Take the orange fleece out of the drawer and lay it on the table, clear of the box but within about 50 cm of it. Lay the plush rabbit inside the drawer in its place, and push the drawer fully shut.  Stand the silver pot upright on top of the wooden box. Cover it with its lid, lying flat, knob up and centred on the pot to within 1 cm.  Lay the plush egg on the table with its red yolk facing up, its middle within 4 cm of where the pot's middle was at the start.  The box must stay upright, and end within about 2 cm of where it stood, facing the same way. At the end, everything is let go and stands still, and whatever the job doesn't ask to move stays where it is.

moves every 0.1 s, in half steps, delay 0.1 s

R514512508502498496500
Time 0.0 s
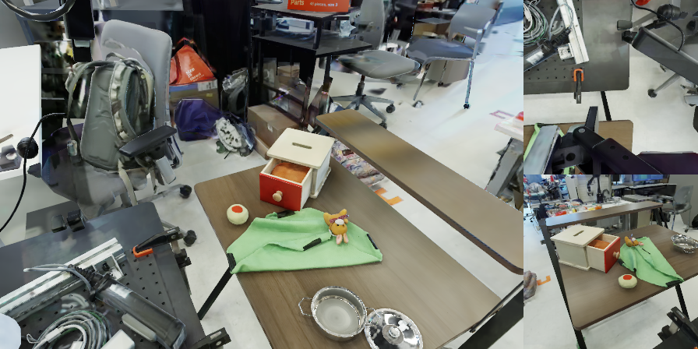C537 R435538369472595514454474585089e364474282

R528524514502494494500
R556548528506488488494
R578570540506484482494
R600592550506478476489
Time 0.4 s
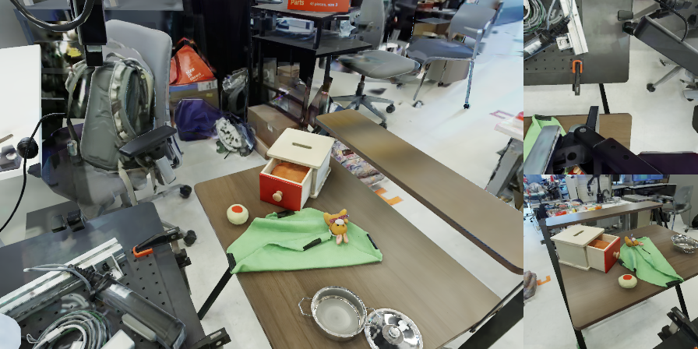C537 R439541372475595517452473583085e366474283

R614606559506474472494
R622612563508472472490
R624612567508472474500
R626612567508472474491
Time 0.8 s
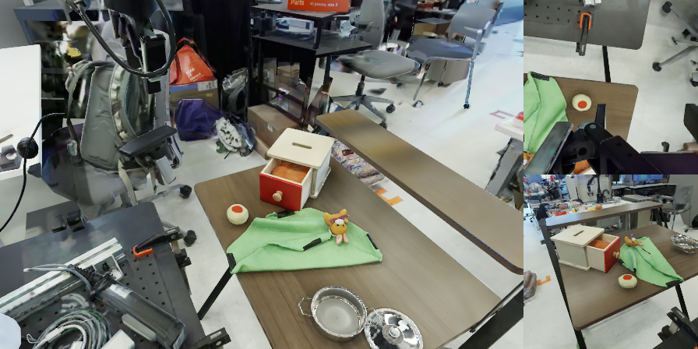C537 R456555380487597520440476576073e374470290

R626612569506472474500
R628612569506472474492
R628612571508472474495
R632608575508472474491
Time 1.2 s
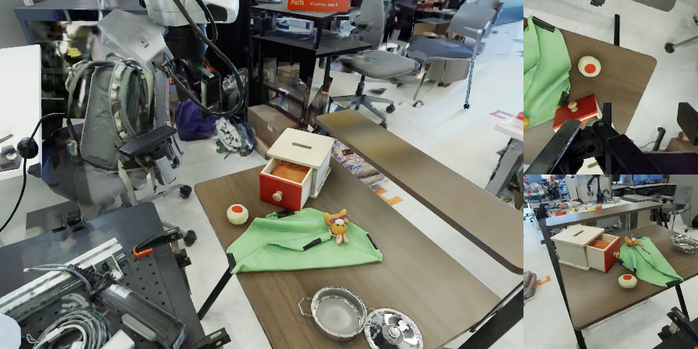C537 R473572389498597524429482568063e389467301

R636606577508472474495
R638606581510472474491
R640608583512472472495
R632604581512474474490
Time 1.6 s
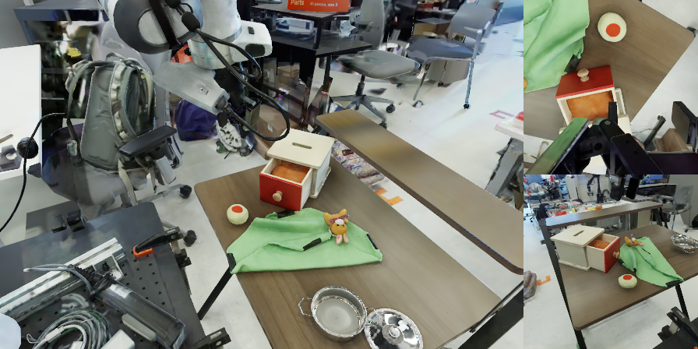C537 R491588398509595529419490557054e406469313

R626598577510476476495
R606580564508480480494
R590560556508484484500
R562534542506490488500
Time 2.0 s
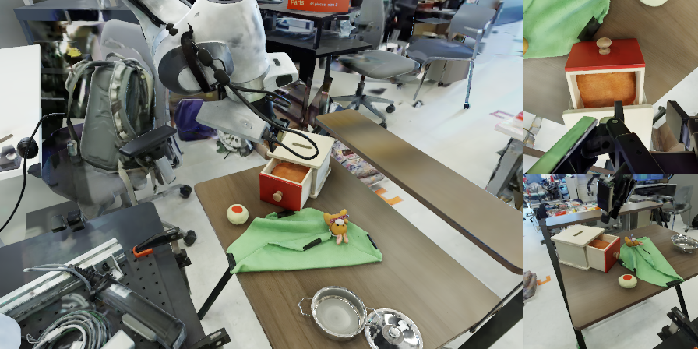C537 R506602406516593534412498548045e422476325

R542514530506494492500
R526500522504496496500
R518492516504496498500
R516492512
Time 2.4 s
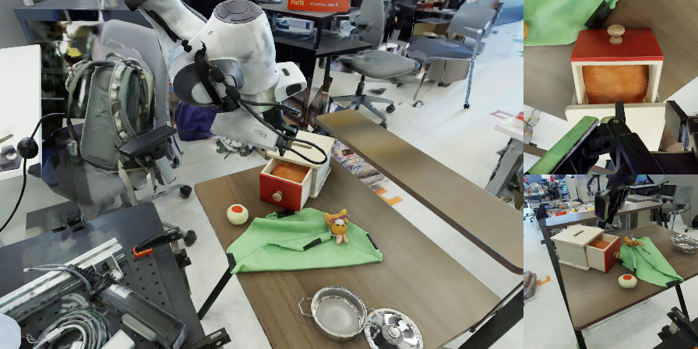C537 R511606409518592535411500546044e427479328

R514494510
R510498508
R506502506
R502504504
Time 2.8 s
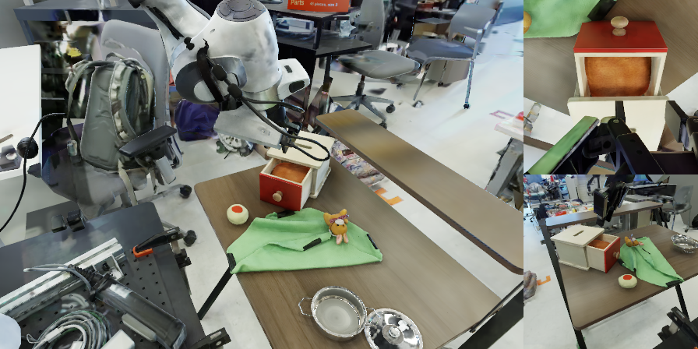C537 R512605410519591537411500545044e428480328

hold
hold
hold
hold
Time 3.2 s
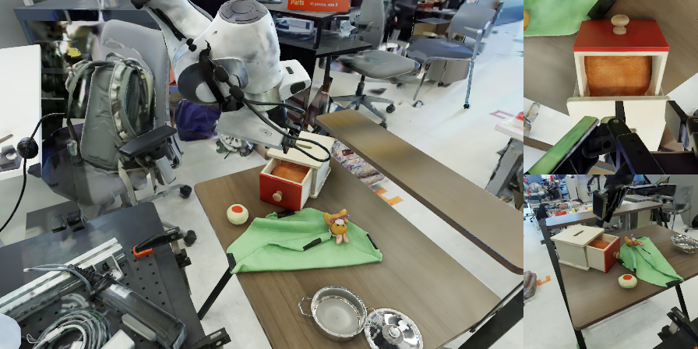C537 R512605411518591537410500544044e429480329

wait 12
R506508502
R514520504502500498500
R526544508
R540568514504500496500
R548586520504500494506
R552594526506500494506
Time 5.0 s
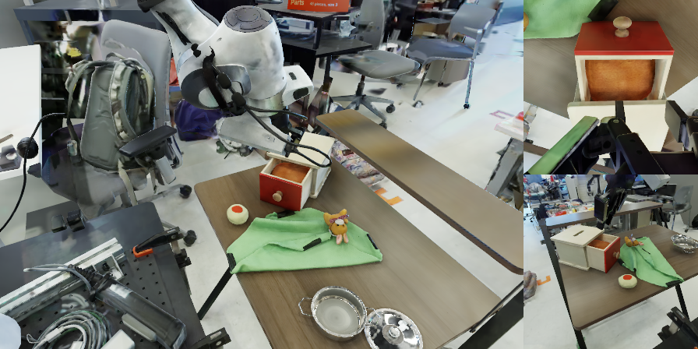C537 R514609411518591538410499544045e432482330

R546590530504500494500
R538580532504500496500
R530564528
R524552524
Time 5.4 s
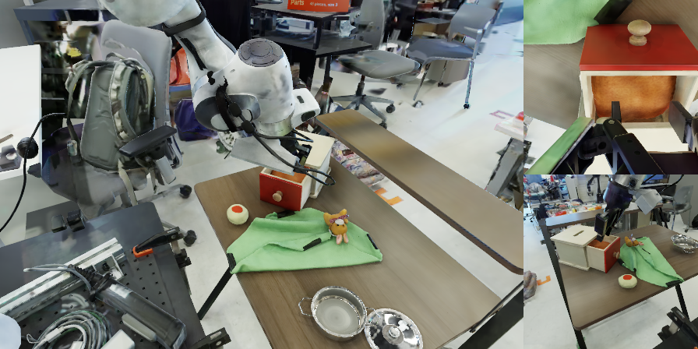C537 R518621413517590539410498543050e440490333

R520544518502502494500
R516542514502502494500
R512540512502502494500
R510538510
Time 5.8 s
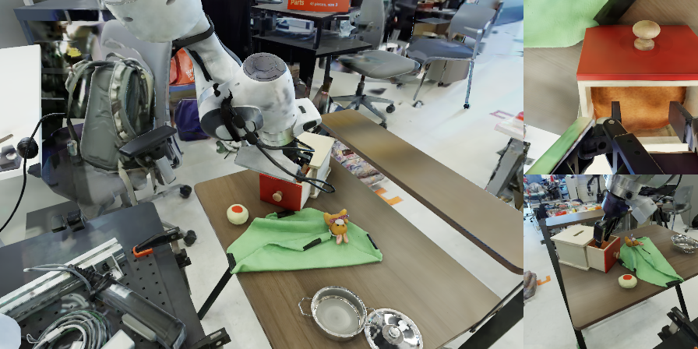C537 R520626414517590540410498544050e444494334

R510530508
R512522508
R512514506500502494494
R510510506500502494494
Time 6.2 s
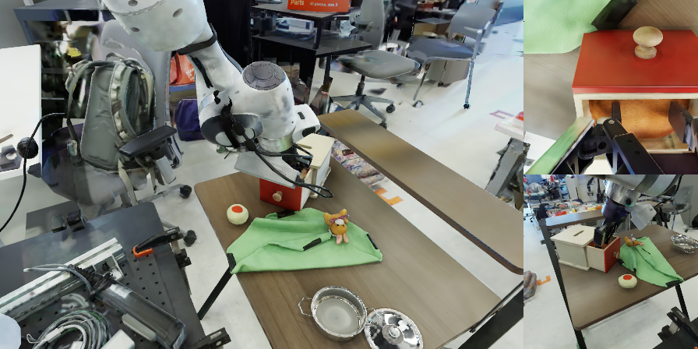C537 R519629415518590540410498544050e446496335

R510510506
R508512506
R506512506
R504510506
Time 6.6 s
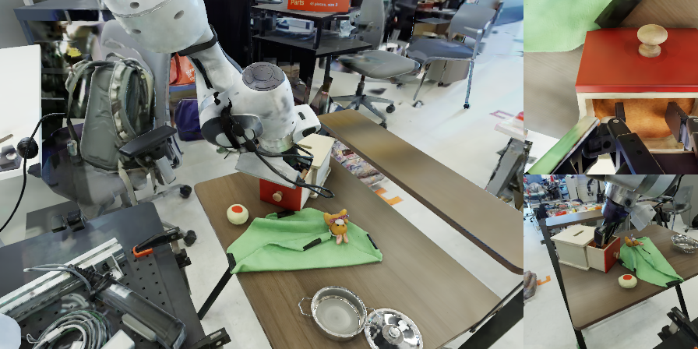C537 R520629415519590540410499544044e446497335

R502506504
hold
R504498498
R502496496
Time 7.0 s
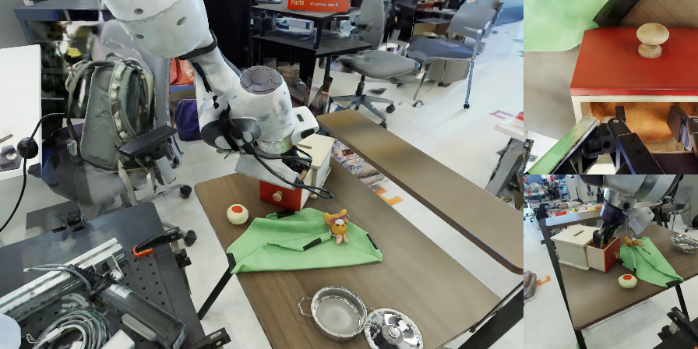C537 R521631416520589540410500544044e447498336

R502498496500500500495
R498502498500498502495
R498502498500498502460
R498502498500498502461
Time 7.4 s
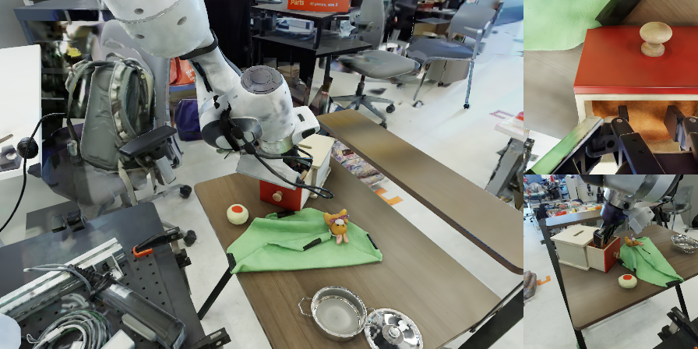C537 R521631416520589540410501545038e447498336

R498502498500500502464
R496502498500500502467
R496502498500500502467
R496502498500500502467
R496502498
R496502498
R496502498
hold
R496510498
R496516498
R496526498
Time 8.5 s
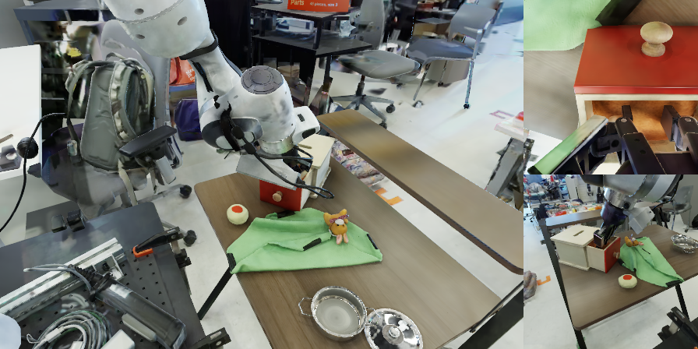C537 R521631416520589540410500544033e447498336

R496536496
R494544496
R496548498
R496542500
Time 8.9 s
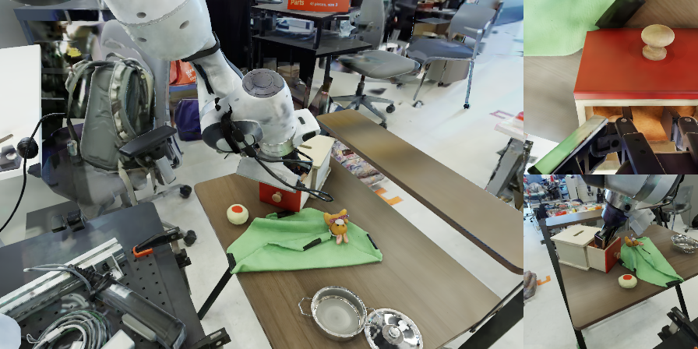C537 R521632415519590540410500544033e448499336

R498534502
R498528502
R498528502
R498528502
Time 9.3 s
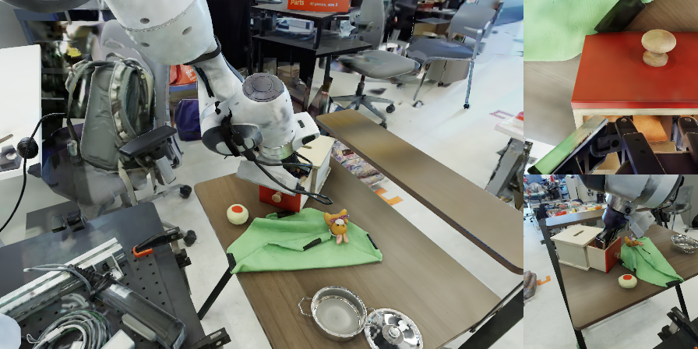C537 R521634415519590540410499544033e449500336

R498528502
R498528502
R498528502
R498524502
R498522502
R498518502496500500490
R498512502
R498504500492500502490
R498496500488500504490
R496486498482500508490
R496478496478502510490
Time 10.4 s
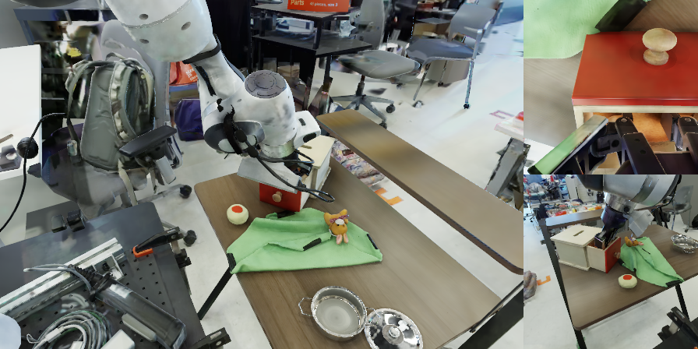C537 R521633415518591538410500543033e447499338

R496468496474502512490
R496462498470504512490
R498458498468504512490
R500456498466506512490
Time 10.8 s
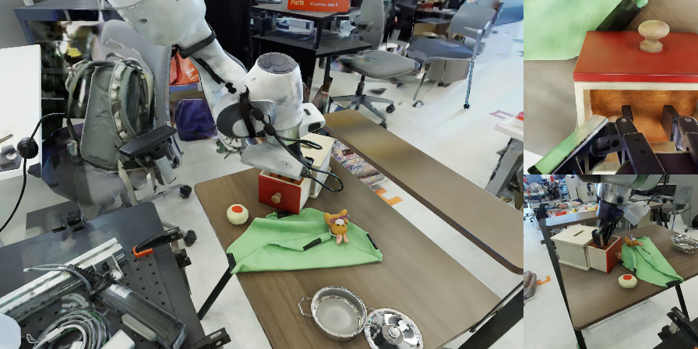C537 R520631415510596526409498542033e441498344

R504458500464506514490
R508462498462506514490
R512466498460506512490
R516476498458504512490
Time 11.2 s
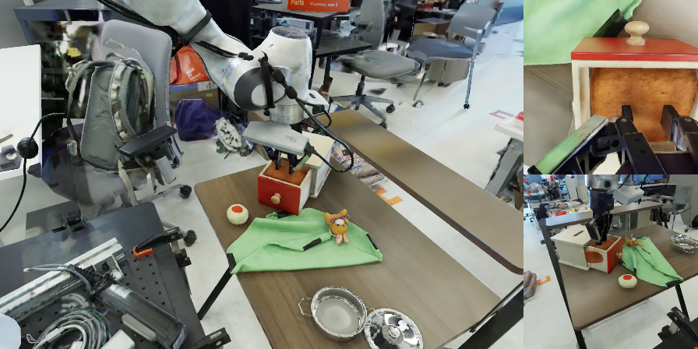C537 R518626414501600509409497542033e437498348

R518484498458504510490
R520488500458504510490
R522488500460506508490
R522486500462506506490
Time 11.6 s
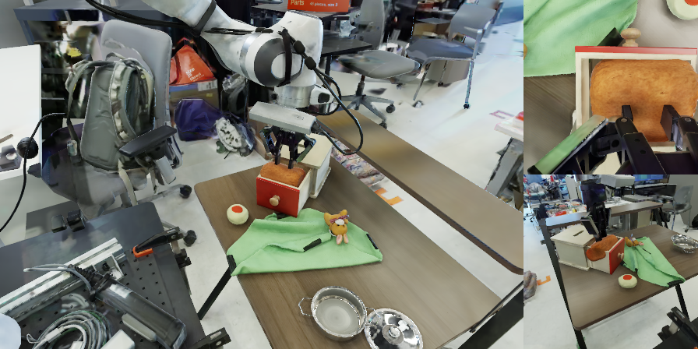C537 R517622413491599491409495542033e438503352

R522486500466504504490
R522486500468504502490
R520488498472504500490
R520488498476504498490
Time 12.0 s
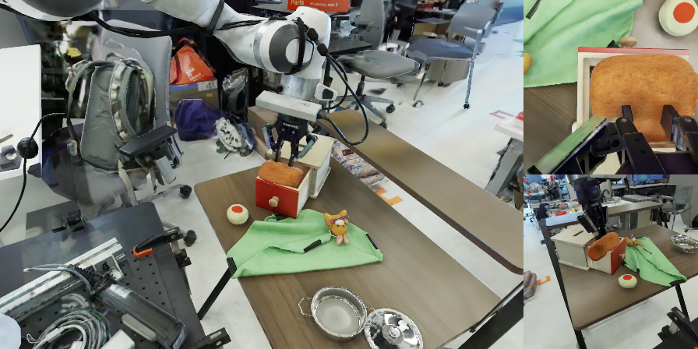C537 R516620412484596477409494542033e441511356

R522490500480504496490
R522488500484506494490
R522490500488506492490
R522492500490506490490
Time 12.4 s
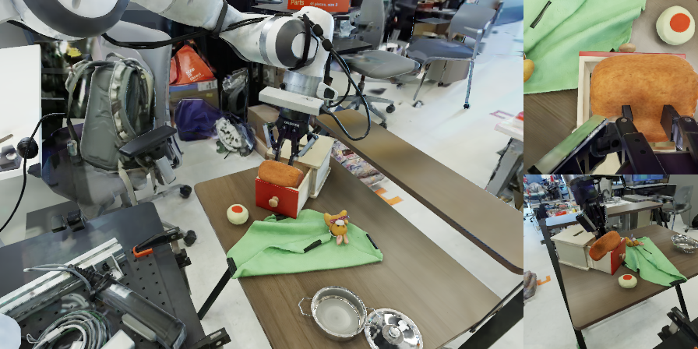C537 R516620412481594471409494542033e442516358

R520492500492506490490
R520492498492504490490
R520492498492504490490
R516492498494504492490
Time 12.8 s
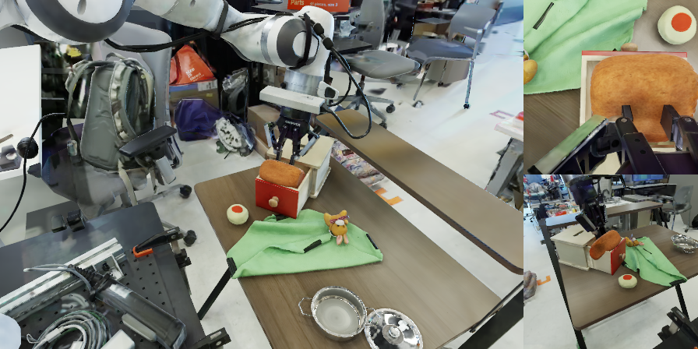C537 R517619412481593470410495542033e443518359

R510496500496504494490
R504498500
hold
hold
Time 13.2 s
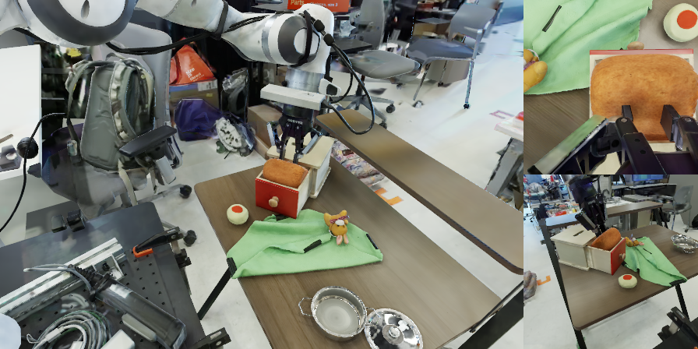C537 R519618412484593468410500544033e443519359

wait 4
R496496496
R494490492
R490482484
R486474478
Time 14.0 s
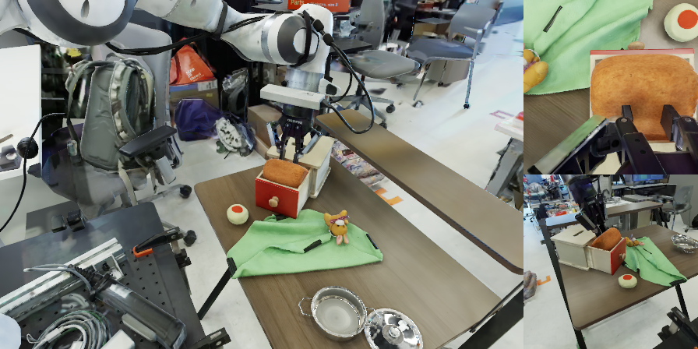C537 R519618412484593467410501545033e442519359

R482466474
R478460472
R476450472504498502490
R474444474506498500490
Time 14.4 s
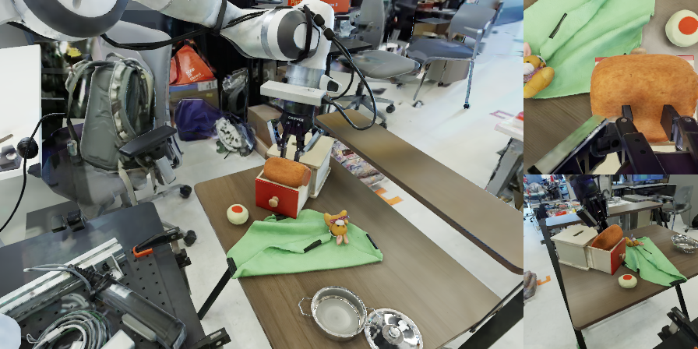C537 R519615410485593467411501545033e442516358

R474436472514496496490
R472430472522496492490
R466430462534496488490
R458432450542494484490
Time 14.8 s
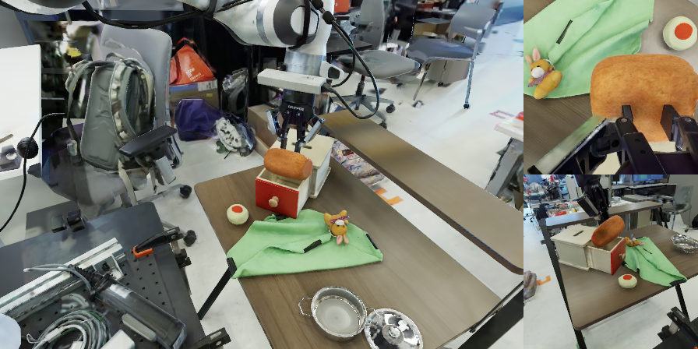C537 R520607408488595472411502546033e438506354

R448442442550494482490
R434452436556494480490
R422468450546492486490
R416478462534492492490
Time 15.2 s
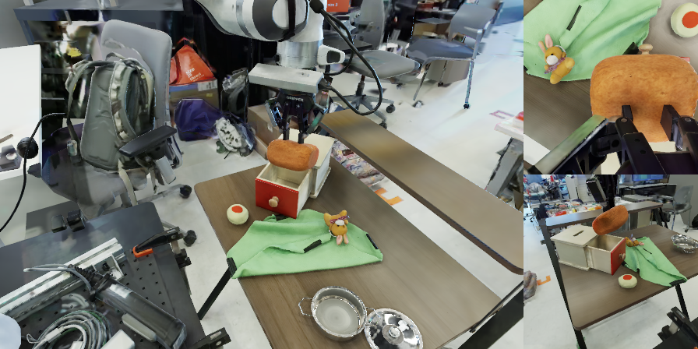C537 R520599404500600492411503546033e430489343

R410488490526484498490
R412494516524478498490
R410498536530466498490
R410500542534456496490
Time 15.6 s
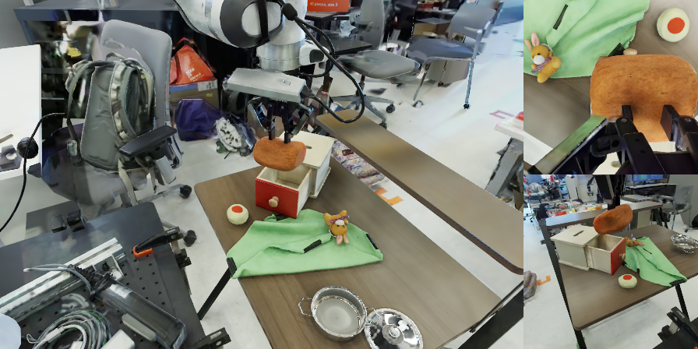C537 R512597402502600504409501540033e424480334

R406498544536450496490
R404496542538448494490
R406496540538448494490
R410500536538448492490
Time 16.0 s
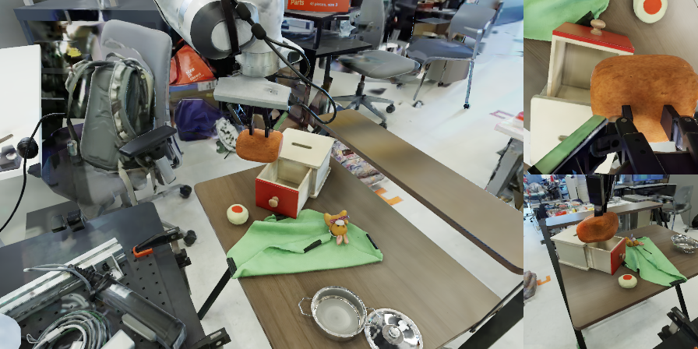C537 R502598411500598518402497521033e421478332

R420510528534452490490
R430520522532456490490
R440548514522470490490
R448570510514482492490
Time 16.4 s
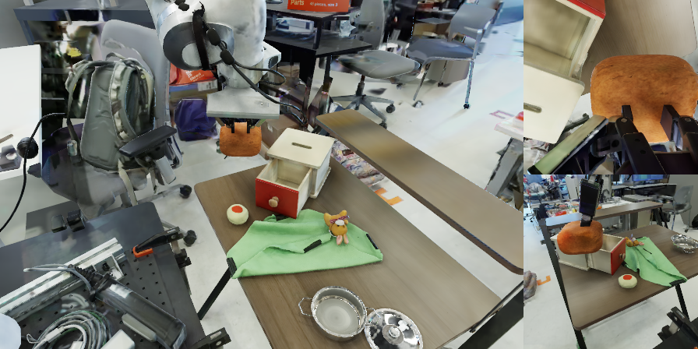C537 R489600420494593536400496495033e420477331

R464606502508490492490
R478636498506492494490
R492636492504494494490
R502626488502496494490
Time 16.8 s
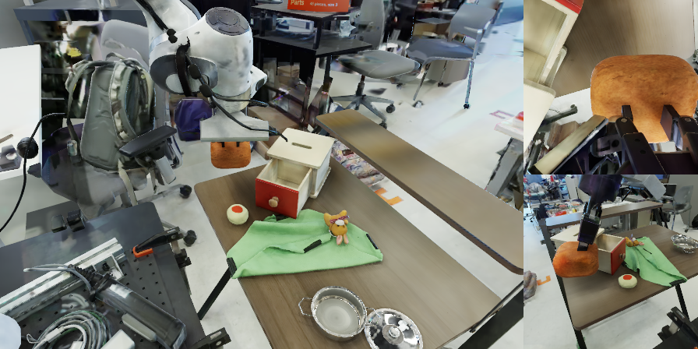C537 R483614422493591540401497488033e423480335

R508596492502498494490
R510570500502498494490
R510548502504500492490
R510534502504500492490
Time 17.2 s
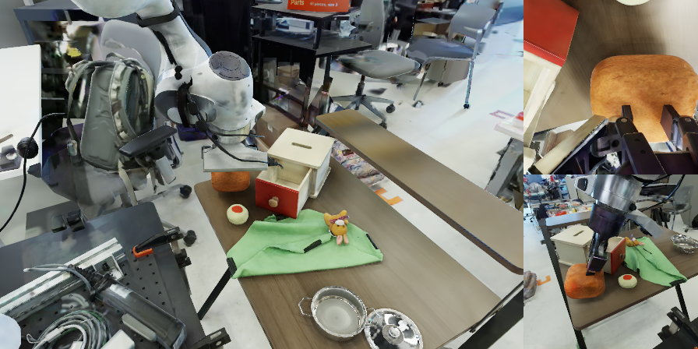C537 R482629420492592539401497488033e430487341

R508528500504500492490
R506526498502498494490
R506518496502498494490
R506512494502500494490
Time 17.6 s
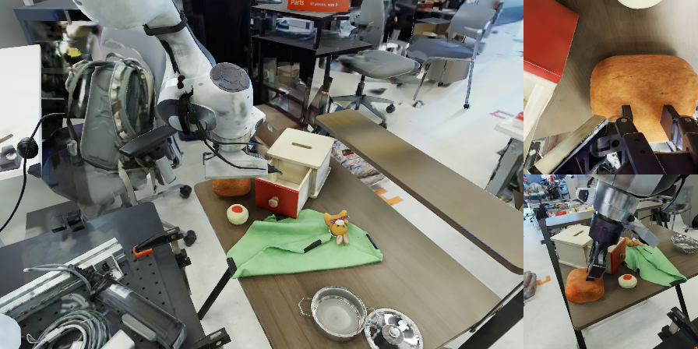C537 R483634421492592539401497487033e433490342

R506506494502500494490
R506502494502500494490
R504500494502500494490
R504500494502500494490
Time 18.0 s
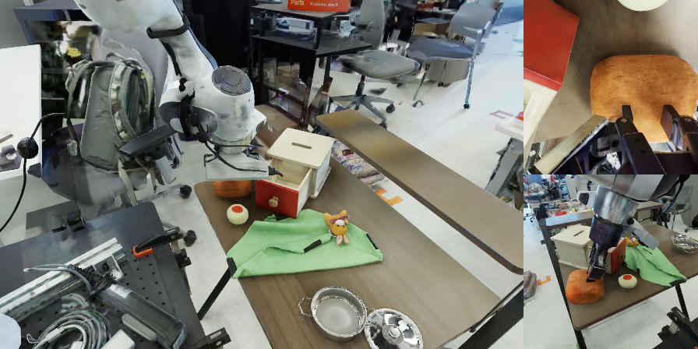C537 R483635421493591540401497488033e434491343

R502502492
R500502492
R496502492
R494500492
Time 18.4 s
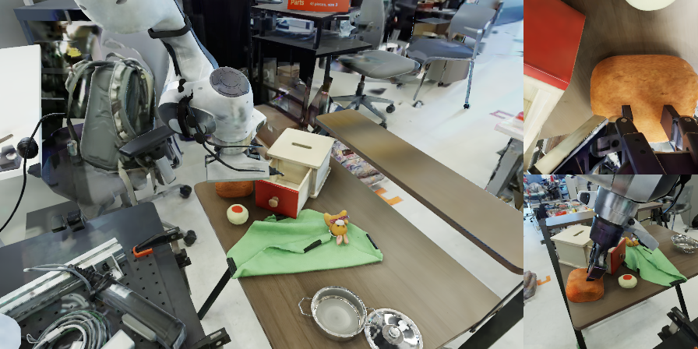C537 R484635421495591541401500488033e434491342

R494498494
R496498496
R498496498
R498496498
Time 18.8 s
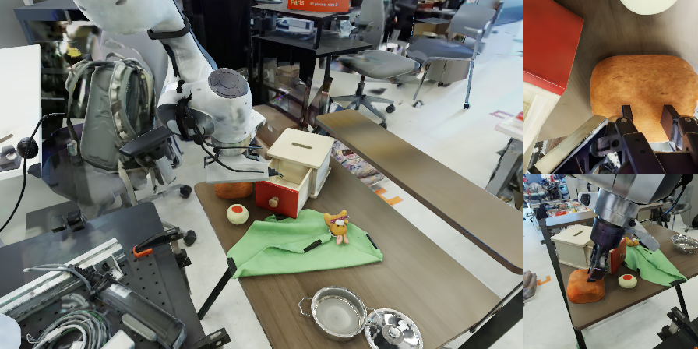C537 R484635421495591540401500488033e434491342

R498496498
R498496498
R498496498
R498496498
R498496498
R498496498
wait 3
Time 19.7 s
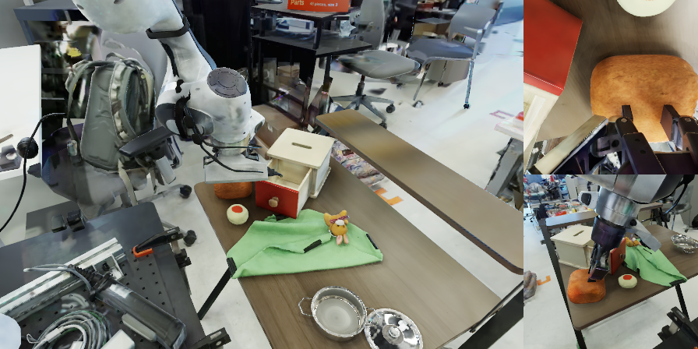C537 R483635420495591540401500488033e434491342

hold
hold
hold
R500500502500500500520
R500500502500500500520
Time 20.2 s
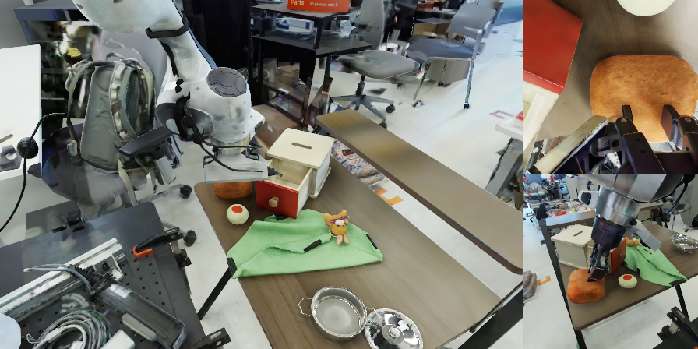C537 R483635420495591540401500488033e434491342

R500500502500500500520
R500500502500500500513
R502482494
R504464486
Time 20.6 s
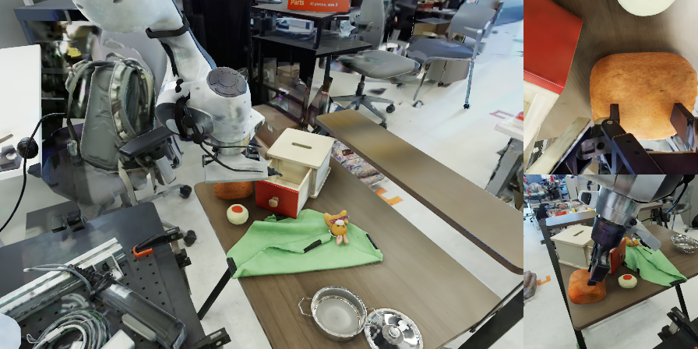C537 R483635420495591540401500488053e434490342

R514436474496500500500
R522416462492498500500
R534408458486498500500
R540410458482500500500
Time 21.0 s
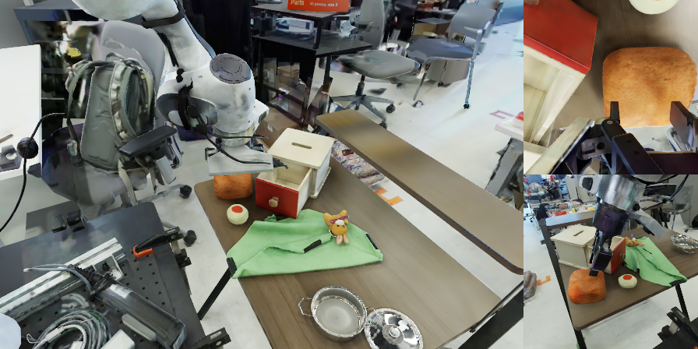C537 R487627418496592539401501487053e431486339

R564426452474500500500
R586442444466500498500
R618462437452500496500
R644478435442500494500
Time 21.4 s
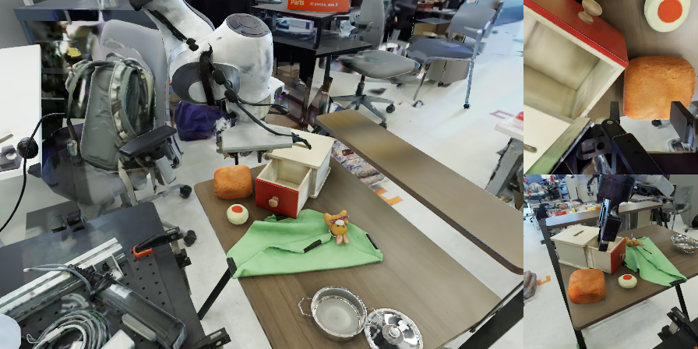C537 R497614410497596528401501485053e426482335

R660494435436500492506
R672512439434500490506
R678536443432500488507
R682552443428500486500
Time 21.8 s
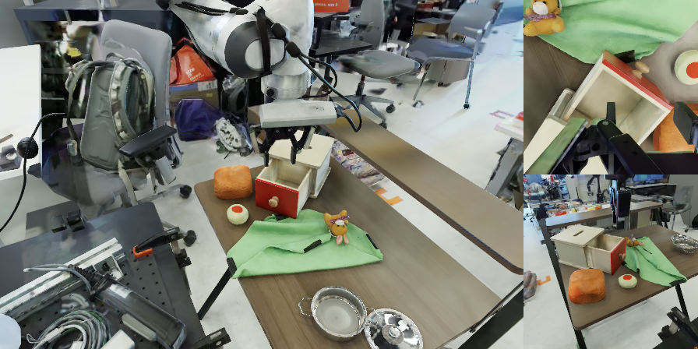C537 R516609397499600500401499483059e430486339

R670570451438500488500
R658580461448500488500
R628580473460500490500
R602574480468500492500
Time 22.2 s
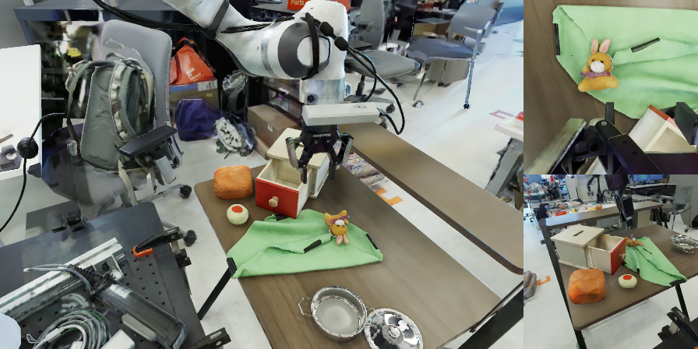C537 R536616388503596474402499482061e440501349

R572552490478500494500
R550530496484500494500
R534512500490502494500
R526504500492502494500
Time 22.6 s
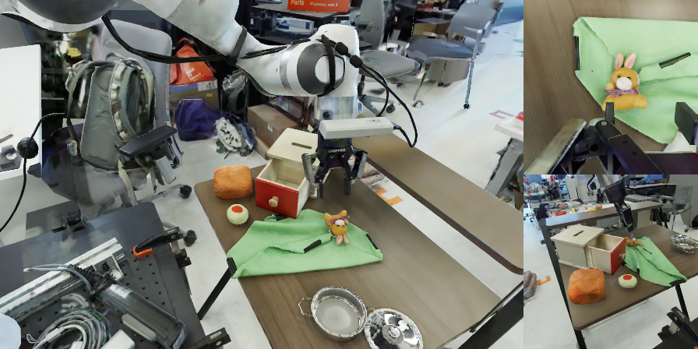C537 R544623387505594466402498481061e445513353

R522502498492502496500
R518506496492502496500
R518508498494502496500
R514508500
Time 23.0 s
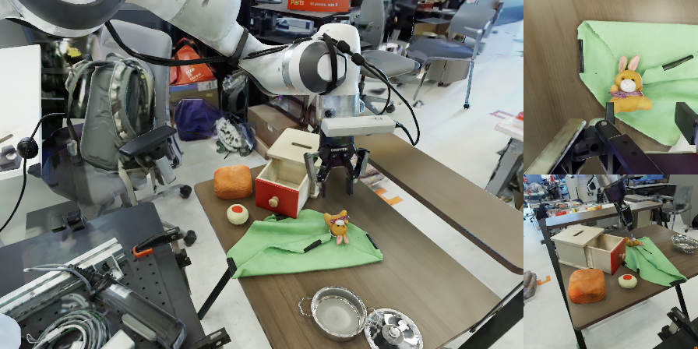C537 R546623386505593464402499482061e446514354

R510504502
R506498502
R502494502
R500494502
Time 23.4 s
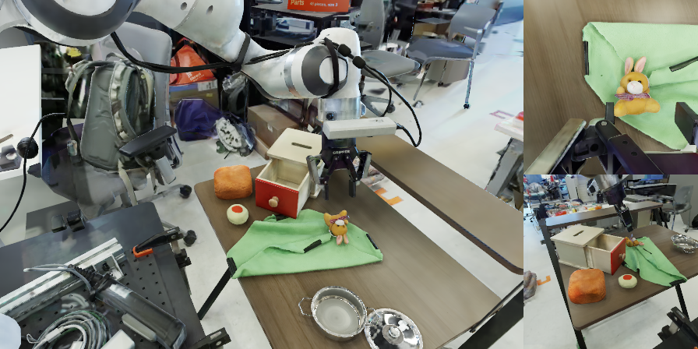C537 R547624386507593463402500482061e447517354

R498496500
R496498498
R496500498
R496500498
R496500498
R496500498
R496500498
R496500498
R496500500
R496500500
R496500500
R496500500
R496500500
R496498500
R496498500
R496498502
R498498502
R498498502
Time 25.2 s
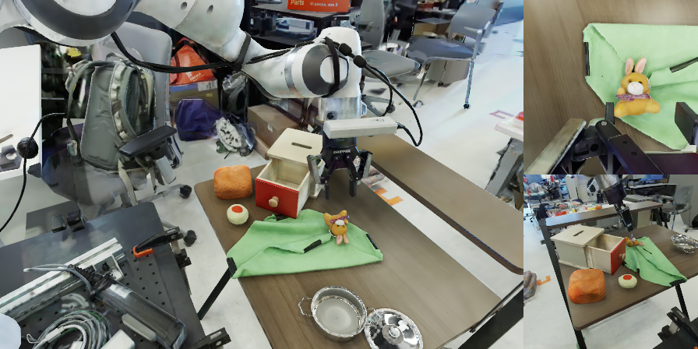C537 R548624386506593463402500482061e447517354

hold
hold
hold
hold
hold
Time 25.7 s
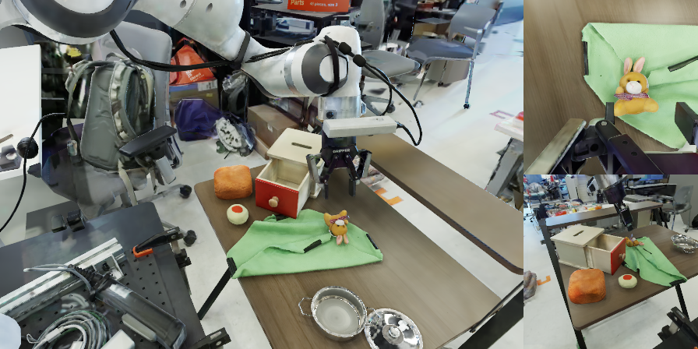C537 R547623386506593463402499482061e447517354

hold
R506514498498504506500
R512526494498508512500
R518550488496514524500
R532564490496516528500
R536568494498514526500
R534580496500506516500
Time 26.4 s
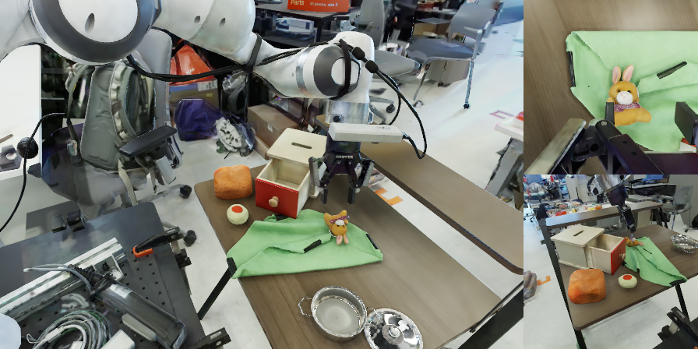C537 R546627382493591460401488490061e452524353

R528580504504500506500
R514566506
R502556506
R502542506
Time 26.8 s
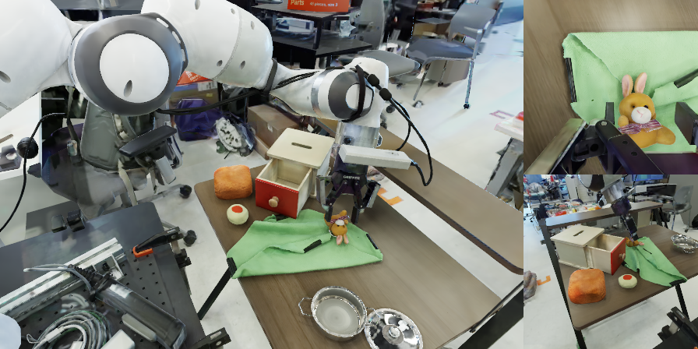C537 R548637379488590459402484493061e457537351

R502538502
R502530502
R500524502
R502518504
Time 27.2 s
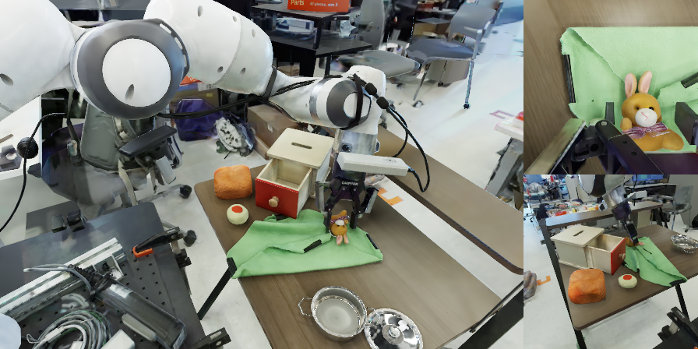C537 R548640379489591459402484492061e457538351

R502514506
R502514506
R502514506
R502512504
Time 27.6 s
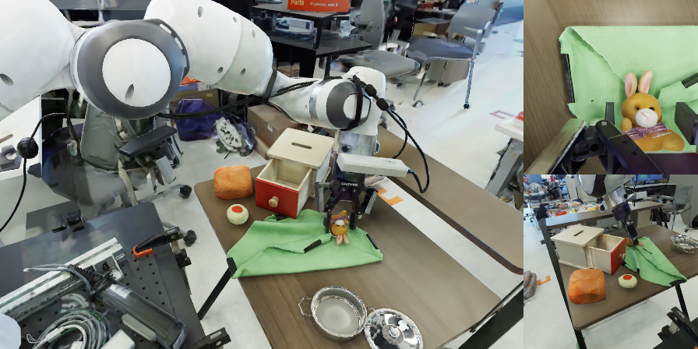C537 R548641379488591460402484492061e457538351

R504510502
R504508500
R506504500
R506500500
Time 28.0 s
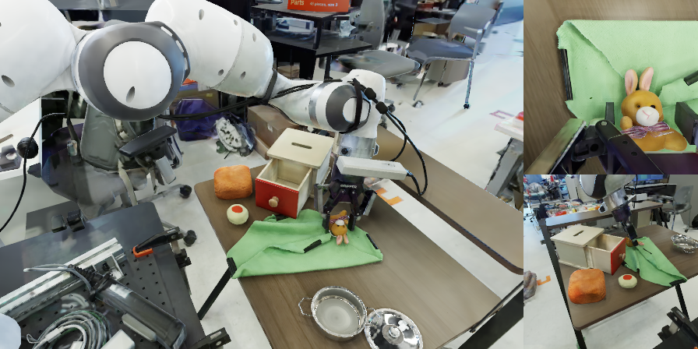C537 R548642379488591461402483491061e457539351

R506498500
R506498502
R504498502
hold
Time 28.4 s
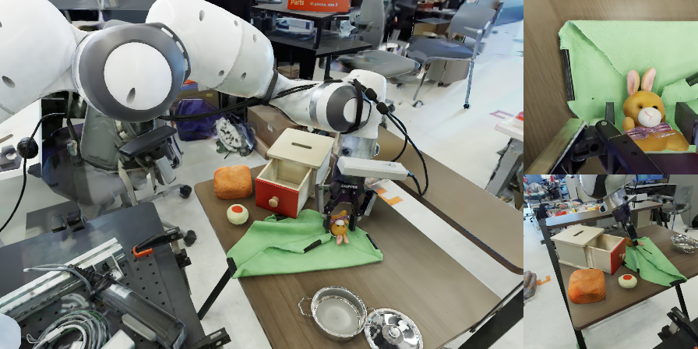C537 R548642379488591461402484491061e457539351

hold
hold
hold
hold
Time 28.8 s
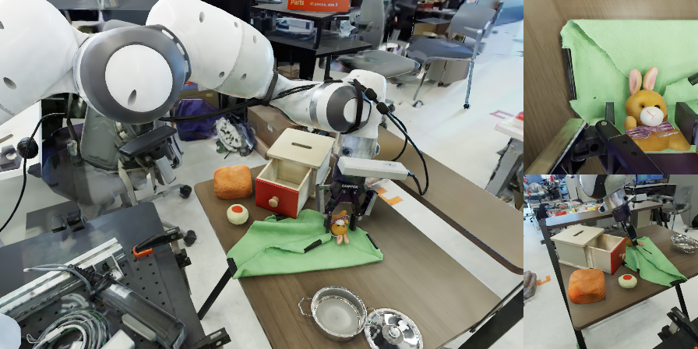C537 R549643380489591461402484491061e457540351

R498498498
R496498498
R496498498
R496498500
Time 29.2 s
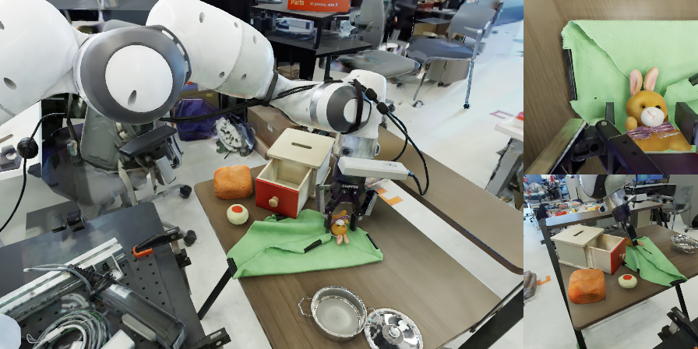C537 R549643379489591461402484491061e457540351

R496498500
R498498500500500500460
R498498500500500500460
R498498500500500500460
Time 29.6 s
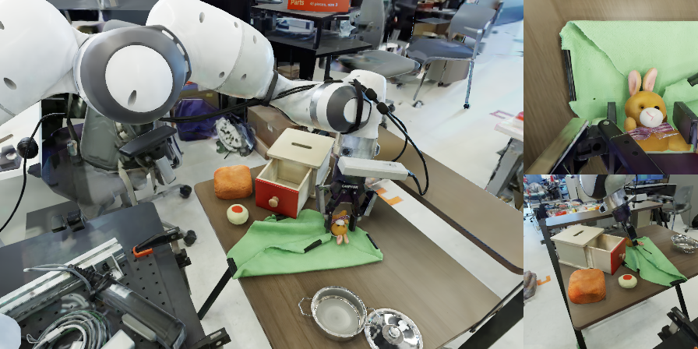C537 R549643379488591461402484491053e457540351

R498498500500500500460
R498498500500500500461
R498498500500500500466
R498498500500500500466
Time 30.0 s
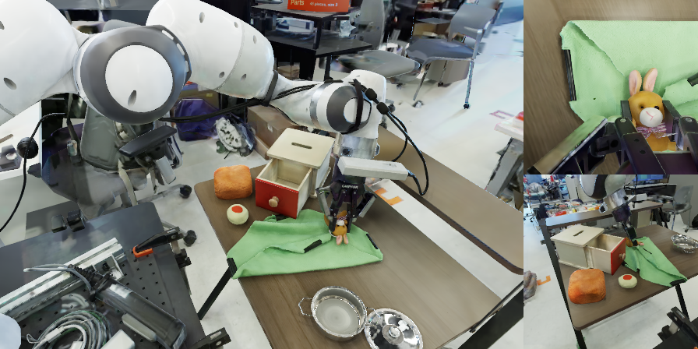C537 R549643379488591461402484491034e457540351

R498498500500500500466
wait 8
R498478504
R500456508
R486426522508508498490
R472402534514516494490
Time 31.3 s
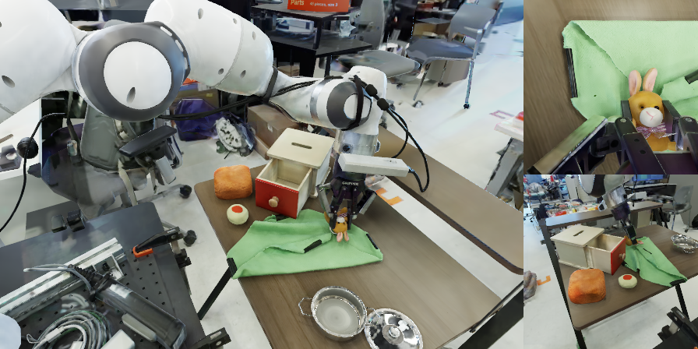C537 R549640380489592462402484491034e457537351

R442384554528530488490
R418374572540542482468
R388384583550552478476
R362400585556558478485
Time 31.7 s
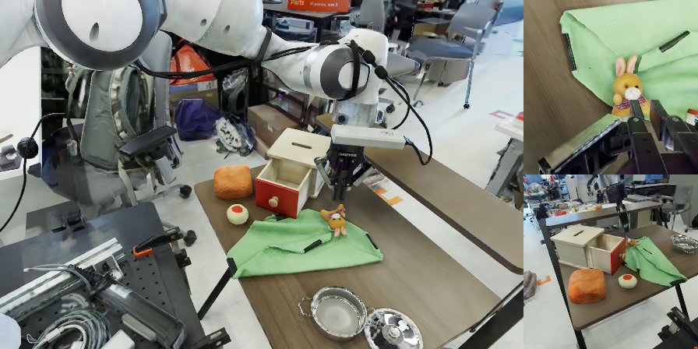C537 R547623391493597477400493502011e452520350

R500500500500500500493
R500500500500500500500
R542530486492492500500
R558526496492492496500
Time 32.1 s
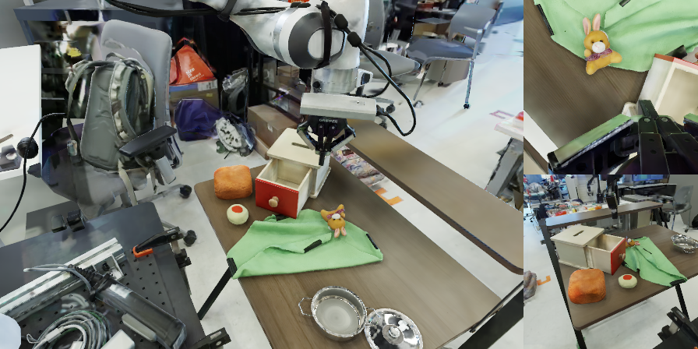C537 R538610400498600494401499514000e442502347

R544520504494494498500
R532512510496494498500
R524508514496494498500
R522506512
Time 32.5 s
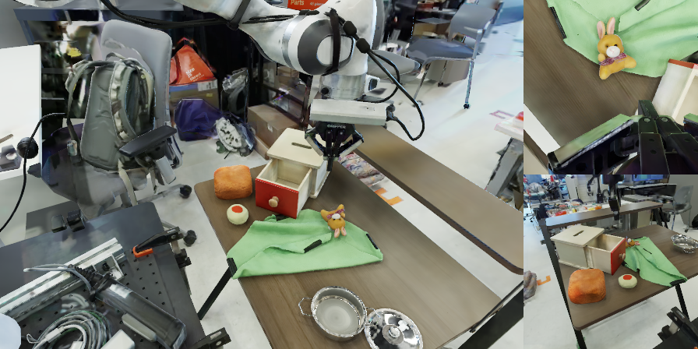C537 R542612399499600492401499512000e445505347

R522506508
R522504508
R520500510
R516494510
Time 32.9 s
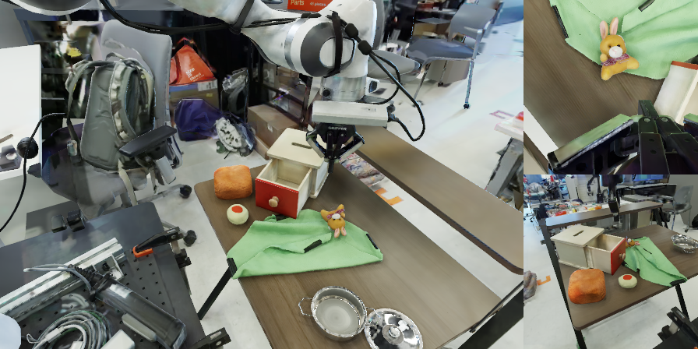C537 R543614399498600490401499510000e446507348

R510490508
R504490506
R498494502
R496498500
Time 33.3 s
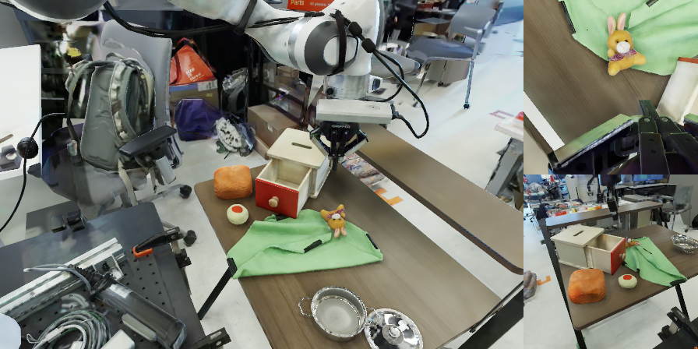C537 R545613400500600491400500510000e447509348

R496500498
R496500498
R498512490494498502514
R502522482486494502512
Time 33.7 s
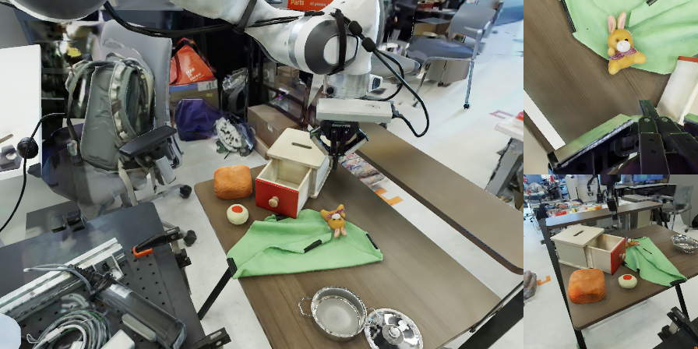C537 R545613401500600491400501510000e447509348

R508538472476488504528
R516550468470482504519
R522558466466478504537
R528562466464476502529
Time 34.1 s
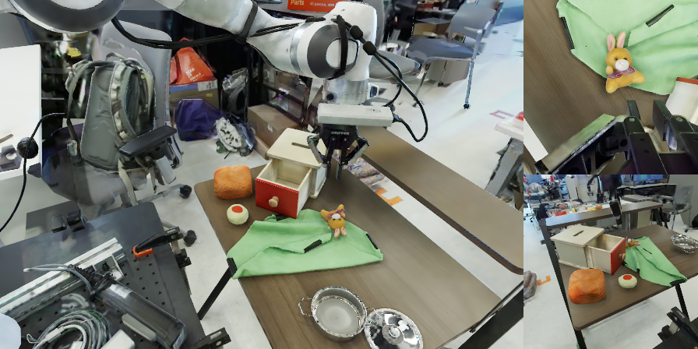C537 R544617395497598479400498504026e449514350

R528562468468480502530
R526560472472482500521
R522562476482486498512
R518564476490490498500
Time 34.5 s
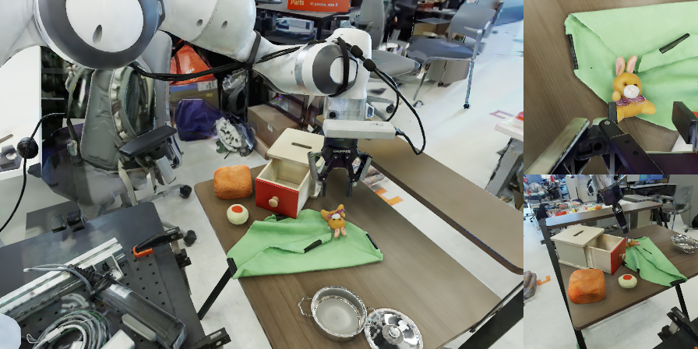C537 R546626390497594465400496497056e451523353

R514562476494494498500
R516560478498496496500
R516550482500496496500
R514544484502496496500
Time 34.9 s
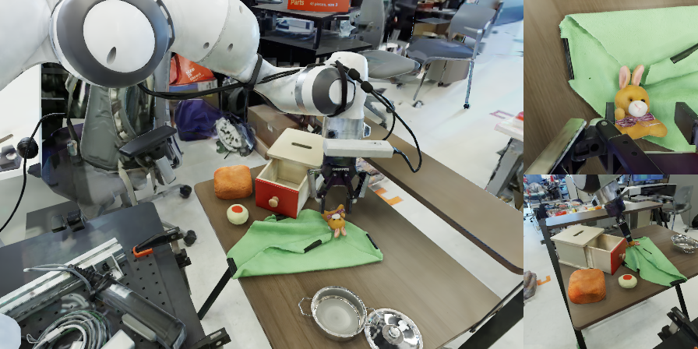C537 R546637385497592460400494495060e453530354

R510534486
R506526488
R504516492
R502510494
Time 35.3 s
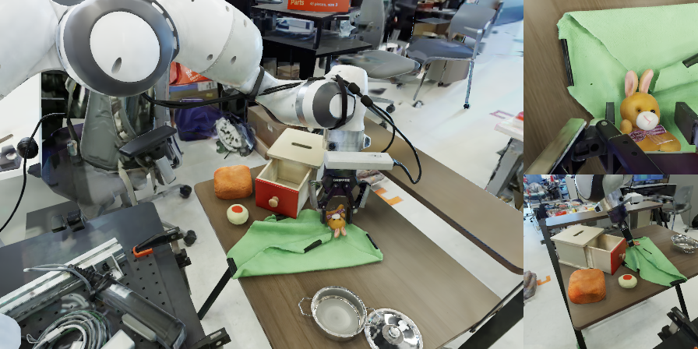C537 R547642383497592460400495494060e454532353

R504504498
R504502498
R504502498
R504502498
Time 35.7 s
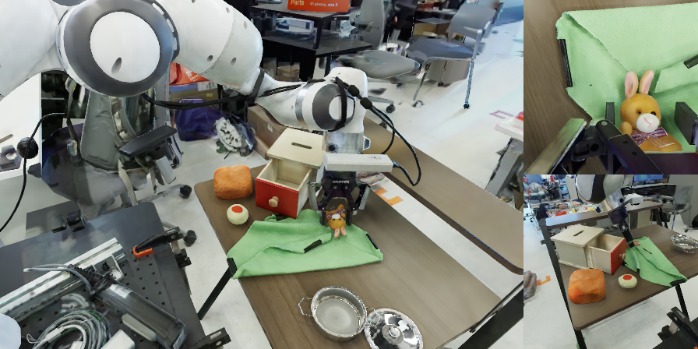C537 R547643383498592461400495494060e454532353

R502500496
R500498496
R496496498
R494494500
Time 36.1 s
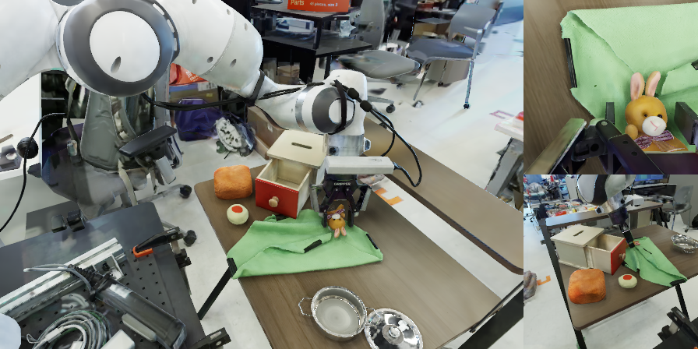C537 R548644383499592461400496493060e454532353

R494492502
R496494502
R498496502
hold
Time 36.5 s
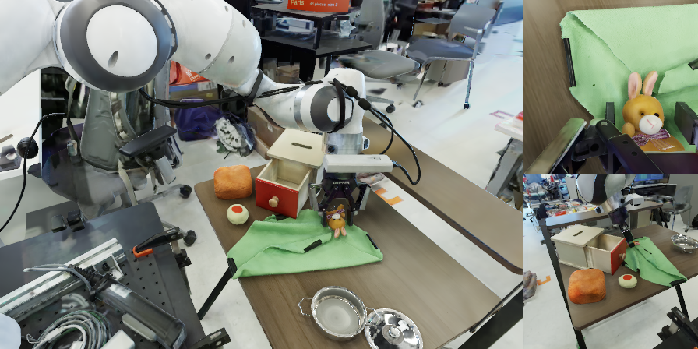C537 R548643383500592461400496492060e453531354

hold
hold
hold
R500502500500502500460
R500502500500502500460
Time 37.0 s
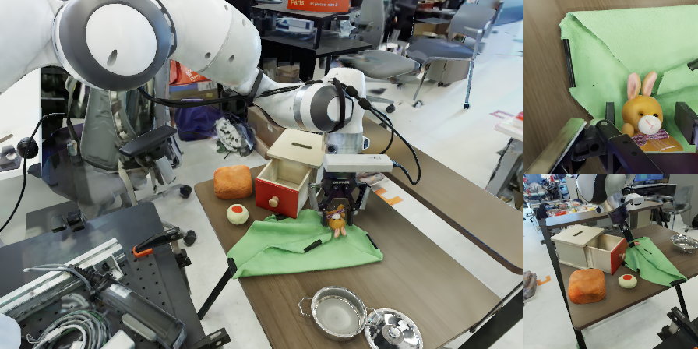C537 R548642383500592461400496492059e453531354

R500502500500502500460
R500502500500500500460
R500502502500500500462
R498502502500500500468
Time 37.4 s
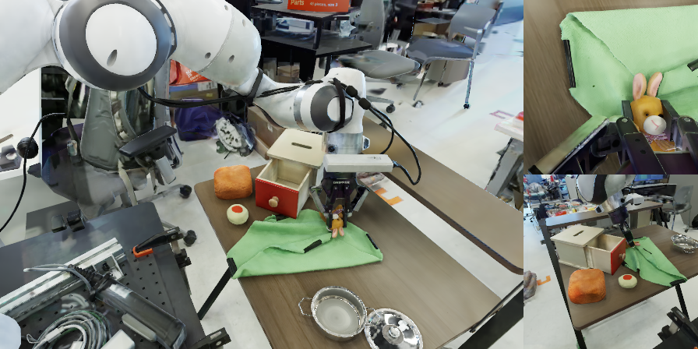C537 R548642383500592461400496493031e453531354

R498502502500500500470
R498502502500500500470
R498502502500500500470
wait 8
R502486502
R502472504
R500446508
R496424512502502500490
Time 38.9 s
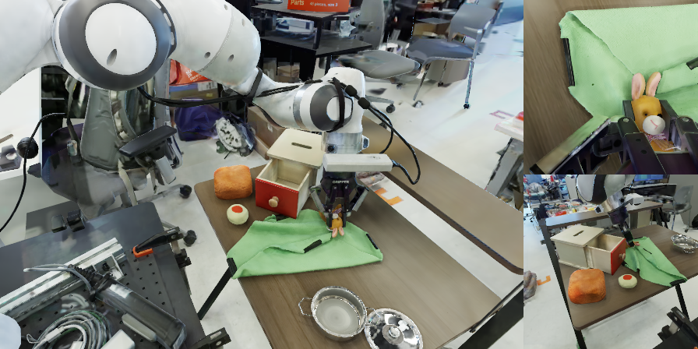C537 R548642383500592461400497492030e453530354

R484398516506506500490
R474384518512510500490
R454388526516514498490
R438396530520518498490
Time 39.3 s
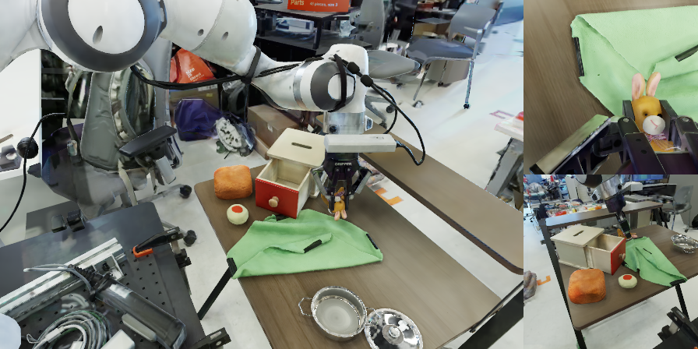C537 R548632387501593464400498493030e451525353

R420418544534526496490
R410436554546532494490
R398452560554538492490
R390458559558540490490
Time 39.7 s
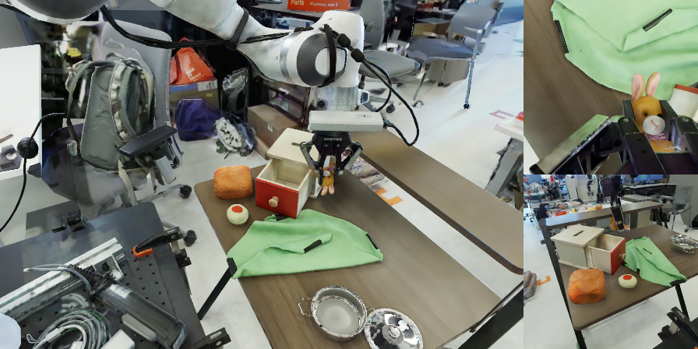C537 R541619395500598479400501504030e446510350

R388464555556540490490
R388468551552536492490
R400478542542530492490
R412484536534524494490
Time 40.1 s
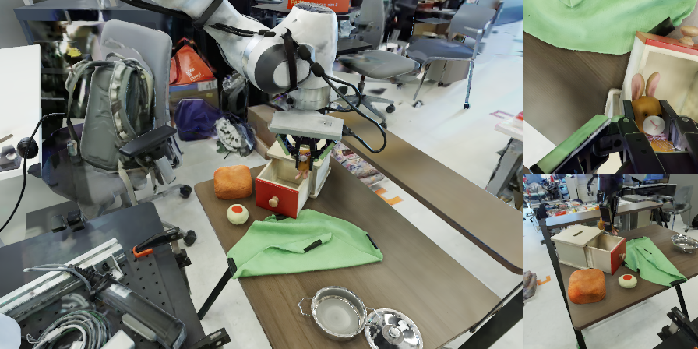C537 R527616407504599511403501526030e437494343

R440488520522516496490
R466488506512510498490
R486486498506504498490
R496484498
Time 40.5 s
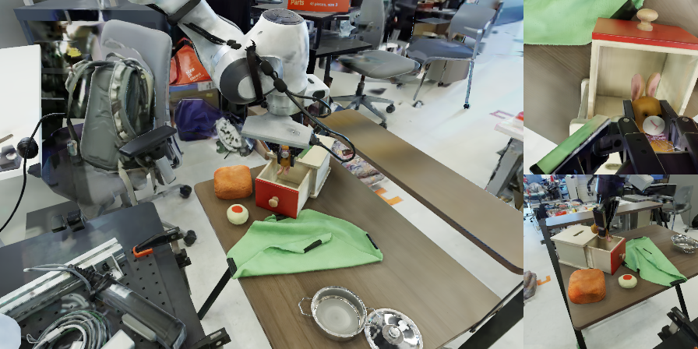C537 R518616411507597521406500534029e433489340

R500484500
R498486504
R498488504
R498492502
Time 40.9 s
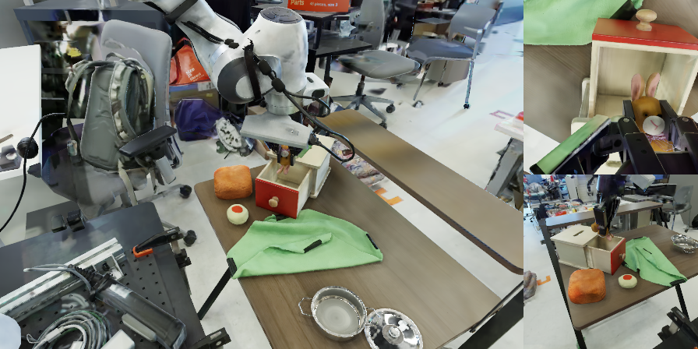C537 R518615411508597522406500535029e433488339

hold
hold
hold
hold
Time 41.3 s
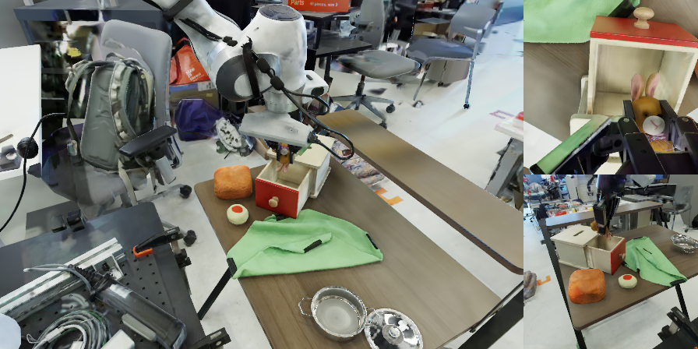C537 R518614411508597523406500535029e432487339

hold
R502510500
R502520500
R502536500
R504550500498502500490
R506562500
R506570502
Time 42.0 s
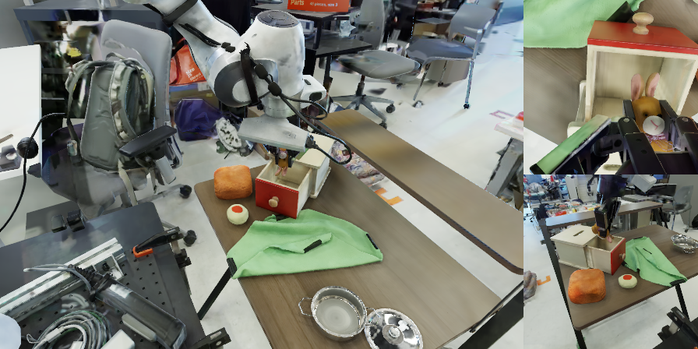C537 R517617410508597522406500535029e433488339

R508572504
R508570506
R508564508
R510558510
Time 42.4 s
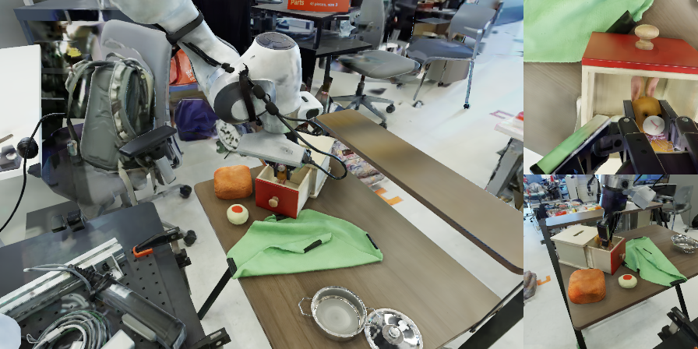C537 R516626409508597521407500536029e436492342

R512550512
R514544512
R514532512
R516522514
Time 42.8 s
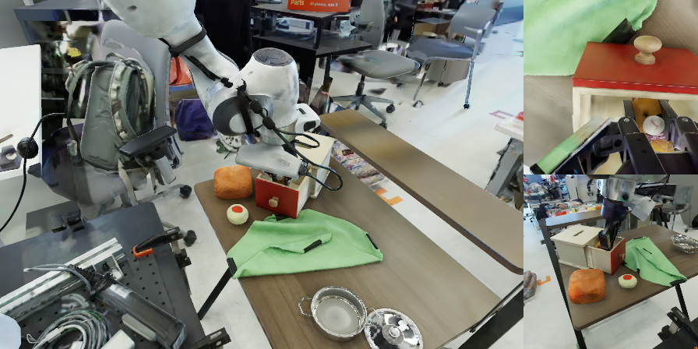C537 R516632409508597521407500537029e438495343

R518514514502496498514
R518510514502496498514
R518510514502496498514
R516512514502496500507
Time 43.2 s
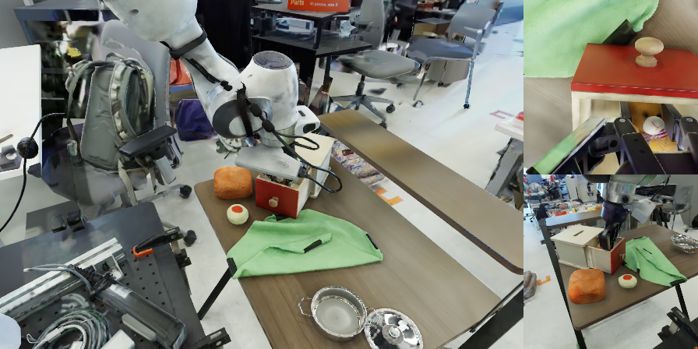C537 R516632409509597521407500537039e439495343

R512490510
R506470504
R498440492
R490416482
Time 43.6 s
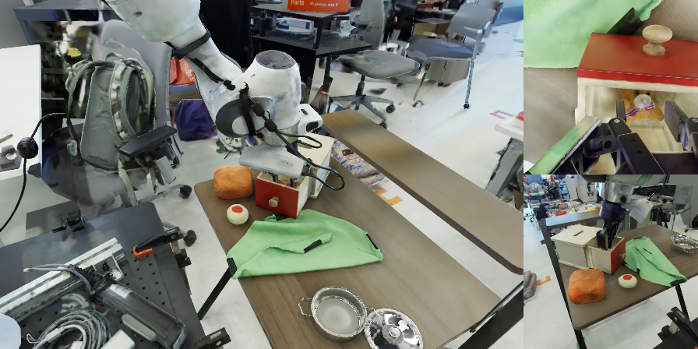C537 R518632411510597523407501536043e439496344

R478416460502500502500
R464426440506504500500
R442452408510508498500
R429472386516512494500
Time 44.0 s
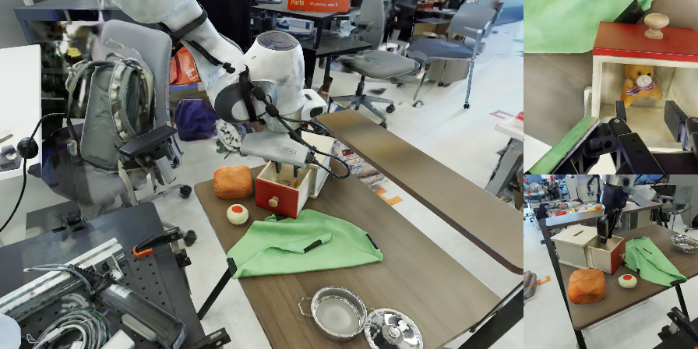C537 R519622409511596526407501538043e436491339

R427492388514512494500
R430504396512510494500
R444520426506504496500
R458534452
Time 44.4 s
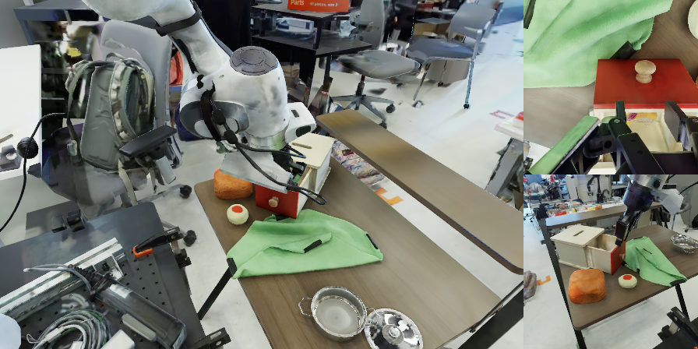C537 R513623396515593533410499544043e435485331

R476532482
R492528506
R508518530
R520510552
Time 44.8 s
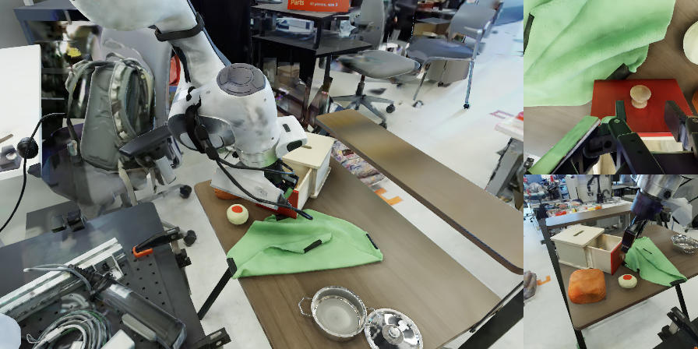C537 R510627393516593534410499544043e437486329

R532506566
R536506572
R536508576
R538508576
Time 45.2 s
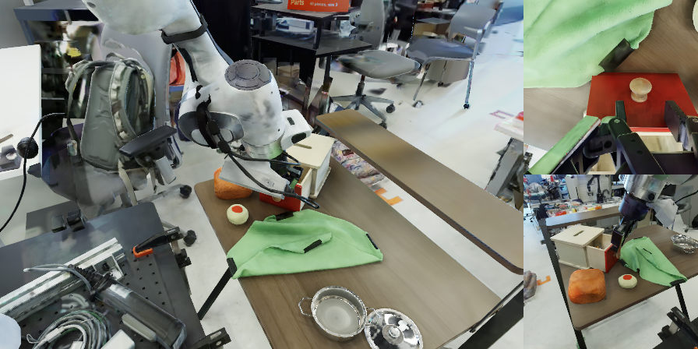C537 R513627402517592535410501543043e438489334

R534508566
R532508558
R526508546
R522508538
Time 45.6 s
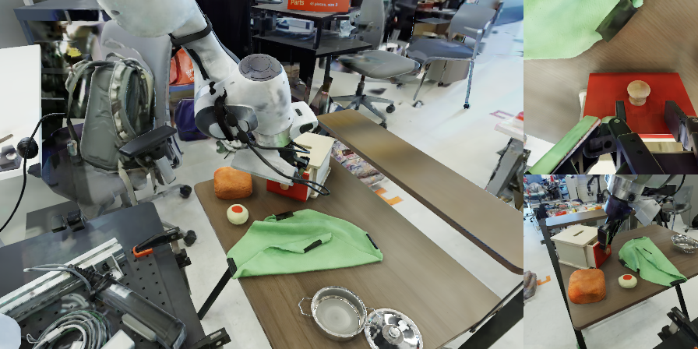C537 R518628412517592535410500543043e439493340

R518506534
R516506532
R514504532
R514504530
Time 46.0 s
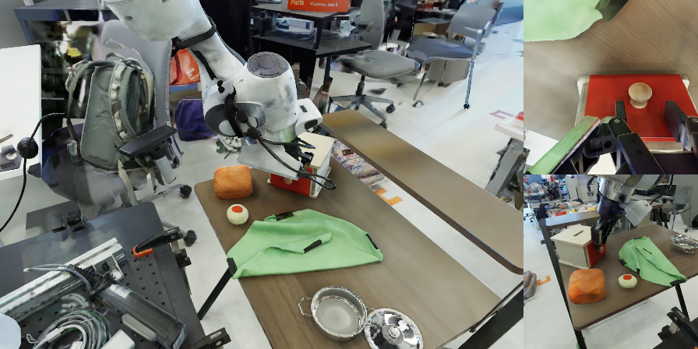C537 R521628417517592535410500543043e440496343

R510504520496502502500
R506504512496502502500
R502504504494502502500
R500502502496502504500
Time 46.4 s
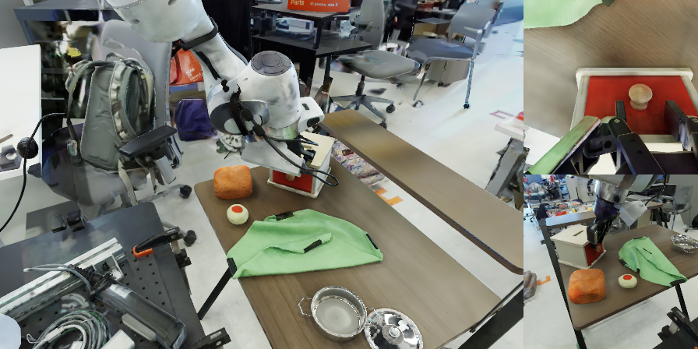C537 R522629420517592535410500543043e441498345

hold
hold
hold
hold
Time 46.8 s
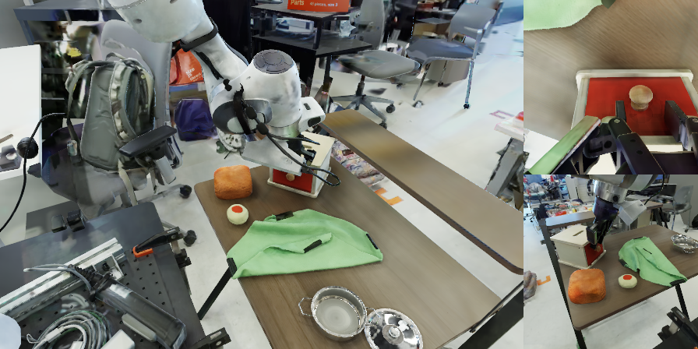C537 R522629420516593534410500544043e440498345

hold
hold
hold
hold
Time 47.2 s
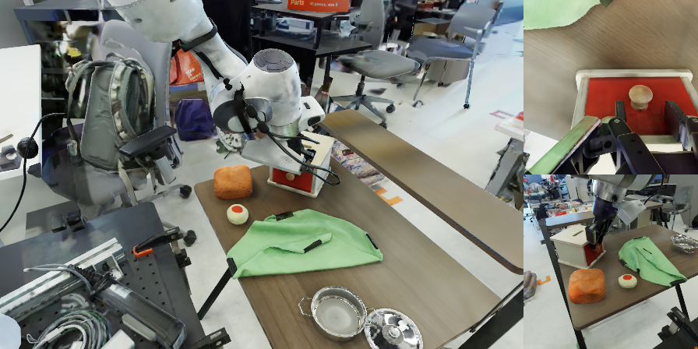C537 R522629420516593533410500544043e440498345

hold
R492492480
R484486462
R486482426496508502500
R485478392494514506500
R493476354490524510500
R499474328486532514500
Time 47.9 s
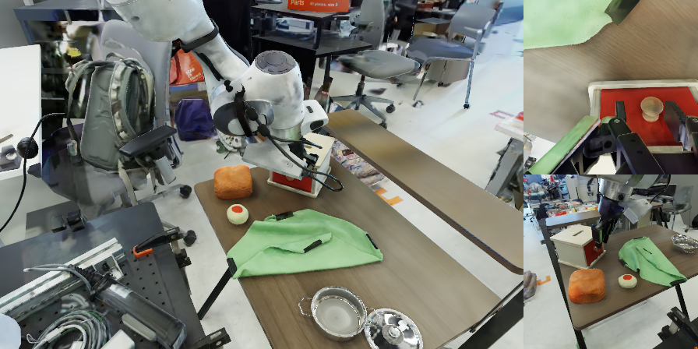C537 R524629413517594531412500548043e440496343

R501474312484538518500
R501476306482542520500
R497478308482544520500
R495482314482544520500
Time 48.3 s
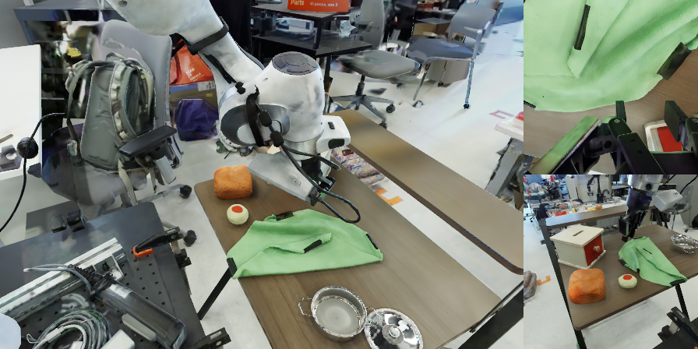C537 R530627386514597519423499564043e439491338

R495484318484542520495
R495486322484542520495
R495488334486540520500
R495490346486540520500
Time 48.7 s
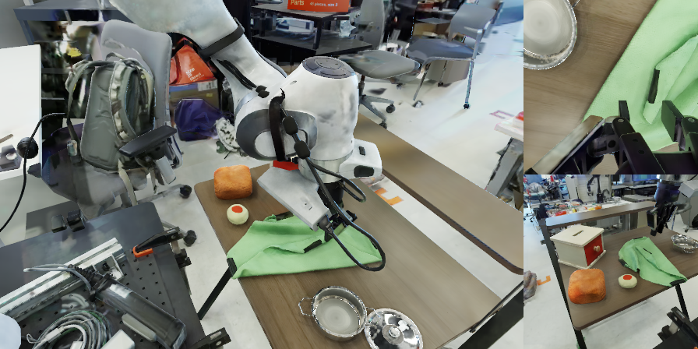C537 R534625358509599507440500580037e438489333

R493490378490532516500
R494492406494526514500
R490494450498516510500
R488496478500508506500
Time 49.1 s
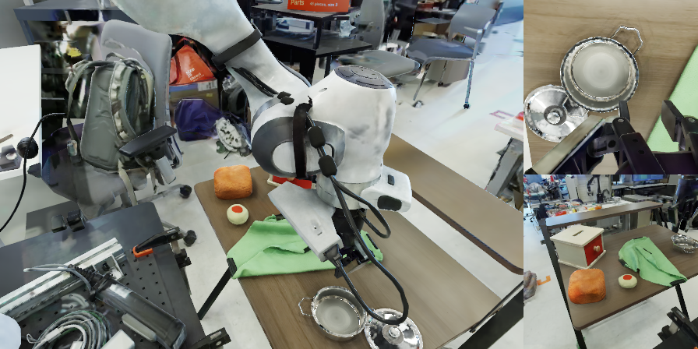C537 R535624339502600499454502589037e440488330

R486500496
R484500502
R484500502
R484500502
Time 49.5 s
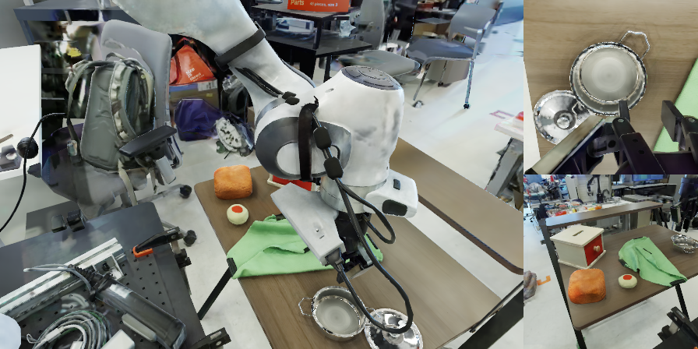C537 R536624337501600499456502590037e440488330

R486500502
R488500502
R490498500
R492498498
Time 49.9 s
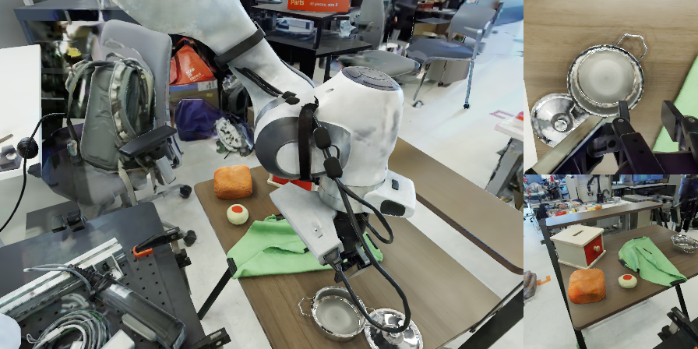C537 R535624337500600499456501590037e440488330

R492498496
R494498496
R496496498
hold
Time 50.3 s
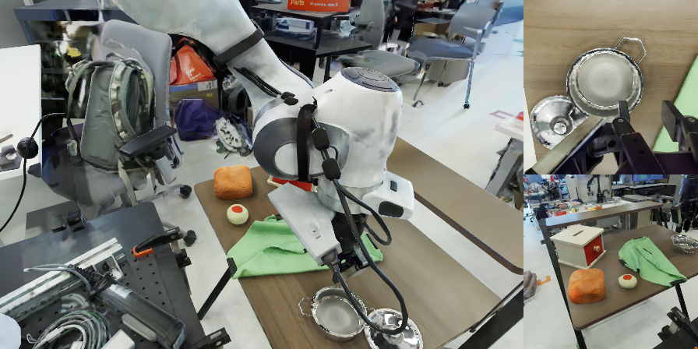C537 R534624337500600499456501590037e440488329

hold
hold
hold
R502504500
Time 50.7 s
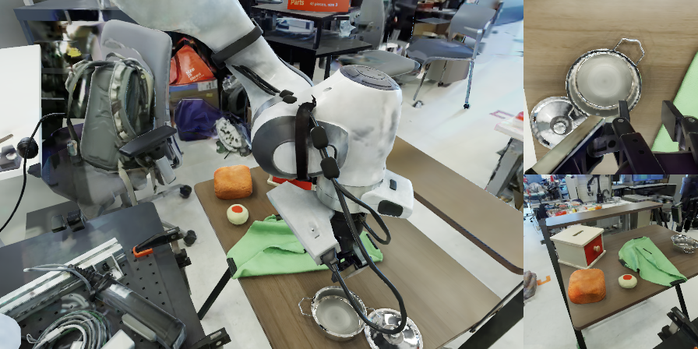C537 R533624337500600500456500590037e440487329

R504502500
R504502500
R504502500
R504502498
R504502498
R504502500
R504502500
R504516500
R502528502
R502554504
R500574506
R502586506
R504590506
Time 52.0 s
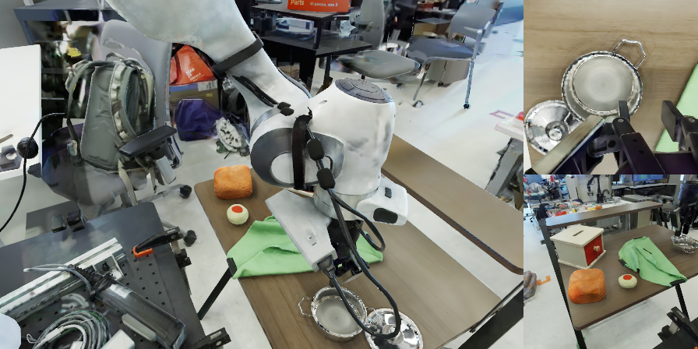C537 R533629337500600499456501590037e442490330

R506576504
R510564504
R512546504
R512536506
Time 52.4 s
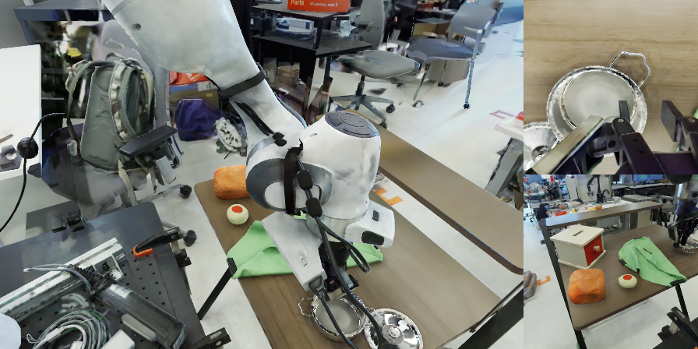C537 R531640337499600498456502590037e446494332

R514524506
R514516506
R516512506
R516510506
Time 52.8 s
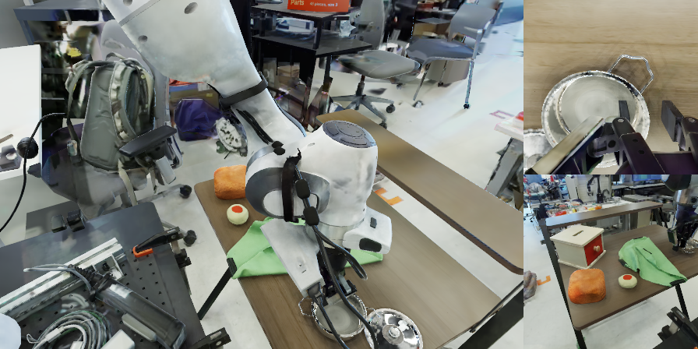C537 R531642337500600498456502590037e447496332

R514508506504500500463
R514510506504500500463
R512510504502500500466
R508508504502498500475
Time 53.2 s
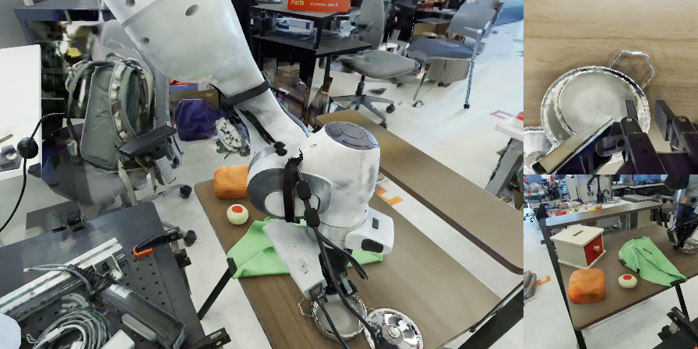C537 R532643337500600499456501590020e448497333

R502504502500500500484
R498502502500500500492
R494502500500500502493
R494502500500500502493
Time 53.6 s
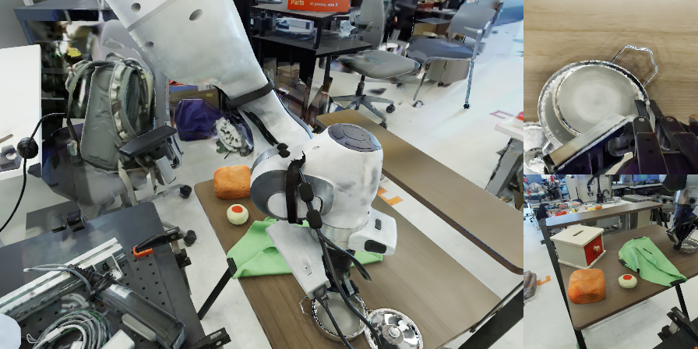C537 R533643338500600500456500590007e448497333

R494502500
R494502500
R494502500
R494502500
R494502500
R494502500
R494502500
R496502500
R496502500
R496502500
R496502500
R496502500
R496480502
R496458502
R494426520
R494396536500498500493
R496370562
R496356580498498496493
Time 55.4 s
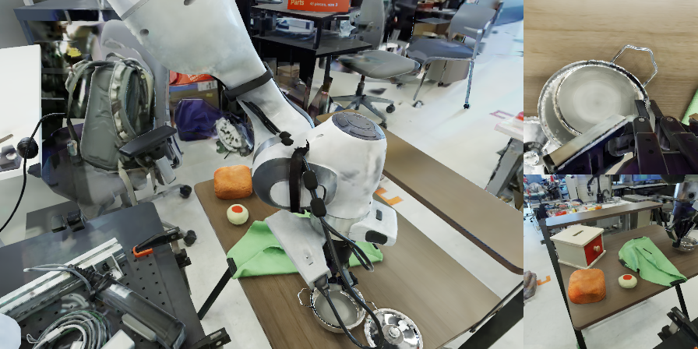C537 R532638341498600501454498589007e446495333

R491364608498498496493
R487376628496496496493
R487400644496496496493
R489418652494494494493
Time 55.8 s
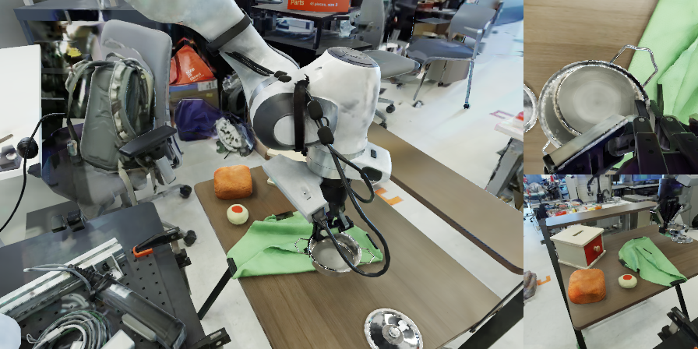C537 R530622360498600502451497587007e438489334

R493436658494494494493
R495448660494494494493
R503456662494494496493
R509462662494494494493
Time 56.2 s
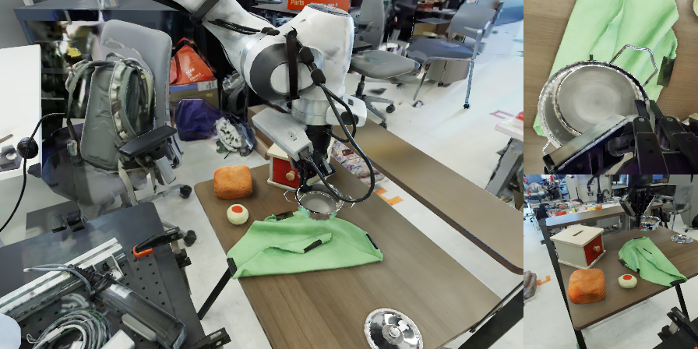C537 R526613386497600502446497584007e434489340

R513466664494494494493
R517468666494492492493
R517466670492494492493
R519466672492494492493
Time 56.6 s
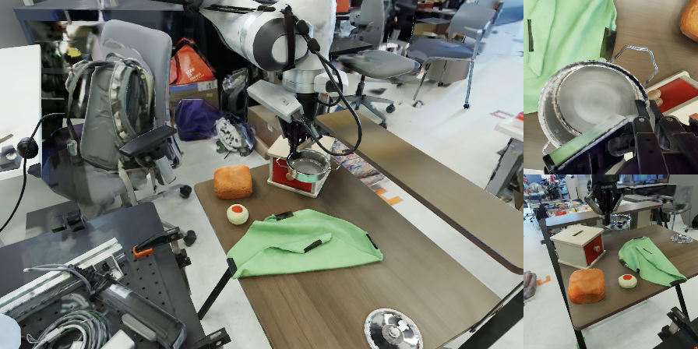C537 R522610411496600503441496580007e434495348

R523466660492496492493
R527468648494498490493
R531478614494500490493
R534486586494500488493
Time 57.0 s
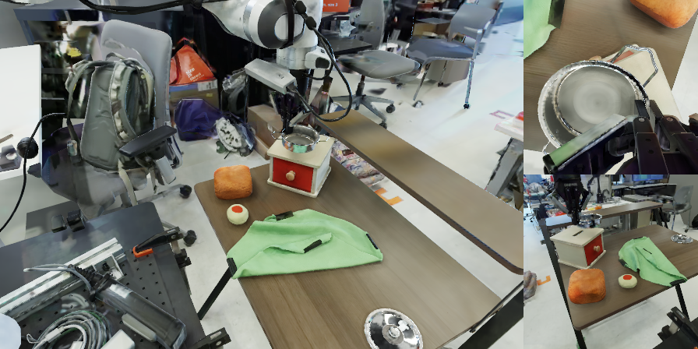C537 R519607435495600502436495577007e436507357

R536496554494502488493
R536504532496504488493
R534508518496506490493
R530510508496506490493
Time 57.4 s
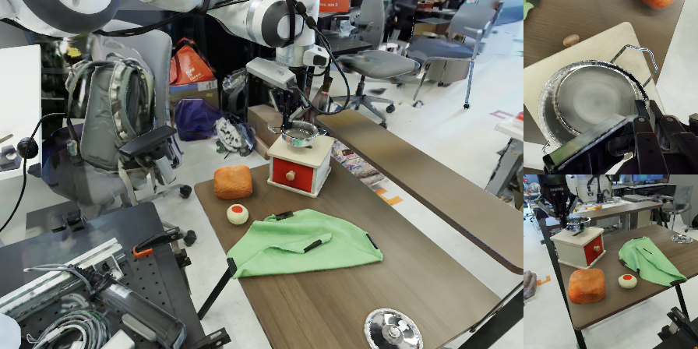C537 R520610444496600501435496576007e439516361

R528506504496508490493
R528502504498508490493
R528498506498506490493
R528496506500506490493
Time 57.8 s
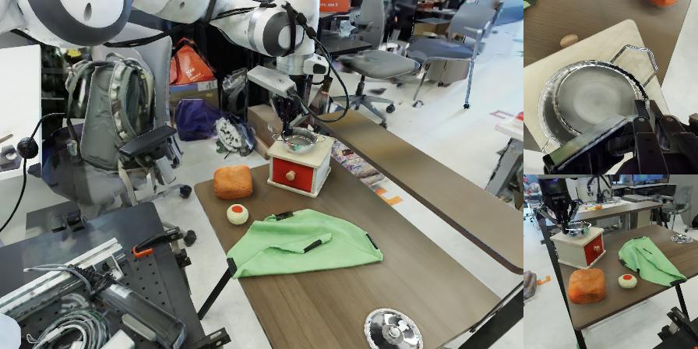C537 R520615444495600499435497576007e440520362

R528500506500506490493
R526508504500506490493
R526508504500506490493
R526508504500506490493
R526508504500506490493
R526506504500506490493
R526506504500506490493
R526506504500506490493
R526506504500506490493
R526506504500506490493
R516506502500506490493
R508506500500506490493
R508506500500506490493
R508506500500506490493
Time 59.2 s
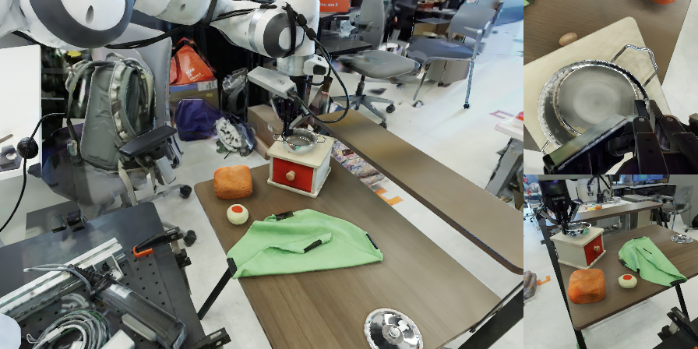C537 R521615444496600500435497576007e440521362

R506506500500506490525
R506504498500504490525
R506504498498504490523
R512492498498504490514
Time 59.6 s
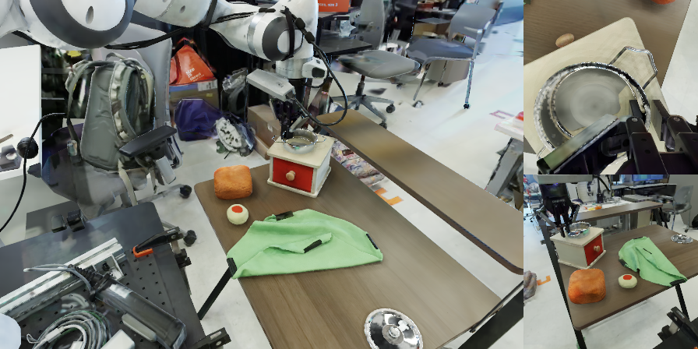C537 R520617444496600500435497576022e440521363

R512462498498504492505
R508442496498504494500
R498430486500500496500
R486426474
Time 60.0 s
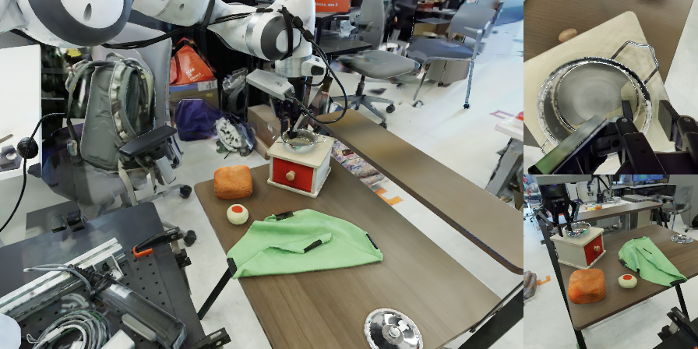C537 R522615445500600500436500577032e439519362

R464438444498492500509
R446450420498486500509
R423470386498476502517
R403484358498470502510
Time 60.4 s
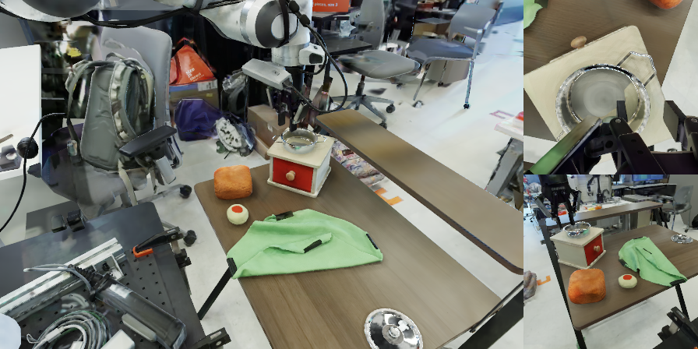C537 R520608442501600500435500576041e436511360

R389506339498468502518
R379520331500466502510
R377542333500466502517
R381556339500466502509
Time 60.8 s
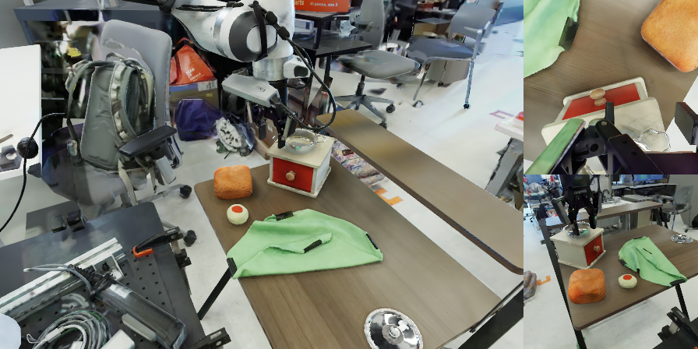C537 R507612421501600499425501566061e428493350

R393562355502468502515
R407564372502470500507
R428550402504476500509
R448536424504480500500
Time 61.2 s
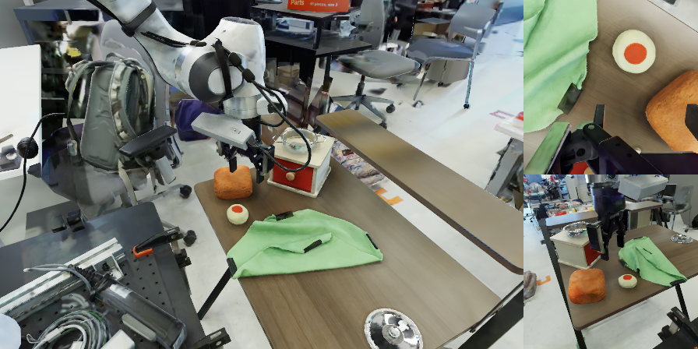C537 R492624401500600498416501555077e424484342

R472512454504486500500
R490494478504490500500
R502484492504494500500
R506480498
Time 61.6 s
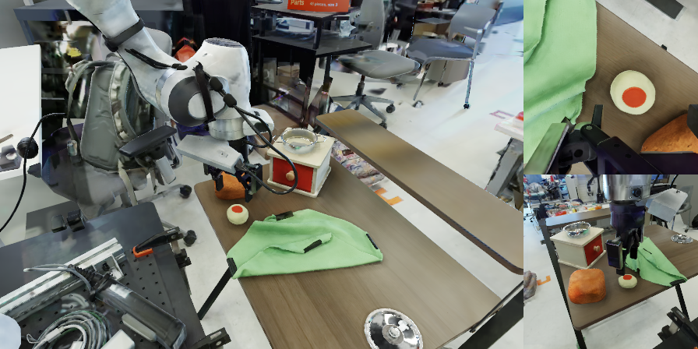C537 R486629393500600498413501550080e423483340

R508482500
R508484498
R506488498
R502492498
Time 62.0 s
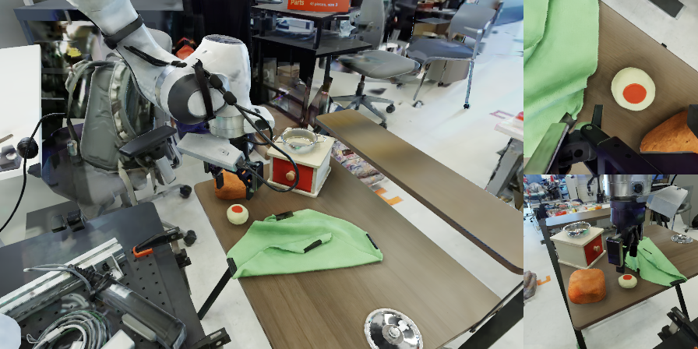C537 R487627394500600499413500549080e423482339

R498496498
hold
hold
hold
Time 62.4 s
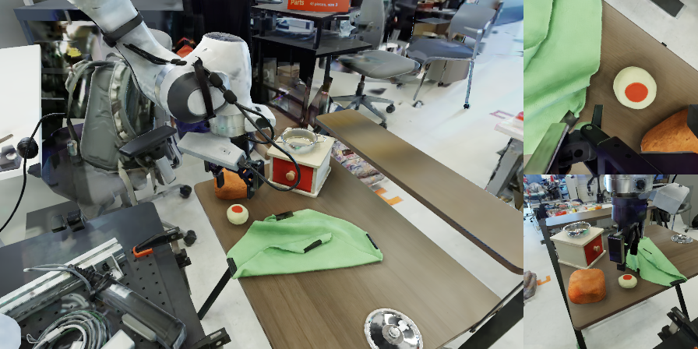C537 R487627393500600500412500548080e423481338

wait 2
R502512502
R504524504
R506546506
R510566508
R514580510
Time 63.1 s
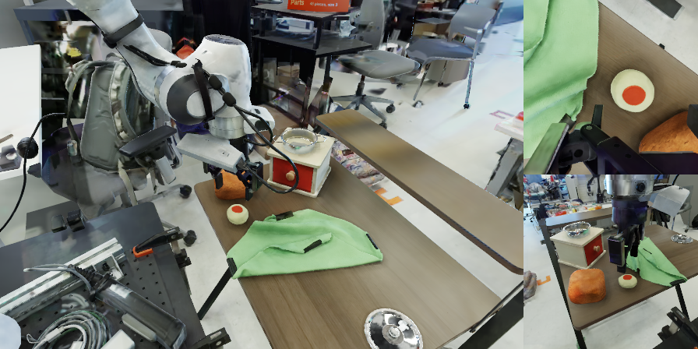C537 R486628393499600500413499548080e423482338

R518584510
R520576512
R522564514
R520552514
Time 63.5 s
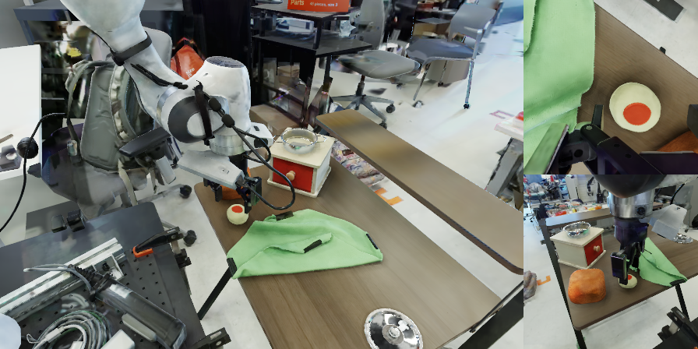C537 R486638392498600499413499549080e427486342

R518542514
R516532514
R518524514
R518518516
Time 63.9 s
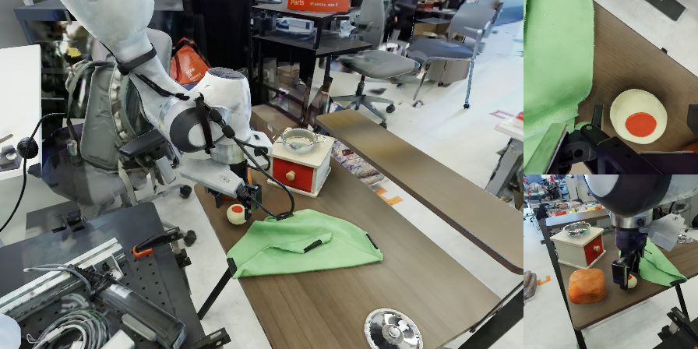C537 R486642392498600499413499549080e429489344

R518514516
R518514514502500496460
R518514514500500496460
R514516510500500498460
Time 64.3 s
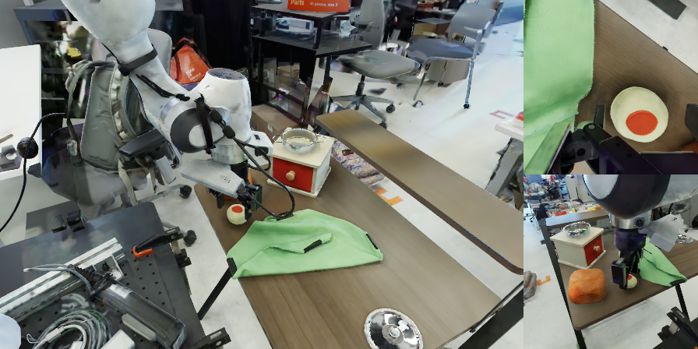C537 R486642393499600499413499548072e429489345

R510512508500500498460
R506508504500500498460
R502502502500500498460
R500498500500500500460
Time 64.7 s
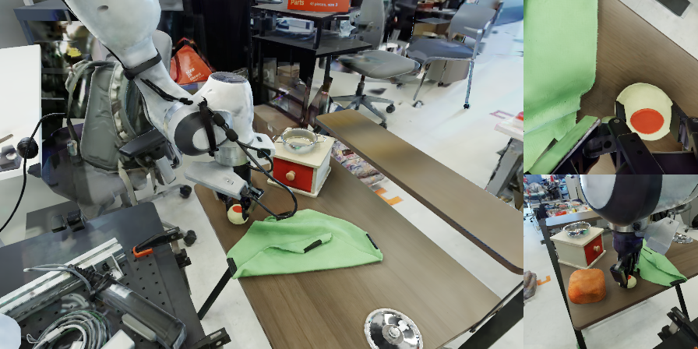C537 R488644394500600500412500548043e430491346

R498496500500500500460
R498496500500500500460
R498496498
R498498498
R498498498
R498498498
R498498498
R498498498
R498498498
R498498498
R498498498
R498498498
R498498498
R498498498
R498498498
R498498498
R498498498
R498498498
R498498498
R498498498
R498498498
R498498498
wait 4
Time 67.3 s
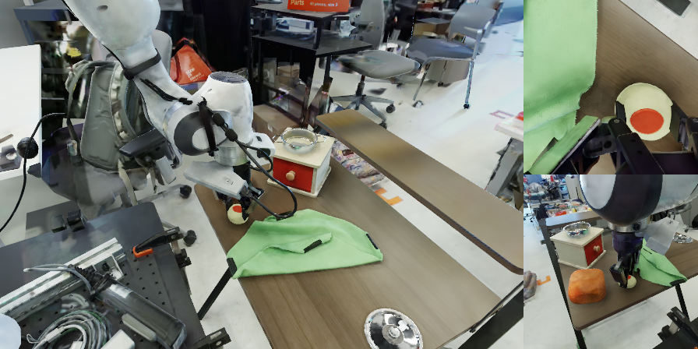C537 R488644394500600500412500548043e430491346

R502478498
R504458496
R514442480
R522434464
R546434430
R564438402
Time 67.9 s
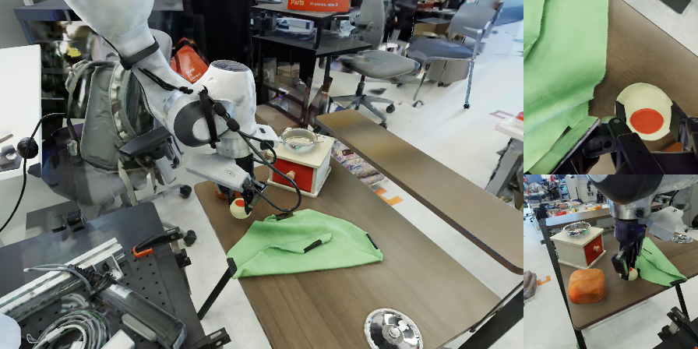C537 R491637392501600500413500549043e428487342

R585446374
R599452356
R605466350
R605478350
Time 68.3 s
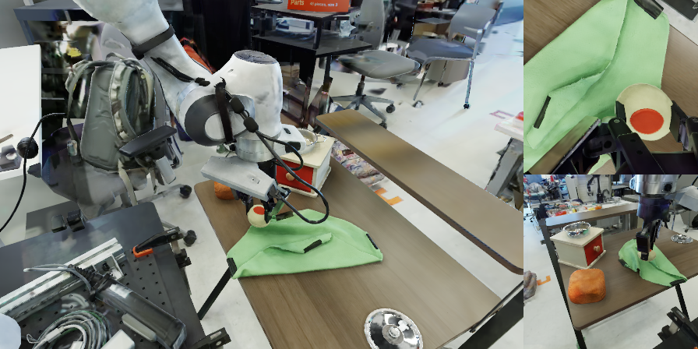C537 R503629374501600501413500550043e429483333

R607494355
R611504361
R615522367
R619538369
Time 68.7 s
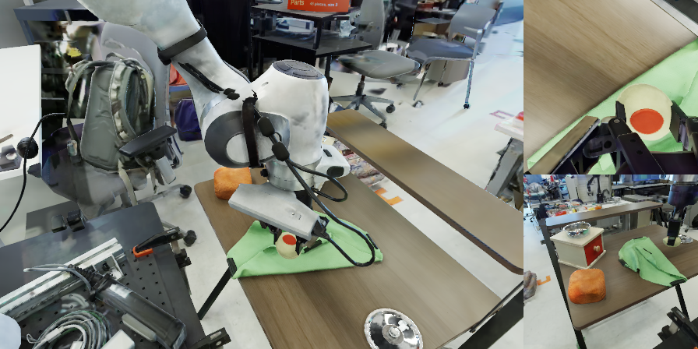C537 R518626350501600501413501550043e434482325

R611554387
R602564402
R582564436
R564560462
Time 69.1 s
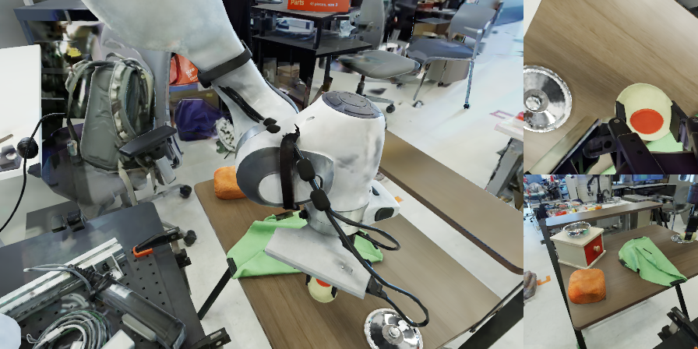C537 R531630331501600500413501549043e443487321

R546558490
R534554504
R526552510
R524548508
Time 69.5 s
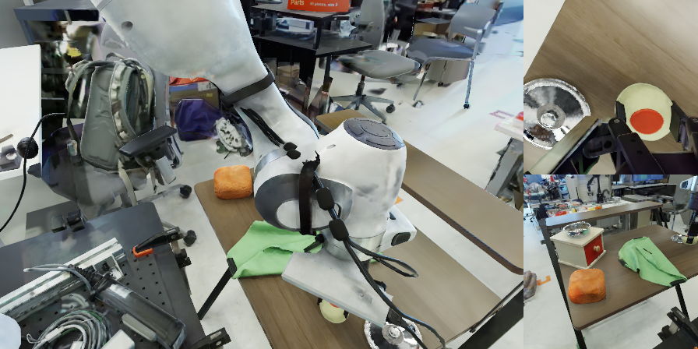C537 R535636327500600499413500549043e448492321

R526546506
R528546502
R528538502
R526530502
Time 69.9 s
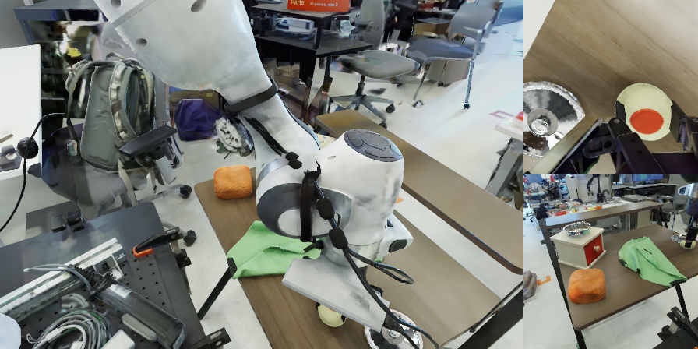C537 R534640327499600499413500549043e450494322

R526524504
R526518504
R526518504
R526518504
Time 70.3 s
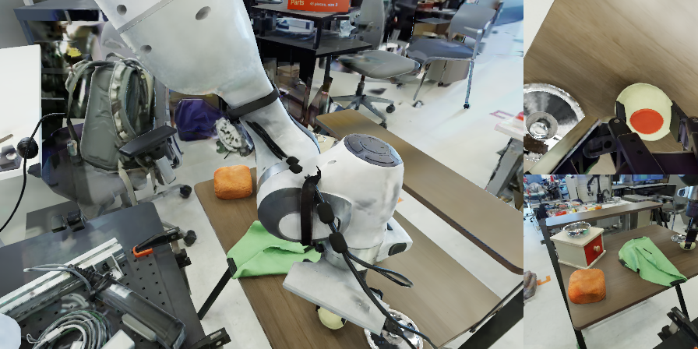C537 R535642327499600499413500549043e451495322

R522518502
R516514500
R508508502
R504502502
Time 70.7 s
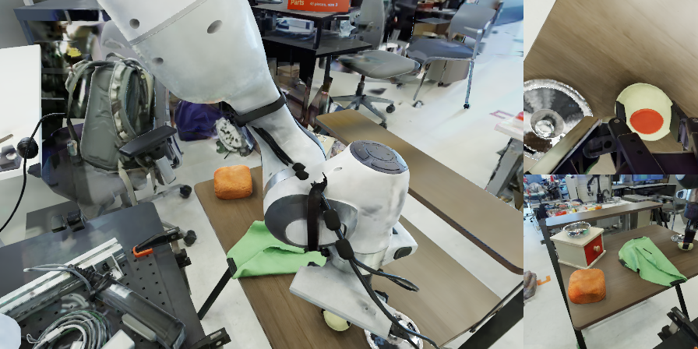C537 R538644327500600500413500548043e453498321

hold
R498496502
R496496500
R496496500
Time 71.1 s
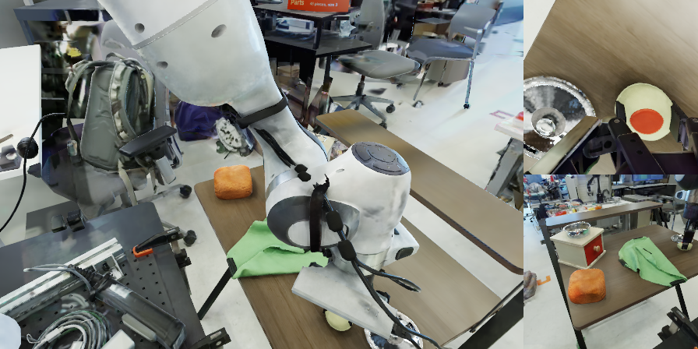C537 R538644328500600500412500548043e454498321

R496496500
R496496500
R496496500
R496496500
R496496500
R496496500
R496496500
R496496500
R496496500
R494498500
R494498500
R494498498
R494500498
R496500498
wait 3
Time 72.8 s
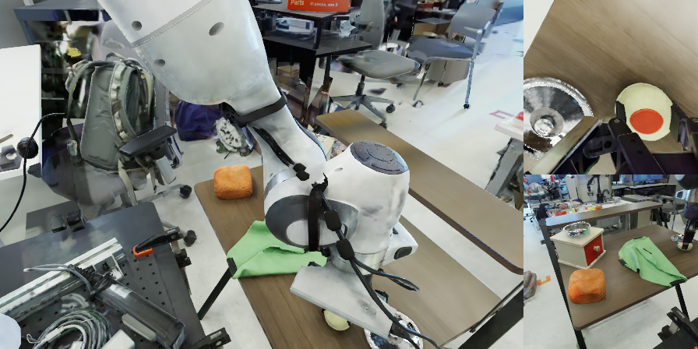C537 R538644328500600500412500548043e453498321

hold
R502500500500500500525
R500498500500500500525
R500498500500500500525
R500498500500500500518
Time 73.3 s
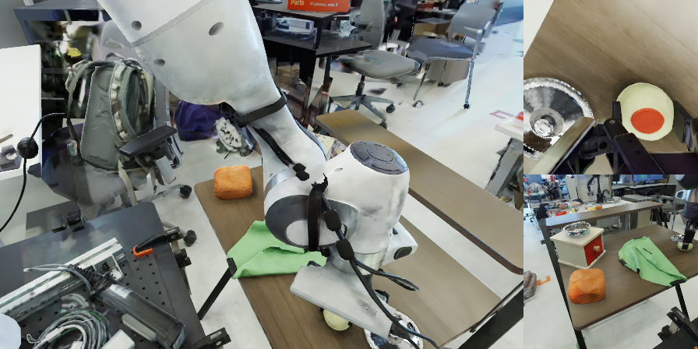C537 R538644328500600500412500548054e453498321

R500478500500500500509
R500458500
R508444496500502500500
R514434492498504502500
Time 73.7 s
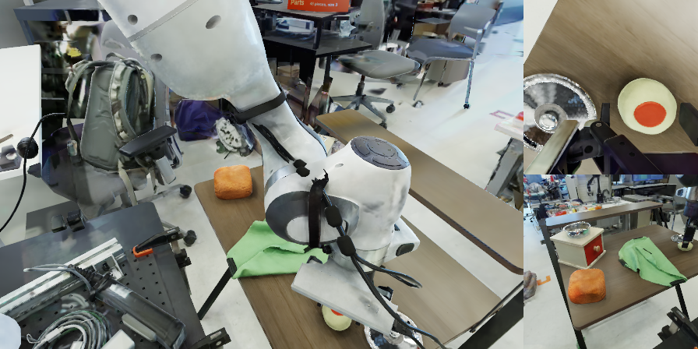C537 R539641328501600500412501548068e452496321

R538442482498510502490
R562452474498516504490
R594462464498524504483
R616468459498528504490
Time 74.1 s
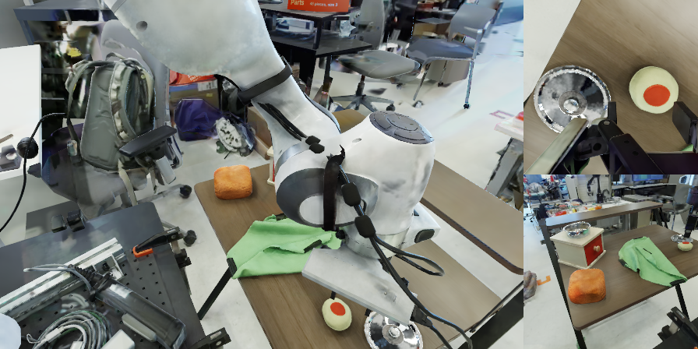C537 R543631326501600501415500552056e450493320

R616482463498526502487
R606496466496524502495
R576512480496516504500
R550520492498510504500
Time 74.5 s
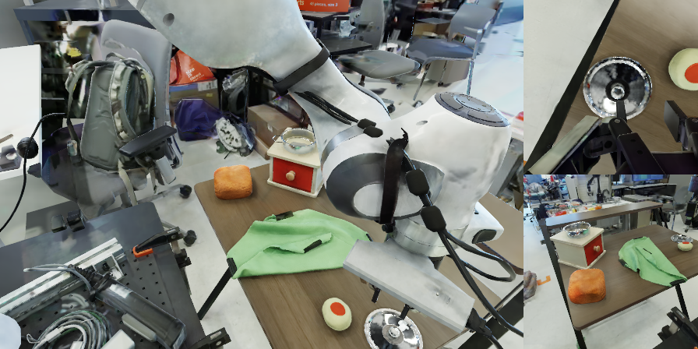C537 R556625320501600501421501561042e453497318

R532522500498506504500
R522520500498506504500
R518518498498504504500
R518514498
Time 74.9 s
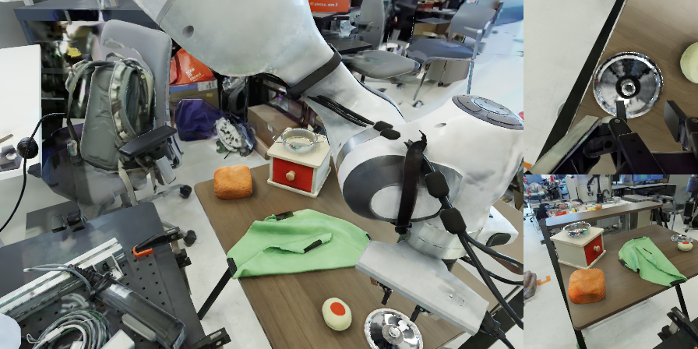C537 R559626320501600500422500563042e456500318

R518512498
R516508498
R510502498
R506498500
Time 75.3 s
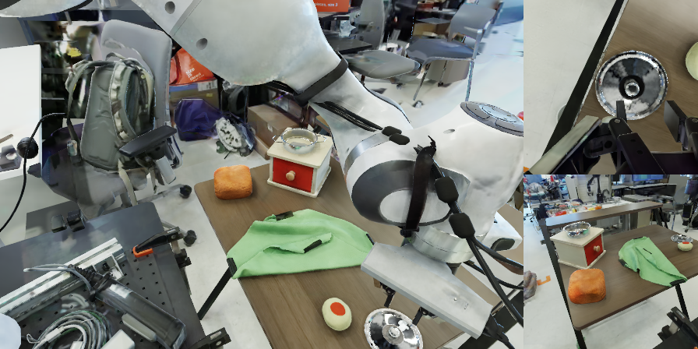C537 R561627320499600500423500564042e457502319

R500496500
R498496500
R496498500
R496498500
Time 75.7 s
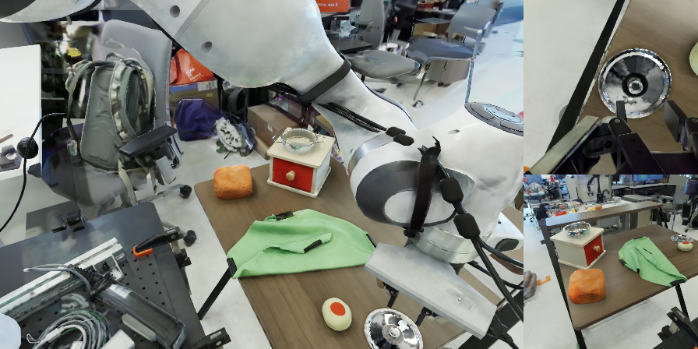C537 R562628320499600500423500564042e458503319

R496498500
R496498500
R496496500
R496496498
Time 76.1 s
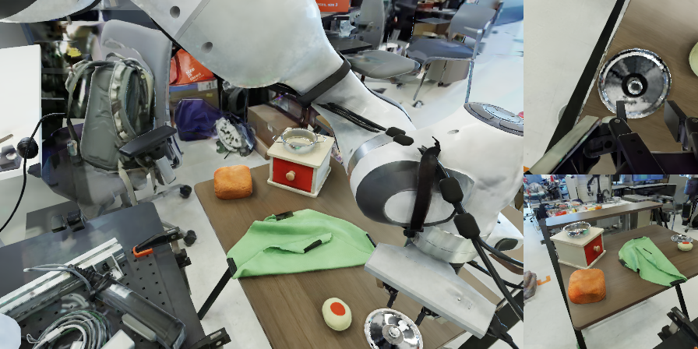C537 R562628320499600499423500564042e458503318

R496496498
R496496500
R496496500
R496496500
R496498500
R496498500
R494500500
R494500500
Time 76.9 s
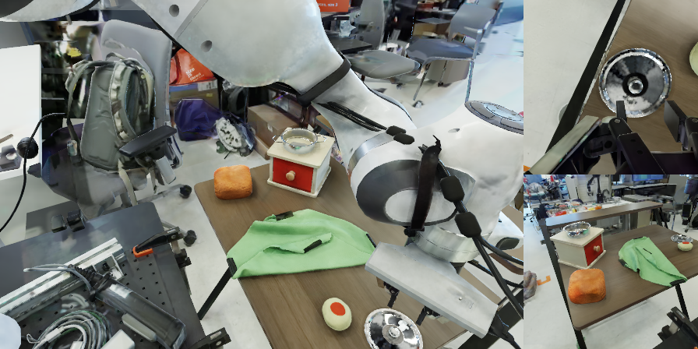C537 R562627320500600499423500564042e458503318

R496500500
hold
hold
hold
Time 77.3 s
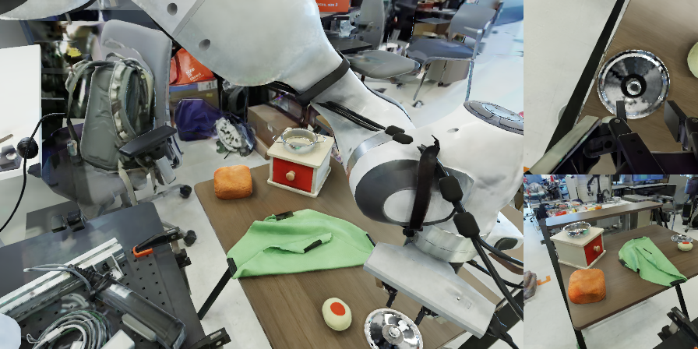C537 R561627320499600499423500564042e458503318

hold
R502514500
R504528500
R506550500
R512570500
R518582498
R520586498
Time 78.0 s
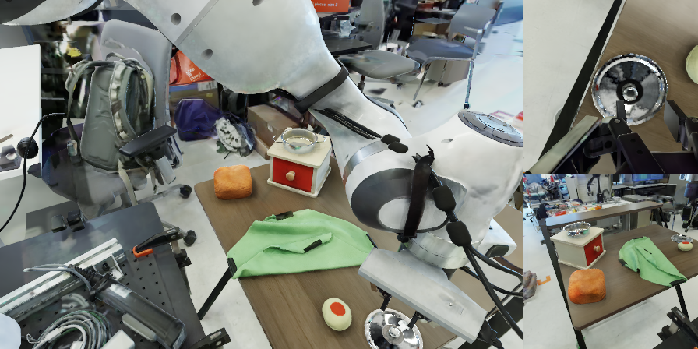C537 R559632320498600500423498564042e459504318

R522574500
R524560502
R526546502
R526538502502502494500
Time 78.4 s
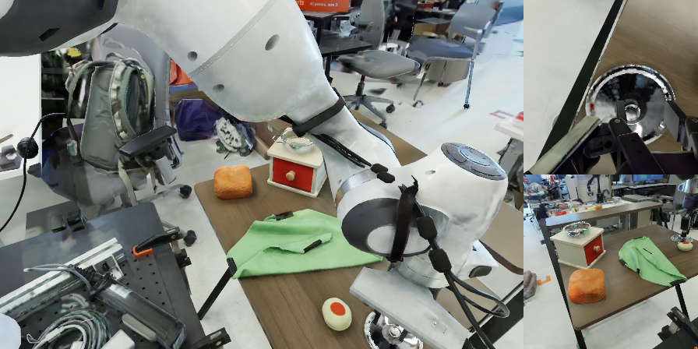C537 R558641319497600499423499564042e461508319

R528528502502502494500
R526524502502502494500
R526520504
R526518504
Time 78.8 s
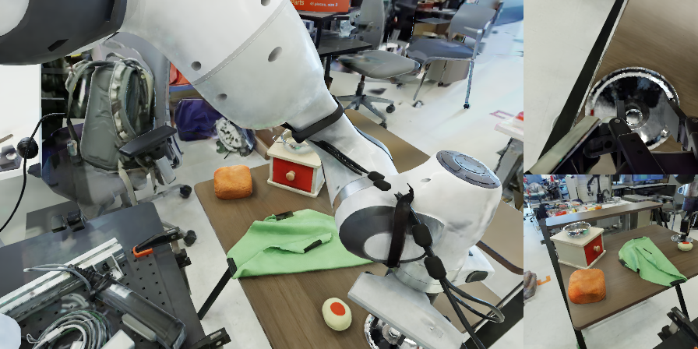C537 R558643319498600499423499564042e462509319

R526516504
R524516504
R522516504
R518514502
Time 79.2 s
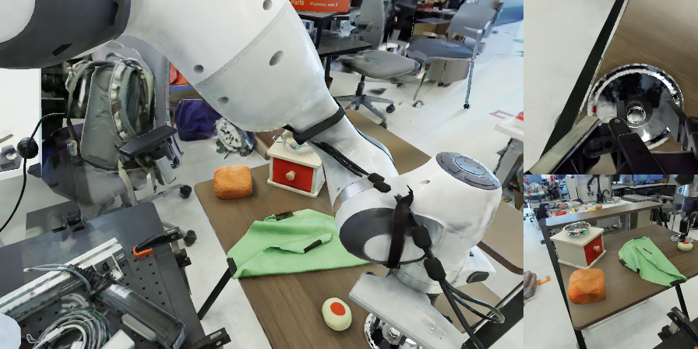C537 R560644320499600499423500564042e463510319

R512508500
R506502500
hold
R498496498
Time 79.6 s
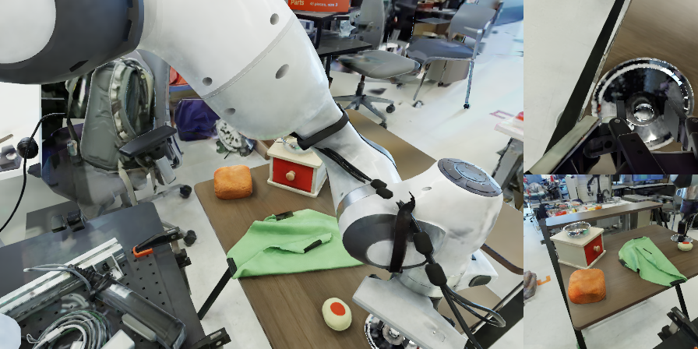C537 R562645320500600500424500565042e464513319

R496496498
R496498498
R496498498
R496498498
R496498498
R496498498
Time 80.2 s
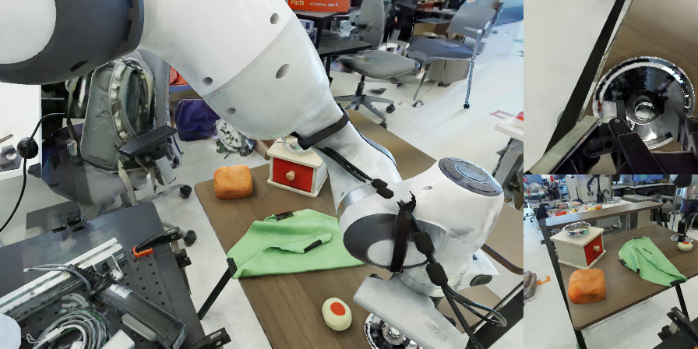C537 R562645320500600500424500565042e464513319

R496498498
R496498500
R496498500
R496498500
R496498500
R496498500
R496498500
R496498500500500502460
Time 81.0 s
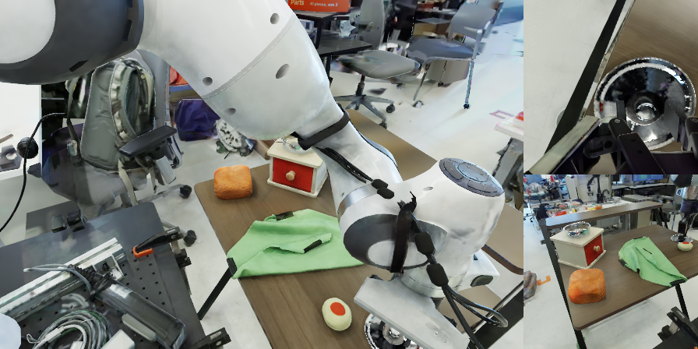C537 R562645320500600500423501564042e464513319

R496498500500500502460
R496498500500500502461
R496498500500500500470
R498498500500500500480
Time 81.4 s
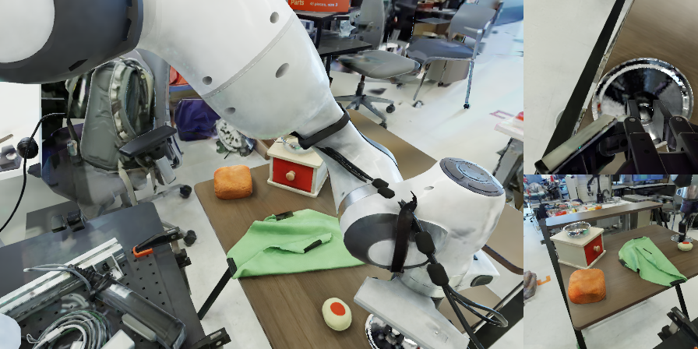C537 R562645320500600500423500564019e464512319

R498498500500500500482
R498500500500500500482
R498500500500500500482
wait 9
R500476502
R500452502
R500412504
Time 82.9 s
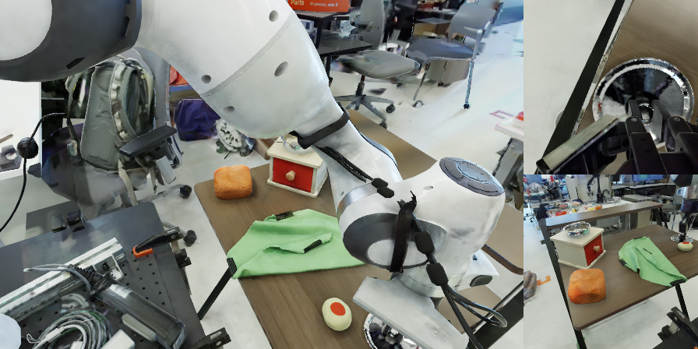C537 R561644320500600500423500564018e463511319

R498380506
R494348510
R490330512
R482338528
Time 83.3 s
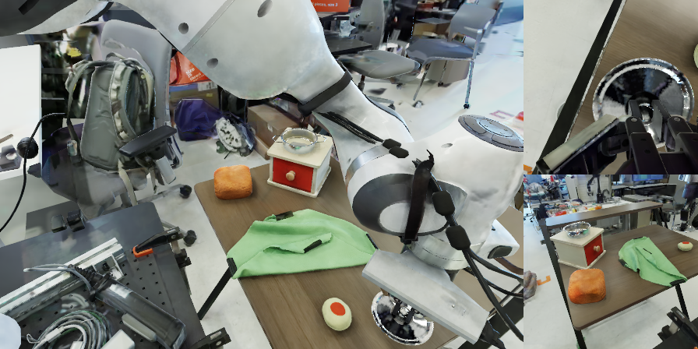C537 R562628322500600501423499564018e458504318

R476356542
R464388578494506502490
R458414606494510502490
R451444636492512500490
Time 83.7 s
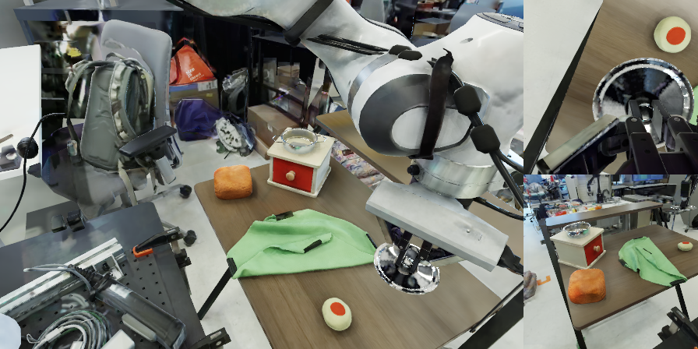C537 R559606330500600503422498563018e450493319

R447466654492514500490
R447484662492514500490
R447494664494514500490
R453498662494516500490
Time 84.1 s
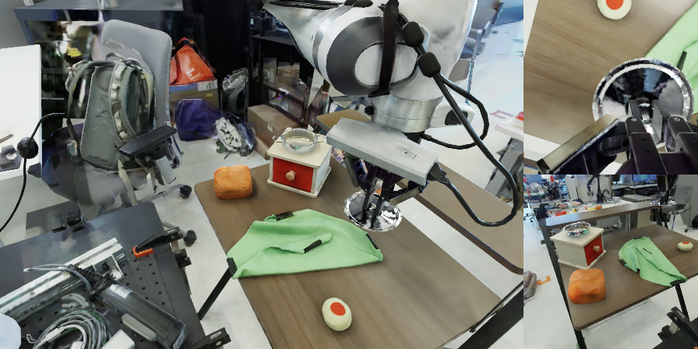C537 R551600356499600502425498566018e443489326

R457498660494516498490
R461498660494516498490
R469498664494514498490
R475500668492514498490
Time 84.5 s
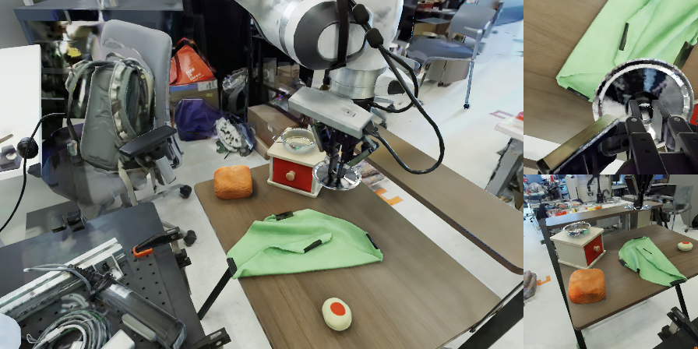C537 R540600382498600503428497570018e440490333

R481504672492514496490
R483508676492516496490
R485510678492516496490
R491512664492516496490
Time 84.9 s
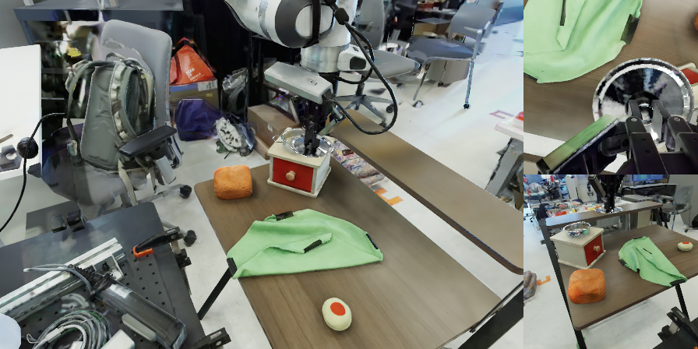C537 R530599408498600503431496573018e438494342

R499512648494514496490
R511514614494512494490
R520514584494510494490
R528530552494510494490
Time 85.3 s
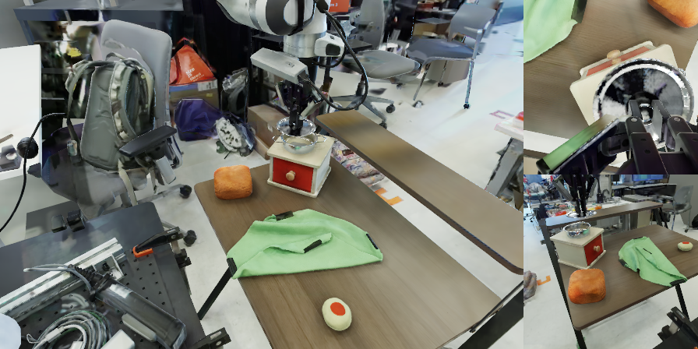C537 R524599429497600502434497575018e438502351

R530542532494508496490
R530548518494508496490
R528548512496508496490
R528534510496508496490
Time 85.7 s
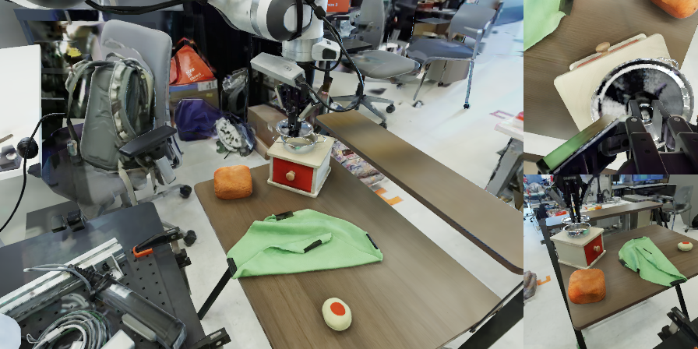C537 R524604434497600501434498575018e440507354

R528520512498506494490
R530510512500506494490
R530504512500506494490
R530504512500506494490
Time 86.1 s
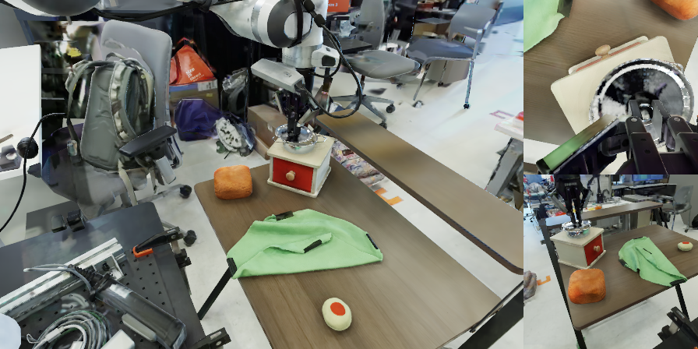C537 R524607433497600500434498576018e440509355

R528506512500506494490
R526506510500506494490
R520502510500504496490
R514498510
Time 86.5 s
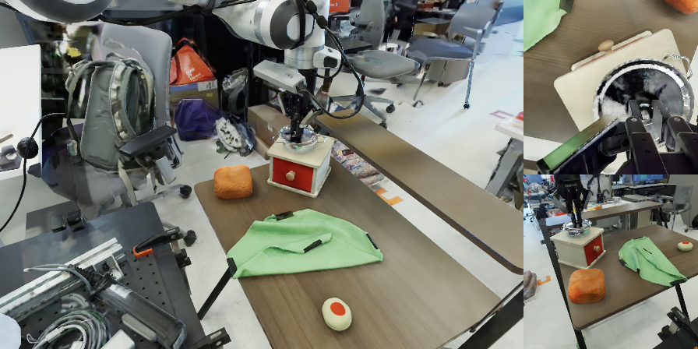C537 R526608434498600499436499577018e441511355

R506494508
R500494504
R496496500
R496498496
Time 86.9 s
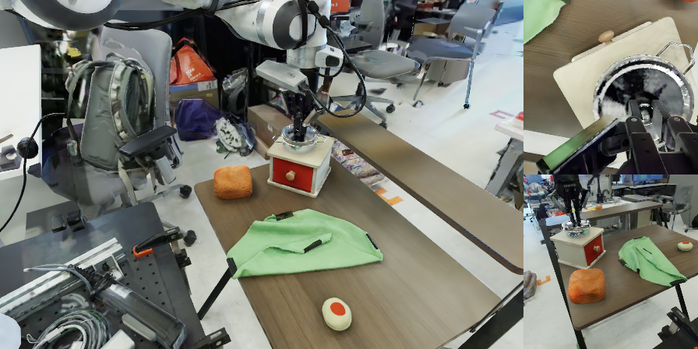C537 R528607435500600500437500577018e442512356

R496500496
R496500494
R496500494
R496500494
R496500496
R496500496
R498498496
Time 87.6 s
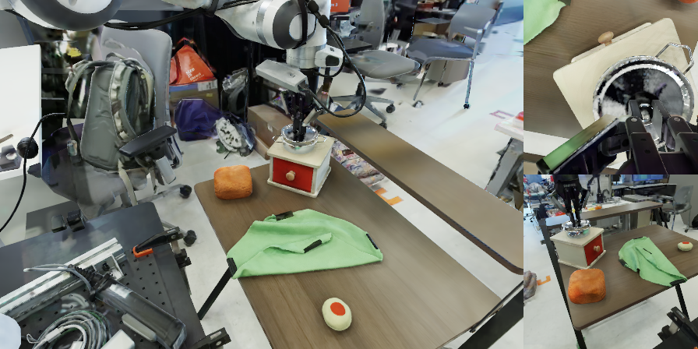C537 R528607435499600500437500577018e442512356

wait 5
R498504498
R498512498
R498518496
R498524498
R500520500
R504516502
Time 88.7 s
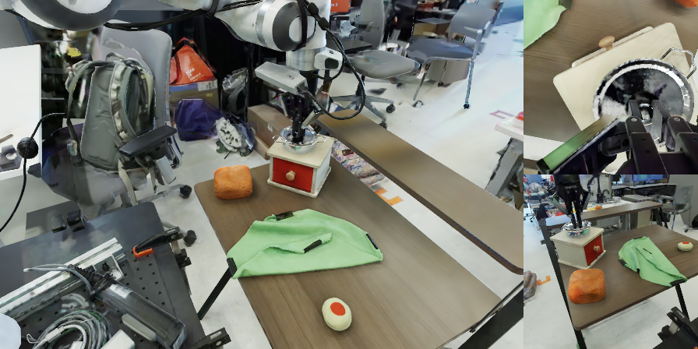C537 R527609434498600499437500578018e442512356

R506510504
R506510506
R506508506
R504506506
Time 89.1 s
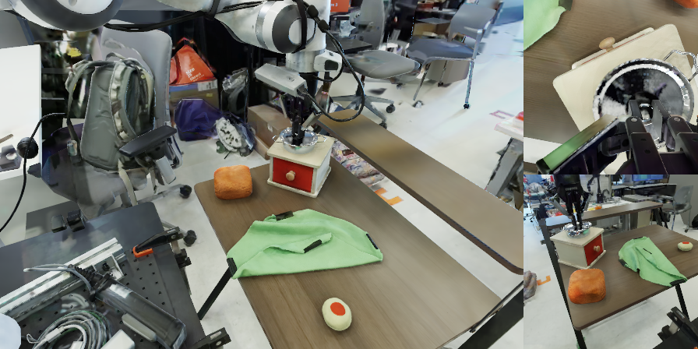C537 R527610434499600499437500578018e442513356

R502504504
R500504502
R500504502
R500504500
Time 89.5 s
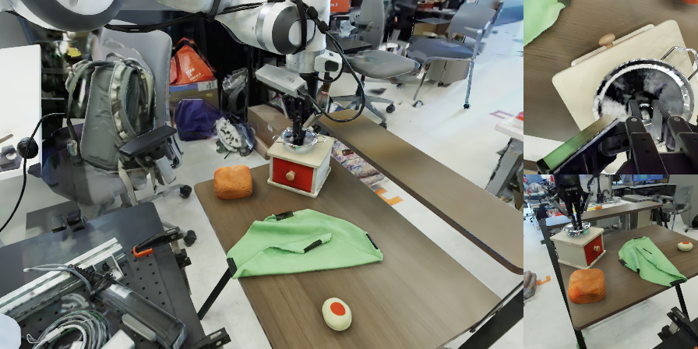C537 R527610435499600500437500578018e442513356

R500504500500500500524
R498502500500500500524
R498502500500500500524
R498500500500500500515
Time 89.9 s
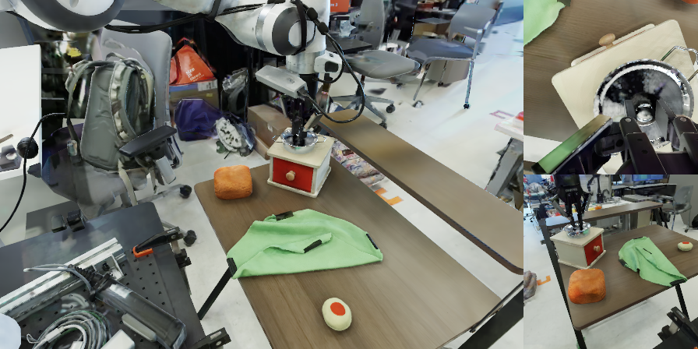C537 R528611435500600500437500578031e443513356

R498474500500500500506
R498454502
R492424496
R486398490
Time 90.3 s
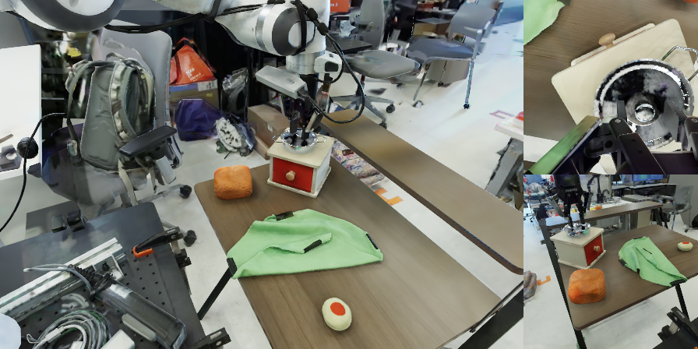C537 R528610435500600500437500578042e442512356

R478392482
R472396476
R474428474
R476458476
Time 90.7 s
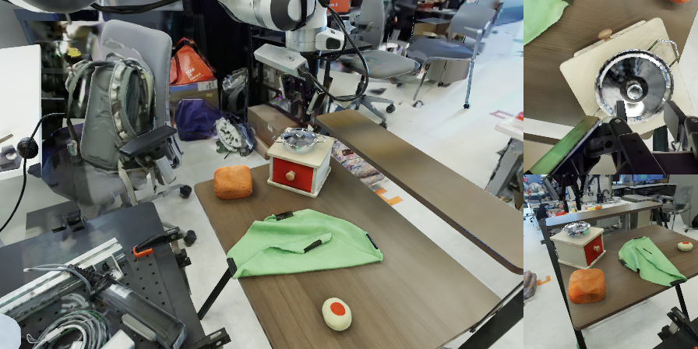C537 R527597435501600502437499577042e440507354

R480480478494500502500
R482490480494500502500
R484490482
R488488486
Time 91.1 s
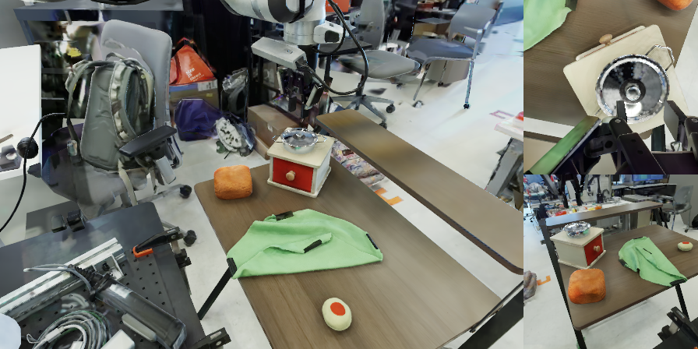C537 R526595434500600501436499577042e439504353

R492486490
R496488494
R498494496
hold
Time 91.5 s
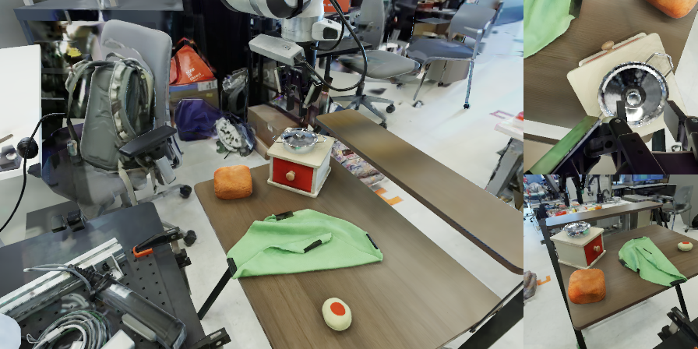C537 R524593432500600500436500577042e438503352

R502504502
R502506504
R502504504
R504504504
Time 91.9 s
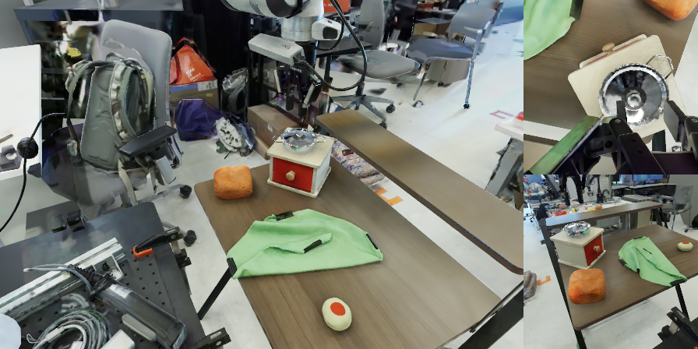C537 R524593432500600499436500577042e438502352

R504502504
R504502504
R504502504
R504502504
R504502504
R504502504
R504502504
R504502504
R504502504
R504500504
R504500504
R504500504
R504500504
R504500504
hold
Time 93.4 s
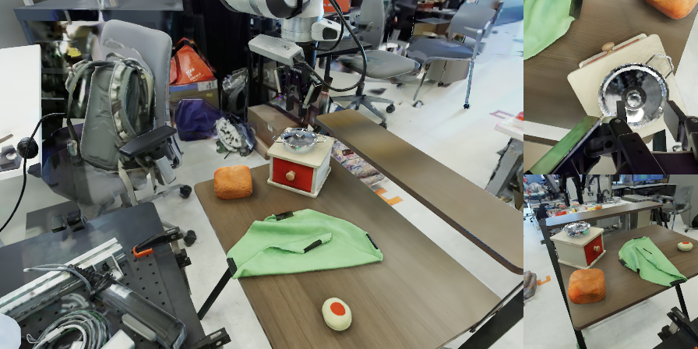C537 R524593432500600500437500577042e438503352

hold
hold
hold
hold
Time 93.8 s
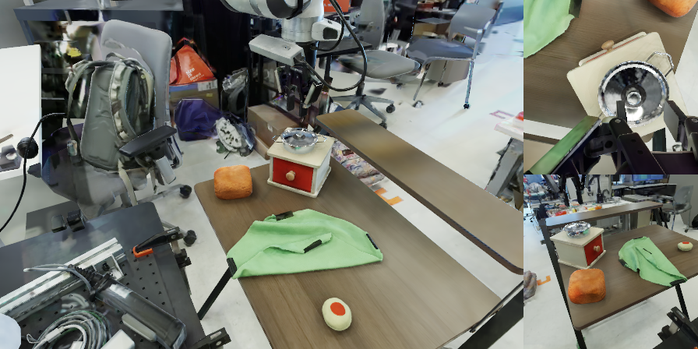C537 R525593433500600500437500577042e438503352

hold
hold
hold
hold
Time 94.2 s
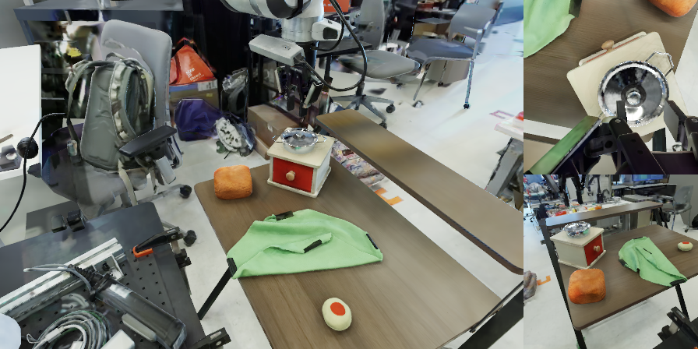C537 R525593433500600500437500577042e438503352

hold
hold
hold
hold
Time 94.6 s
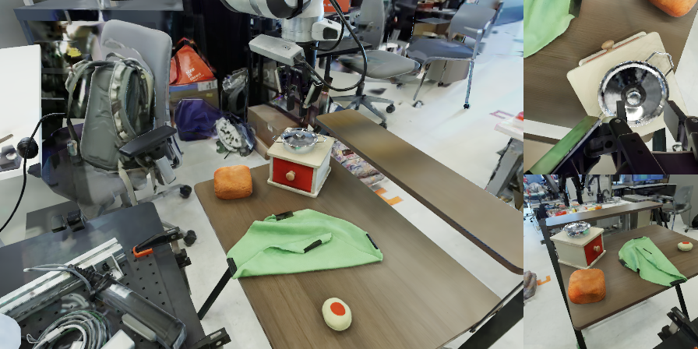C537 R525593433500600500437500577042e438503352

hold
hold
hold
hold
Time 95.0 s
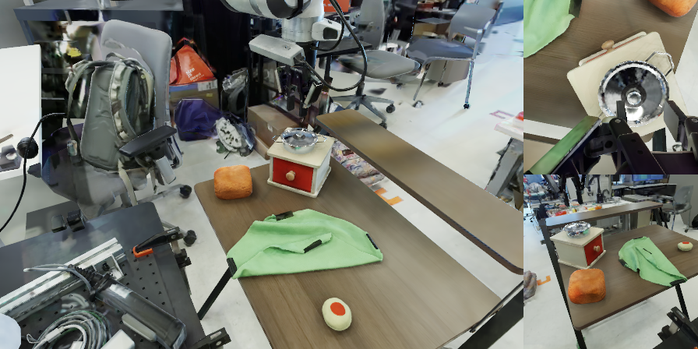C537 R525593433500600500437500577042e438503352

done
